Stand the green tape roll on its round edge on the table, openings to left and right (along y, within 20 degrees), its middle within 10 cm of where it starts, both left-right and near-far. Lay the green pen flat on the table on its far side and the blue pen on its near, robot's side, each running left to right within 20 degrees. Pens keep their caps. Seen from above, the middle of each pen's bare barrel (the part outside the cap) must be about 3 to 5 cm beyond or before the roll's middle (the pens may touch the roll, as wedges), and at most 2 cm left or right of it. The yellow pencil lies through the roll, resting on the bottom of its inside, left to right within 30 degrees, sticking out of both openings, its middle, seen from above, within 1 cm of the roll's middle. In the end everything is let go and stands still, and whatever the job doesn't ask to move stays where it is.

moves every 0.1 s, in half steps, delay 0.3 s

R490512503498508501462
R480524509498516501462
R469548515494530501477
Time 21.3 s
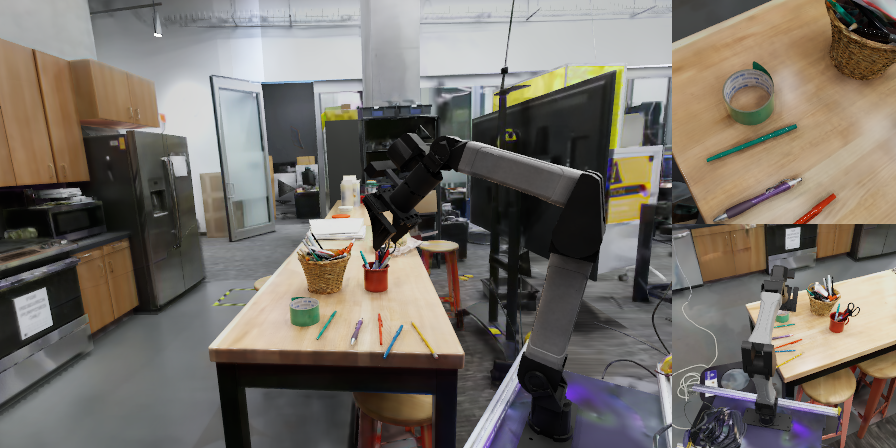C511 R526551444445569547564499577074

R460576514489540497500
R457602518483548494506
R454612524482554492500
R457614525482558492500
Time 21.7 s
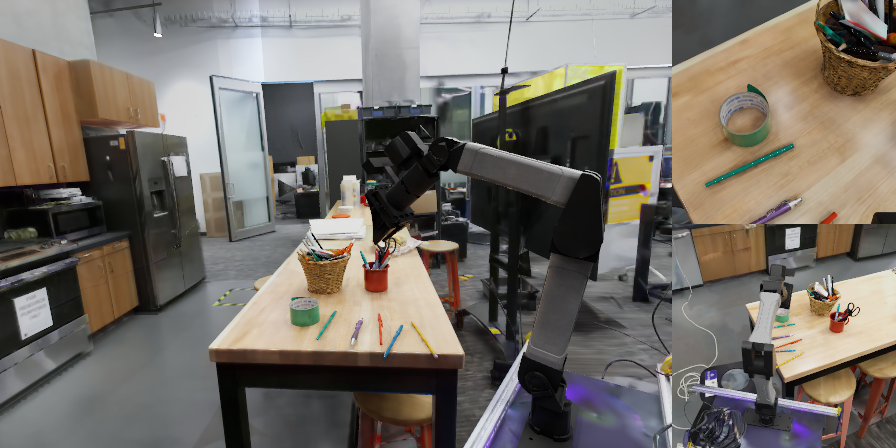C511 R522550446445564553570501572034

R457610525484558493500
R458606524485558495500
R457602522488558495500
R454594524490558499500
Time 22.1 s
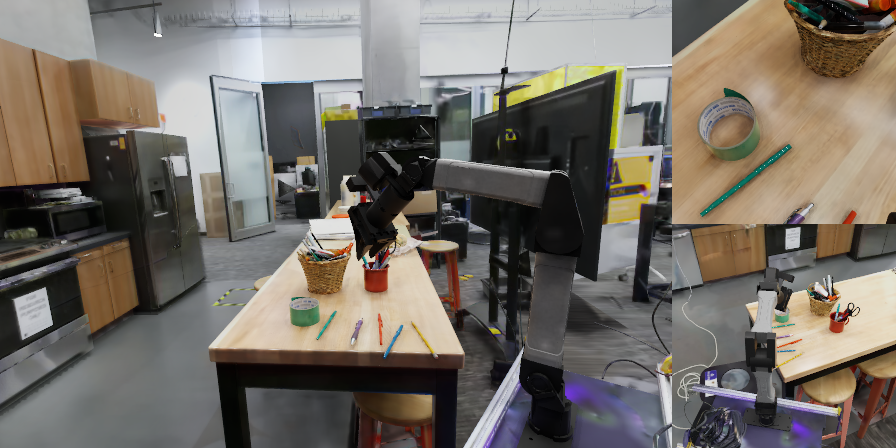C511 R513561449458567561584505554035

R451580523492558502500
R451574523493558504500
R450576521496558505500
R447578521496556505500
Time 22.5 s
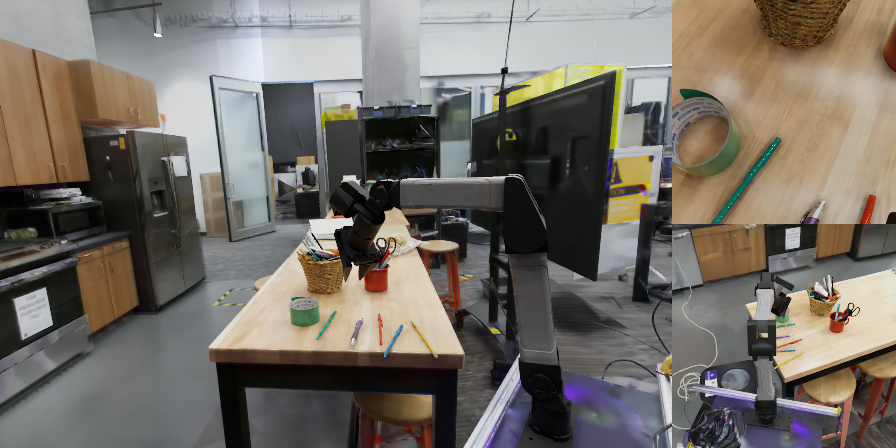C511 R506575453476572565596505529035

R451576519496552505500
R462562515498540504500
R467554512499534503500
R472548507499528503500
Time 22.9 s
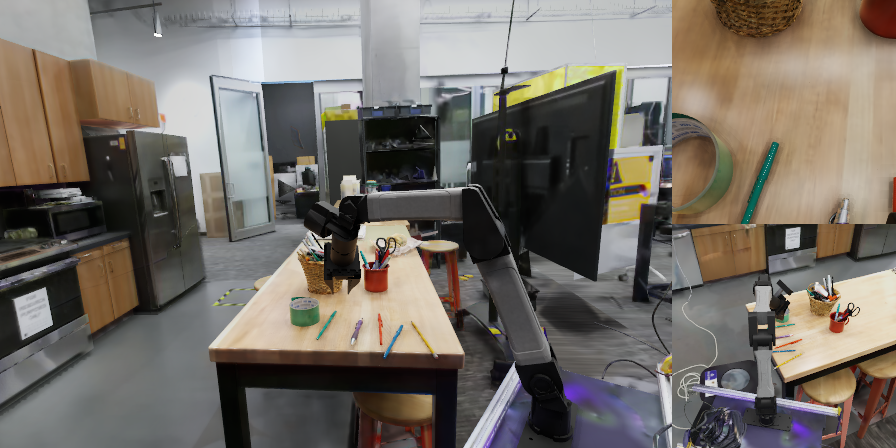C511 R499585456493575566600507502035

R472548507498526501500
R476550502497522499500
R479548503498518497500
R486542499498512497500
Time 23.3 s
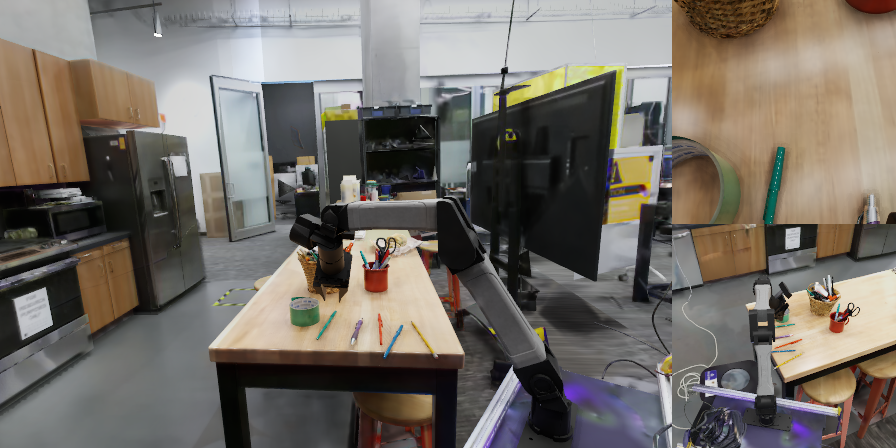C511 R494590458502575566598510485035

R487540498498510497500
R489540497497510495500
R487544498497510495500
R485548497496510493500
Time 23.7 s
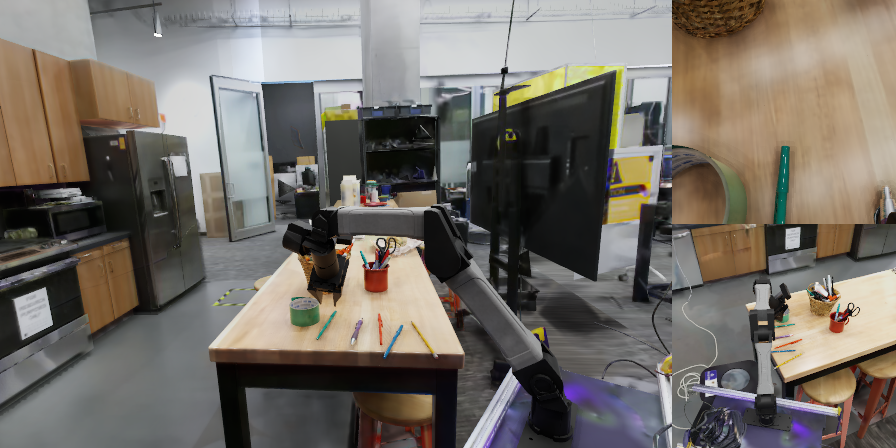C511 R492593460507575565597512477035

R488546495498508492500
R491540496499504494500
R496534493498502492500
R499532494498502492500
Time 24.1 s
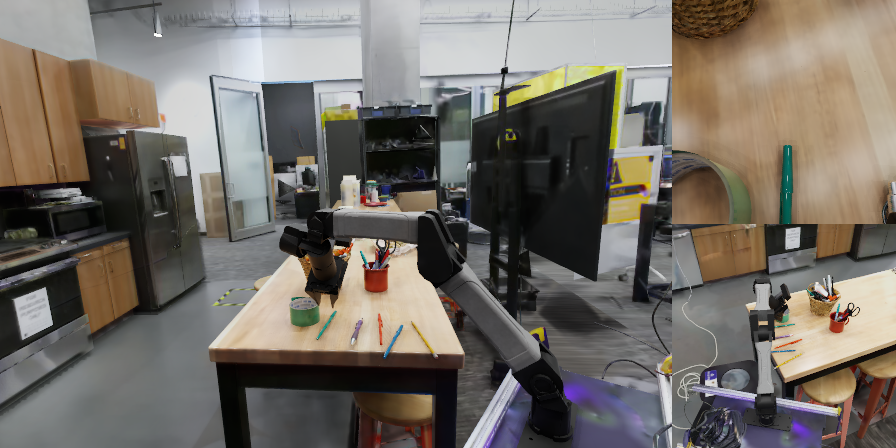C511 R491594460509576564595512472035

R499532494498500492500
R499536494498500492500
R501532493498500492500
R501526495498500492500
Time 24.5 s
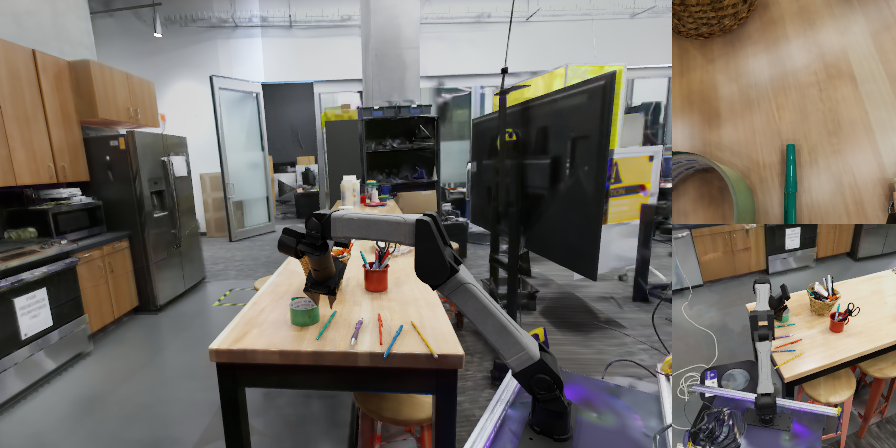C511 R490595460510576564595513471035

R502518496
R503510498
hold
R502496499
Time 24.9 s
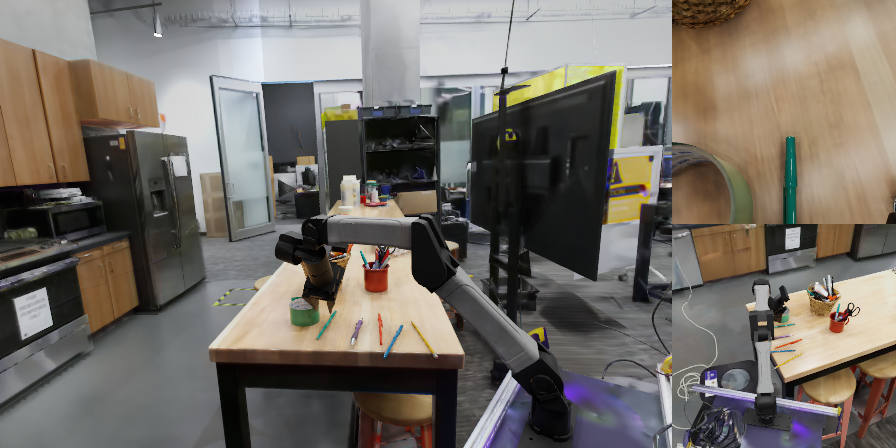C511 R489598460512576564595510471035

R502496499
hold
hold
hold
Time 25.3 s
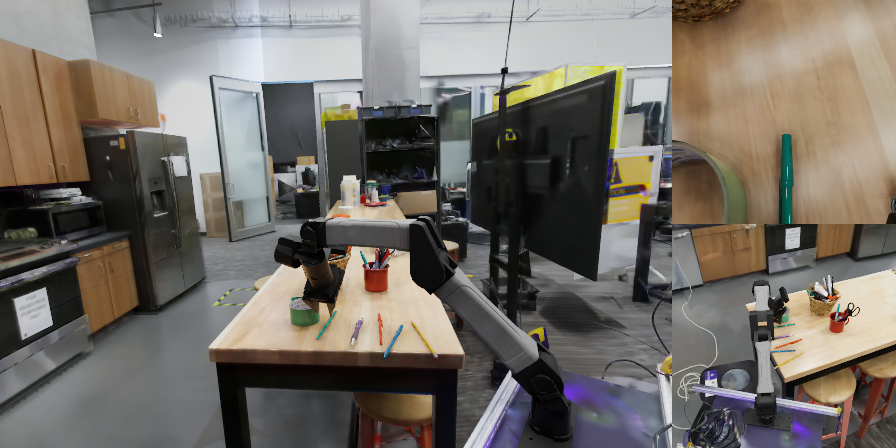C511 R490600460513576564595509470035

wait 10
R497502499
R495508499499502498500
R494510497
R490518499
R492528498498504497500
R494530501497504495500
R494532501497504495500
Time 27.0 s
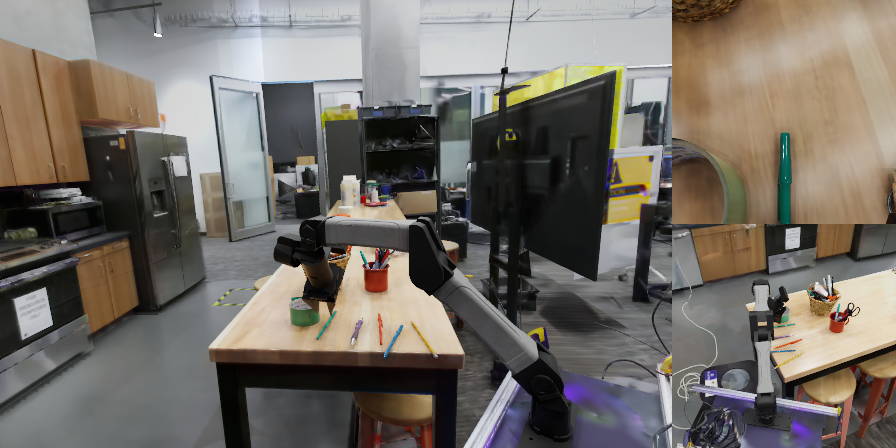C511 R490599459513576563595508470035

R494530501
R497524502
R497524502498502497500
R498532501497502495500
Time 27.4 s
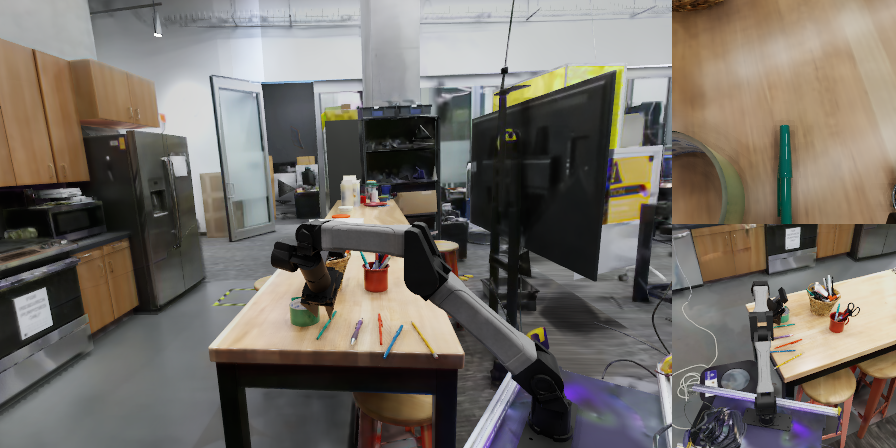C511 R489602459516577562595506469035

R498530501
R498530501
R498528501498500497500
R500532500497500495500
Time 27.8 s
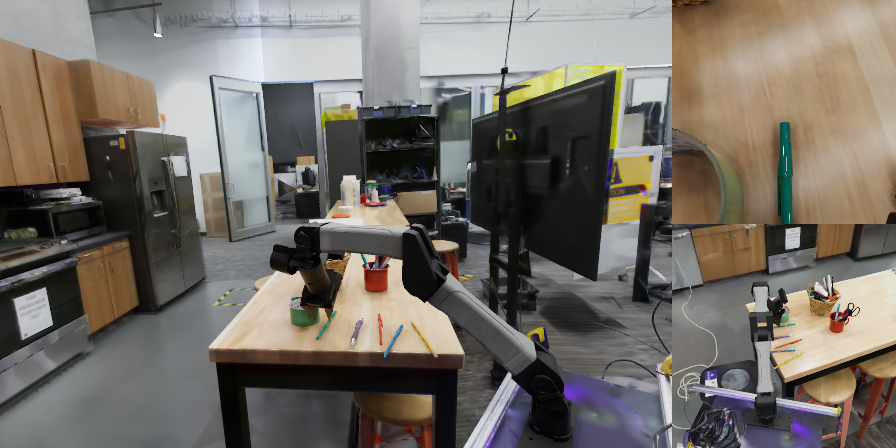C511 R489603459517577562595505468035

R502536499498500492500
R503542498497500490500
R504544500497500490500
R504542500495500491500
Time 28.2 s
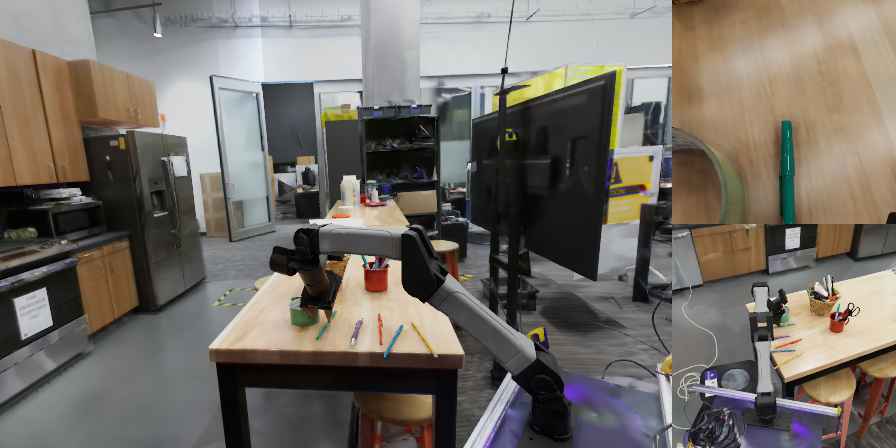C511 R488604459517577562595505468035

R504540500495500491500
R504542500495500491500
R504542500495500491500
R504540500495500491500
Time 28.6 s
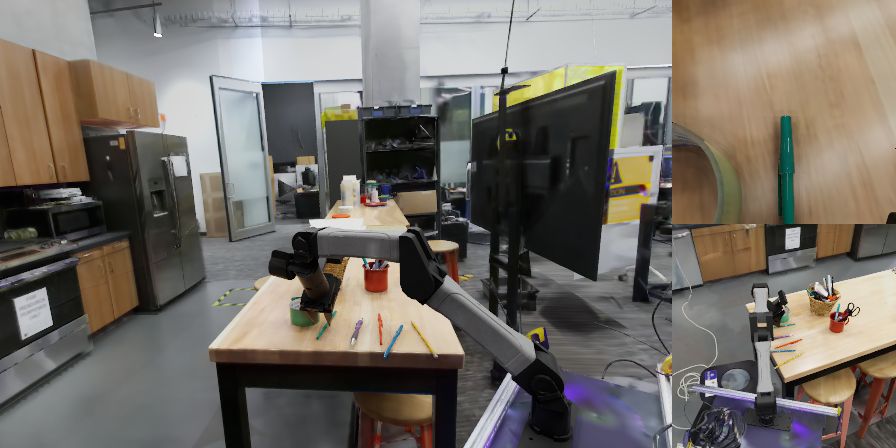C511 R488606458518577561595503468035

R504540500495500491500
R504544500495500491500
R500500500500500500500
hold
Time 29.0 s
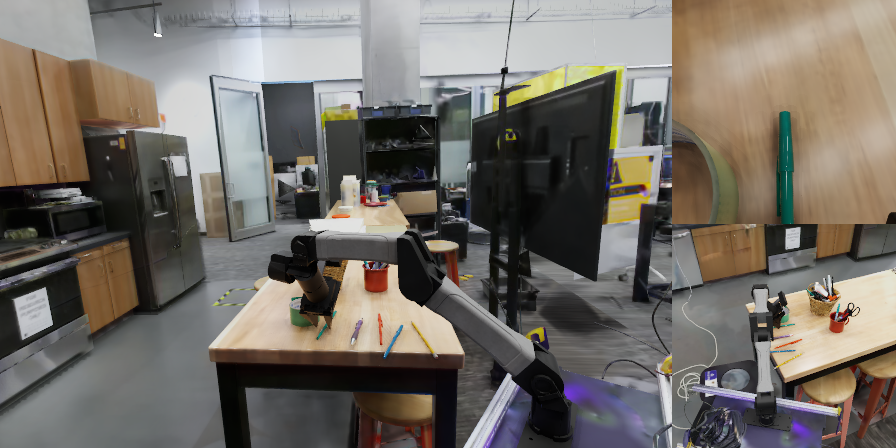C511 R489608458519577561595502468035

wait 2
R500502500500500500465
R500502500500500500465
R500502500500500500479
R500502500500500500495
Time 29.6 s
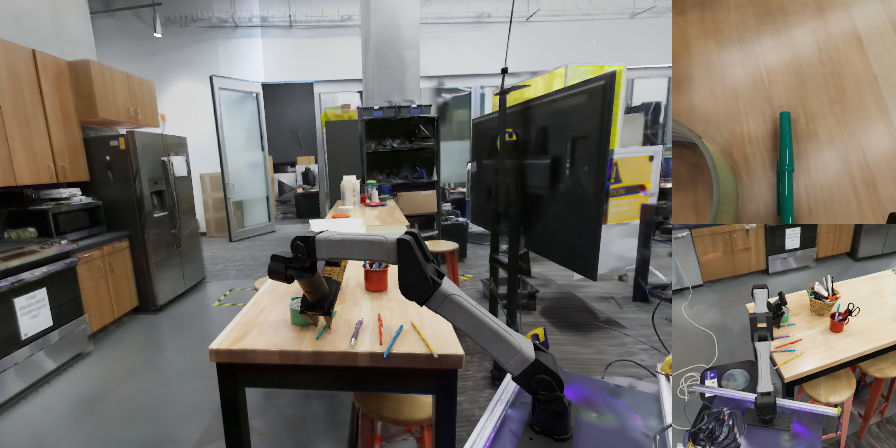C511 R489608458519577561595501469028

R500502500500500500495
R500502500500500500495
hold
hold
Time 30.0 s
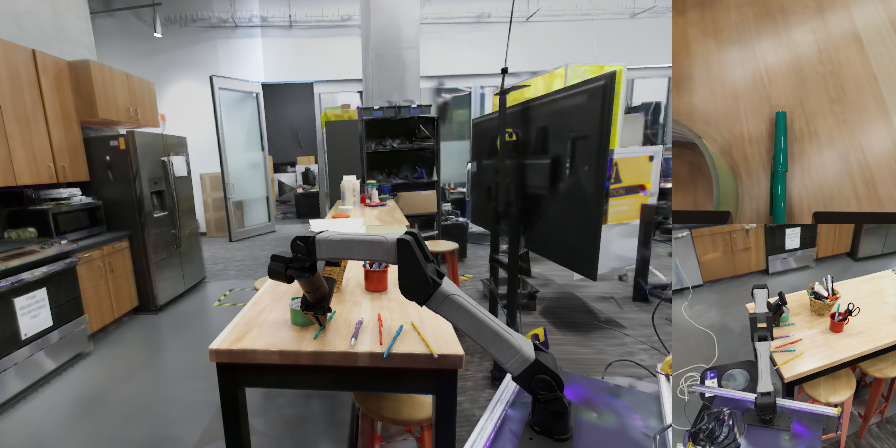C511 R489608458519577561595502469005

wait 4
R502480499502500503495
R502458499503500510495
R504428507507502517495
R506400515511502524495
R517400541513508527495
R531416563512512525495
R543444575508514518495
R551466581505516513495
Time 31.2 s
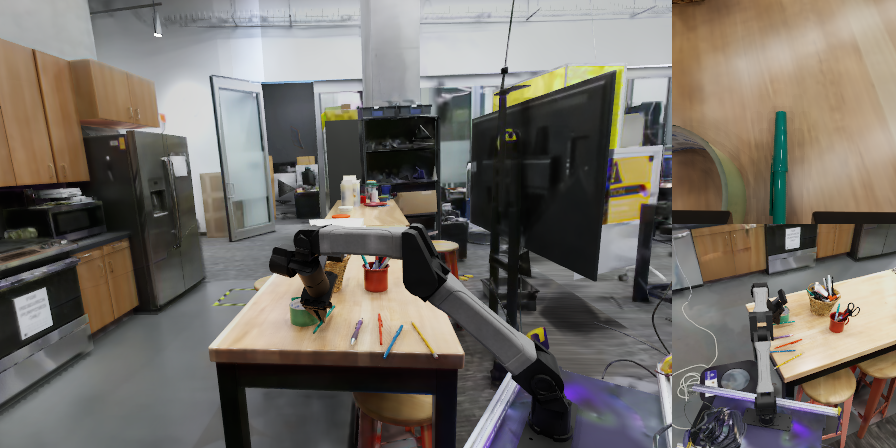C511 R488602459514576564595508469005

R547470579505514513495
R543466572506512515495
R537478564504510511495
R533494557501508506495
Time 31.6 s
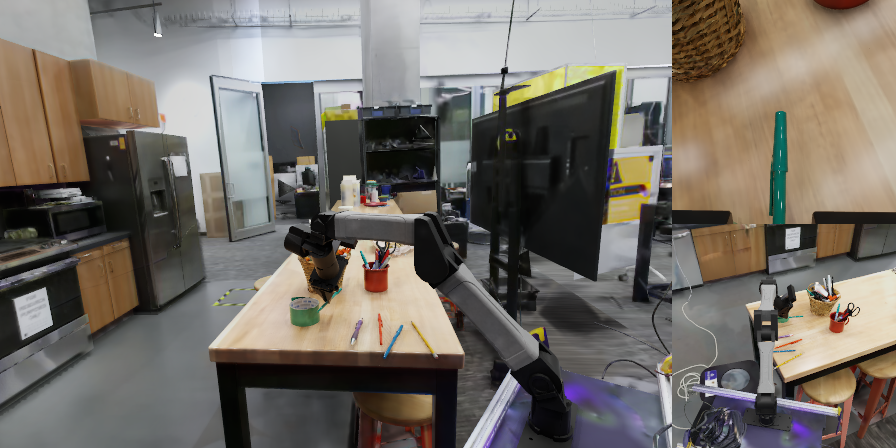C511 R493596471512573567590521461005

R522498538
R511518519495500499495
R502532508493498495495
R499542505492498493495
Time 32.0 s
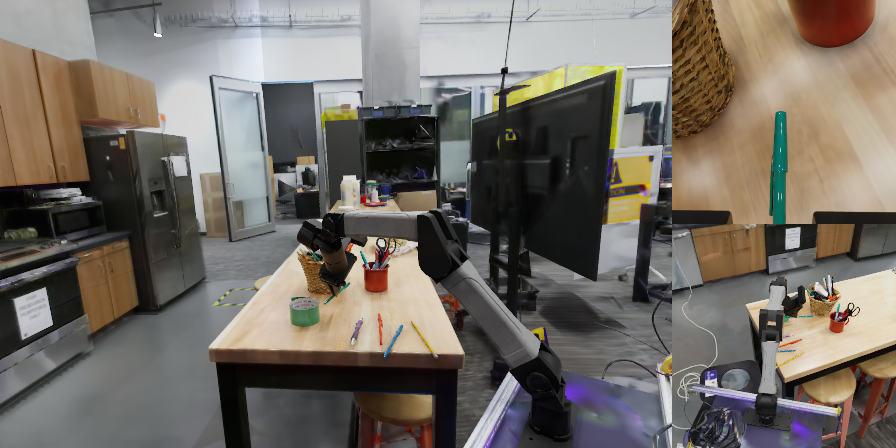C511 R497595481513572568585527456005

R498548508491498492495
R498548508492498491495
R498534508494498494495
R498520508495498496495
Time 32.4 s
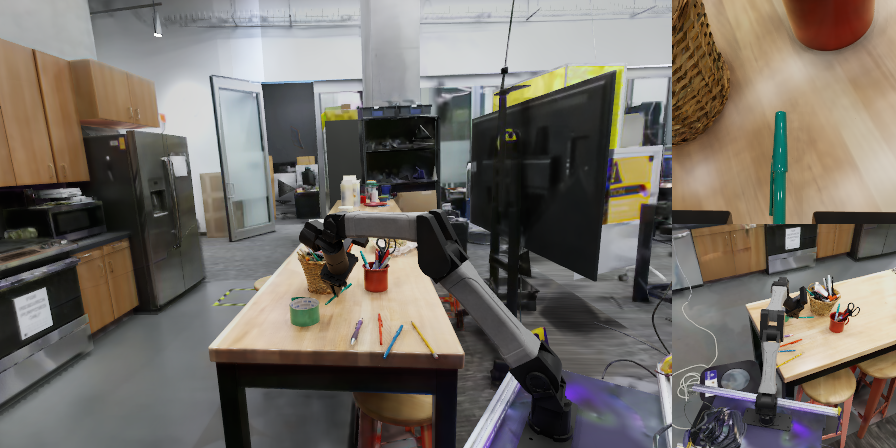C511 R498598482514573567586525455005

R498516508
R498522508495500496495
R498524508495500496495
R498520508
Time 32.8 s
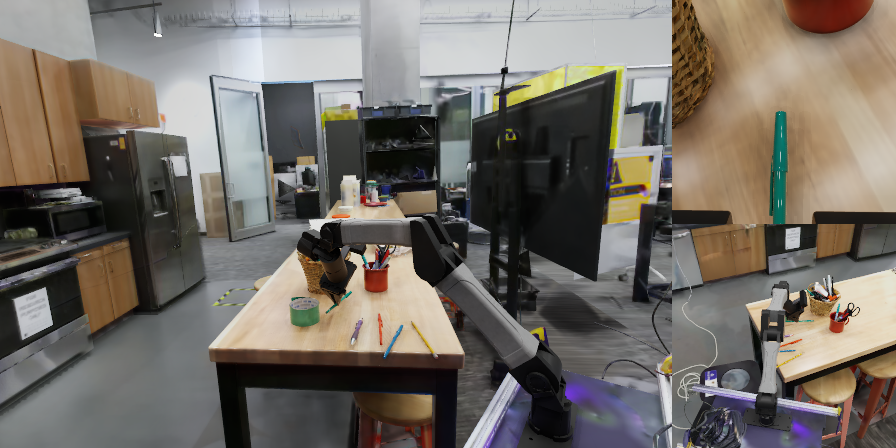C511 R498603482516574565586521454005

R499510510
R499502510
R499502510
R498502508
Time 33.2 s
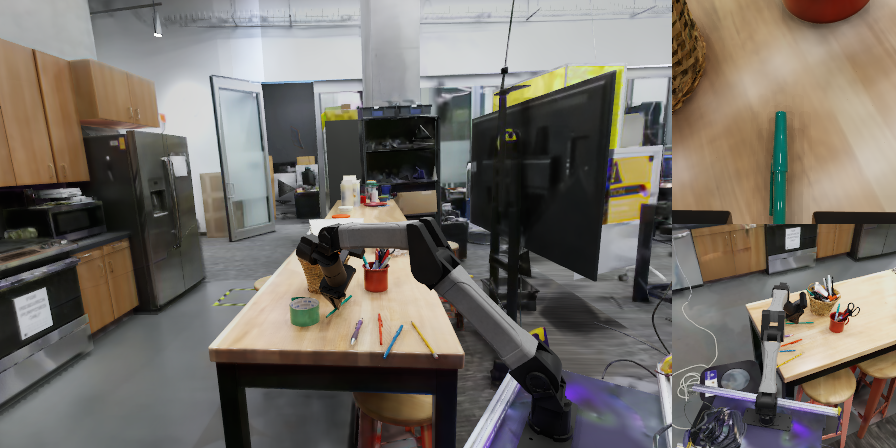C511 R498606482518575564587518454005

R498502508
R499502505
R500504504
R502502503
R502502503
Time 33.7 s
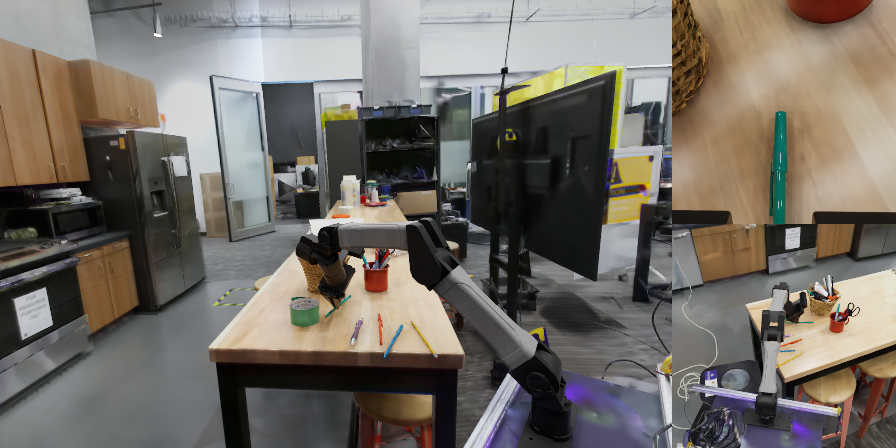C511 R497606483517575564587519454005

R504500502
hold
hold
hold
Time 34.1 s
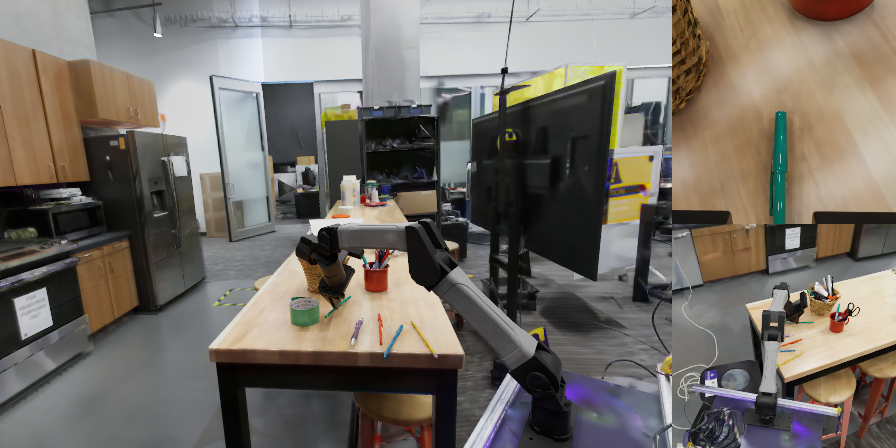C511 R497606483517575563587519454005

hold
R500500500500500500519
R500500500500500500519
R500500500500500500517
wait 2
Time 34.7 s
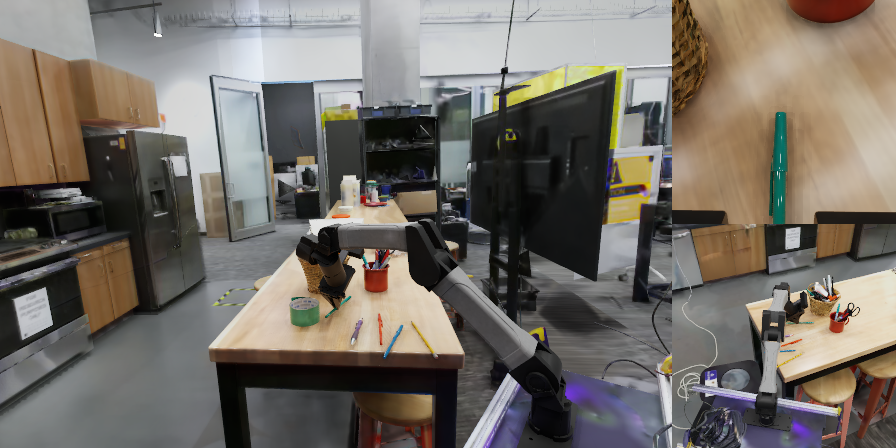C511 R497606483518575563587518454017

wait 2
R500476500502500503500
R500452500507500508500
R503422494508498514500
R507392489511498519500
R525398463504498519500
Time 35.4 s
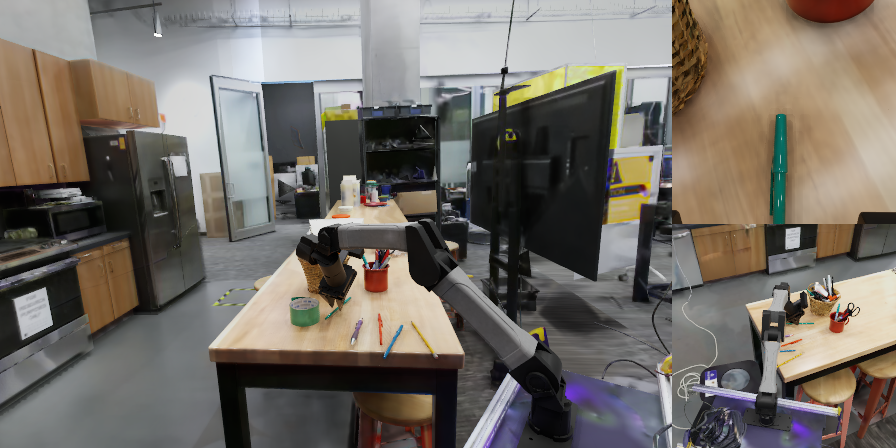C511 R498606483518575563587518454024

R538422442493496516500
R544456431484496509500
R543484425479494507500
R546496419477494504500
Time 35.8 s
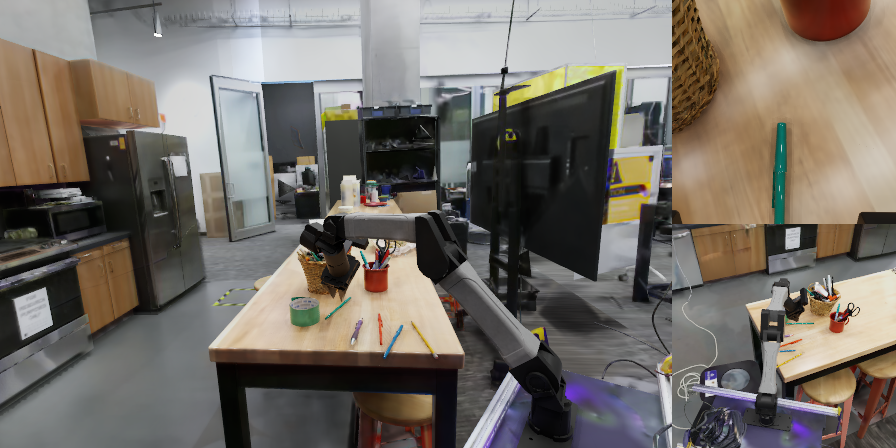C511 R500597480513576564586523455024

R547496416475494505500
R545488417476494507500
R546488414476494507500
R547490413476494507500
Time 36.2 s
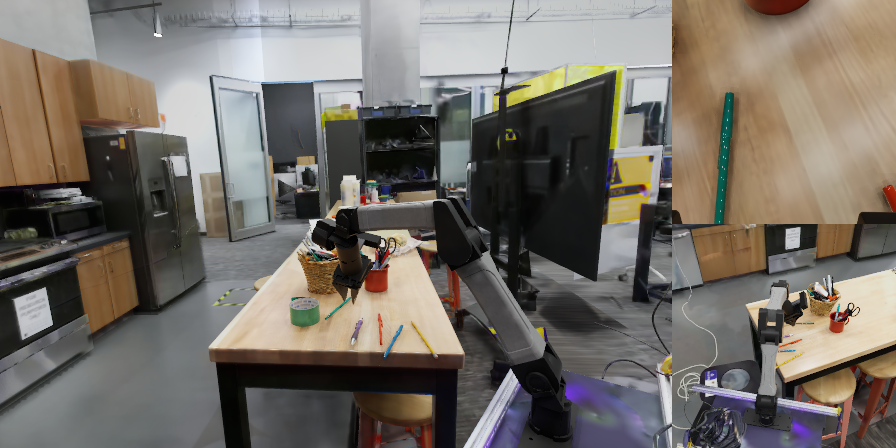C511 R507597469512583555588517455024

R546492412475494505500
R546494412475494505500
R545496413475494505500
R542496416477494504500
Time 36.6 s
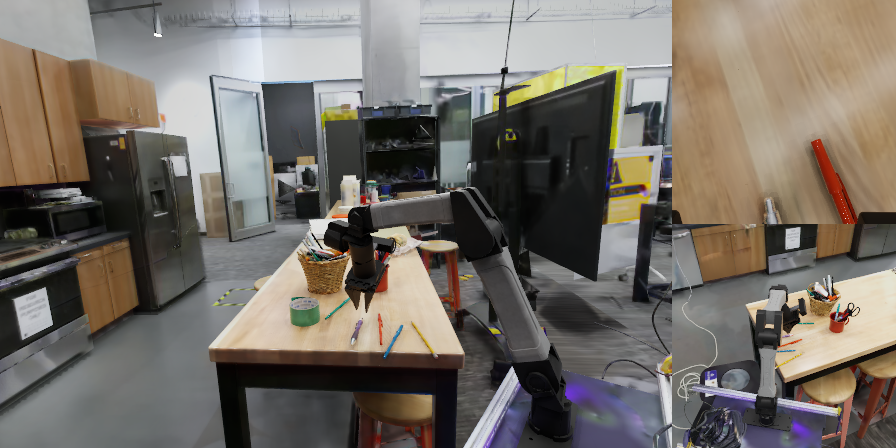C511 R515598457510589544589511456024

R538494425480494505500
R532494436482494505500
R528494445486494503500
R523494452488496502500
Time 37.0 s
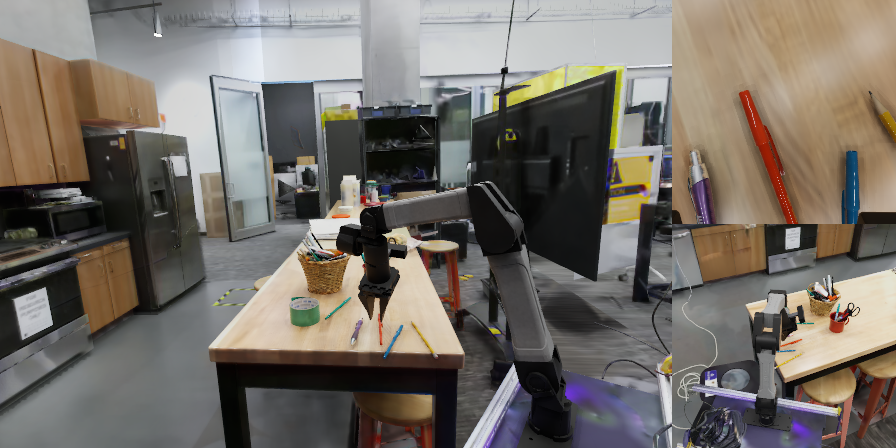C511 R523599445510594531590505456024

R517492465492496502500
R514492469495496503500
R515490471495496503500
R517490470495496503500
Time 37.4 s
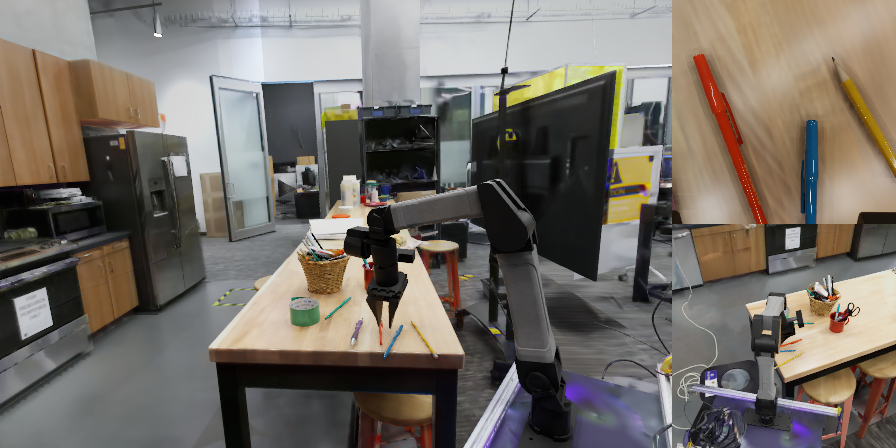C511 R526600439509597524590502457024

R517492470495496503500
R517492470
R518492471497498502500
R514492476
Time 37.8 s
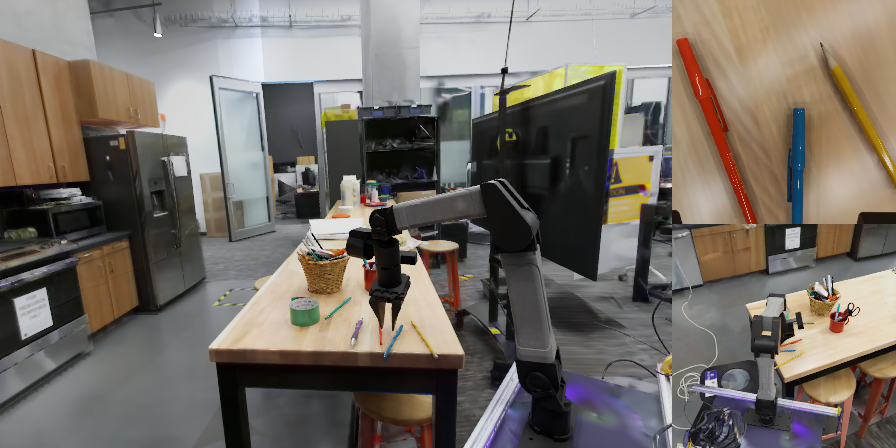C511 R527600436509597521591501458024

R511492480
R509492483
R507490484
R507490484
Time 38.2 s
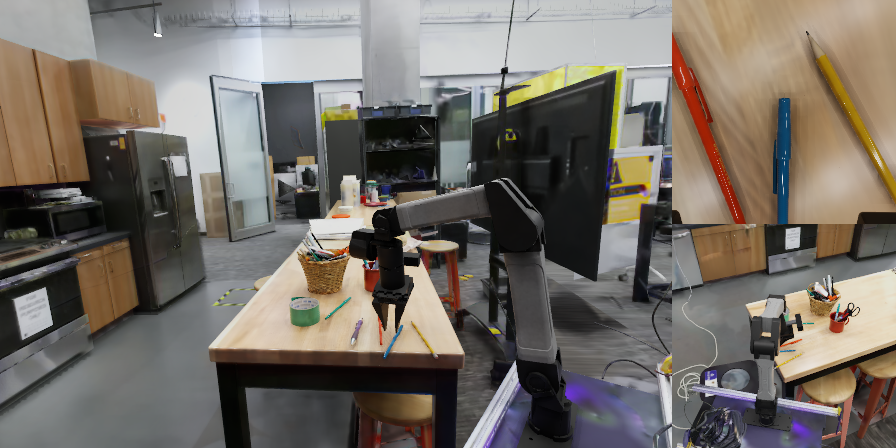C511 R529600434509598519591500458024

R508490486
R505492488
R502496492
R501500495
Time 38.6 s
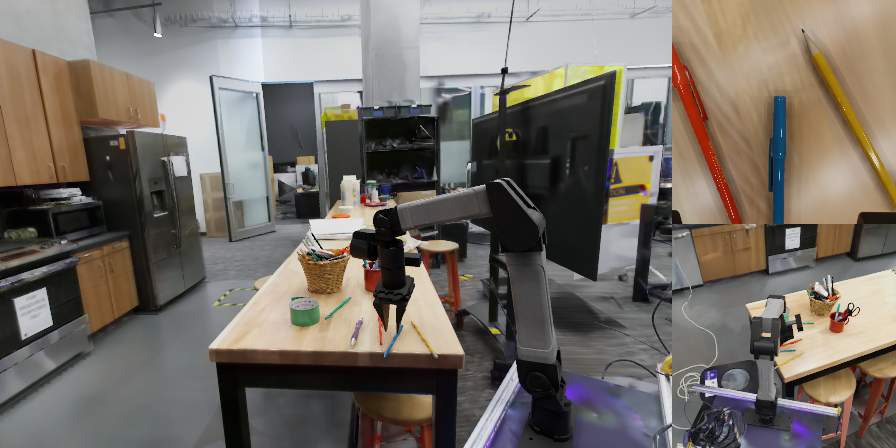C511 R530600433508598519591500458024

hold
hold
hold
hold
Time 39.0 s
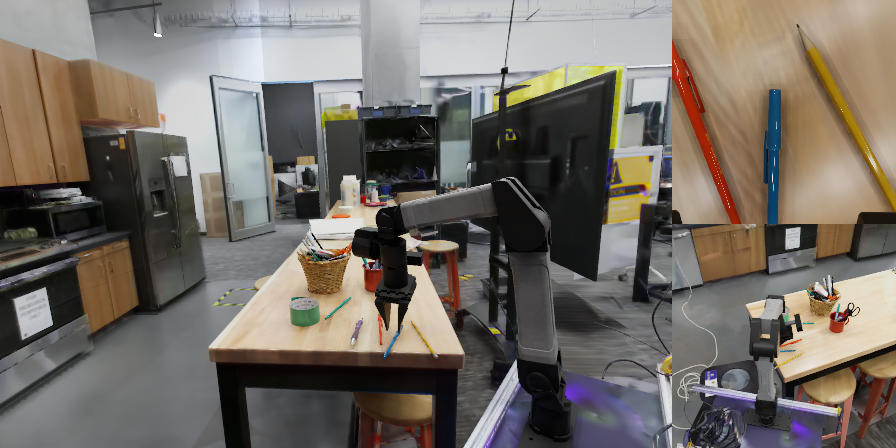C511 R530599432508598519591501459024

R501512513500502500493
R499522523500502500493
R501526530
R500532525
R505538520
R503540514495502496500
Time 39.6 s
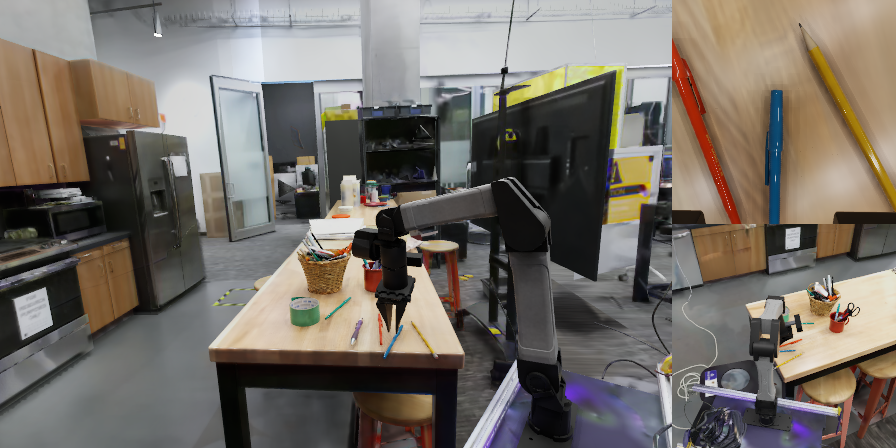C511 R530600433507598520591502459017

R505536513495502496500
R502536512495502496500
R502538512497502495500
R502538512497502495500
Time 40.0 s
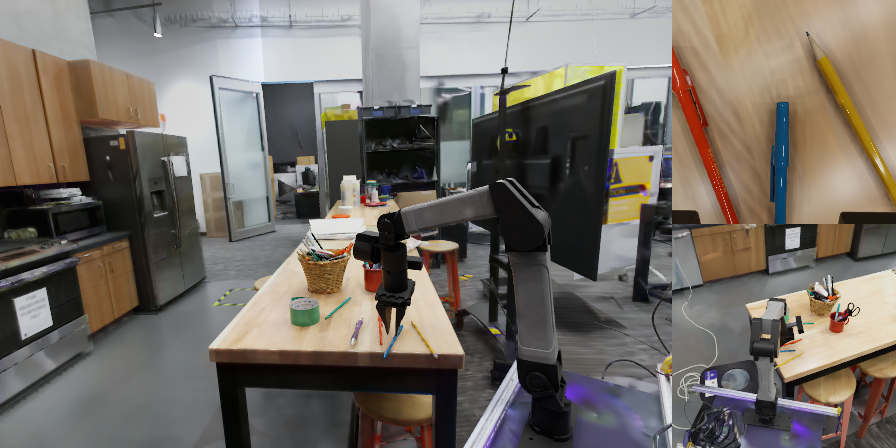C511 R530603434506598520591503459017

R503538510497502495500
R503532510497502495500
R503526510495502496500
R501522511495502496500
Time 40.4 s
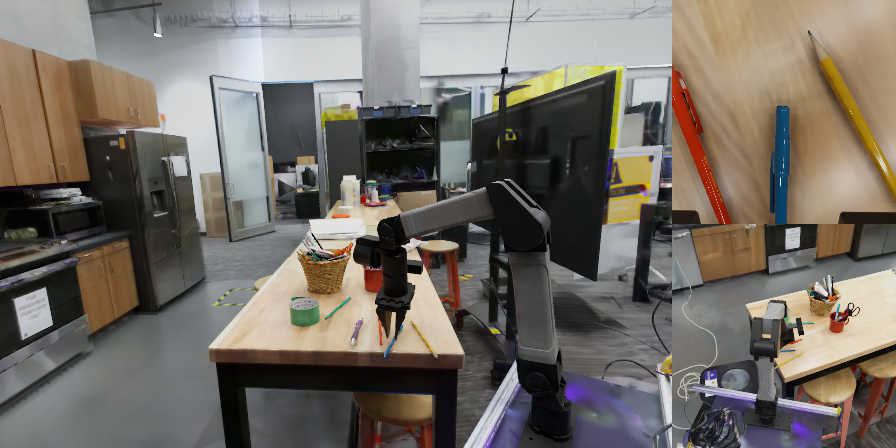C511 R530605435505598521591504459017

R501522511495502496500
R501520511
R502520512
R501514511
R499506507
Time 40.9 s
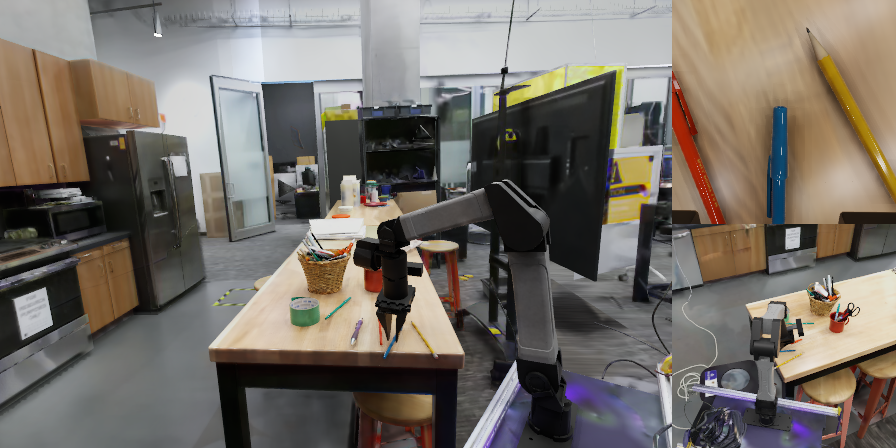C511 R530607434506598520591503458017

R498500504
R498500504
R498500504
hold
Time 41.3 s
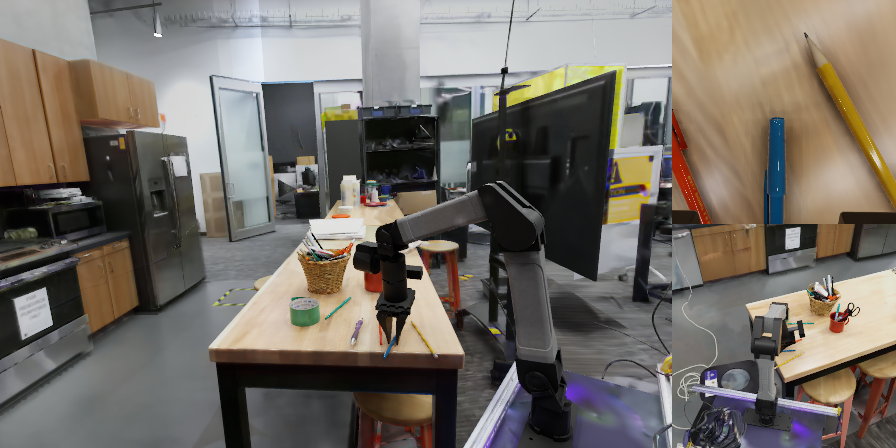C511 R530609435508598518591500458017

hold
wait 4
R498500501503502501483
R497500502503502501483
R498500501502502499495
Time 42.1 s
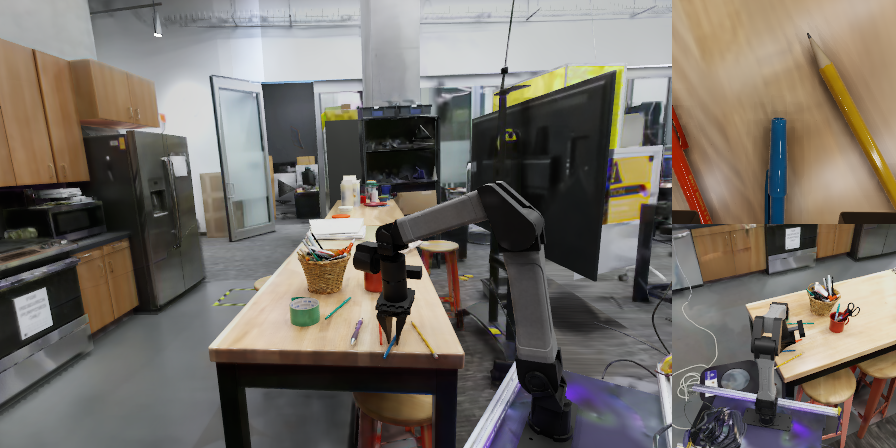C511 R530609435508598518591500459017

R500500500502502499495
R498500501502502499495
R498478501506502506495
R499456503512502514495
R495426512519504521495
R492398518524504530495
R483414542520508523495
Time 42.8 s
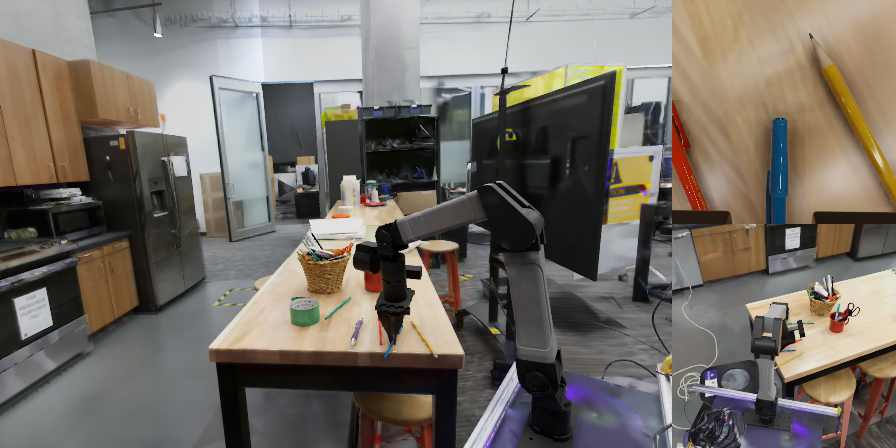C511 R530609436507598518591501458005

R473438566513514515495
R471466574505516509495
R475490574498516501495
R474496572496516498495
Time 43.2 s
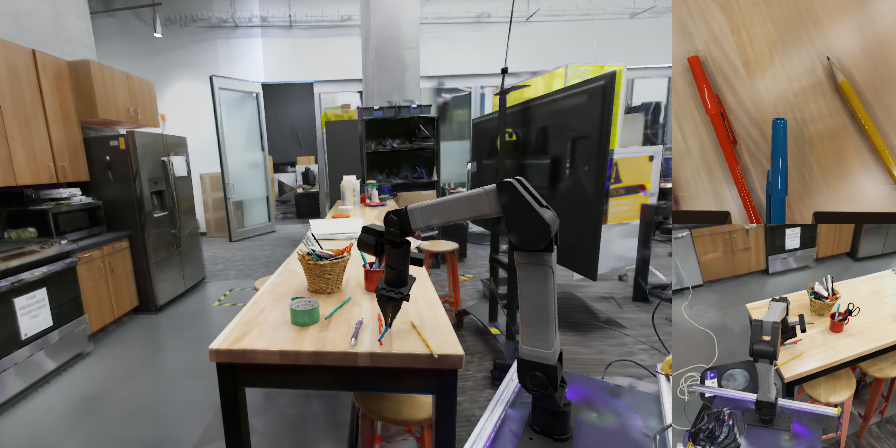C511 R527599440497596527589515456005

R470492572497516499495
R467488576498516501495
R470488577498516501495
R471490574499516503495
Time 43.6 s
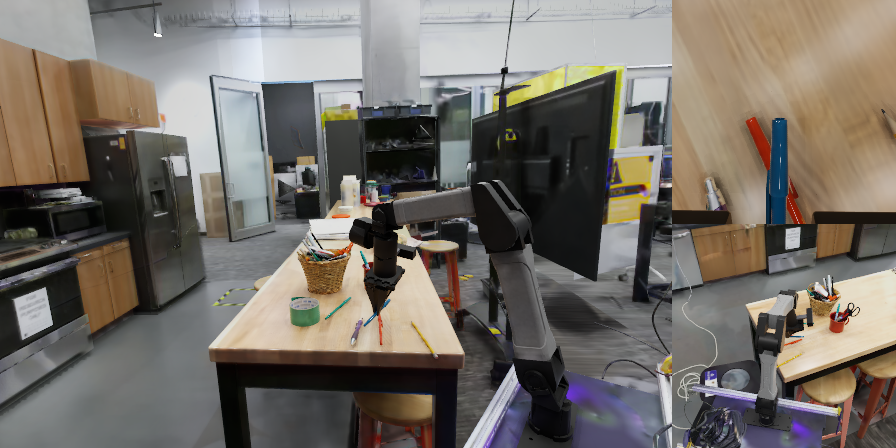C511 R522598454499596527584515448005

R481490548499510503495
R487502533497508499495
R490510527494508497495
R488516528494508497495
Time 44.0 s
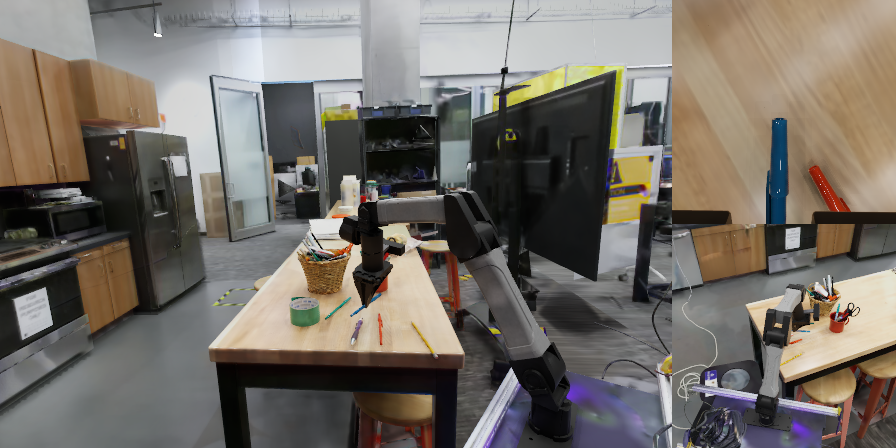C511 R516599467502597525580513441005

R494516522495506496495
R498512513496504498495
R500506504
R503504501497502499495
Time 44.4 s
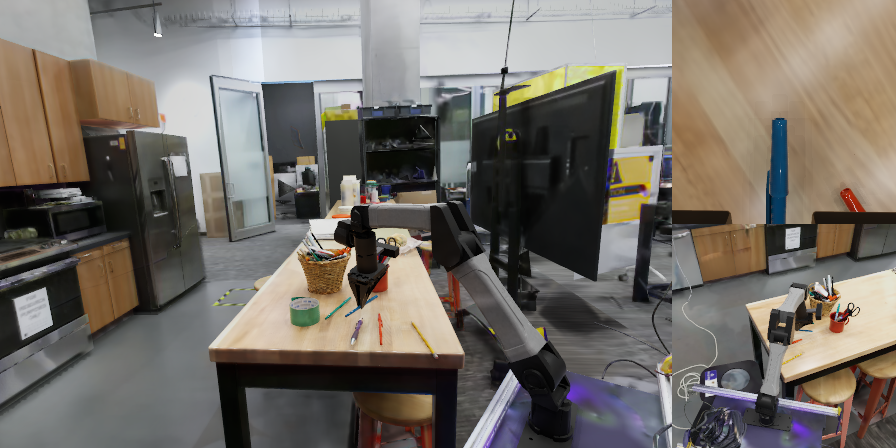C511 R514603471506597522578509438005

R504506500496500498495
R504508500
R504508500496500498495
R506506499
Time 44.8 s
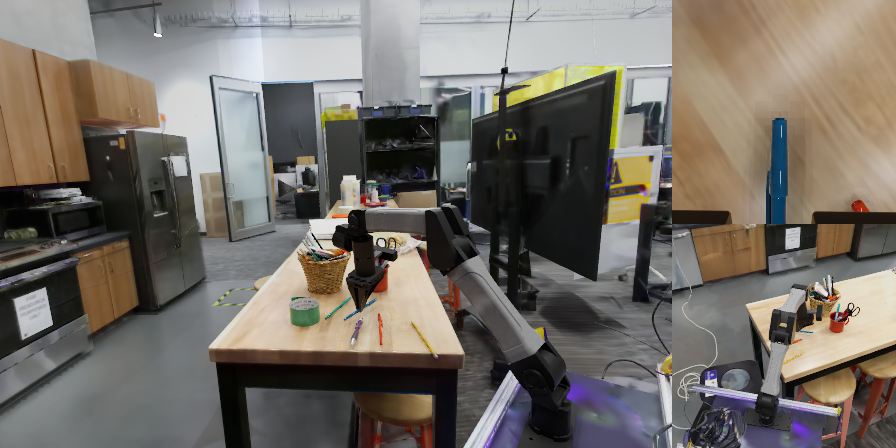C511 R513606472507598520577507437005

R506502499496500498495
R505500497
R505498497
R504494500
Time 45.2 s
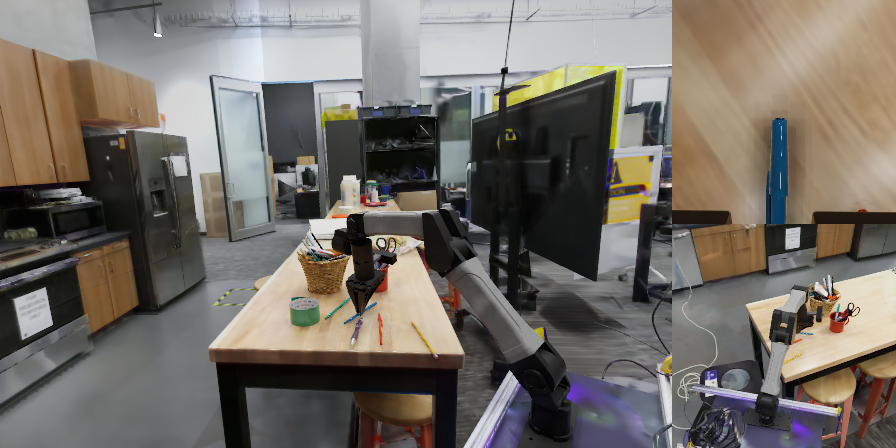C511 R513608472508598519577506436005

R504492500
R503492498
R503492501
R500494500
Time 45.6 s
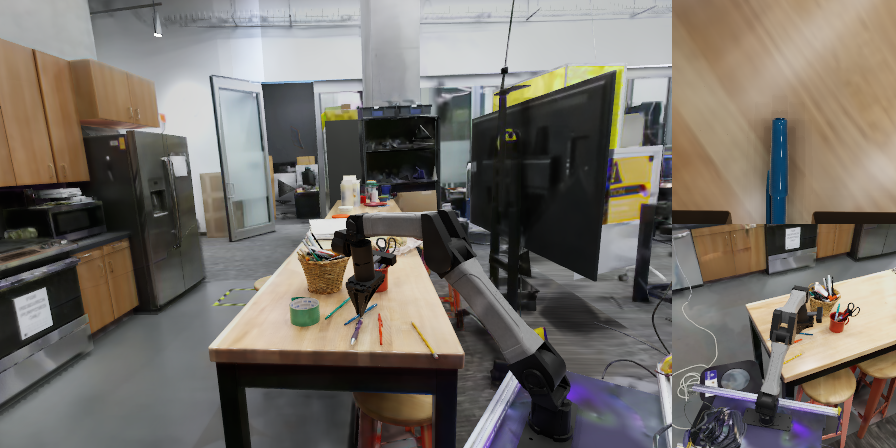C511 R514609472509598518577504436005

R500496500
hold
hold
R501500497500500500519
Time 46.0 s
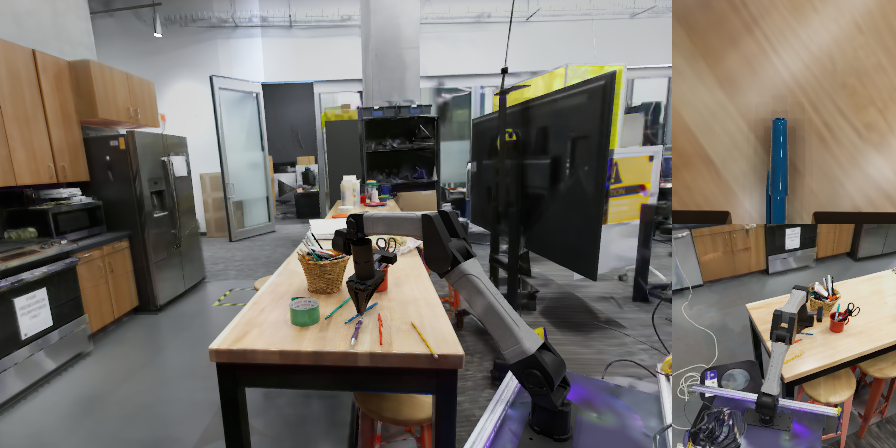C511 R514608473509598518577504436005

R499500498500500500519
R501500497500500500517
hold
hold
hold
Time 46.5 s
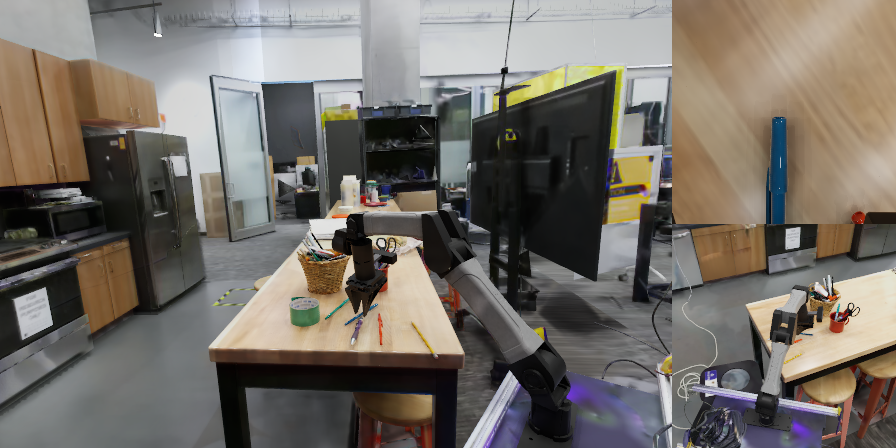C511 R514608472509598518577504436026

hold
R501474497505500504500
R501448497510500510500
R496420498517494513500
R490394499526486517500
R481400499530472513500
R477422497531462506500
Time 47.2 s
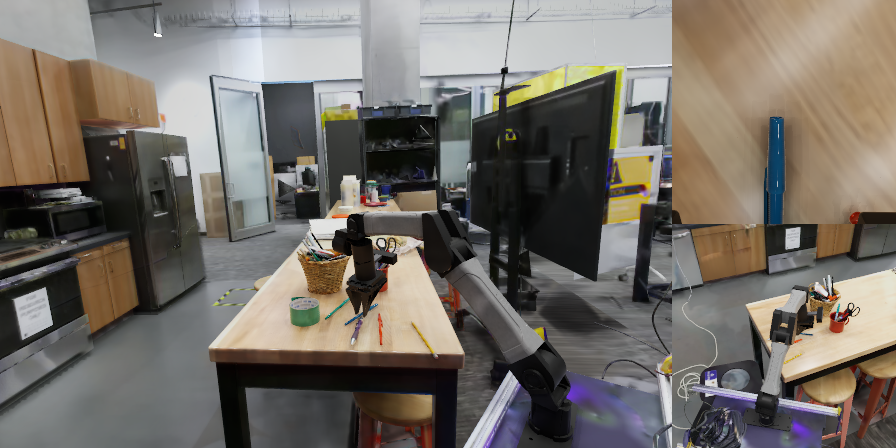C511 R514607472509598518577505436024

R475452489528454496500
R474470483527448491500
R477474483526448490500
R480470486528446489500
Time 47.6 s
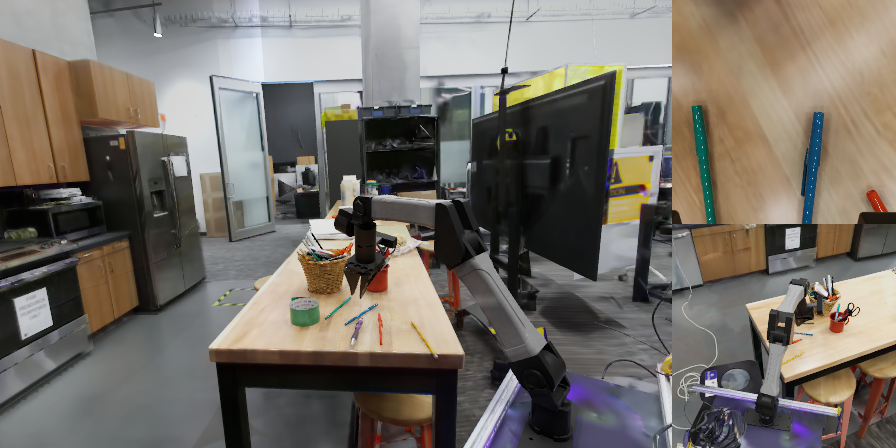C511 R511595474498595532582520447024

R481466488528448489500
R483466487530446488500
R482466485530446488500
R482468485529446486500
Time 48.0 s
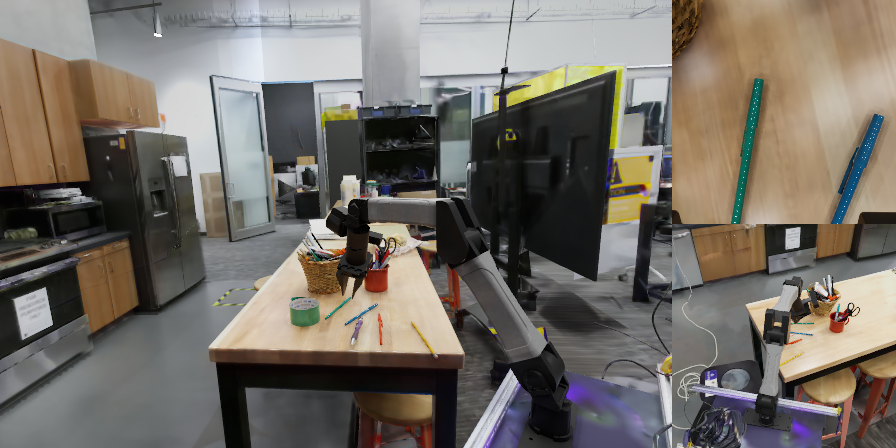C511 R505594474491590542593523471024

R482468485529448486500
R480468486529448486500
R481468483529448486525
R479466484530446488525
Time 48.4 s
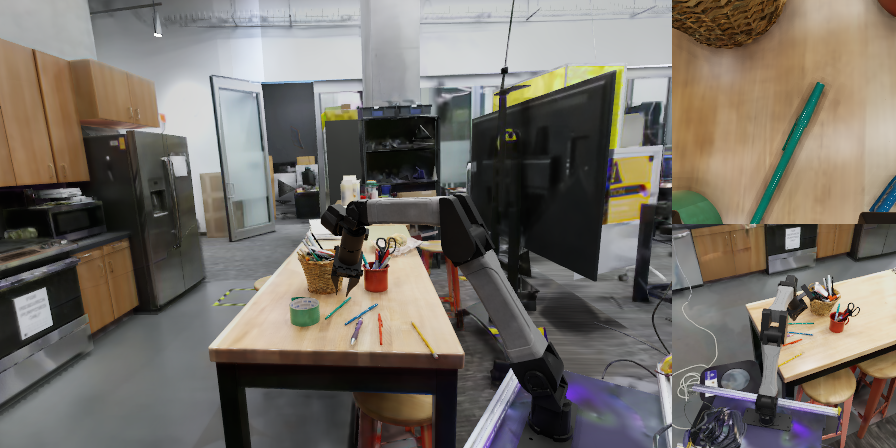C511 R500593473482585550598521499024

R479466484530446488513
R481468483526450490500
R487472482520460491500
R486472480517464493500
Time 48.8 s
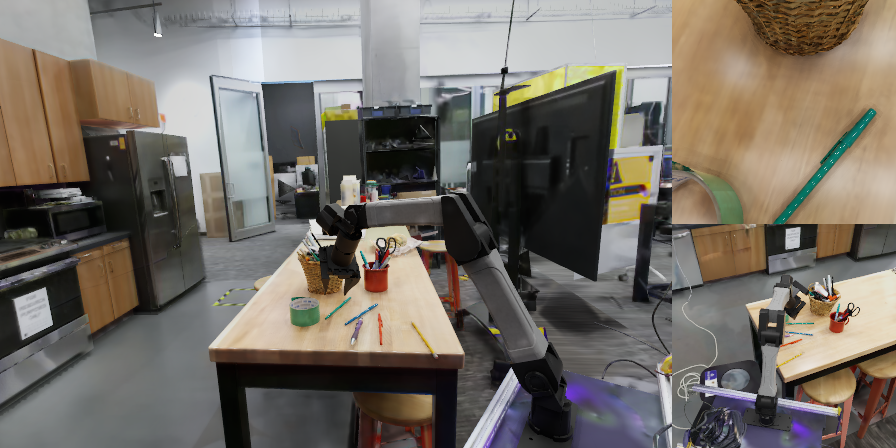C511 R495591473473579555595515526051

R485472481516466496500
R480470481517464497500
R485470478514472497500
R485470478512474498500
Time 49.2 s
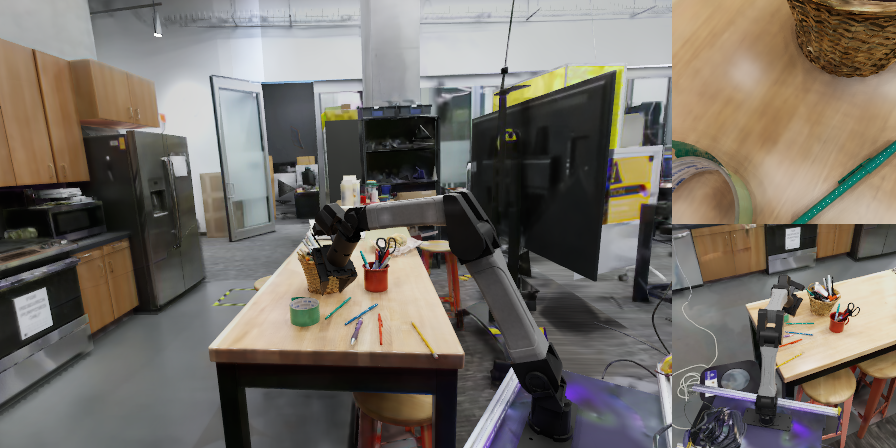C511 R493591473466575556589507544050

R485470481512474498500
R487472482512478500500
R493472483507484501500
R496474481505490501500
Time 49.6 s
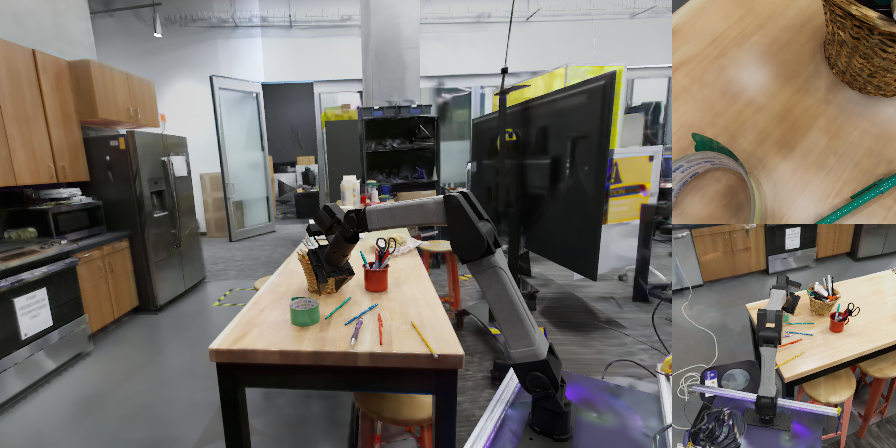C511 R490590473461573556584502555050

R495472482504492502500
R496474484504494502500
R496472484505494504500
R497476486504496502500
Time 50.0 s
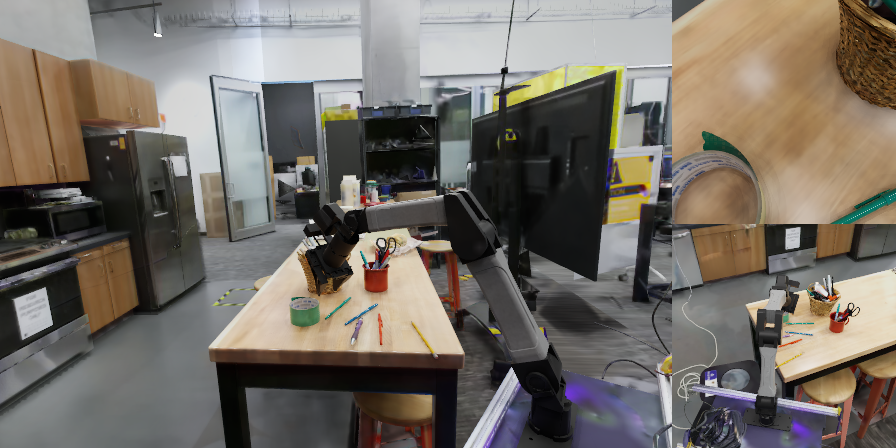C511 R490590473459572556580500559050

R500484491
R501496497
R500504500
R501504502
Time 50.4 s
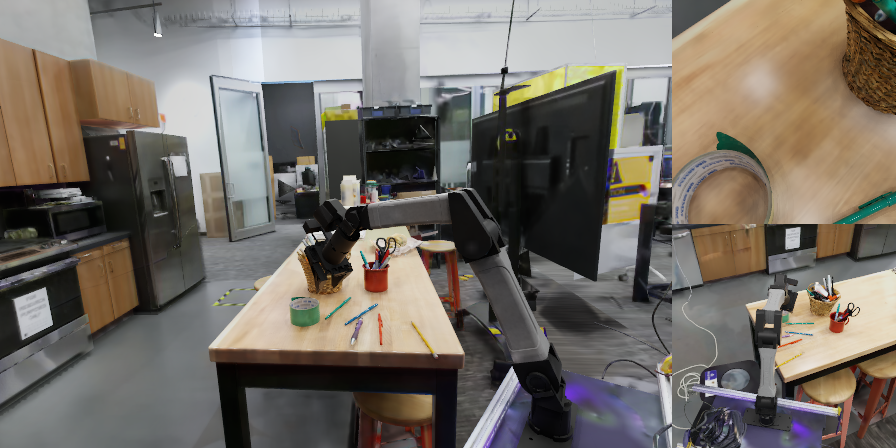C511 R489586471456571556579500561050

R501504502
R500504500
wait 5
R486512515
R474520531
R461532545
R461542550
R467546544
R480530534
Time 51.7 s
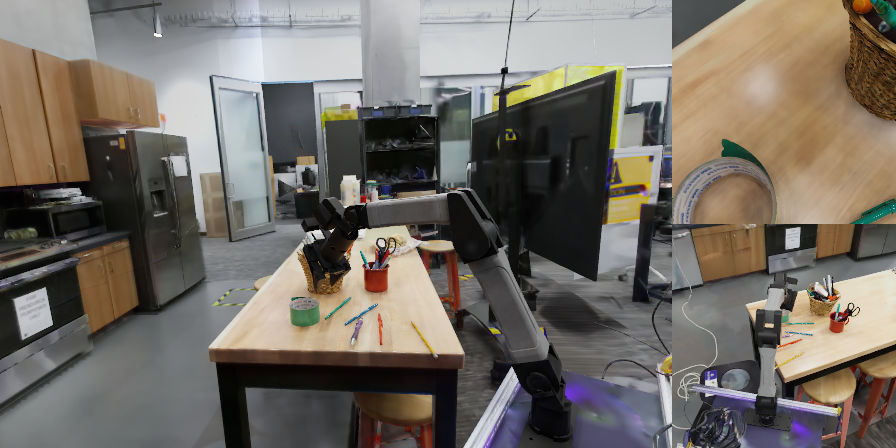C511 R487586472456570556579500562050

R488526528
R492524523
R492530523
R497540520
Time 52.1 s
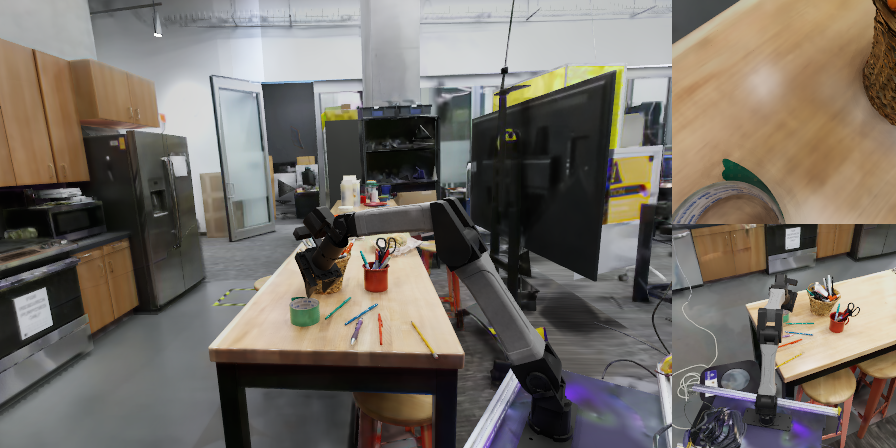C511 R482592475456571555578500563050

R503550514
R506558510495502496500
R508562509494502494500
R507558508494502494500
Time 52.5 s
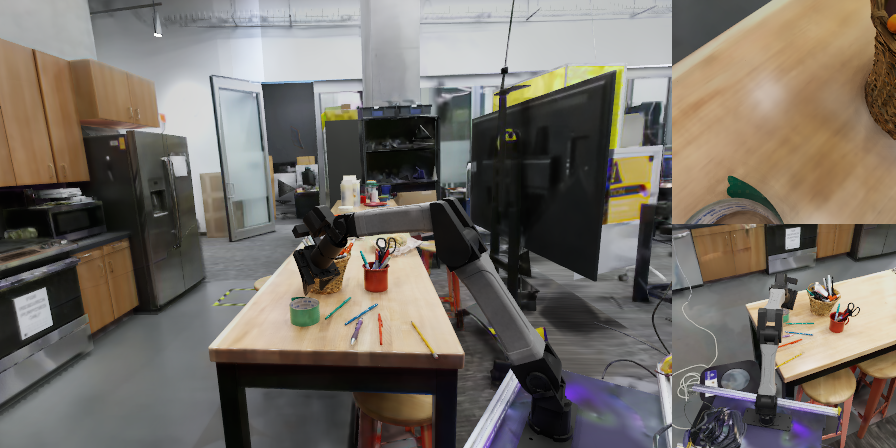C511 R480591476454568557578501563050

R506548510495502496500
R508544509497502495500
R508542509497502495500
R508538509497502495500
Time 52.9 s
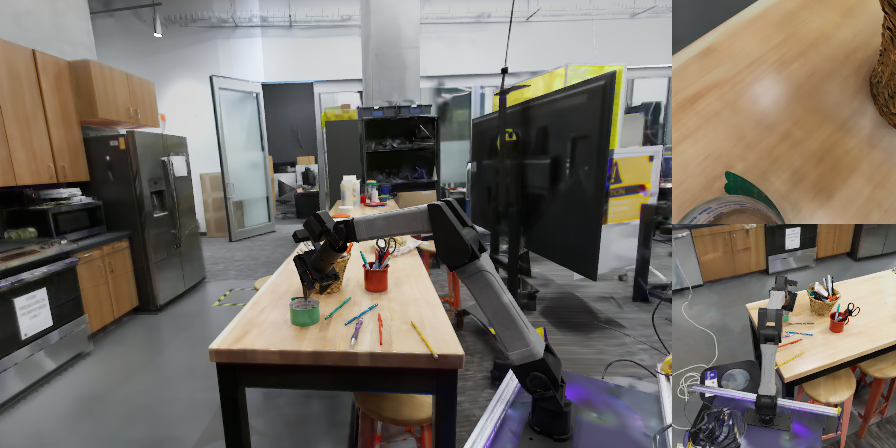C511 R480594476454569556578501563050

R506534510497502495500
R506532510497502495500
R508530509497502495500
R507526508
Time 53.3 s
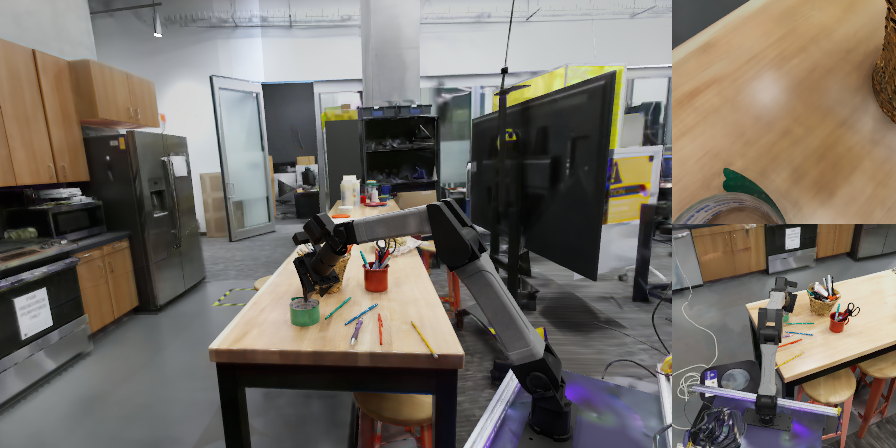C511 R480596476454569556578501563050

R506514506
R502504503
hold
hold
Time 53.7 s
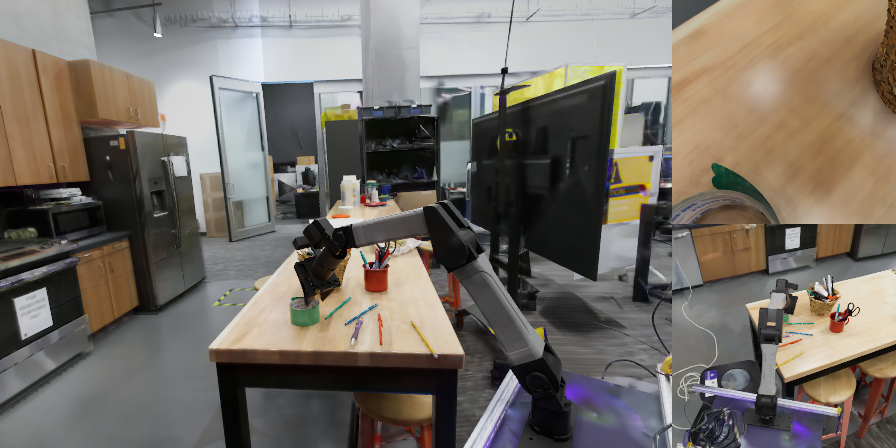C511 R481599477456571555578500562050

hold
R500498500500500500460
R500498500500500500460
R498498501500500500465
R498498501500500500487
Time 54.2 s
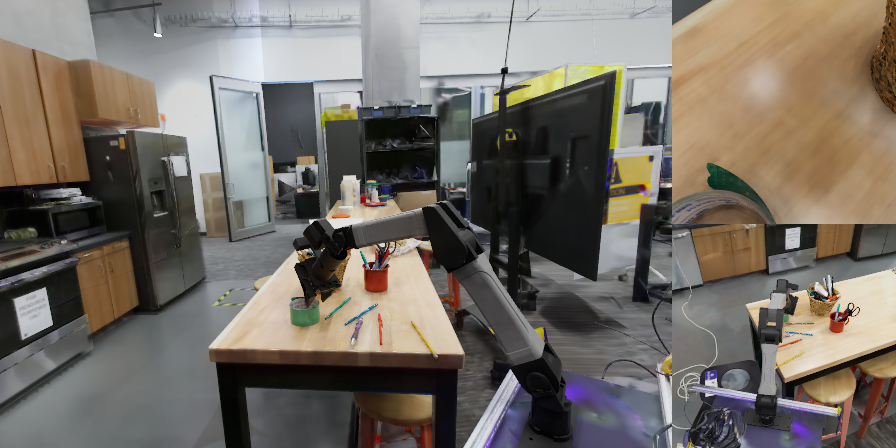C511 R481600477456571555578500562042

hold
hold
hold
R500472500503500505497
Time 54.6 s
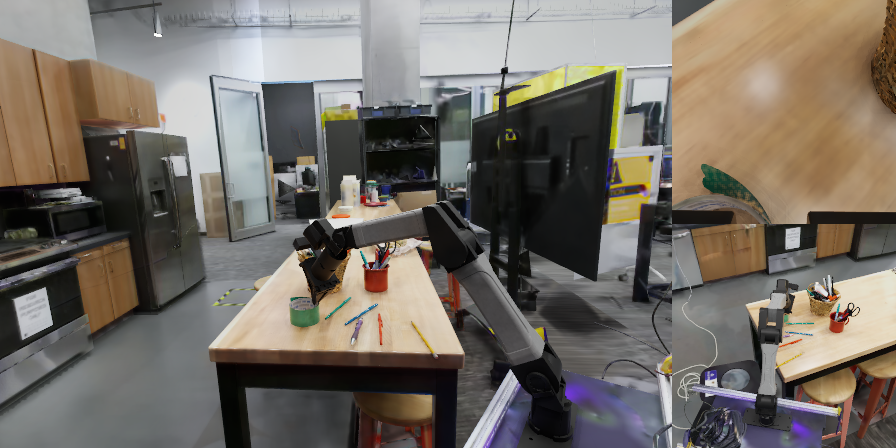C511 R481600477456571555578500562004

R502444499506500510497
R507412496514500508497
R511380496522498506497
R516360496533496493497
R515344503542496485497
R513344502550494479497
R512358498550492474497
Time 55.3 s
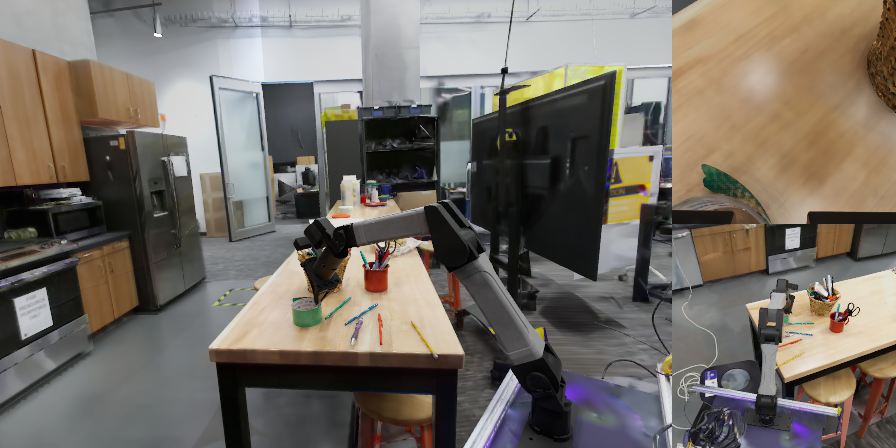C511 R483598477458572555578497563004

R520372495548494468497
R525378500547494466497
R527388503550494467497
R529402502550494467497
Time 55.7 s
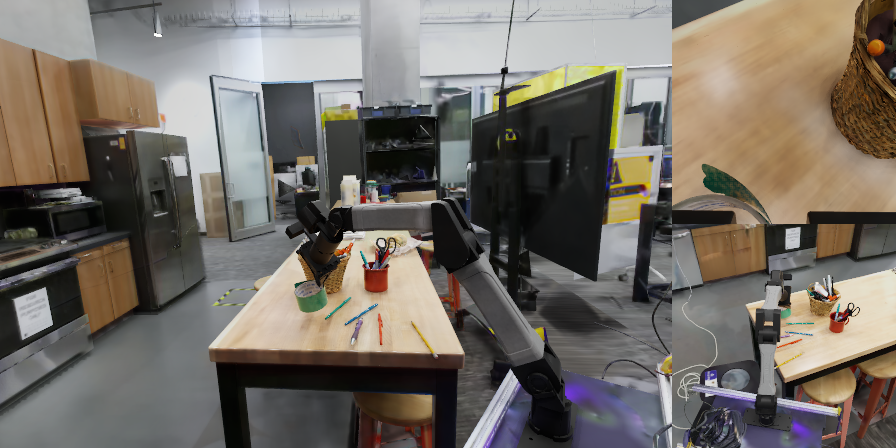C511 R485585477466568565572474565004

R530420497550494467497
R536430491549494465497
R542434485550494462497
R544432484550494462497
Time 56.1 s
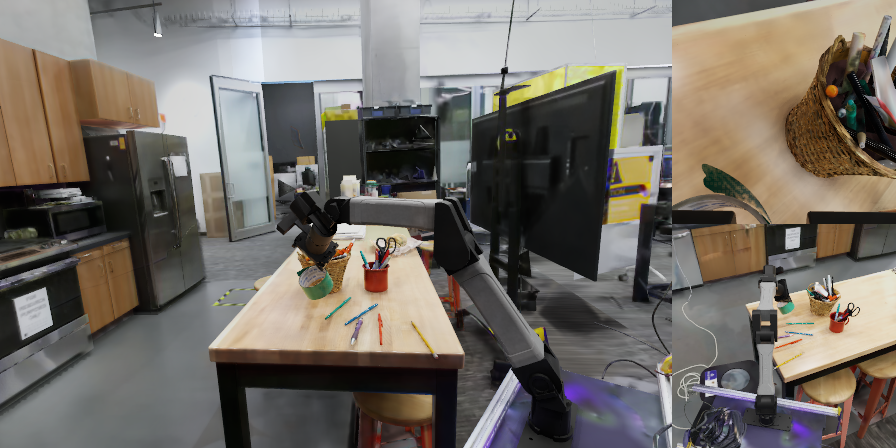C511 R487575478474558577562449560004

R544434484549496461497
R546438483548496459497
R546442483547496457497
R546446480546496455497
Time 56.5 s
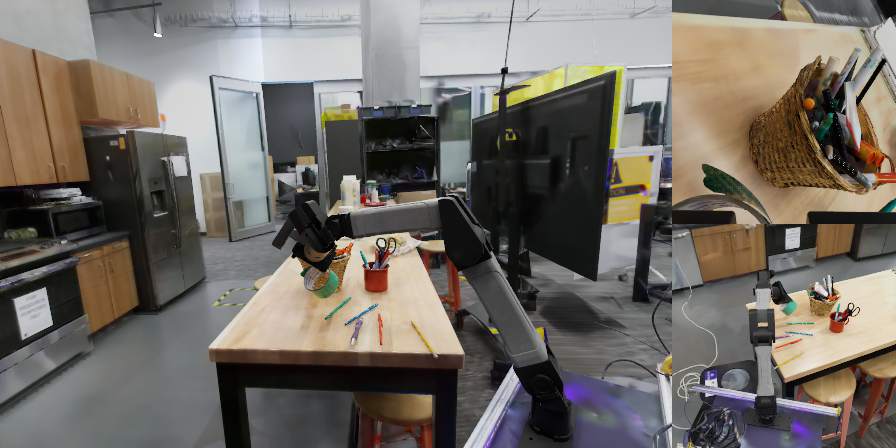C511 R489573478478543588548427548004

R544448480545496454497
R543450478542496453497
R544458477541496451497
R543462475541496451497
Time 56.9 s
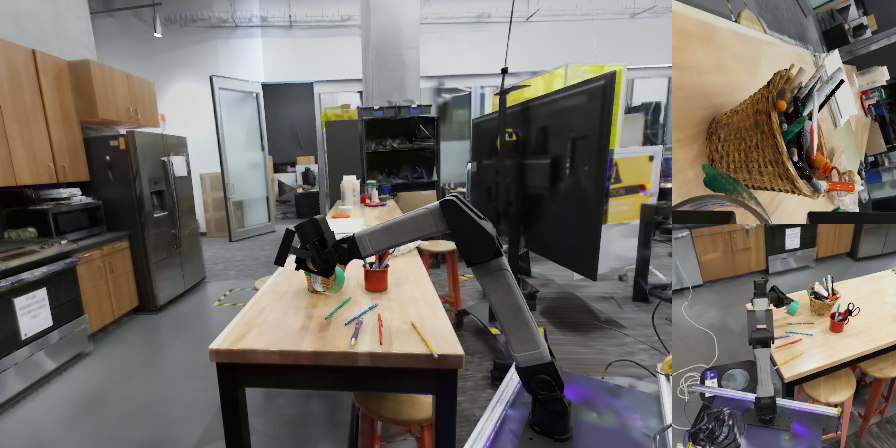C511 R491571478481525595533410530004

R539492476535496457497
R533520477528498461497
R523522480517498470497
R510540485507498475497
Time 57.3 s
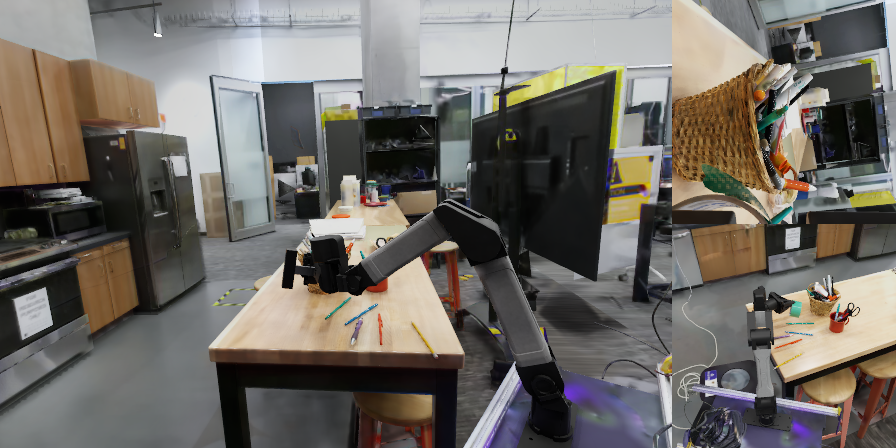C511 R496571477480507598515402510004

R502550487502500483497
R500548488500500491497
R500538488
R502528487
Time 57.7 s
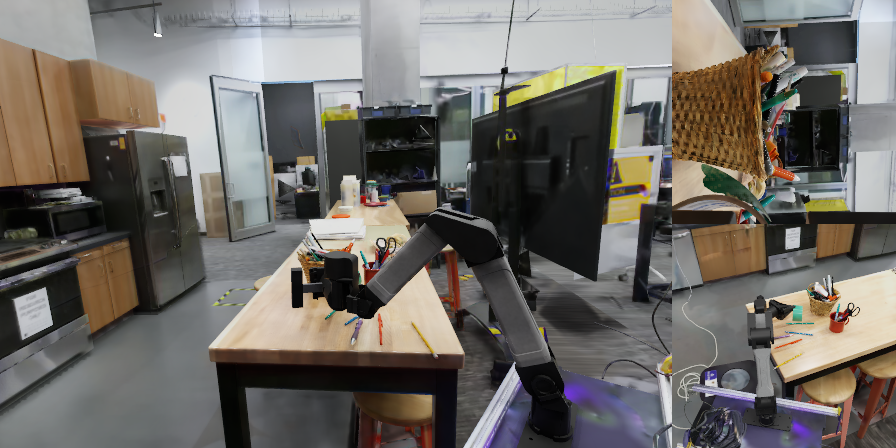C511 R499575476480500598503400500004

R500520488
R500520488
R500522488
R502520487
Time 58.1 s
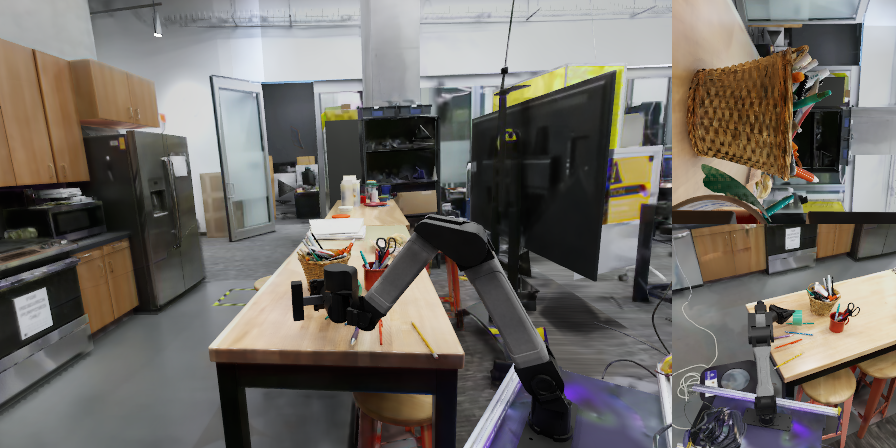C511 R499582476480501598500400501004

R502512487
R502512487
R500512488
R500514488
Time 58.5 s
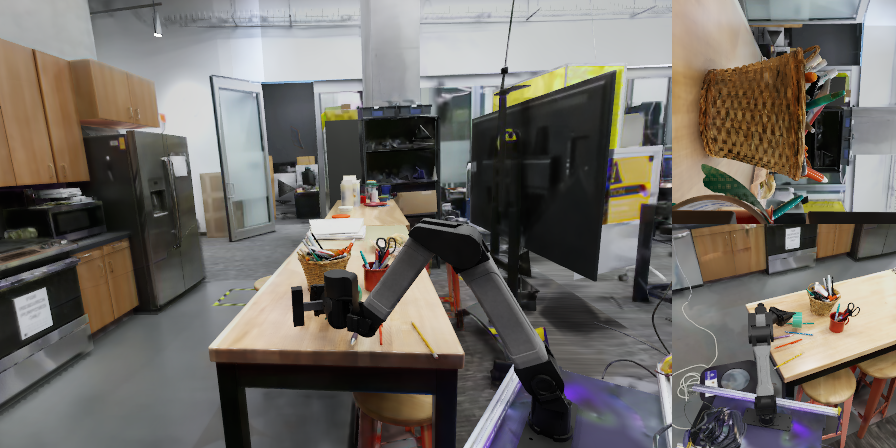C511 R499586476480501598500400501004

R500510488
R502504487
R502500487
R502498487
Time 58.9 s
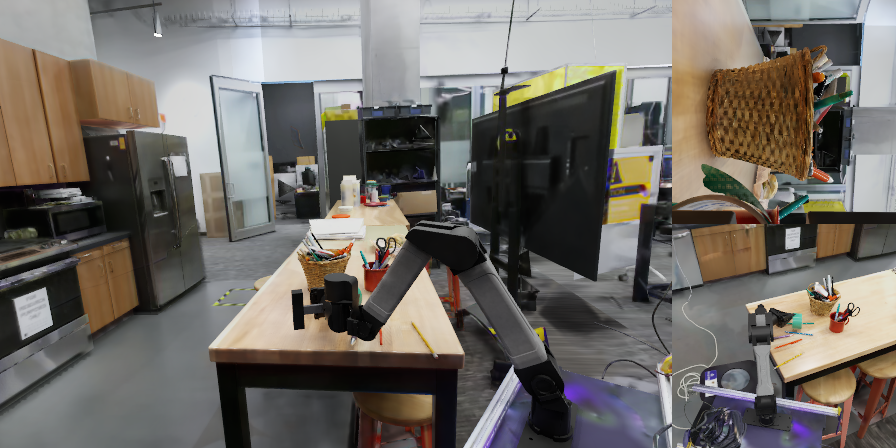C511 R499588476480501598500400501004

R500498488
R500498488
R500496488
R500496491
R501492495
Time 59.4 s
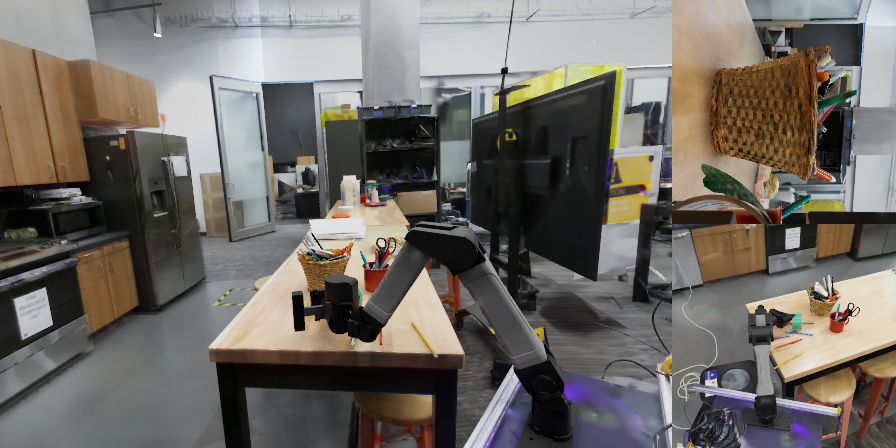C511 R499588476480501598500400501004

R502492499
R503492501
R502492499
R502492499
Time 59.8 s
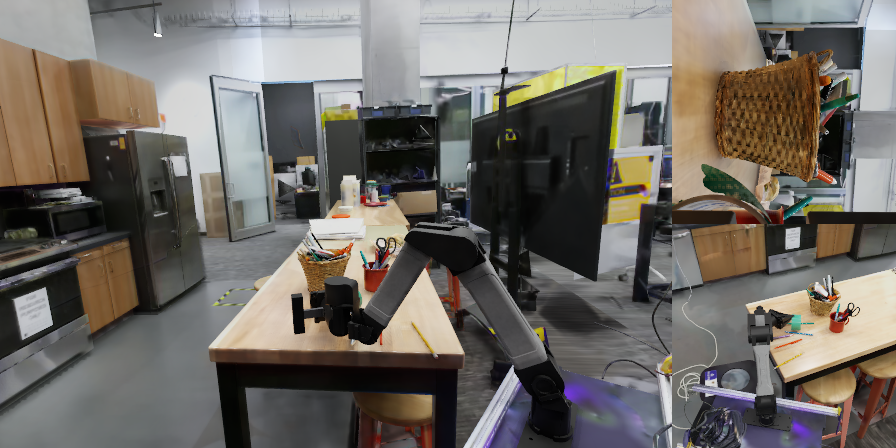C511 R499589474479501598499400501004

R502492499
R500492500
R500492500
R500492500
R500494500
R500494500
R500494500
R500494500
R500494500
R500494500
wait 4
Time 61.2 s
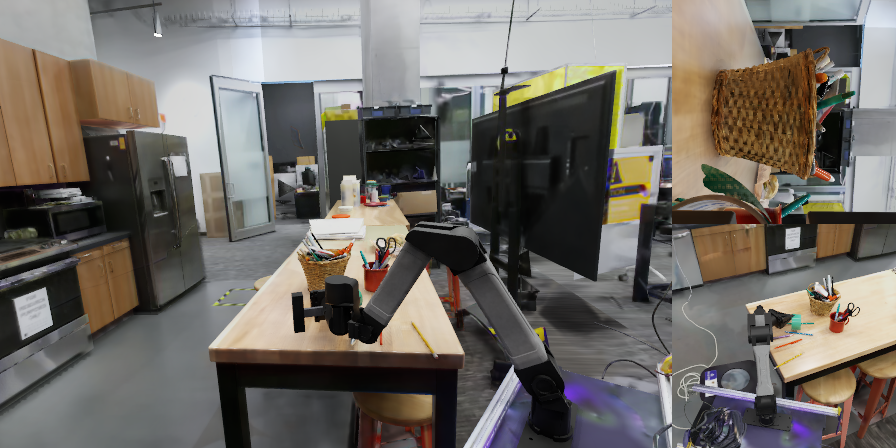C511 R499588474480501598500400501004

R500500500500500500528
R500500500500500500529
R500500500500500500523
hold
hold
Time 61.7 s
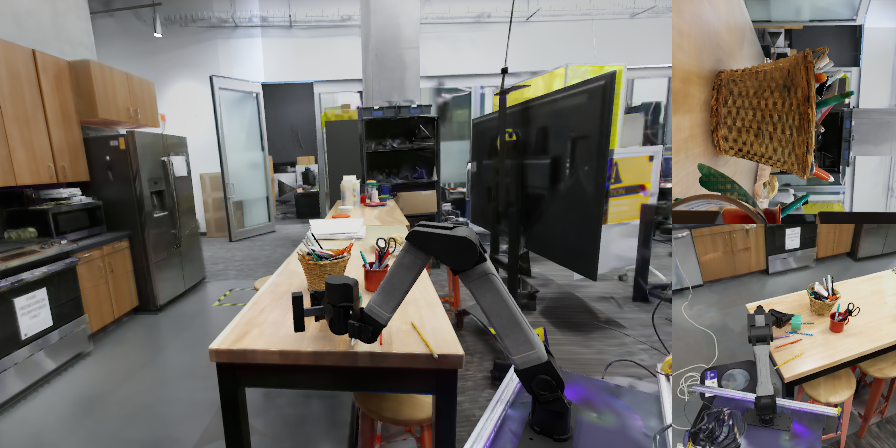C511 R499588474480501598500400501020

hold
hold
hold
R485502478
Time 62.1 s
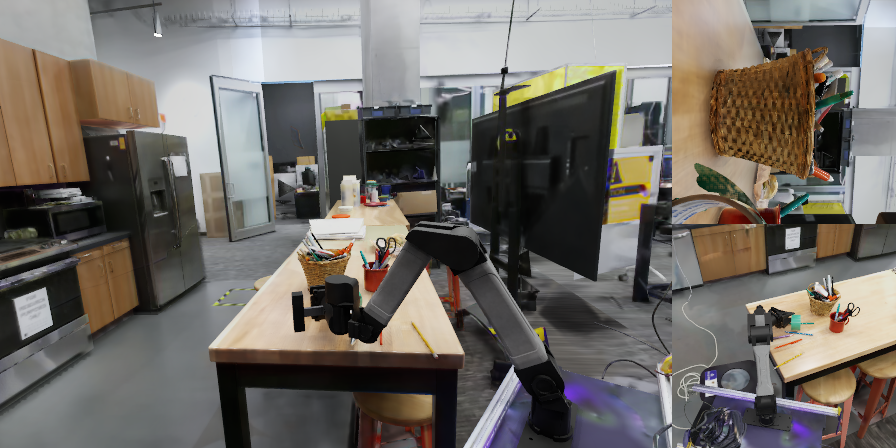C511 R499588474480501598500400501032

R472500454
R466500432498502504500
R470502423495506507500
R482500444494510510500
R513498458487518526500
R540498468480524537500
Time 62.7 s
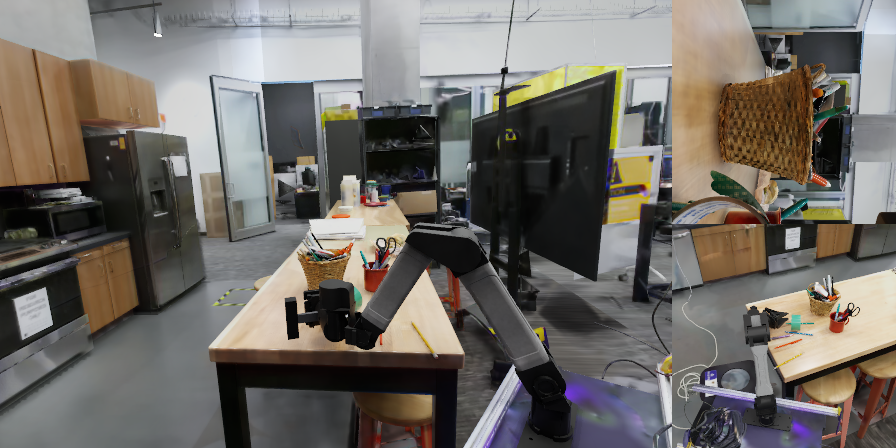C511 R495588466478502597499400501032

R556494468476530551500
R559494466478532563500
R556500468478532570500
R549504470477532573500
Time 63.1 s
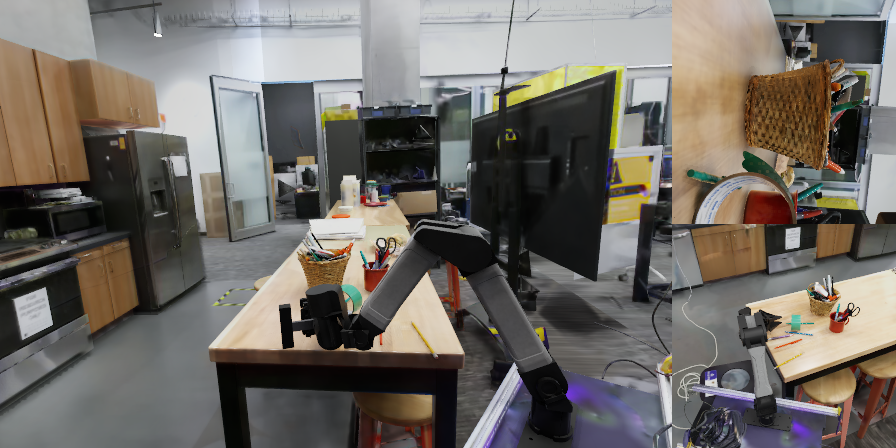C511 R497590457484510598498401510032

R539502471479532581500
R529498470480534587500
R524500470482534586500
R520506470480532585500
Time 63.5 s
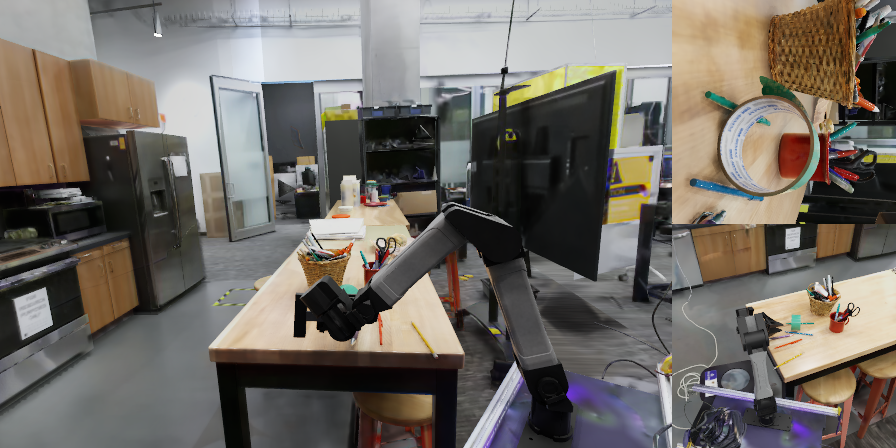C511 R510592452498524597511404524032

R517512470478530582500
R516514468475530577500
R518516467472530571500
R519516469471530570500
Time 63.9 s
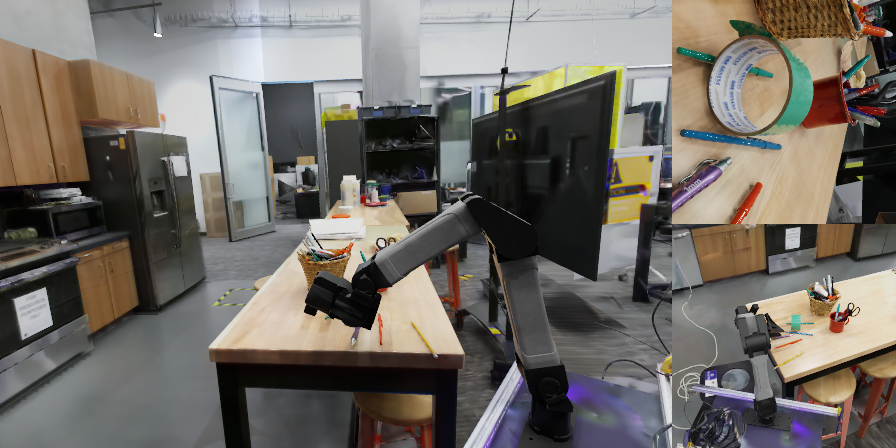C511 R520591446506534594540413528032

R523516468470530565500
R532520468468532557500
R543530466466532549500
R546538464464530546500
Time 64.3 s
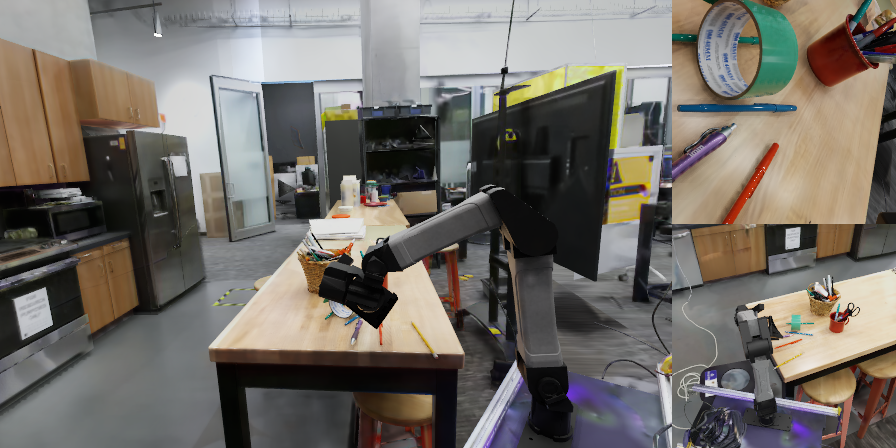C511 R525591441506547588567432531032

R547536462463530544500
R549534461462530542500
R548532459464528541500
R546532460464526539500
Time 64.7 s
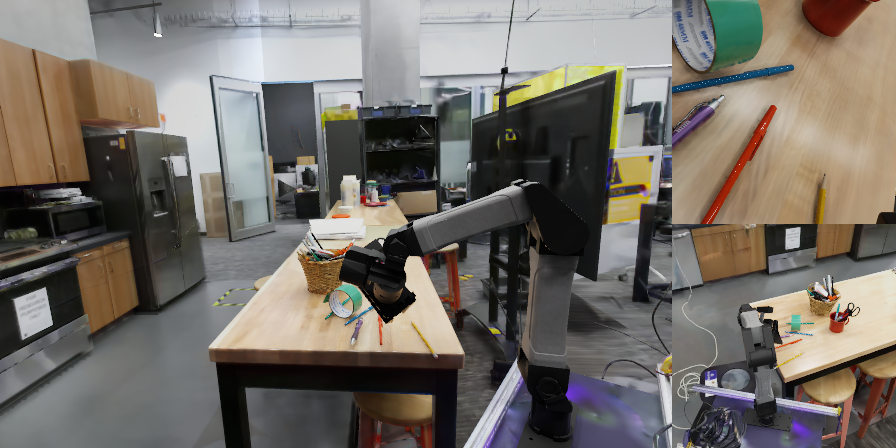C511 R533592436504560580585456529032

R534528467472520527500
R527526471473518522500
R525528474476516518500
R527526475478516515500
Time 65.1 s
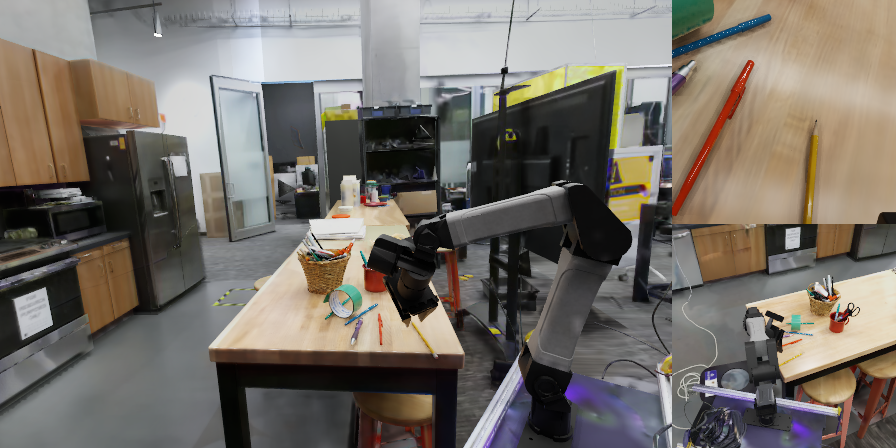C511 R541594431498571570595480522032

R522522478481512511500
R516520484484510509500
R517520486483510507500
R517518486485510506500
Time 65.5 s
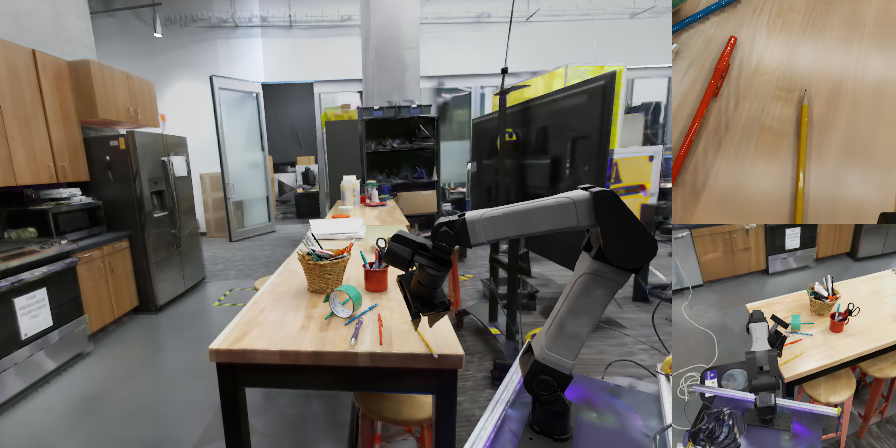C511 R545595428495576564598492518032

R519518485485510506500
R519518485485510506500
R515518489488510502500
R509516492489508501500
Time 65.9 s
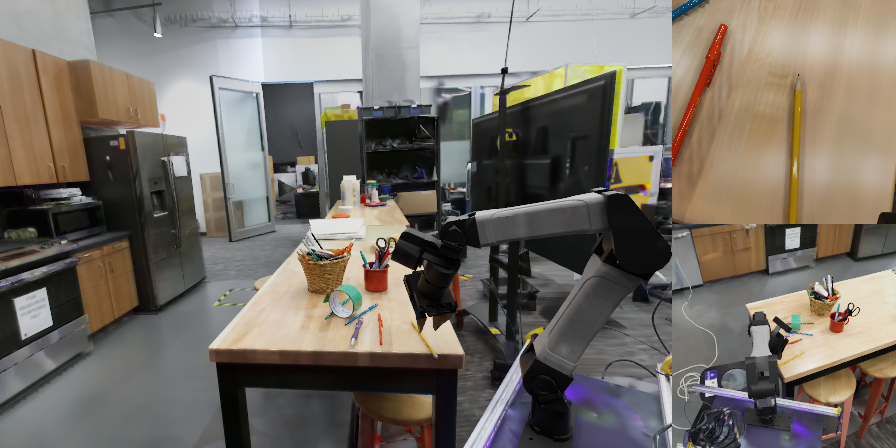C511 R547596426492579561599498515032

R506518494490506499500
R507516496492506498500
R507516496494506497500
R508516498494506497500
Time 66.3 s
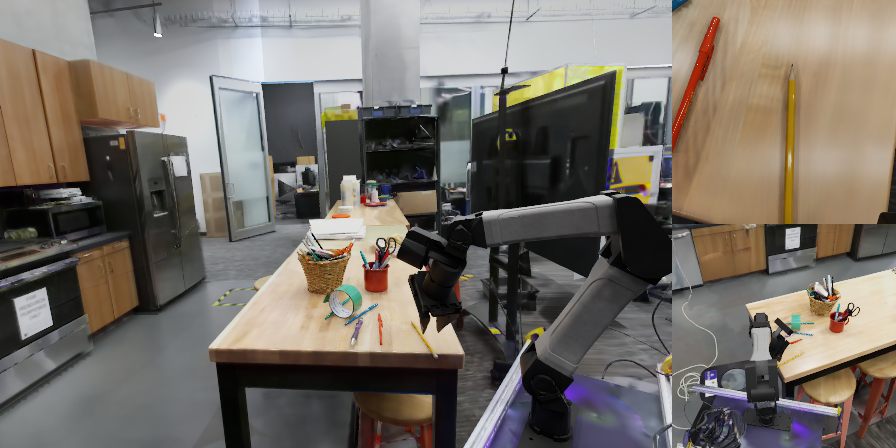C511 R548596425491580559599502513032

R507514496494504497500
R503510498
R502508499
R500506500
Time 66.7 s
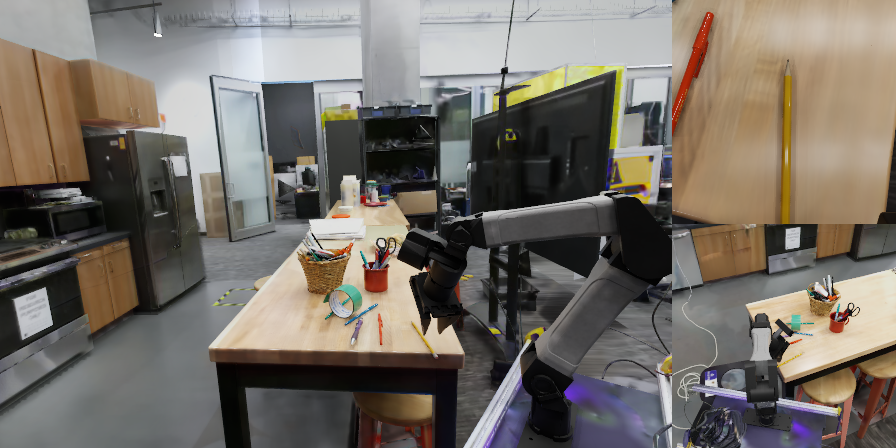C511 R549597425491581558599502512032

hold
hold
hold
hold
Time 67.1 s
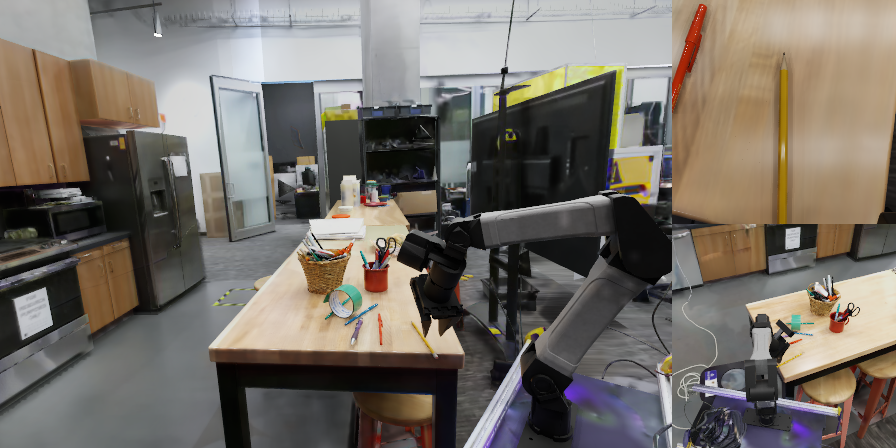C511 R549598424492582557599502511032

R499514510
R499524519502502499500
R499528519
R501526511
R499522505
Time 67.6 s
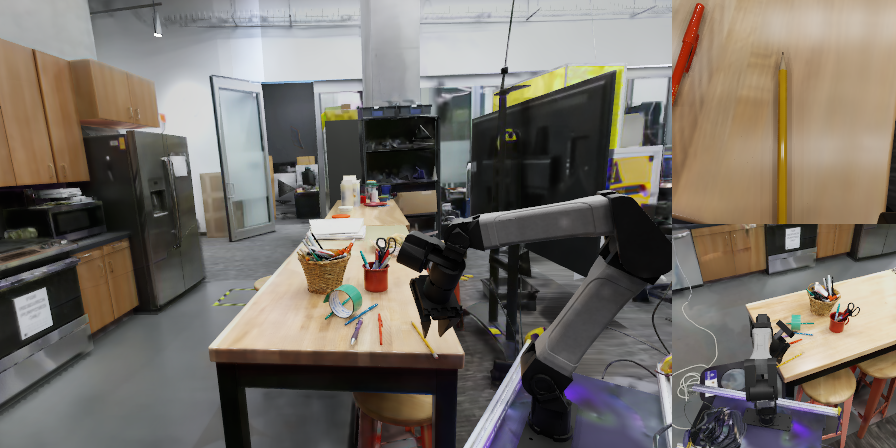C511 R549599425493582557600502509032

R499520503
R499514503
R499514503
R498514504
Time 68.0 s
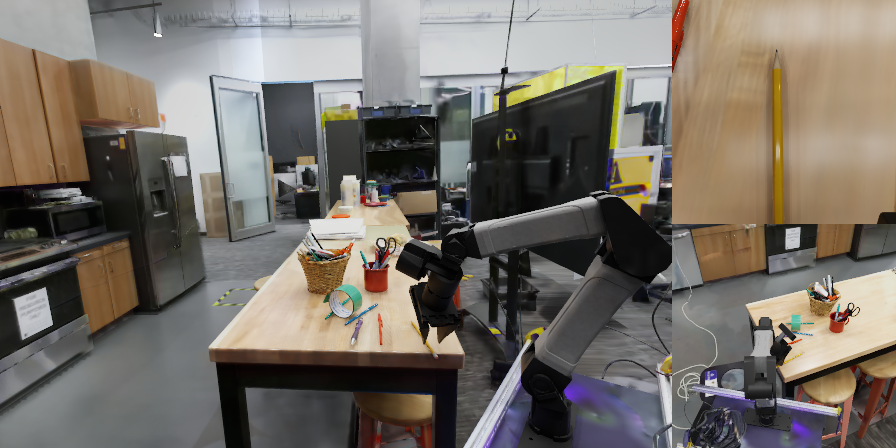C511 R549604427494582557600501508032

R498516504
R499514503
R498508501
hold
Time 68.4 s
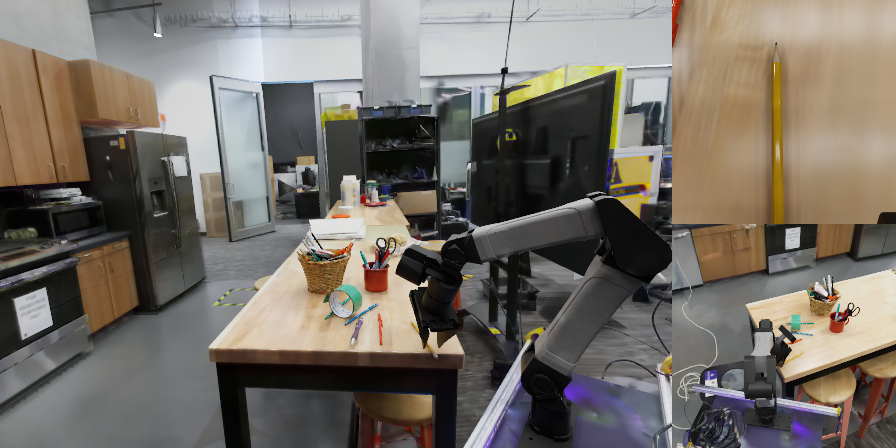C511 R549607427494582557600501508032

R497498502
R497498502
R495498503
R497498502
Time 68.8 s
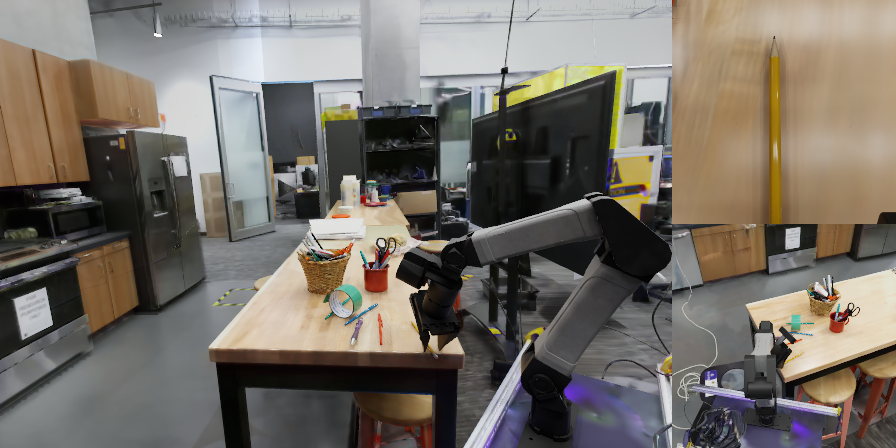C511 R550608427495582557600501508032

hold
hold
hold
R498502501
hold
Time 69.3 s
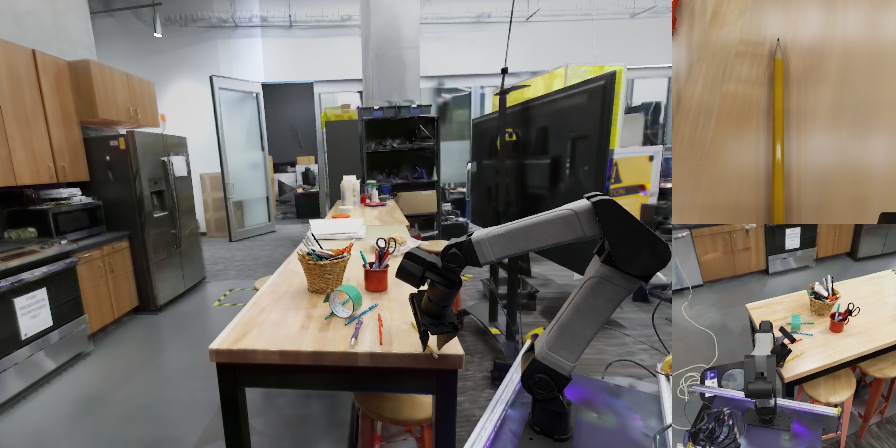C511 R549608427494582557600501509032

R500504500500500500468
R502504499500500500468
R502504499500500500483
R503502498
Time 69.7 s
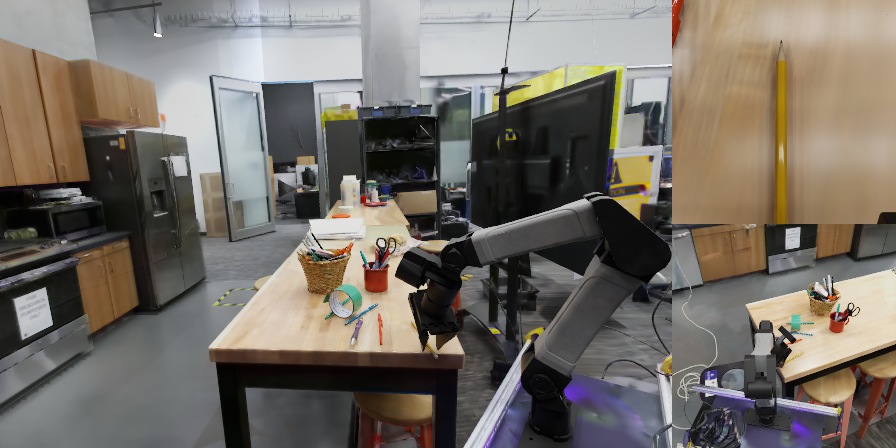C511 R549608427493582557600501510024

R503502498
R502502499
R502484499504502507496
R502466499506502515496
R498438501514502529496
R494416501519502537496
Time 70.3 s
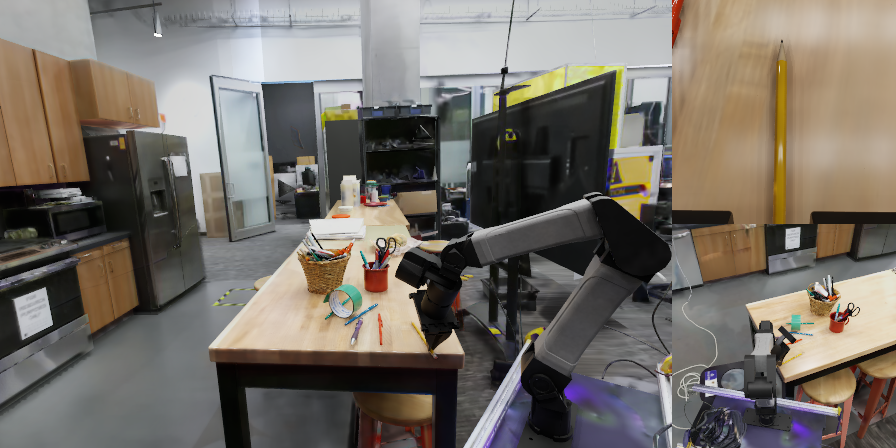C511 R549608427493582557600502510005

R467428498516506532496
R441446497508510523496
R432456497504514516496
R419458503502520515496
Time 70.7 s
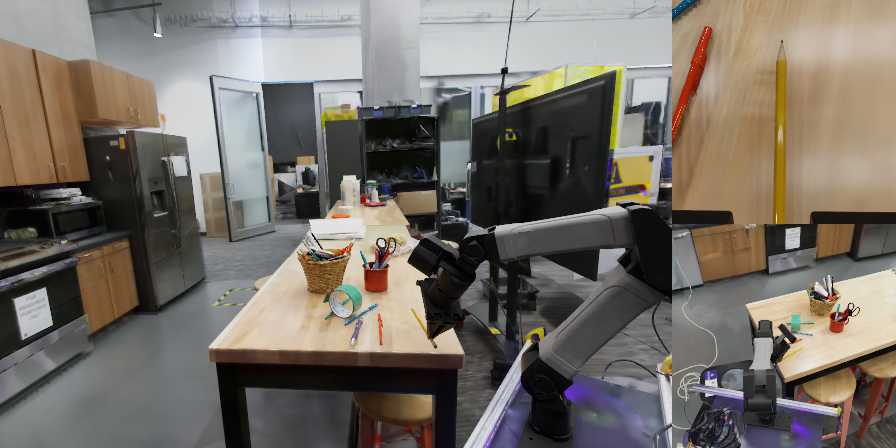C511 R548600427482576563598514510005

R412464504501524513496
R403470504500524512496
R430470506502520512496
R427468505502520512496
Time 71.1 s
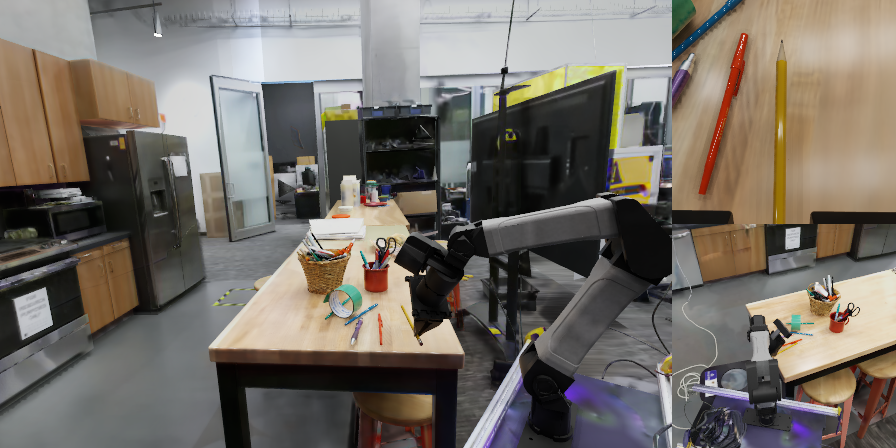C511 R539598426482575563598517507005

R419468503500520512496
R398472503499522510496
R426474503500518512496
R423476502500518512496
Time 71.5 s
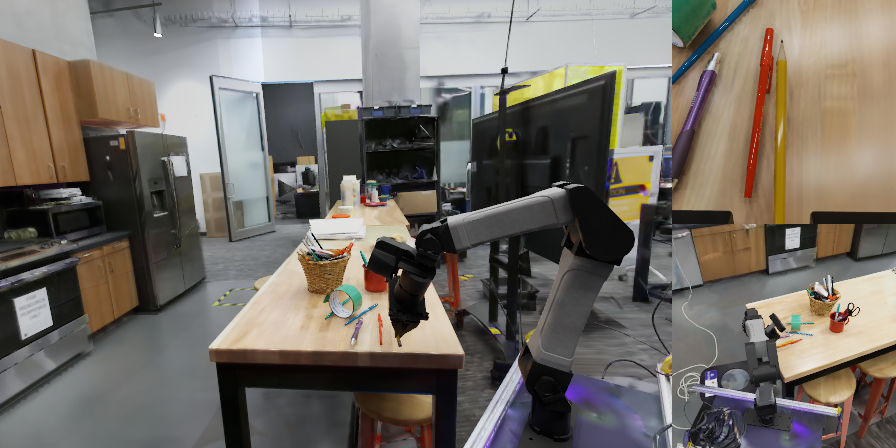C511 R529598425488577563599516499005

R417474499499518510496
R395476498499520510496
R421480499500516512496
R422482505501518513496
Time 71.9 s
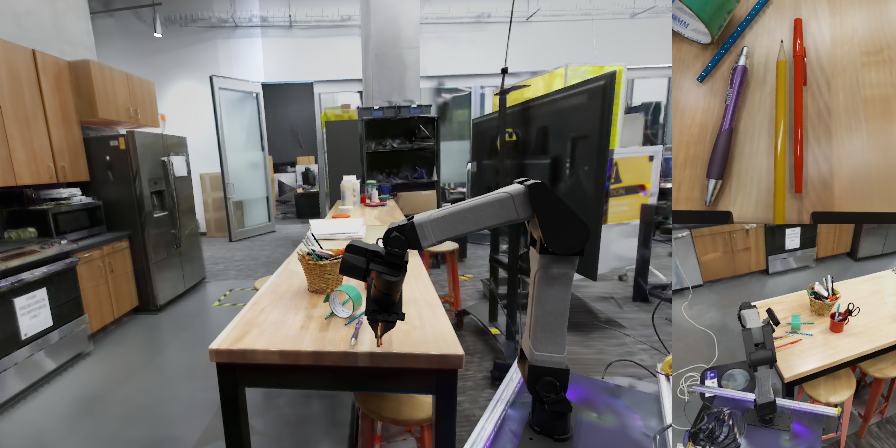C511 R518598425494579561599514491005

R417484508499520510496
R397488513499522510496
R403498520499522510496
R418502526501520511496
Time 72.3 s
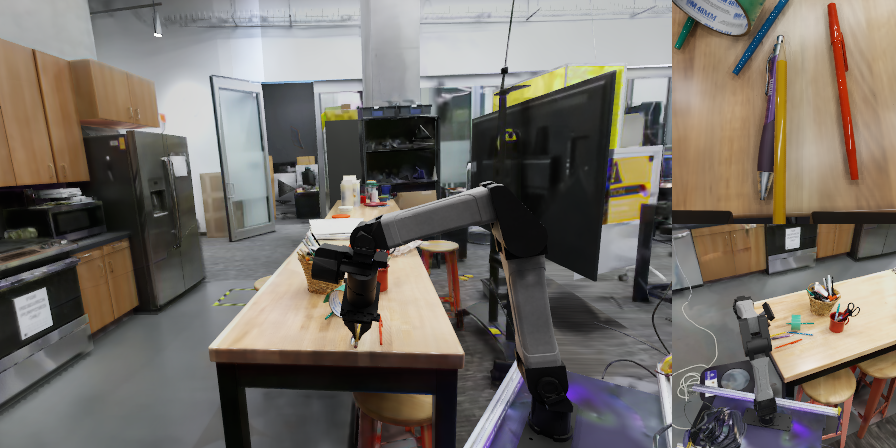C511 R507598425499580559598513483005

R434500526501520511496
R446498526501518511496
R455494526501516511496
R469492522502512508496
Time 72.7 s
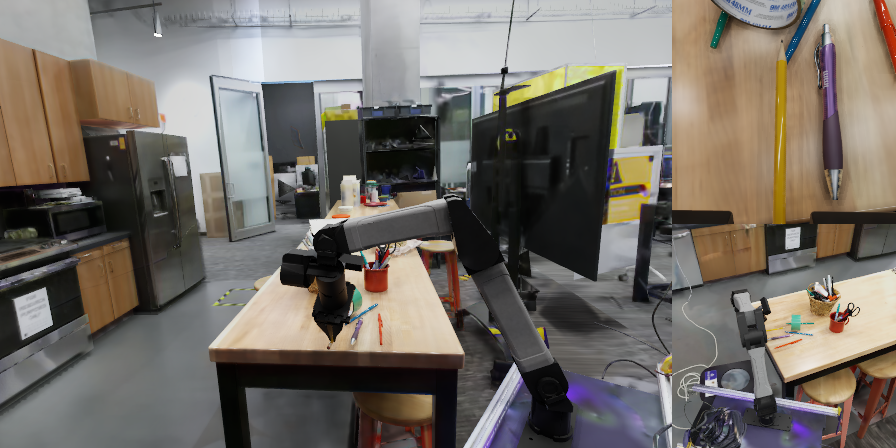C511 R494600427505581558596512475005

R475492521502512508496
R477494520502510508496
R476496523501510506496
R479498524501510506496
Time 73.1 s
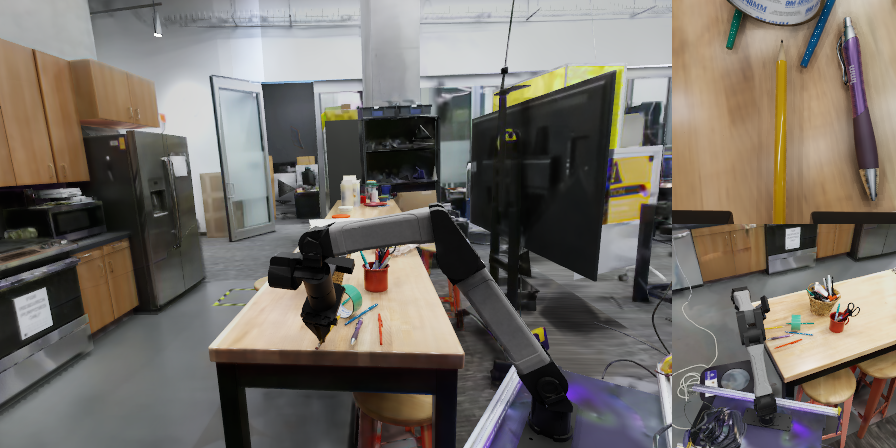C511 R489602430507581558594514470005

R477498525501510506496
R478496522501510506496
R480494518501508506496
R485492513501506506496
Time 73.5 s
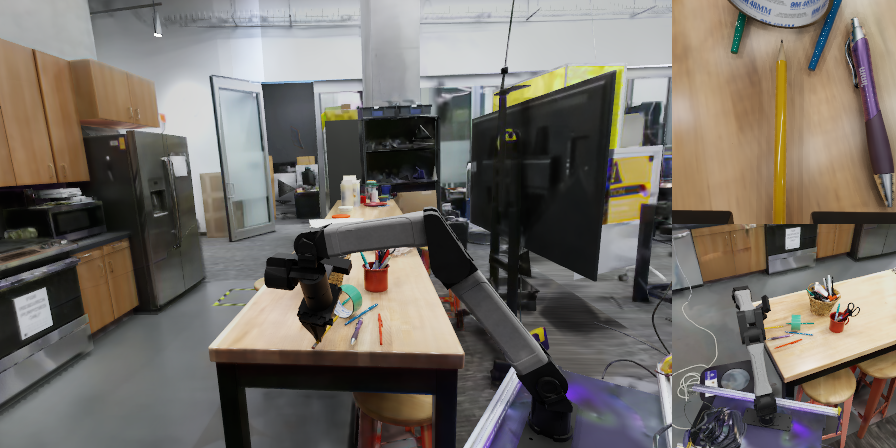C511 R487603432508581558593514467005

R487492510503506505496
R489492509503506505496
R489492509503504505496
R489492509503504505496
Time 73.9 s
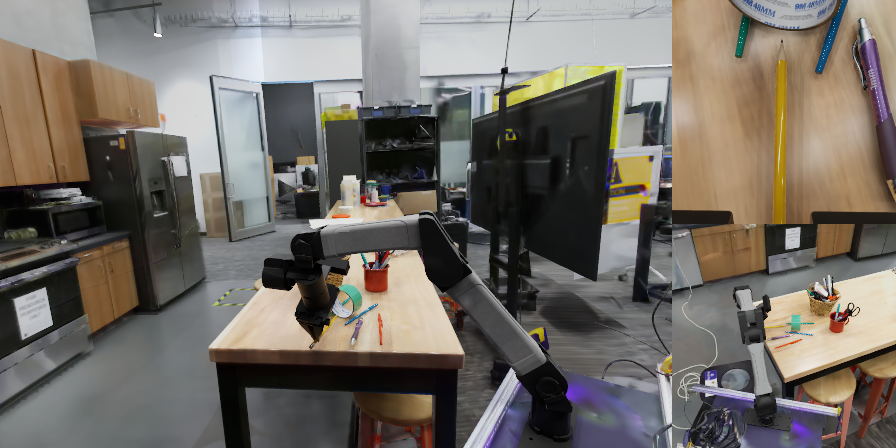C511 R486603433509581557593514466005

R492494507
R495496507
R499498505
R500498504
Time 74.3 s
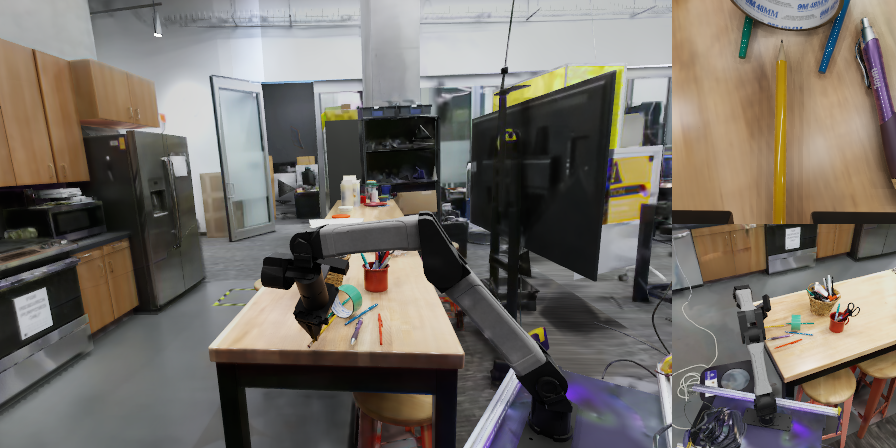C511 R485603434508581558592516465005

hold
hold
hold
hold
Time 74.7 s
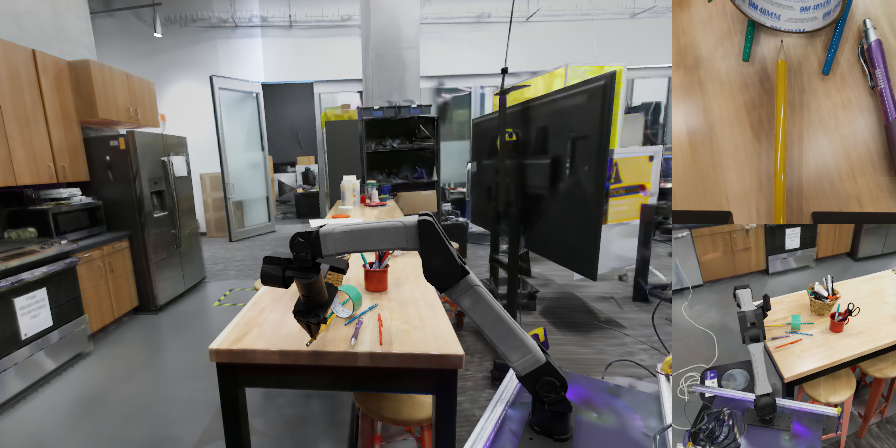C511 R484602434508581558592517464005

R507500521500504500496
R517500541499508498496
R523500565499514498496
R527502576499516498496
R520504555500510500496
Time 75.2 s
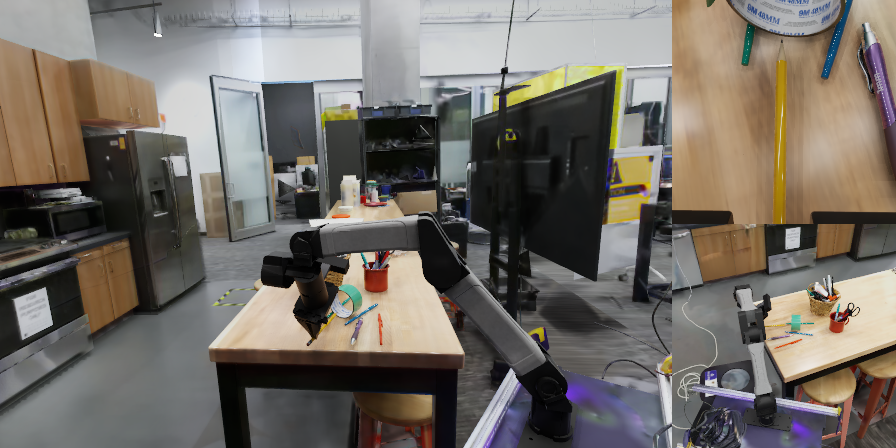C511 R485602436509581558591517462005

R521504553499508498496
R522504559499508498496
R512504546
R517504550497506499496
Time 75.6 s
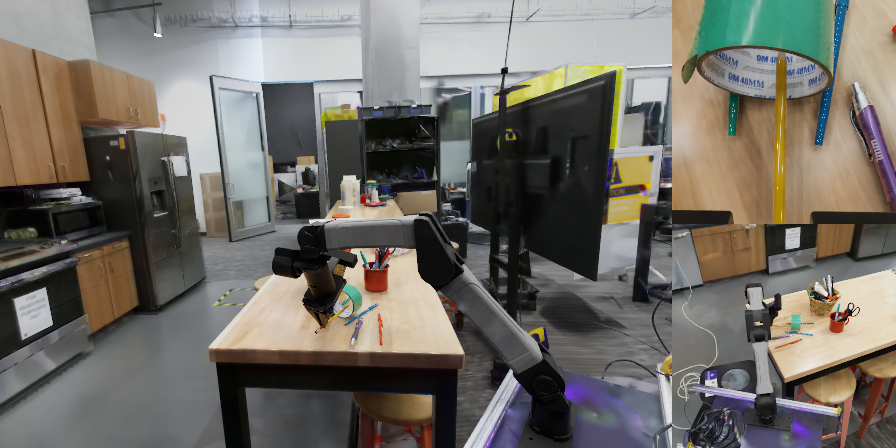C511 R490602448515581557586518453005

R514502545497504499496
R513502539497504499496
R512504530496504498496
R508510523
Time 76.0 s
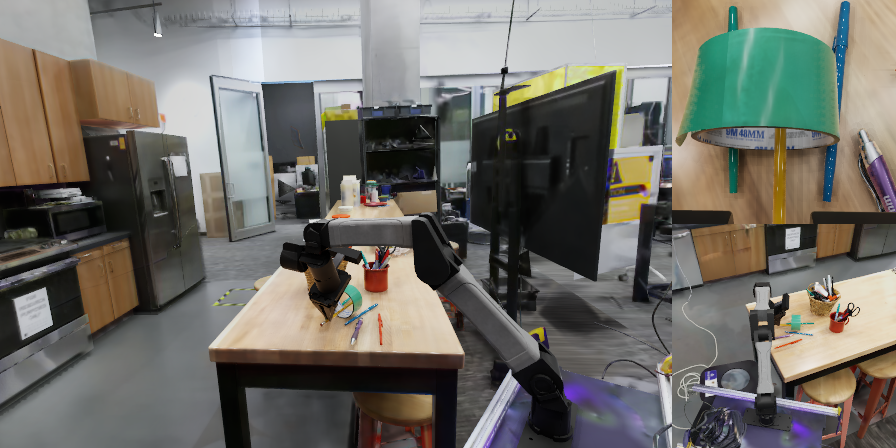C511 R493602458518581556583518447005

R503514517496500498496
R502514512
R501512511497498499496
R502510508
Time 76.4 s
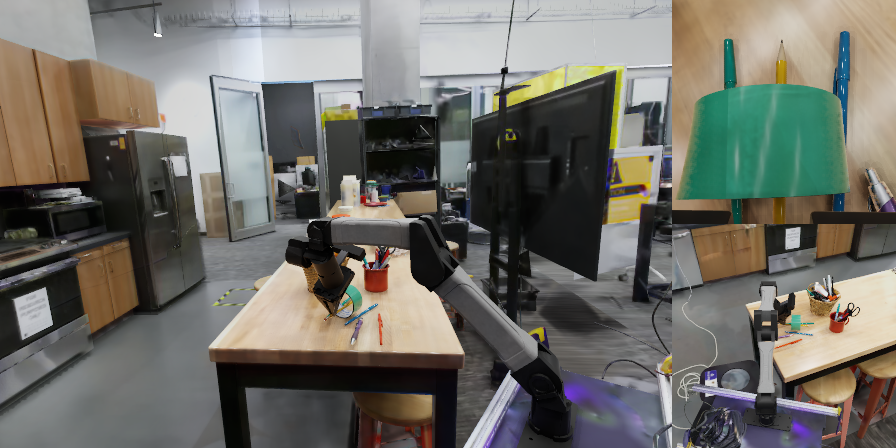C511 R496602464521581555581518444005

R499514503
R499520498
R501526493495496496496
R504522491495496496496
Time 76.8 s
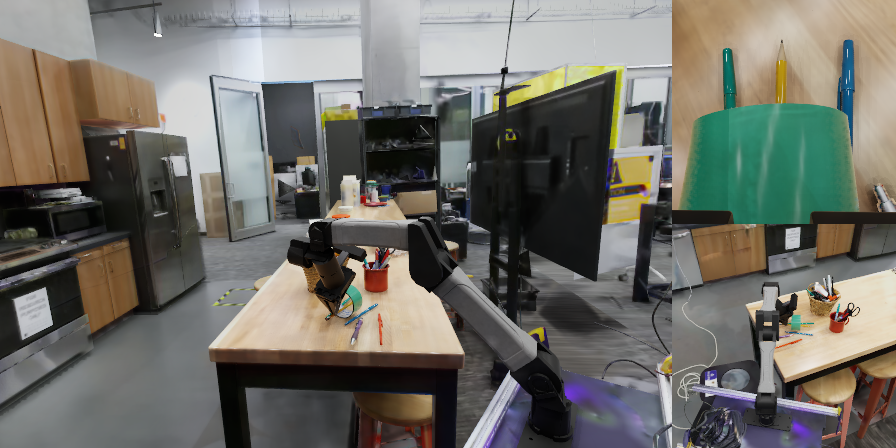C511 R496603466521580555580518443005

R504520491495498496496
R506518490495496496496
R506514490495496496496
R506514490495498496496
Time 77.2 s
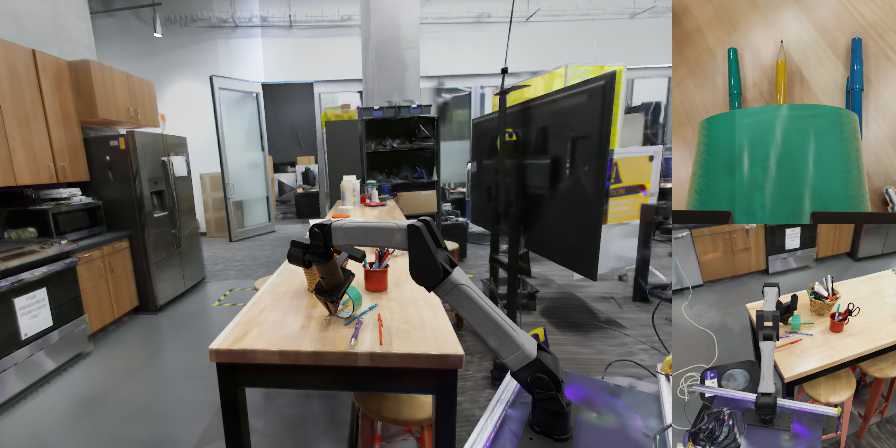C511 R495604467521580556580519443005

R504510491495498496496
R502508492
R502508492
R501508495
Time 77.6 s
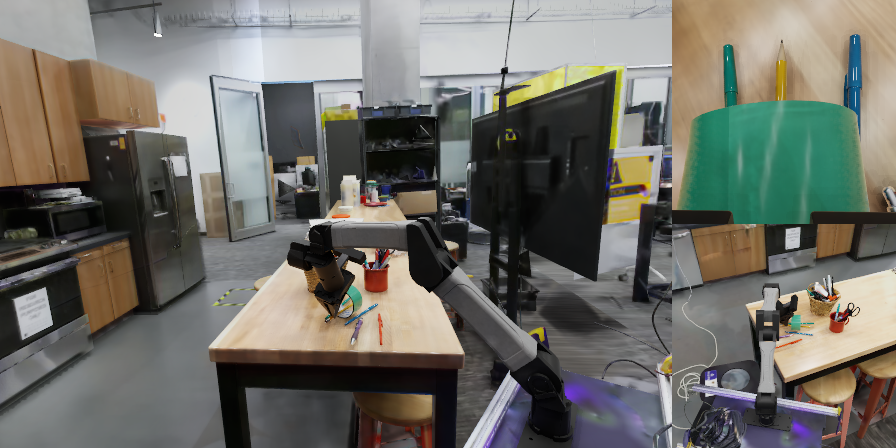C511 R496605467521580556580519443005

R501508495
R500506496
R500504496
R499502498
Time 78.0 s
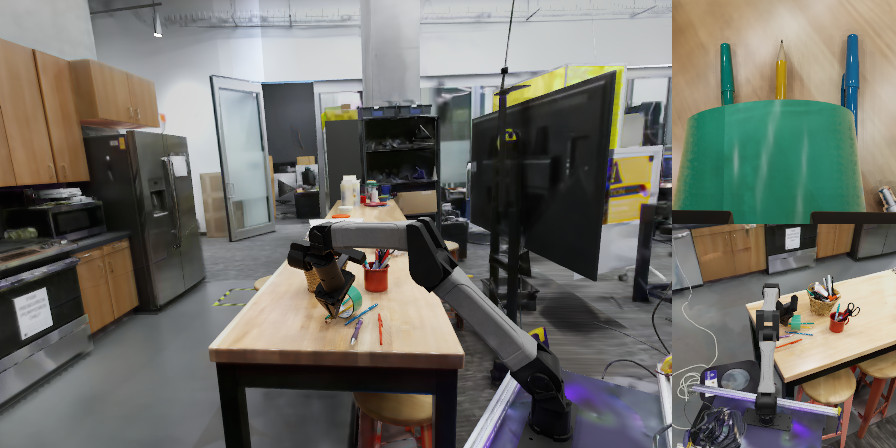C511 R496606467522581555580517443005

hold
hold
hold
hold
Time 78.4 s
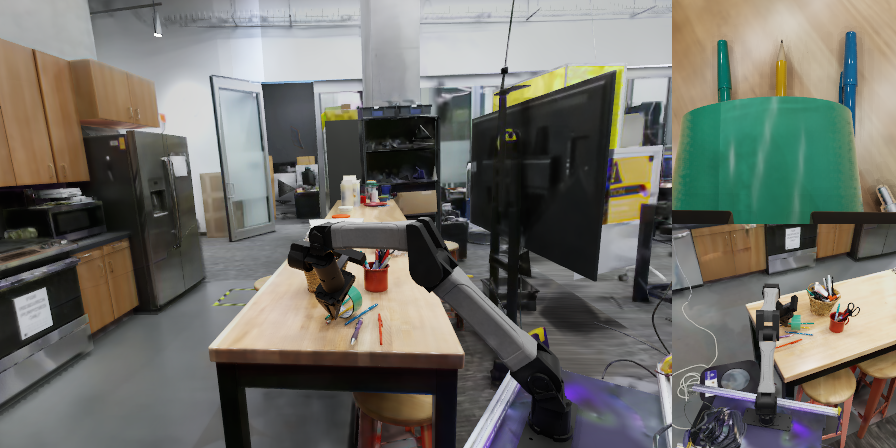C511 R496606466522581554580517443005

R498498501501500502518
R498498501501500502518
R498498501501500502515
hold
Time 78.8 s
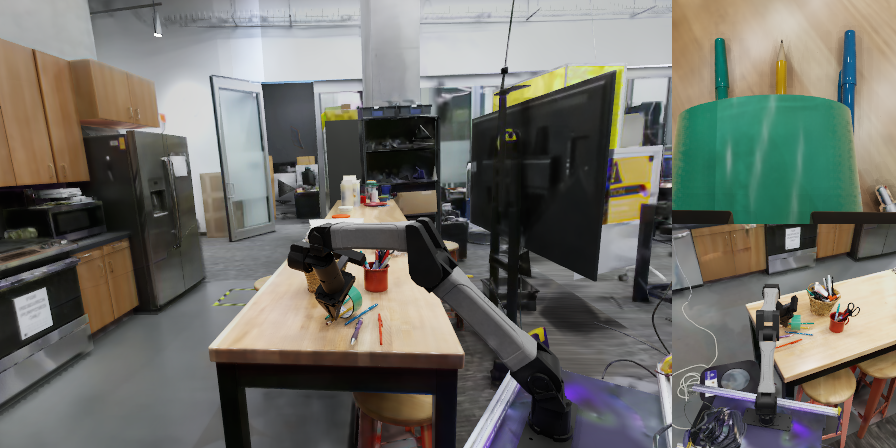C511 R496607466522581554580516443005

hold
hold
hold
R499474498503500505500
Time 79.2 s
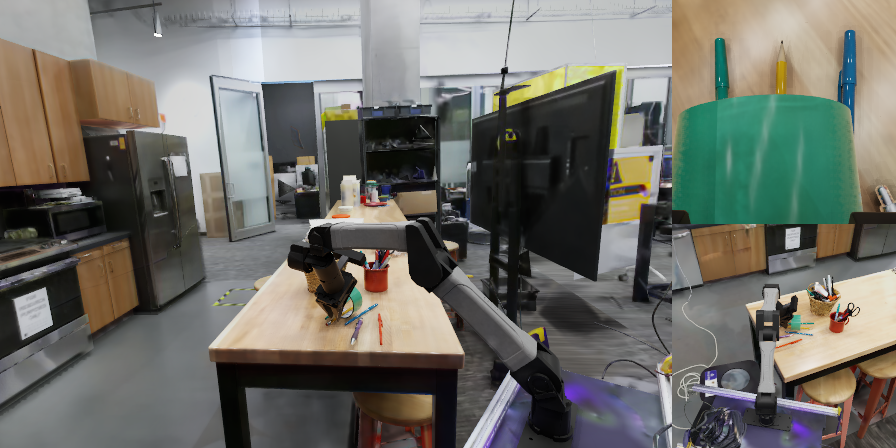C511 R496607466522581554580516443021

R498450497506500510500
R488420484510500517500
R481388471514500524500
R471372452514500529500
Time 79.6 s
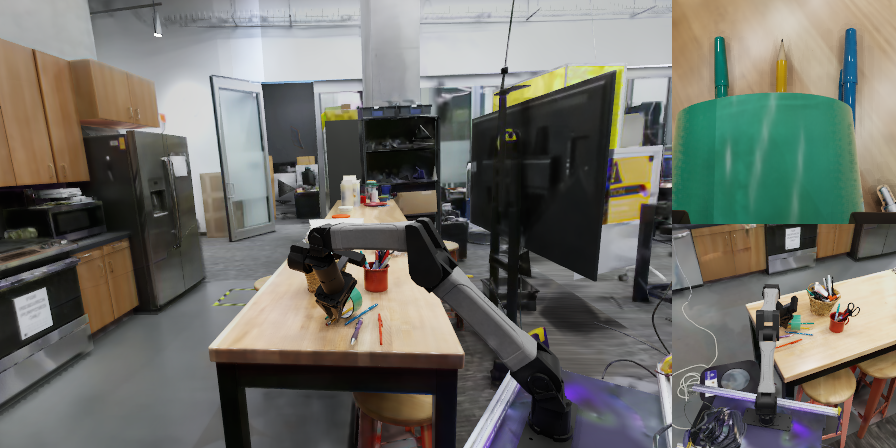C511 R496607466522581554580516443021

R459368440515500531500
R463396459513502527500
R476424482511504524500
R492444498508506518500
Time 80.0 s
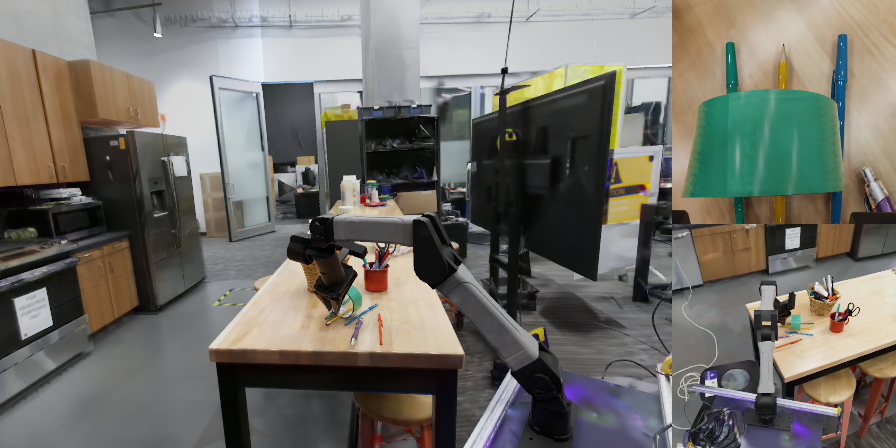C511 R495598462518581556580521444021

R497450502508504514500
R499450503508504514500
R499450503508504514500
R499454503507504512500
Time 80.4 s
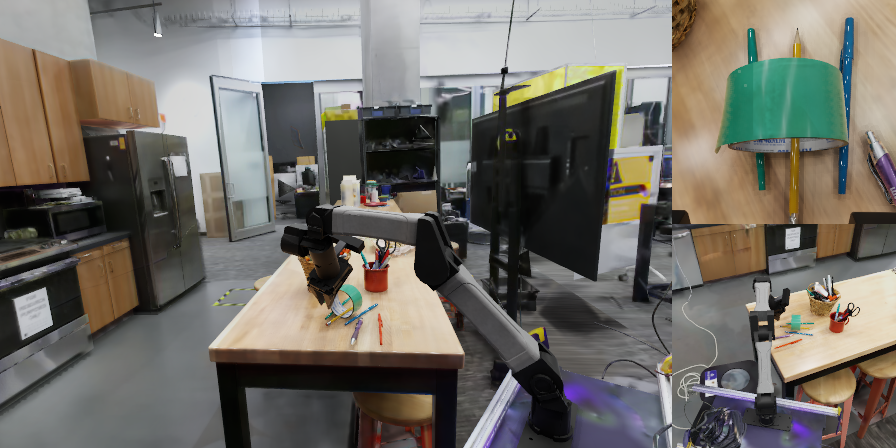C511 R491593457513580558580526445021

R499468503505502509500
R498486504
R501500502
hold
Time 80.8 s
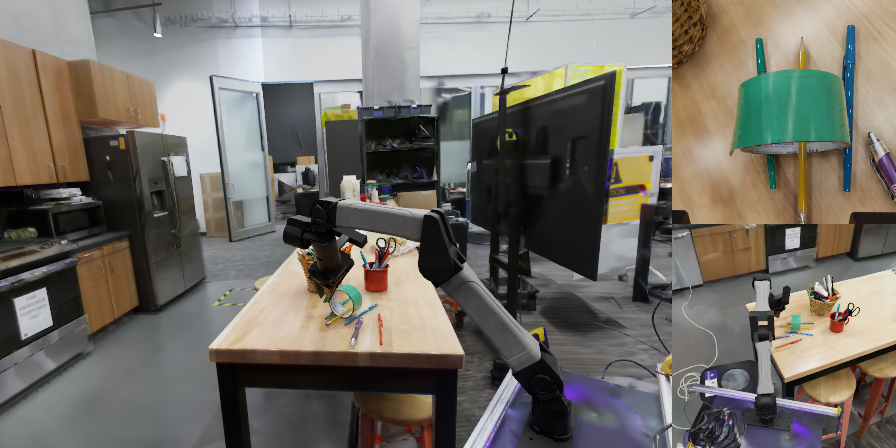C511 R491588457510580560577532445021

hold
hold
hold
hold
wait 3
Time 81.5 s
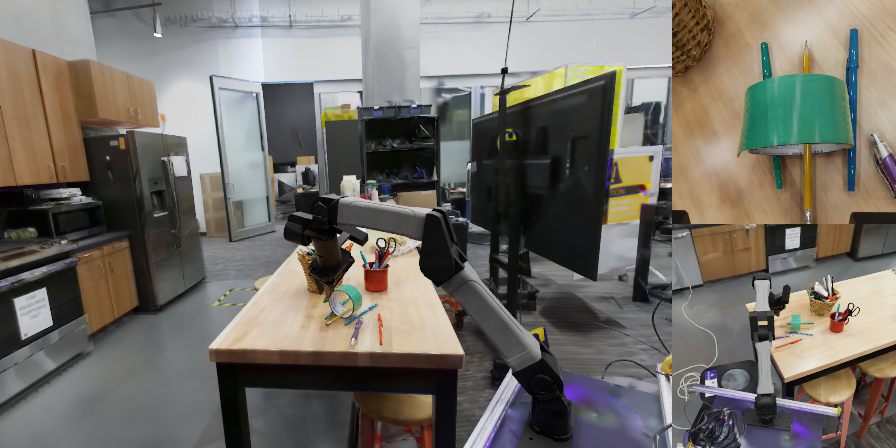C511 R491587458509579560577533445021

hold
hold
R502504499
hold
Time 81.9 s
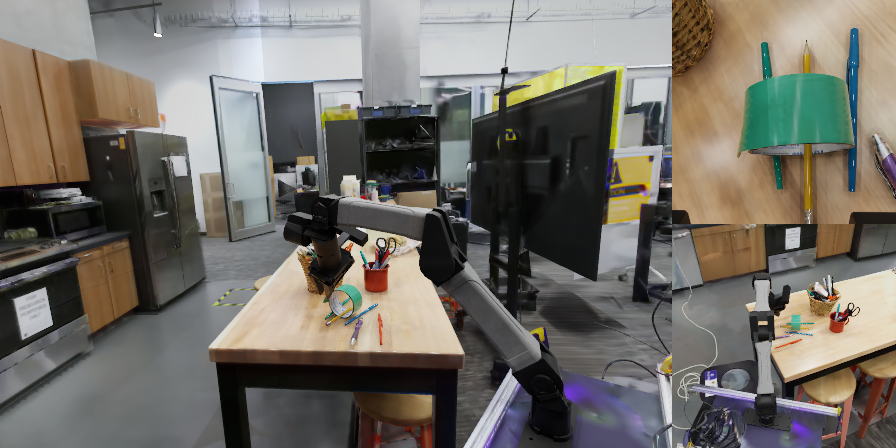C511 R491587458509579560577533445021

done
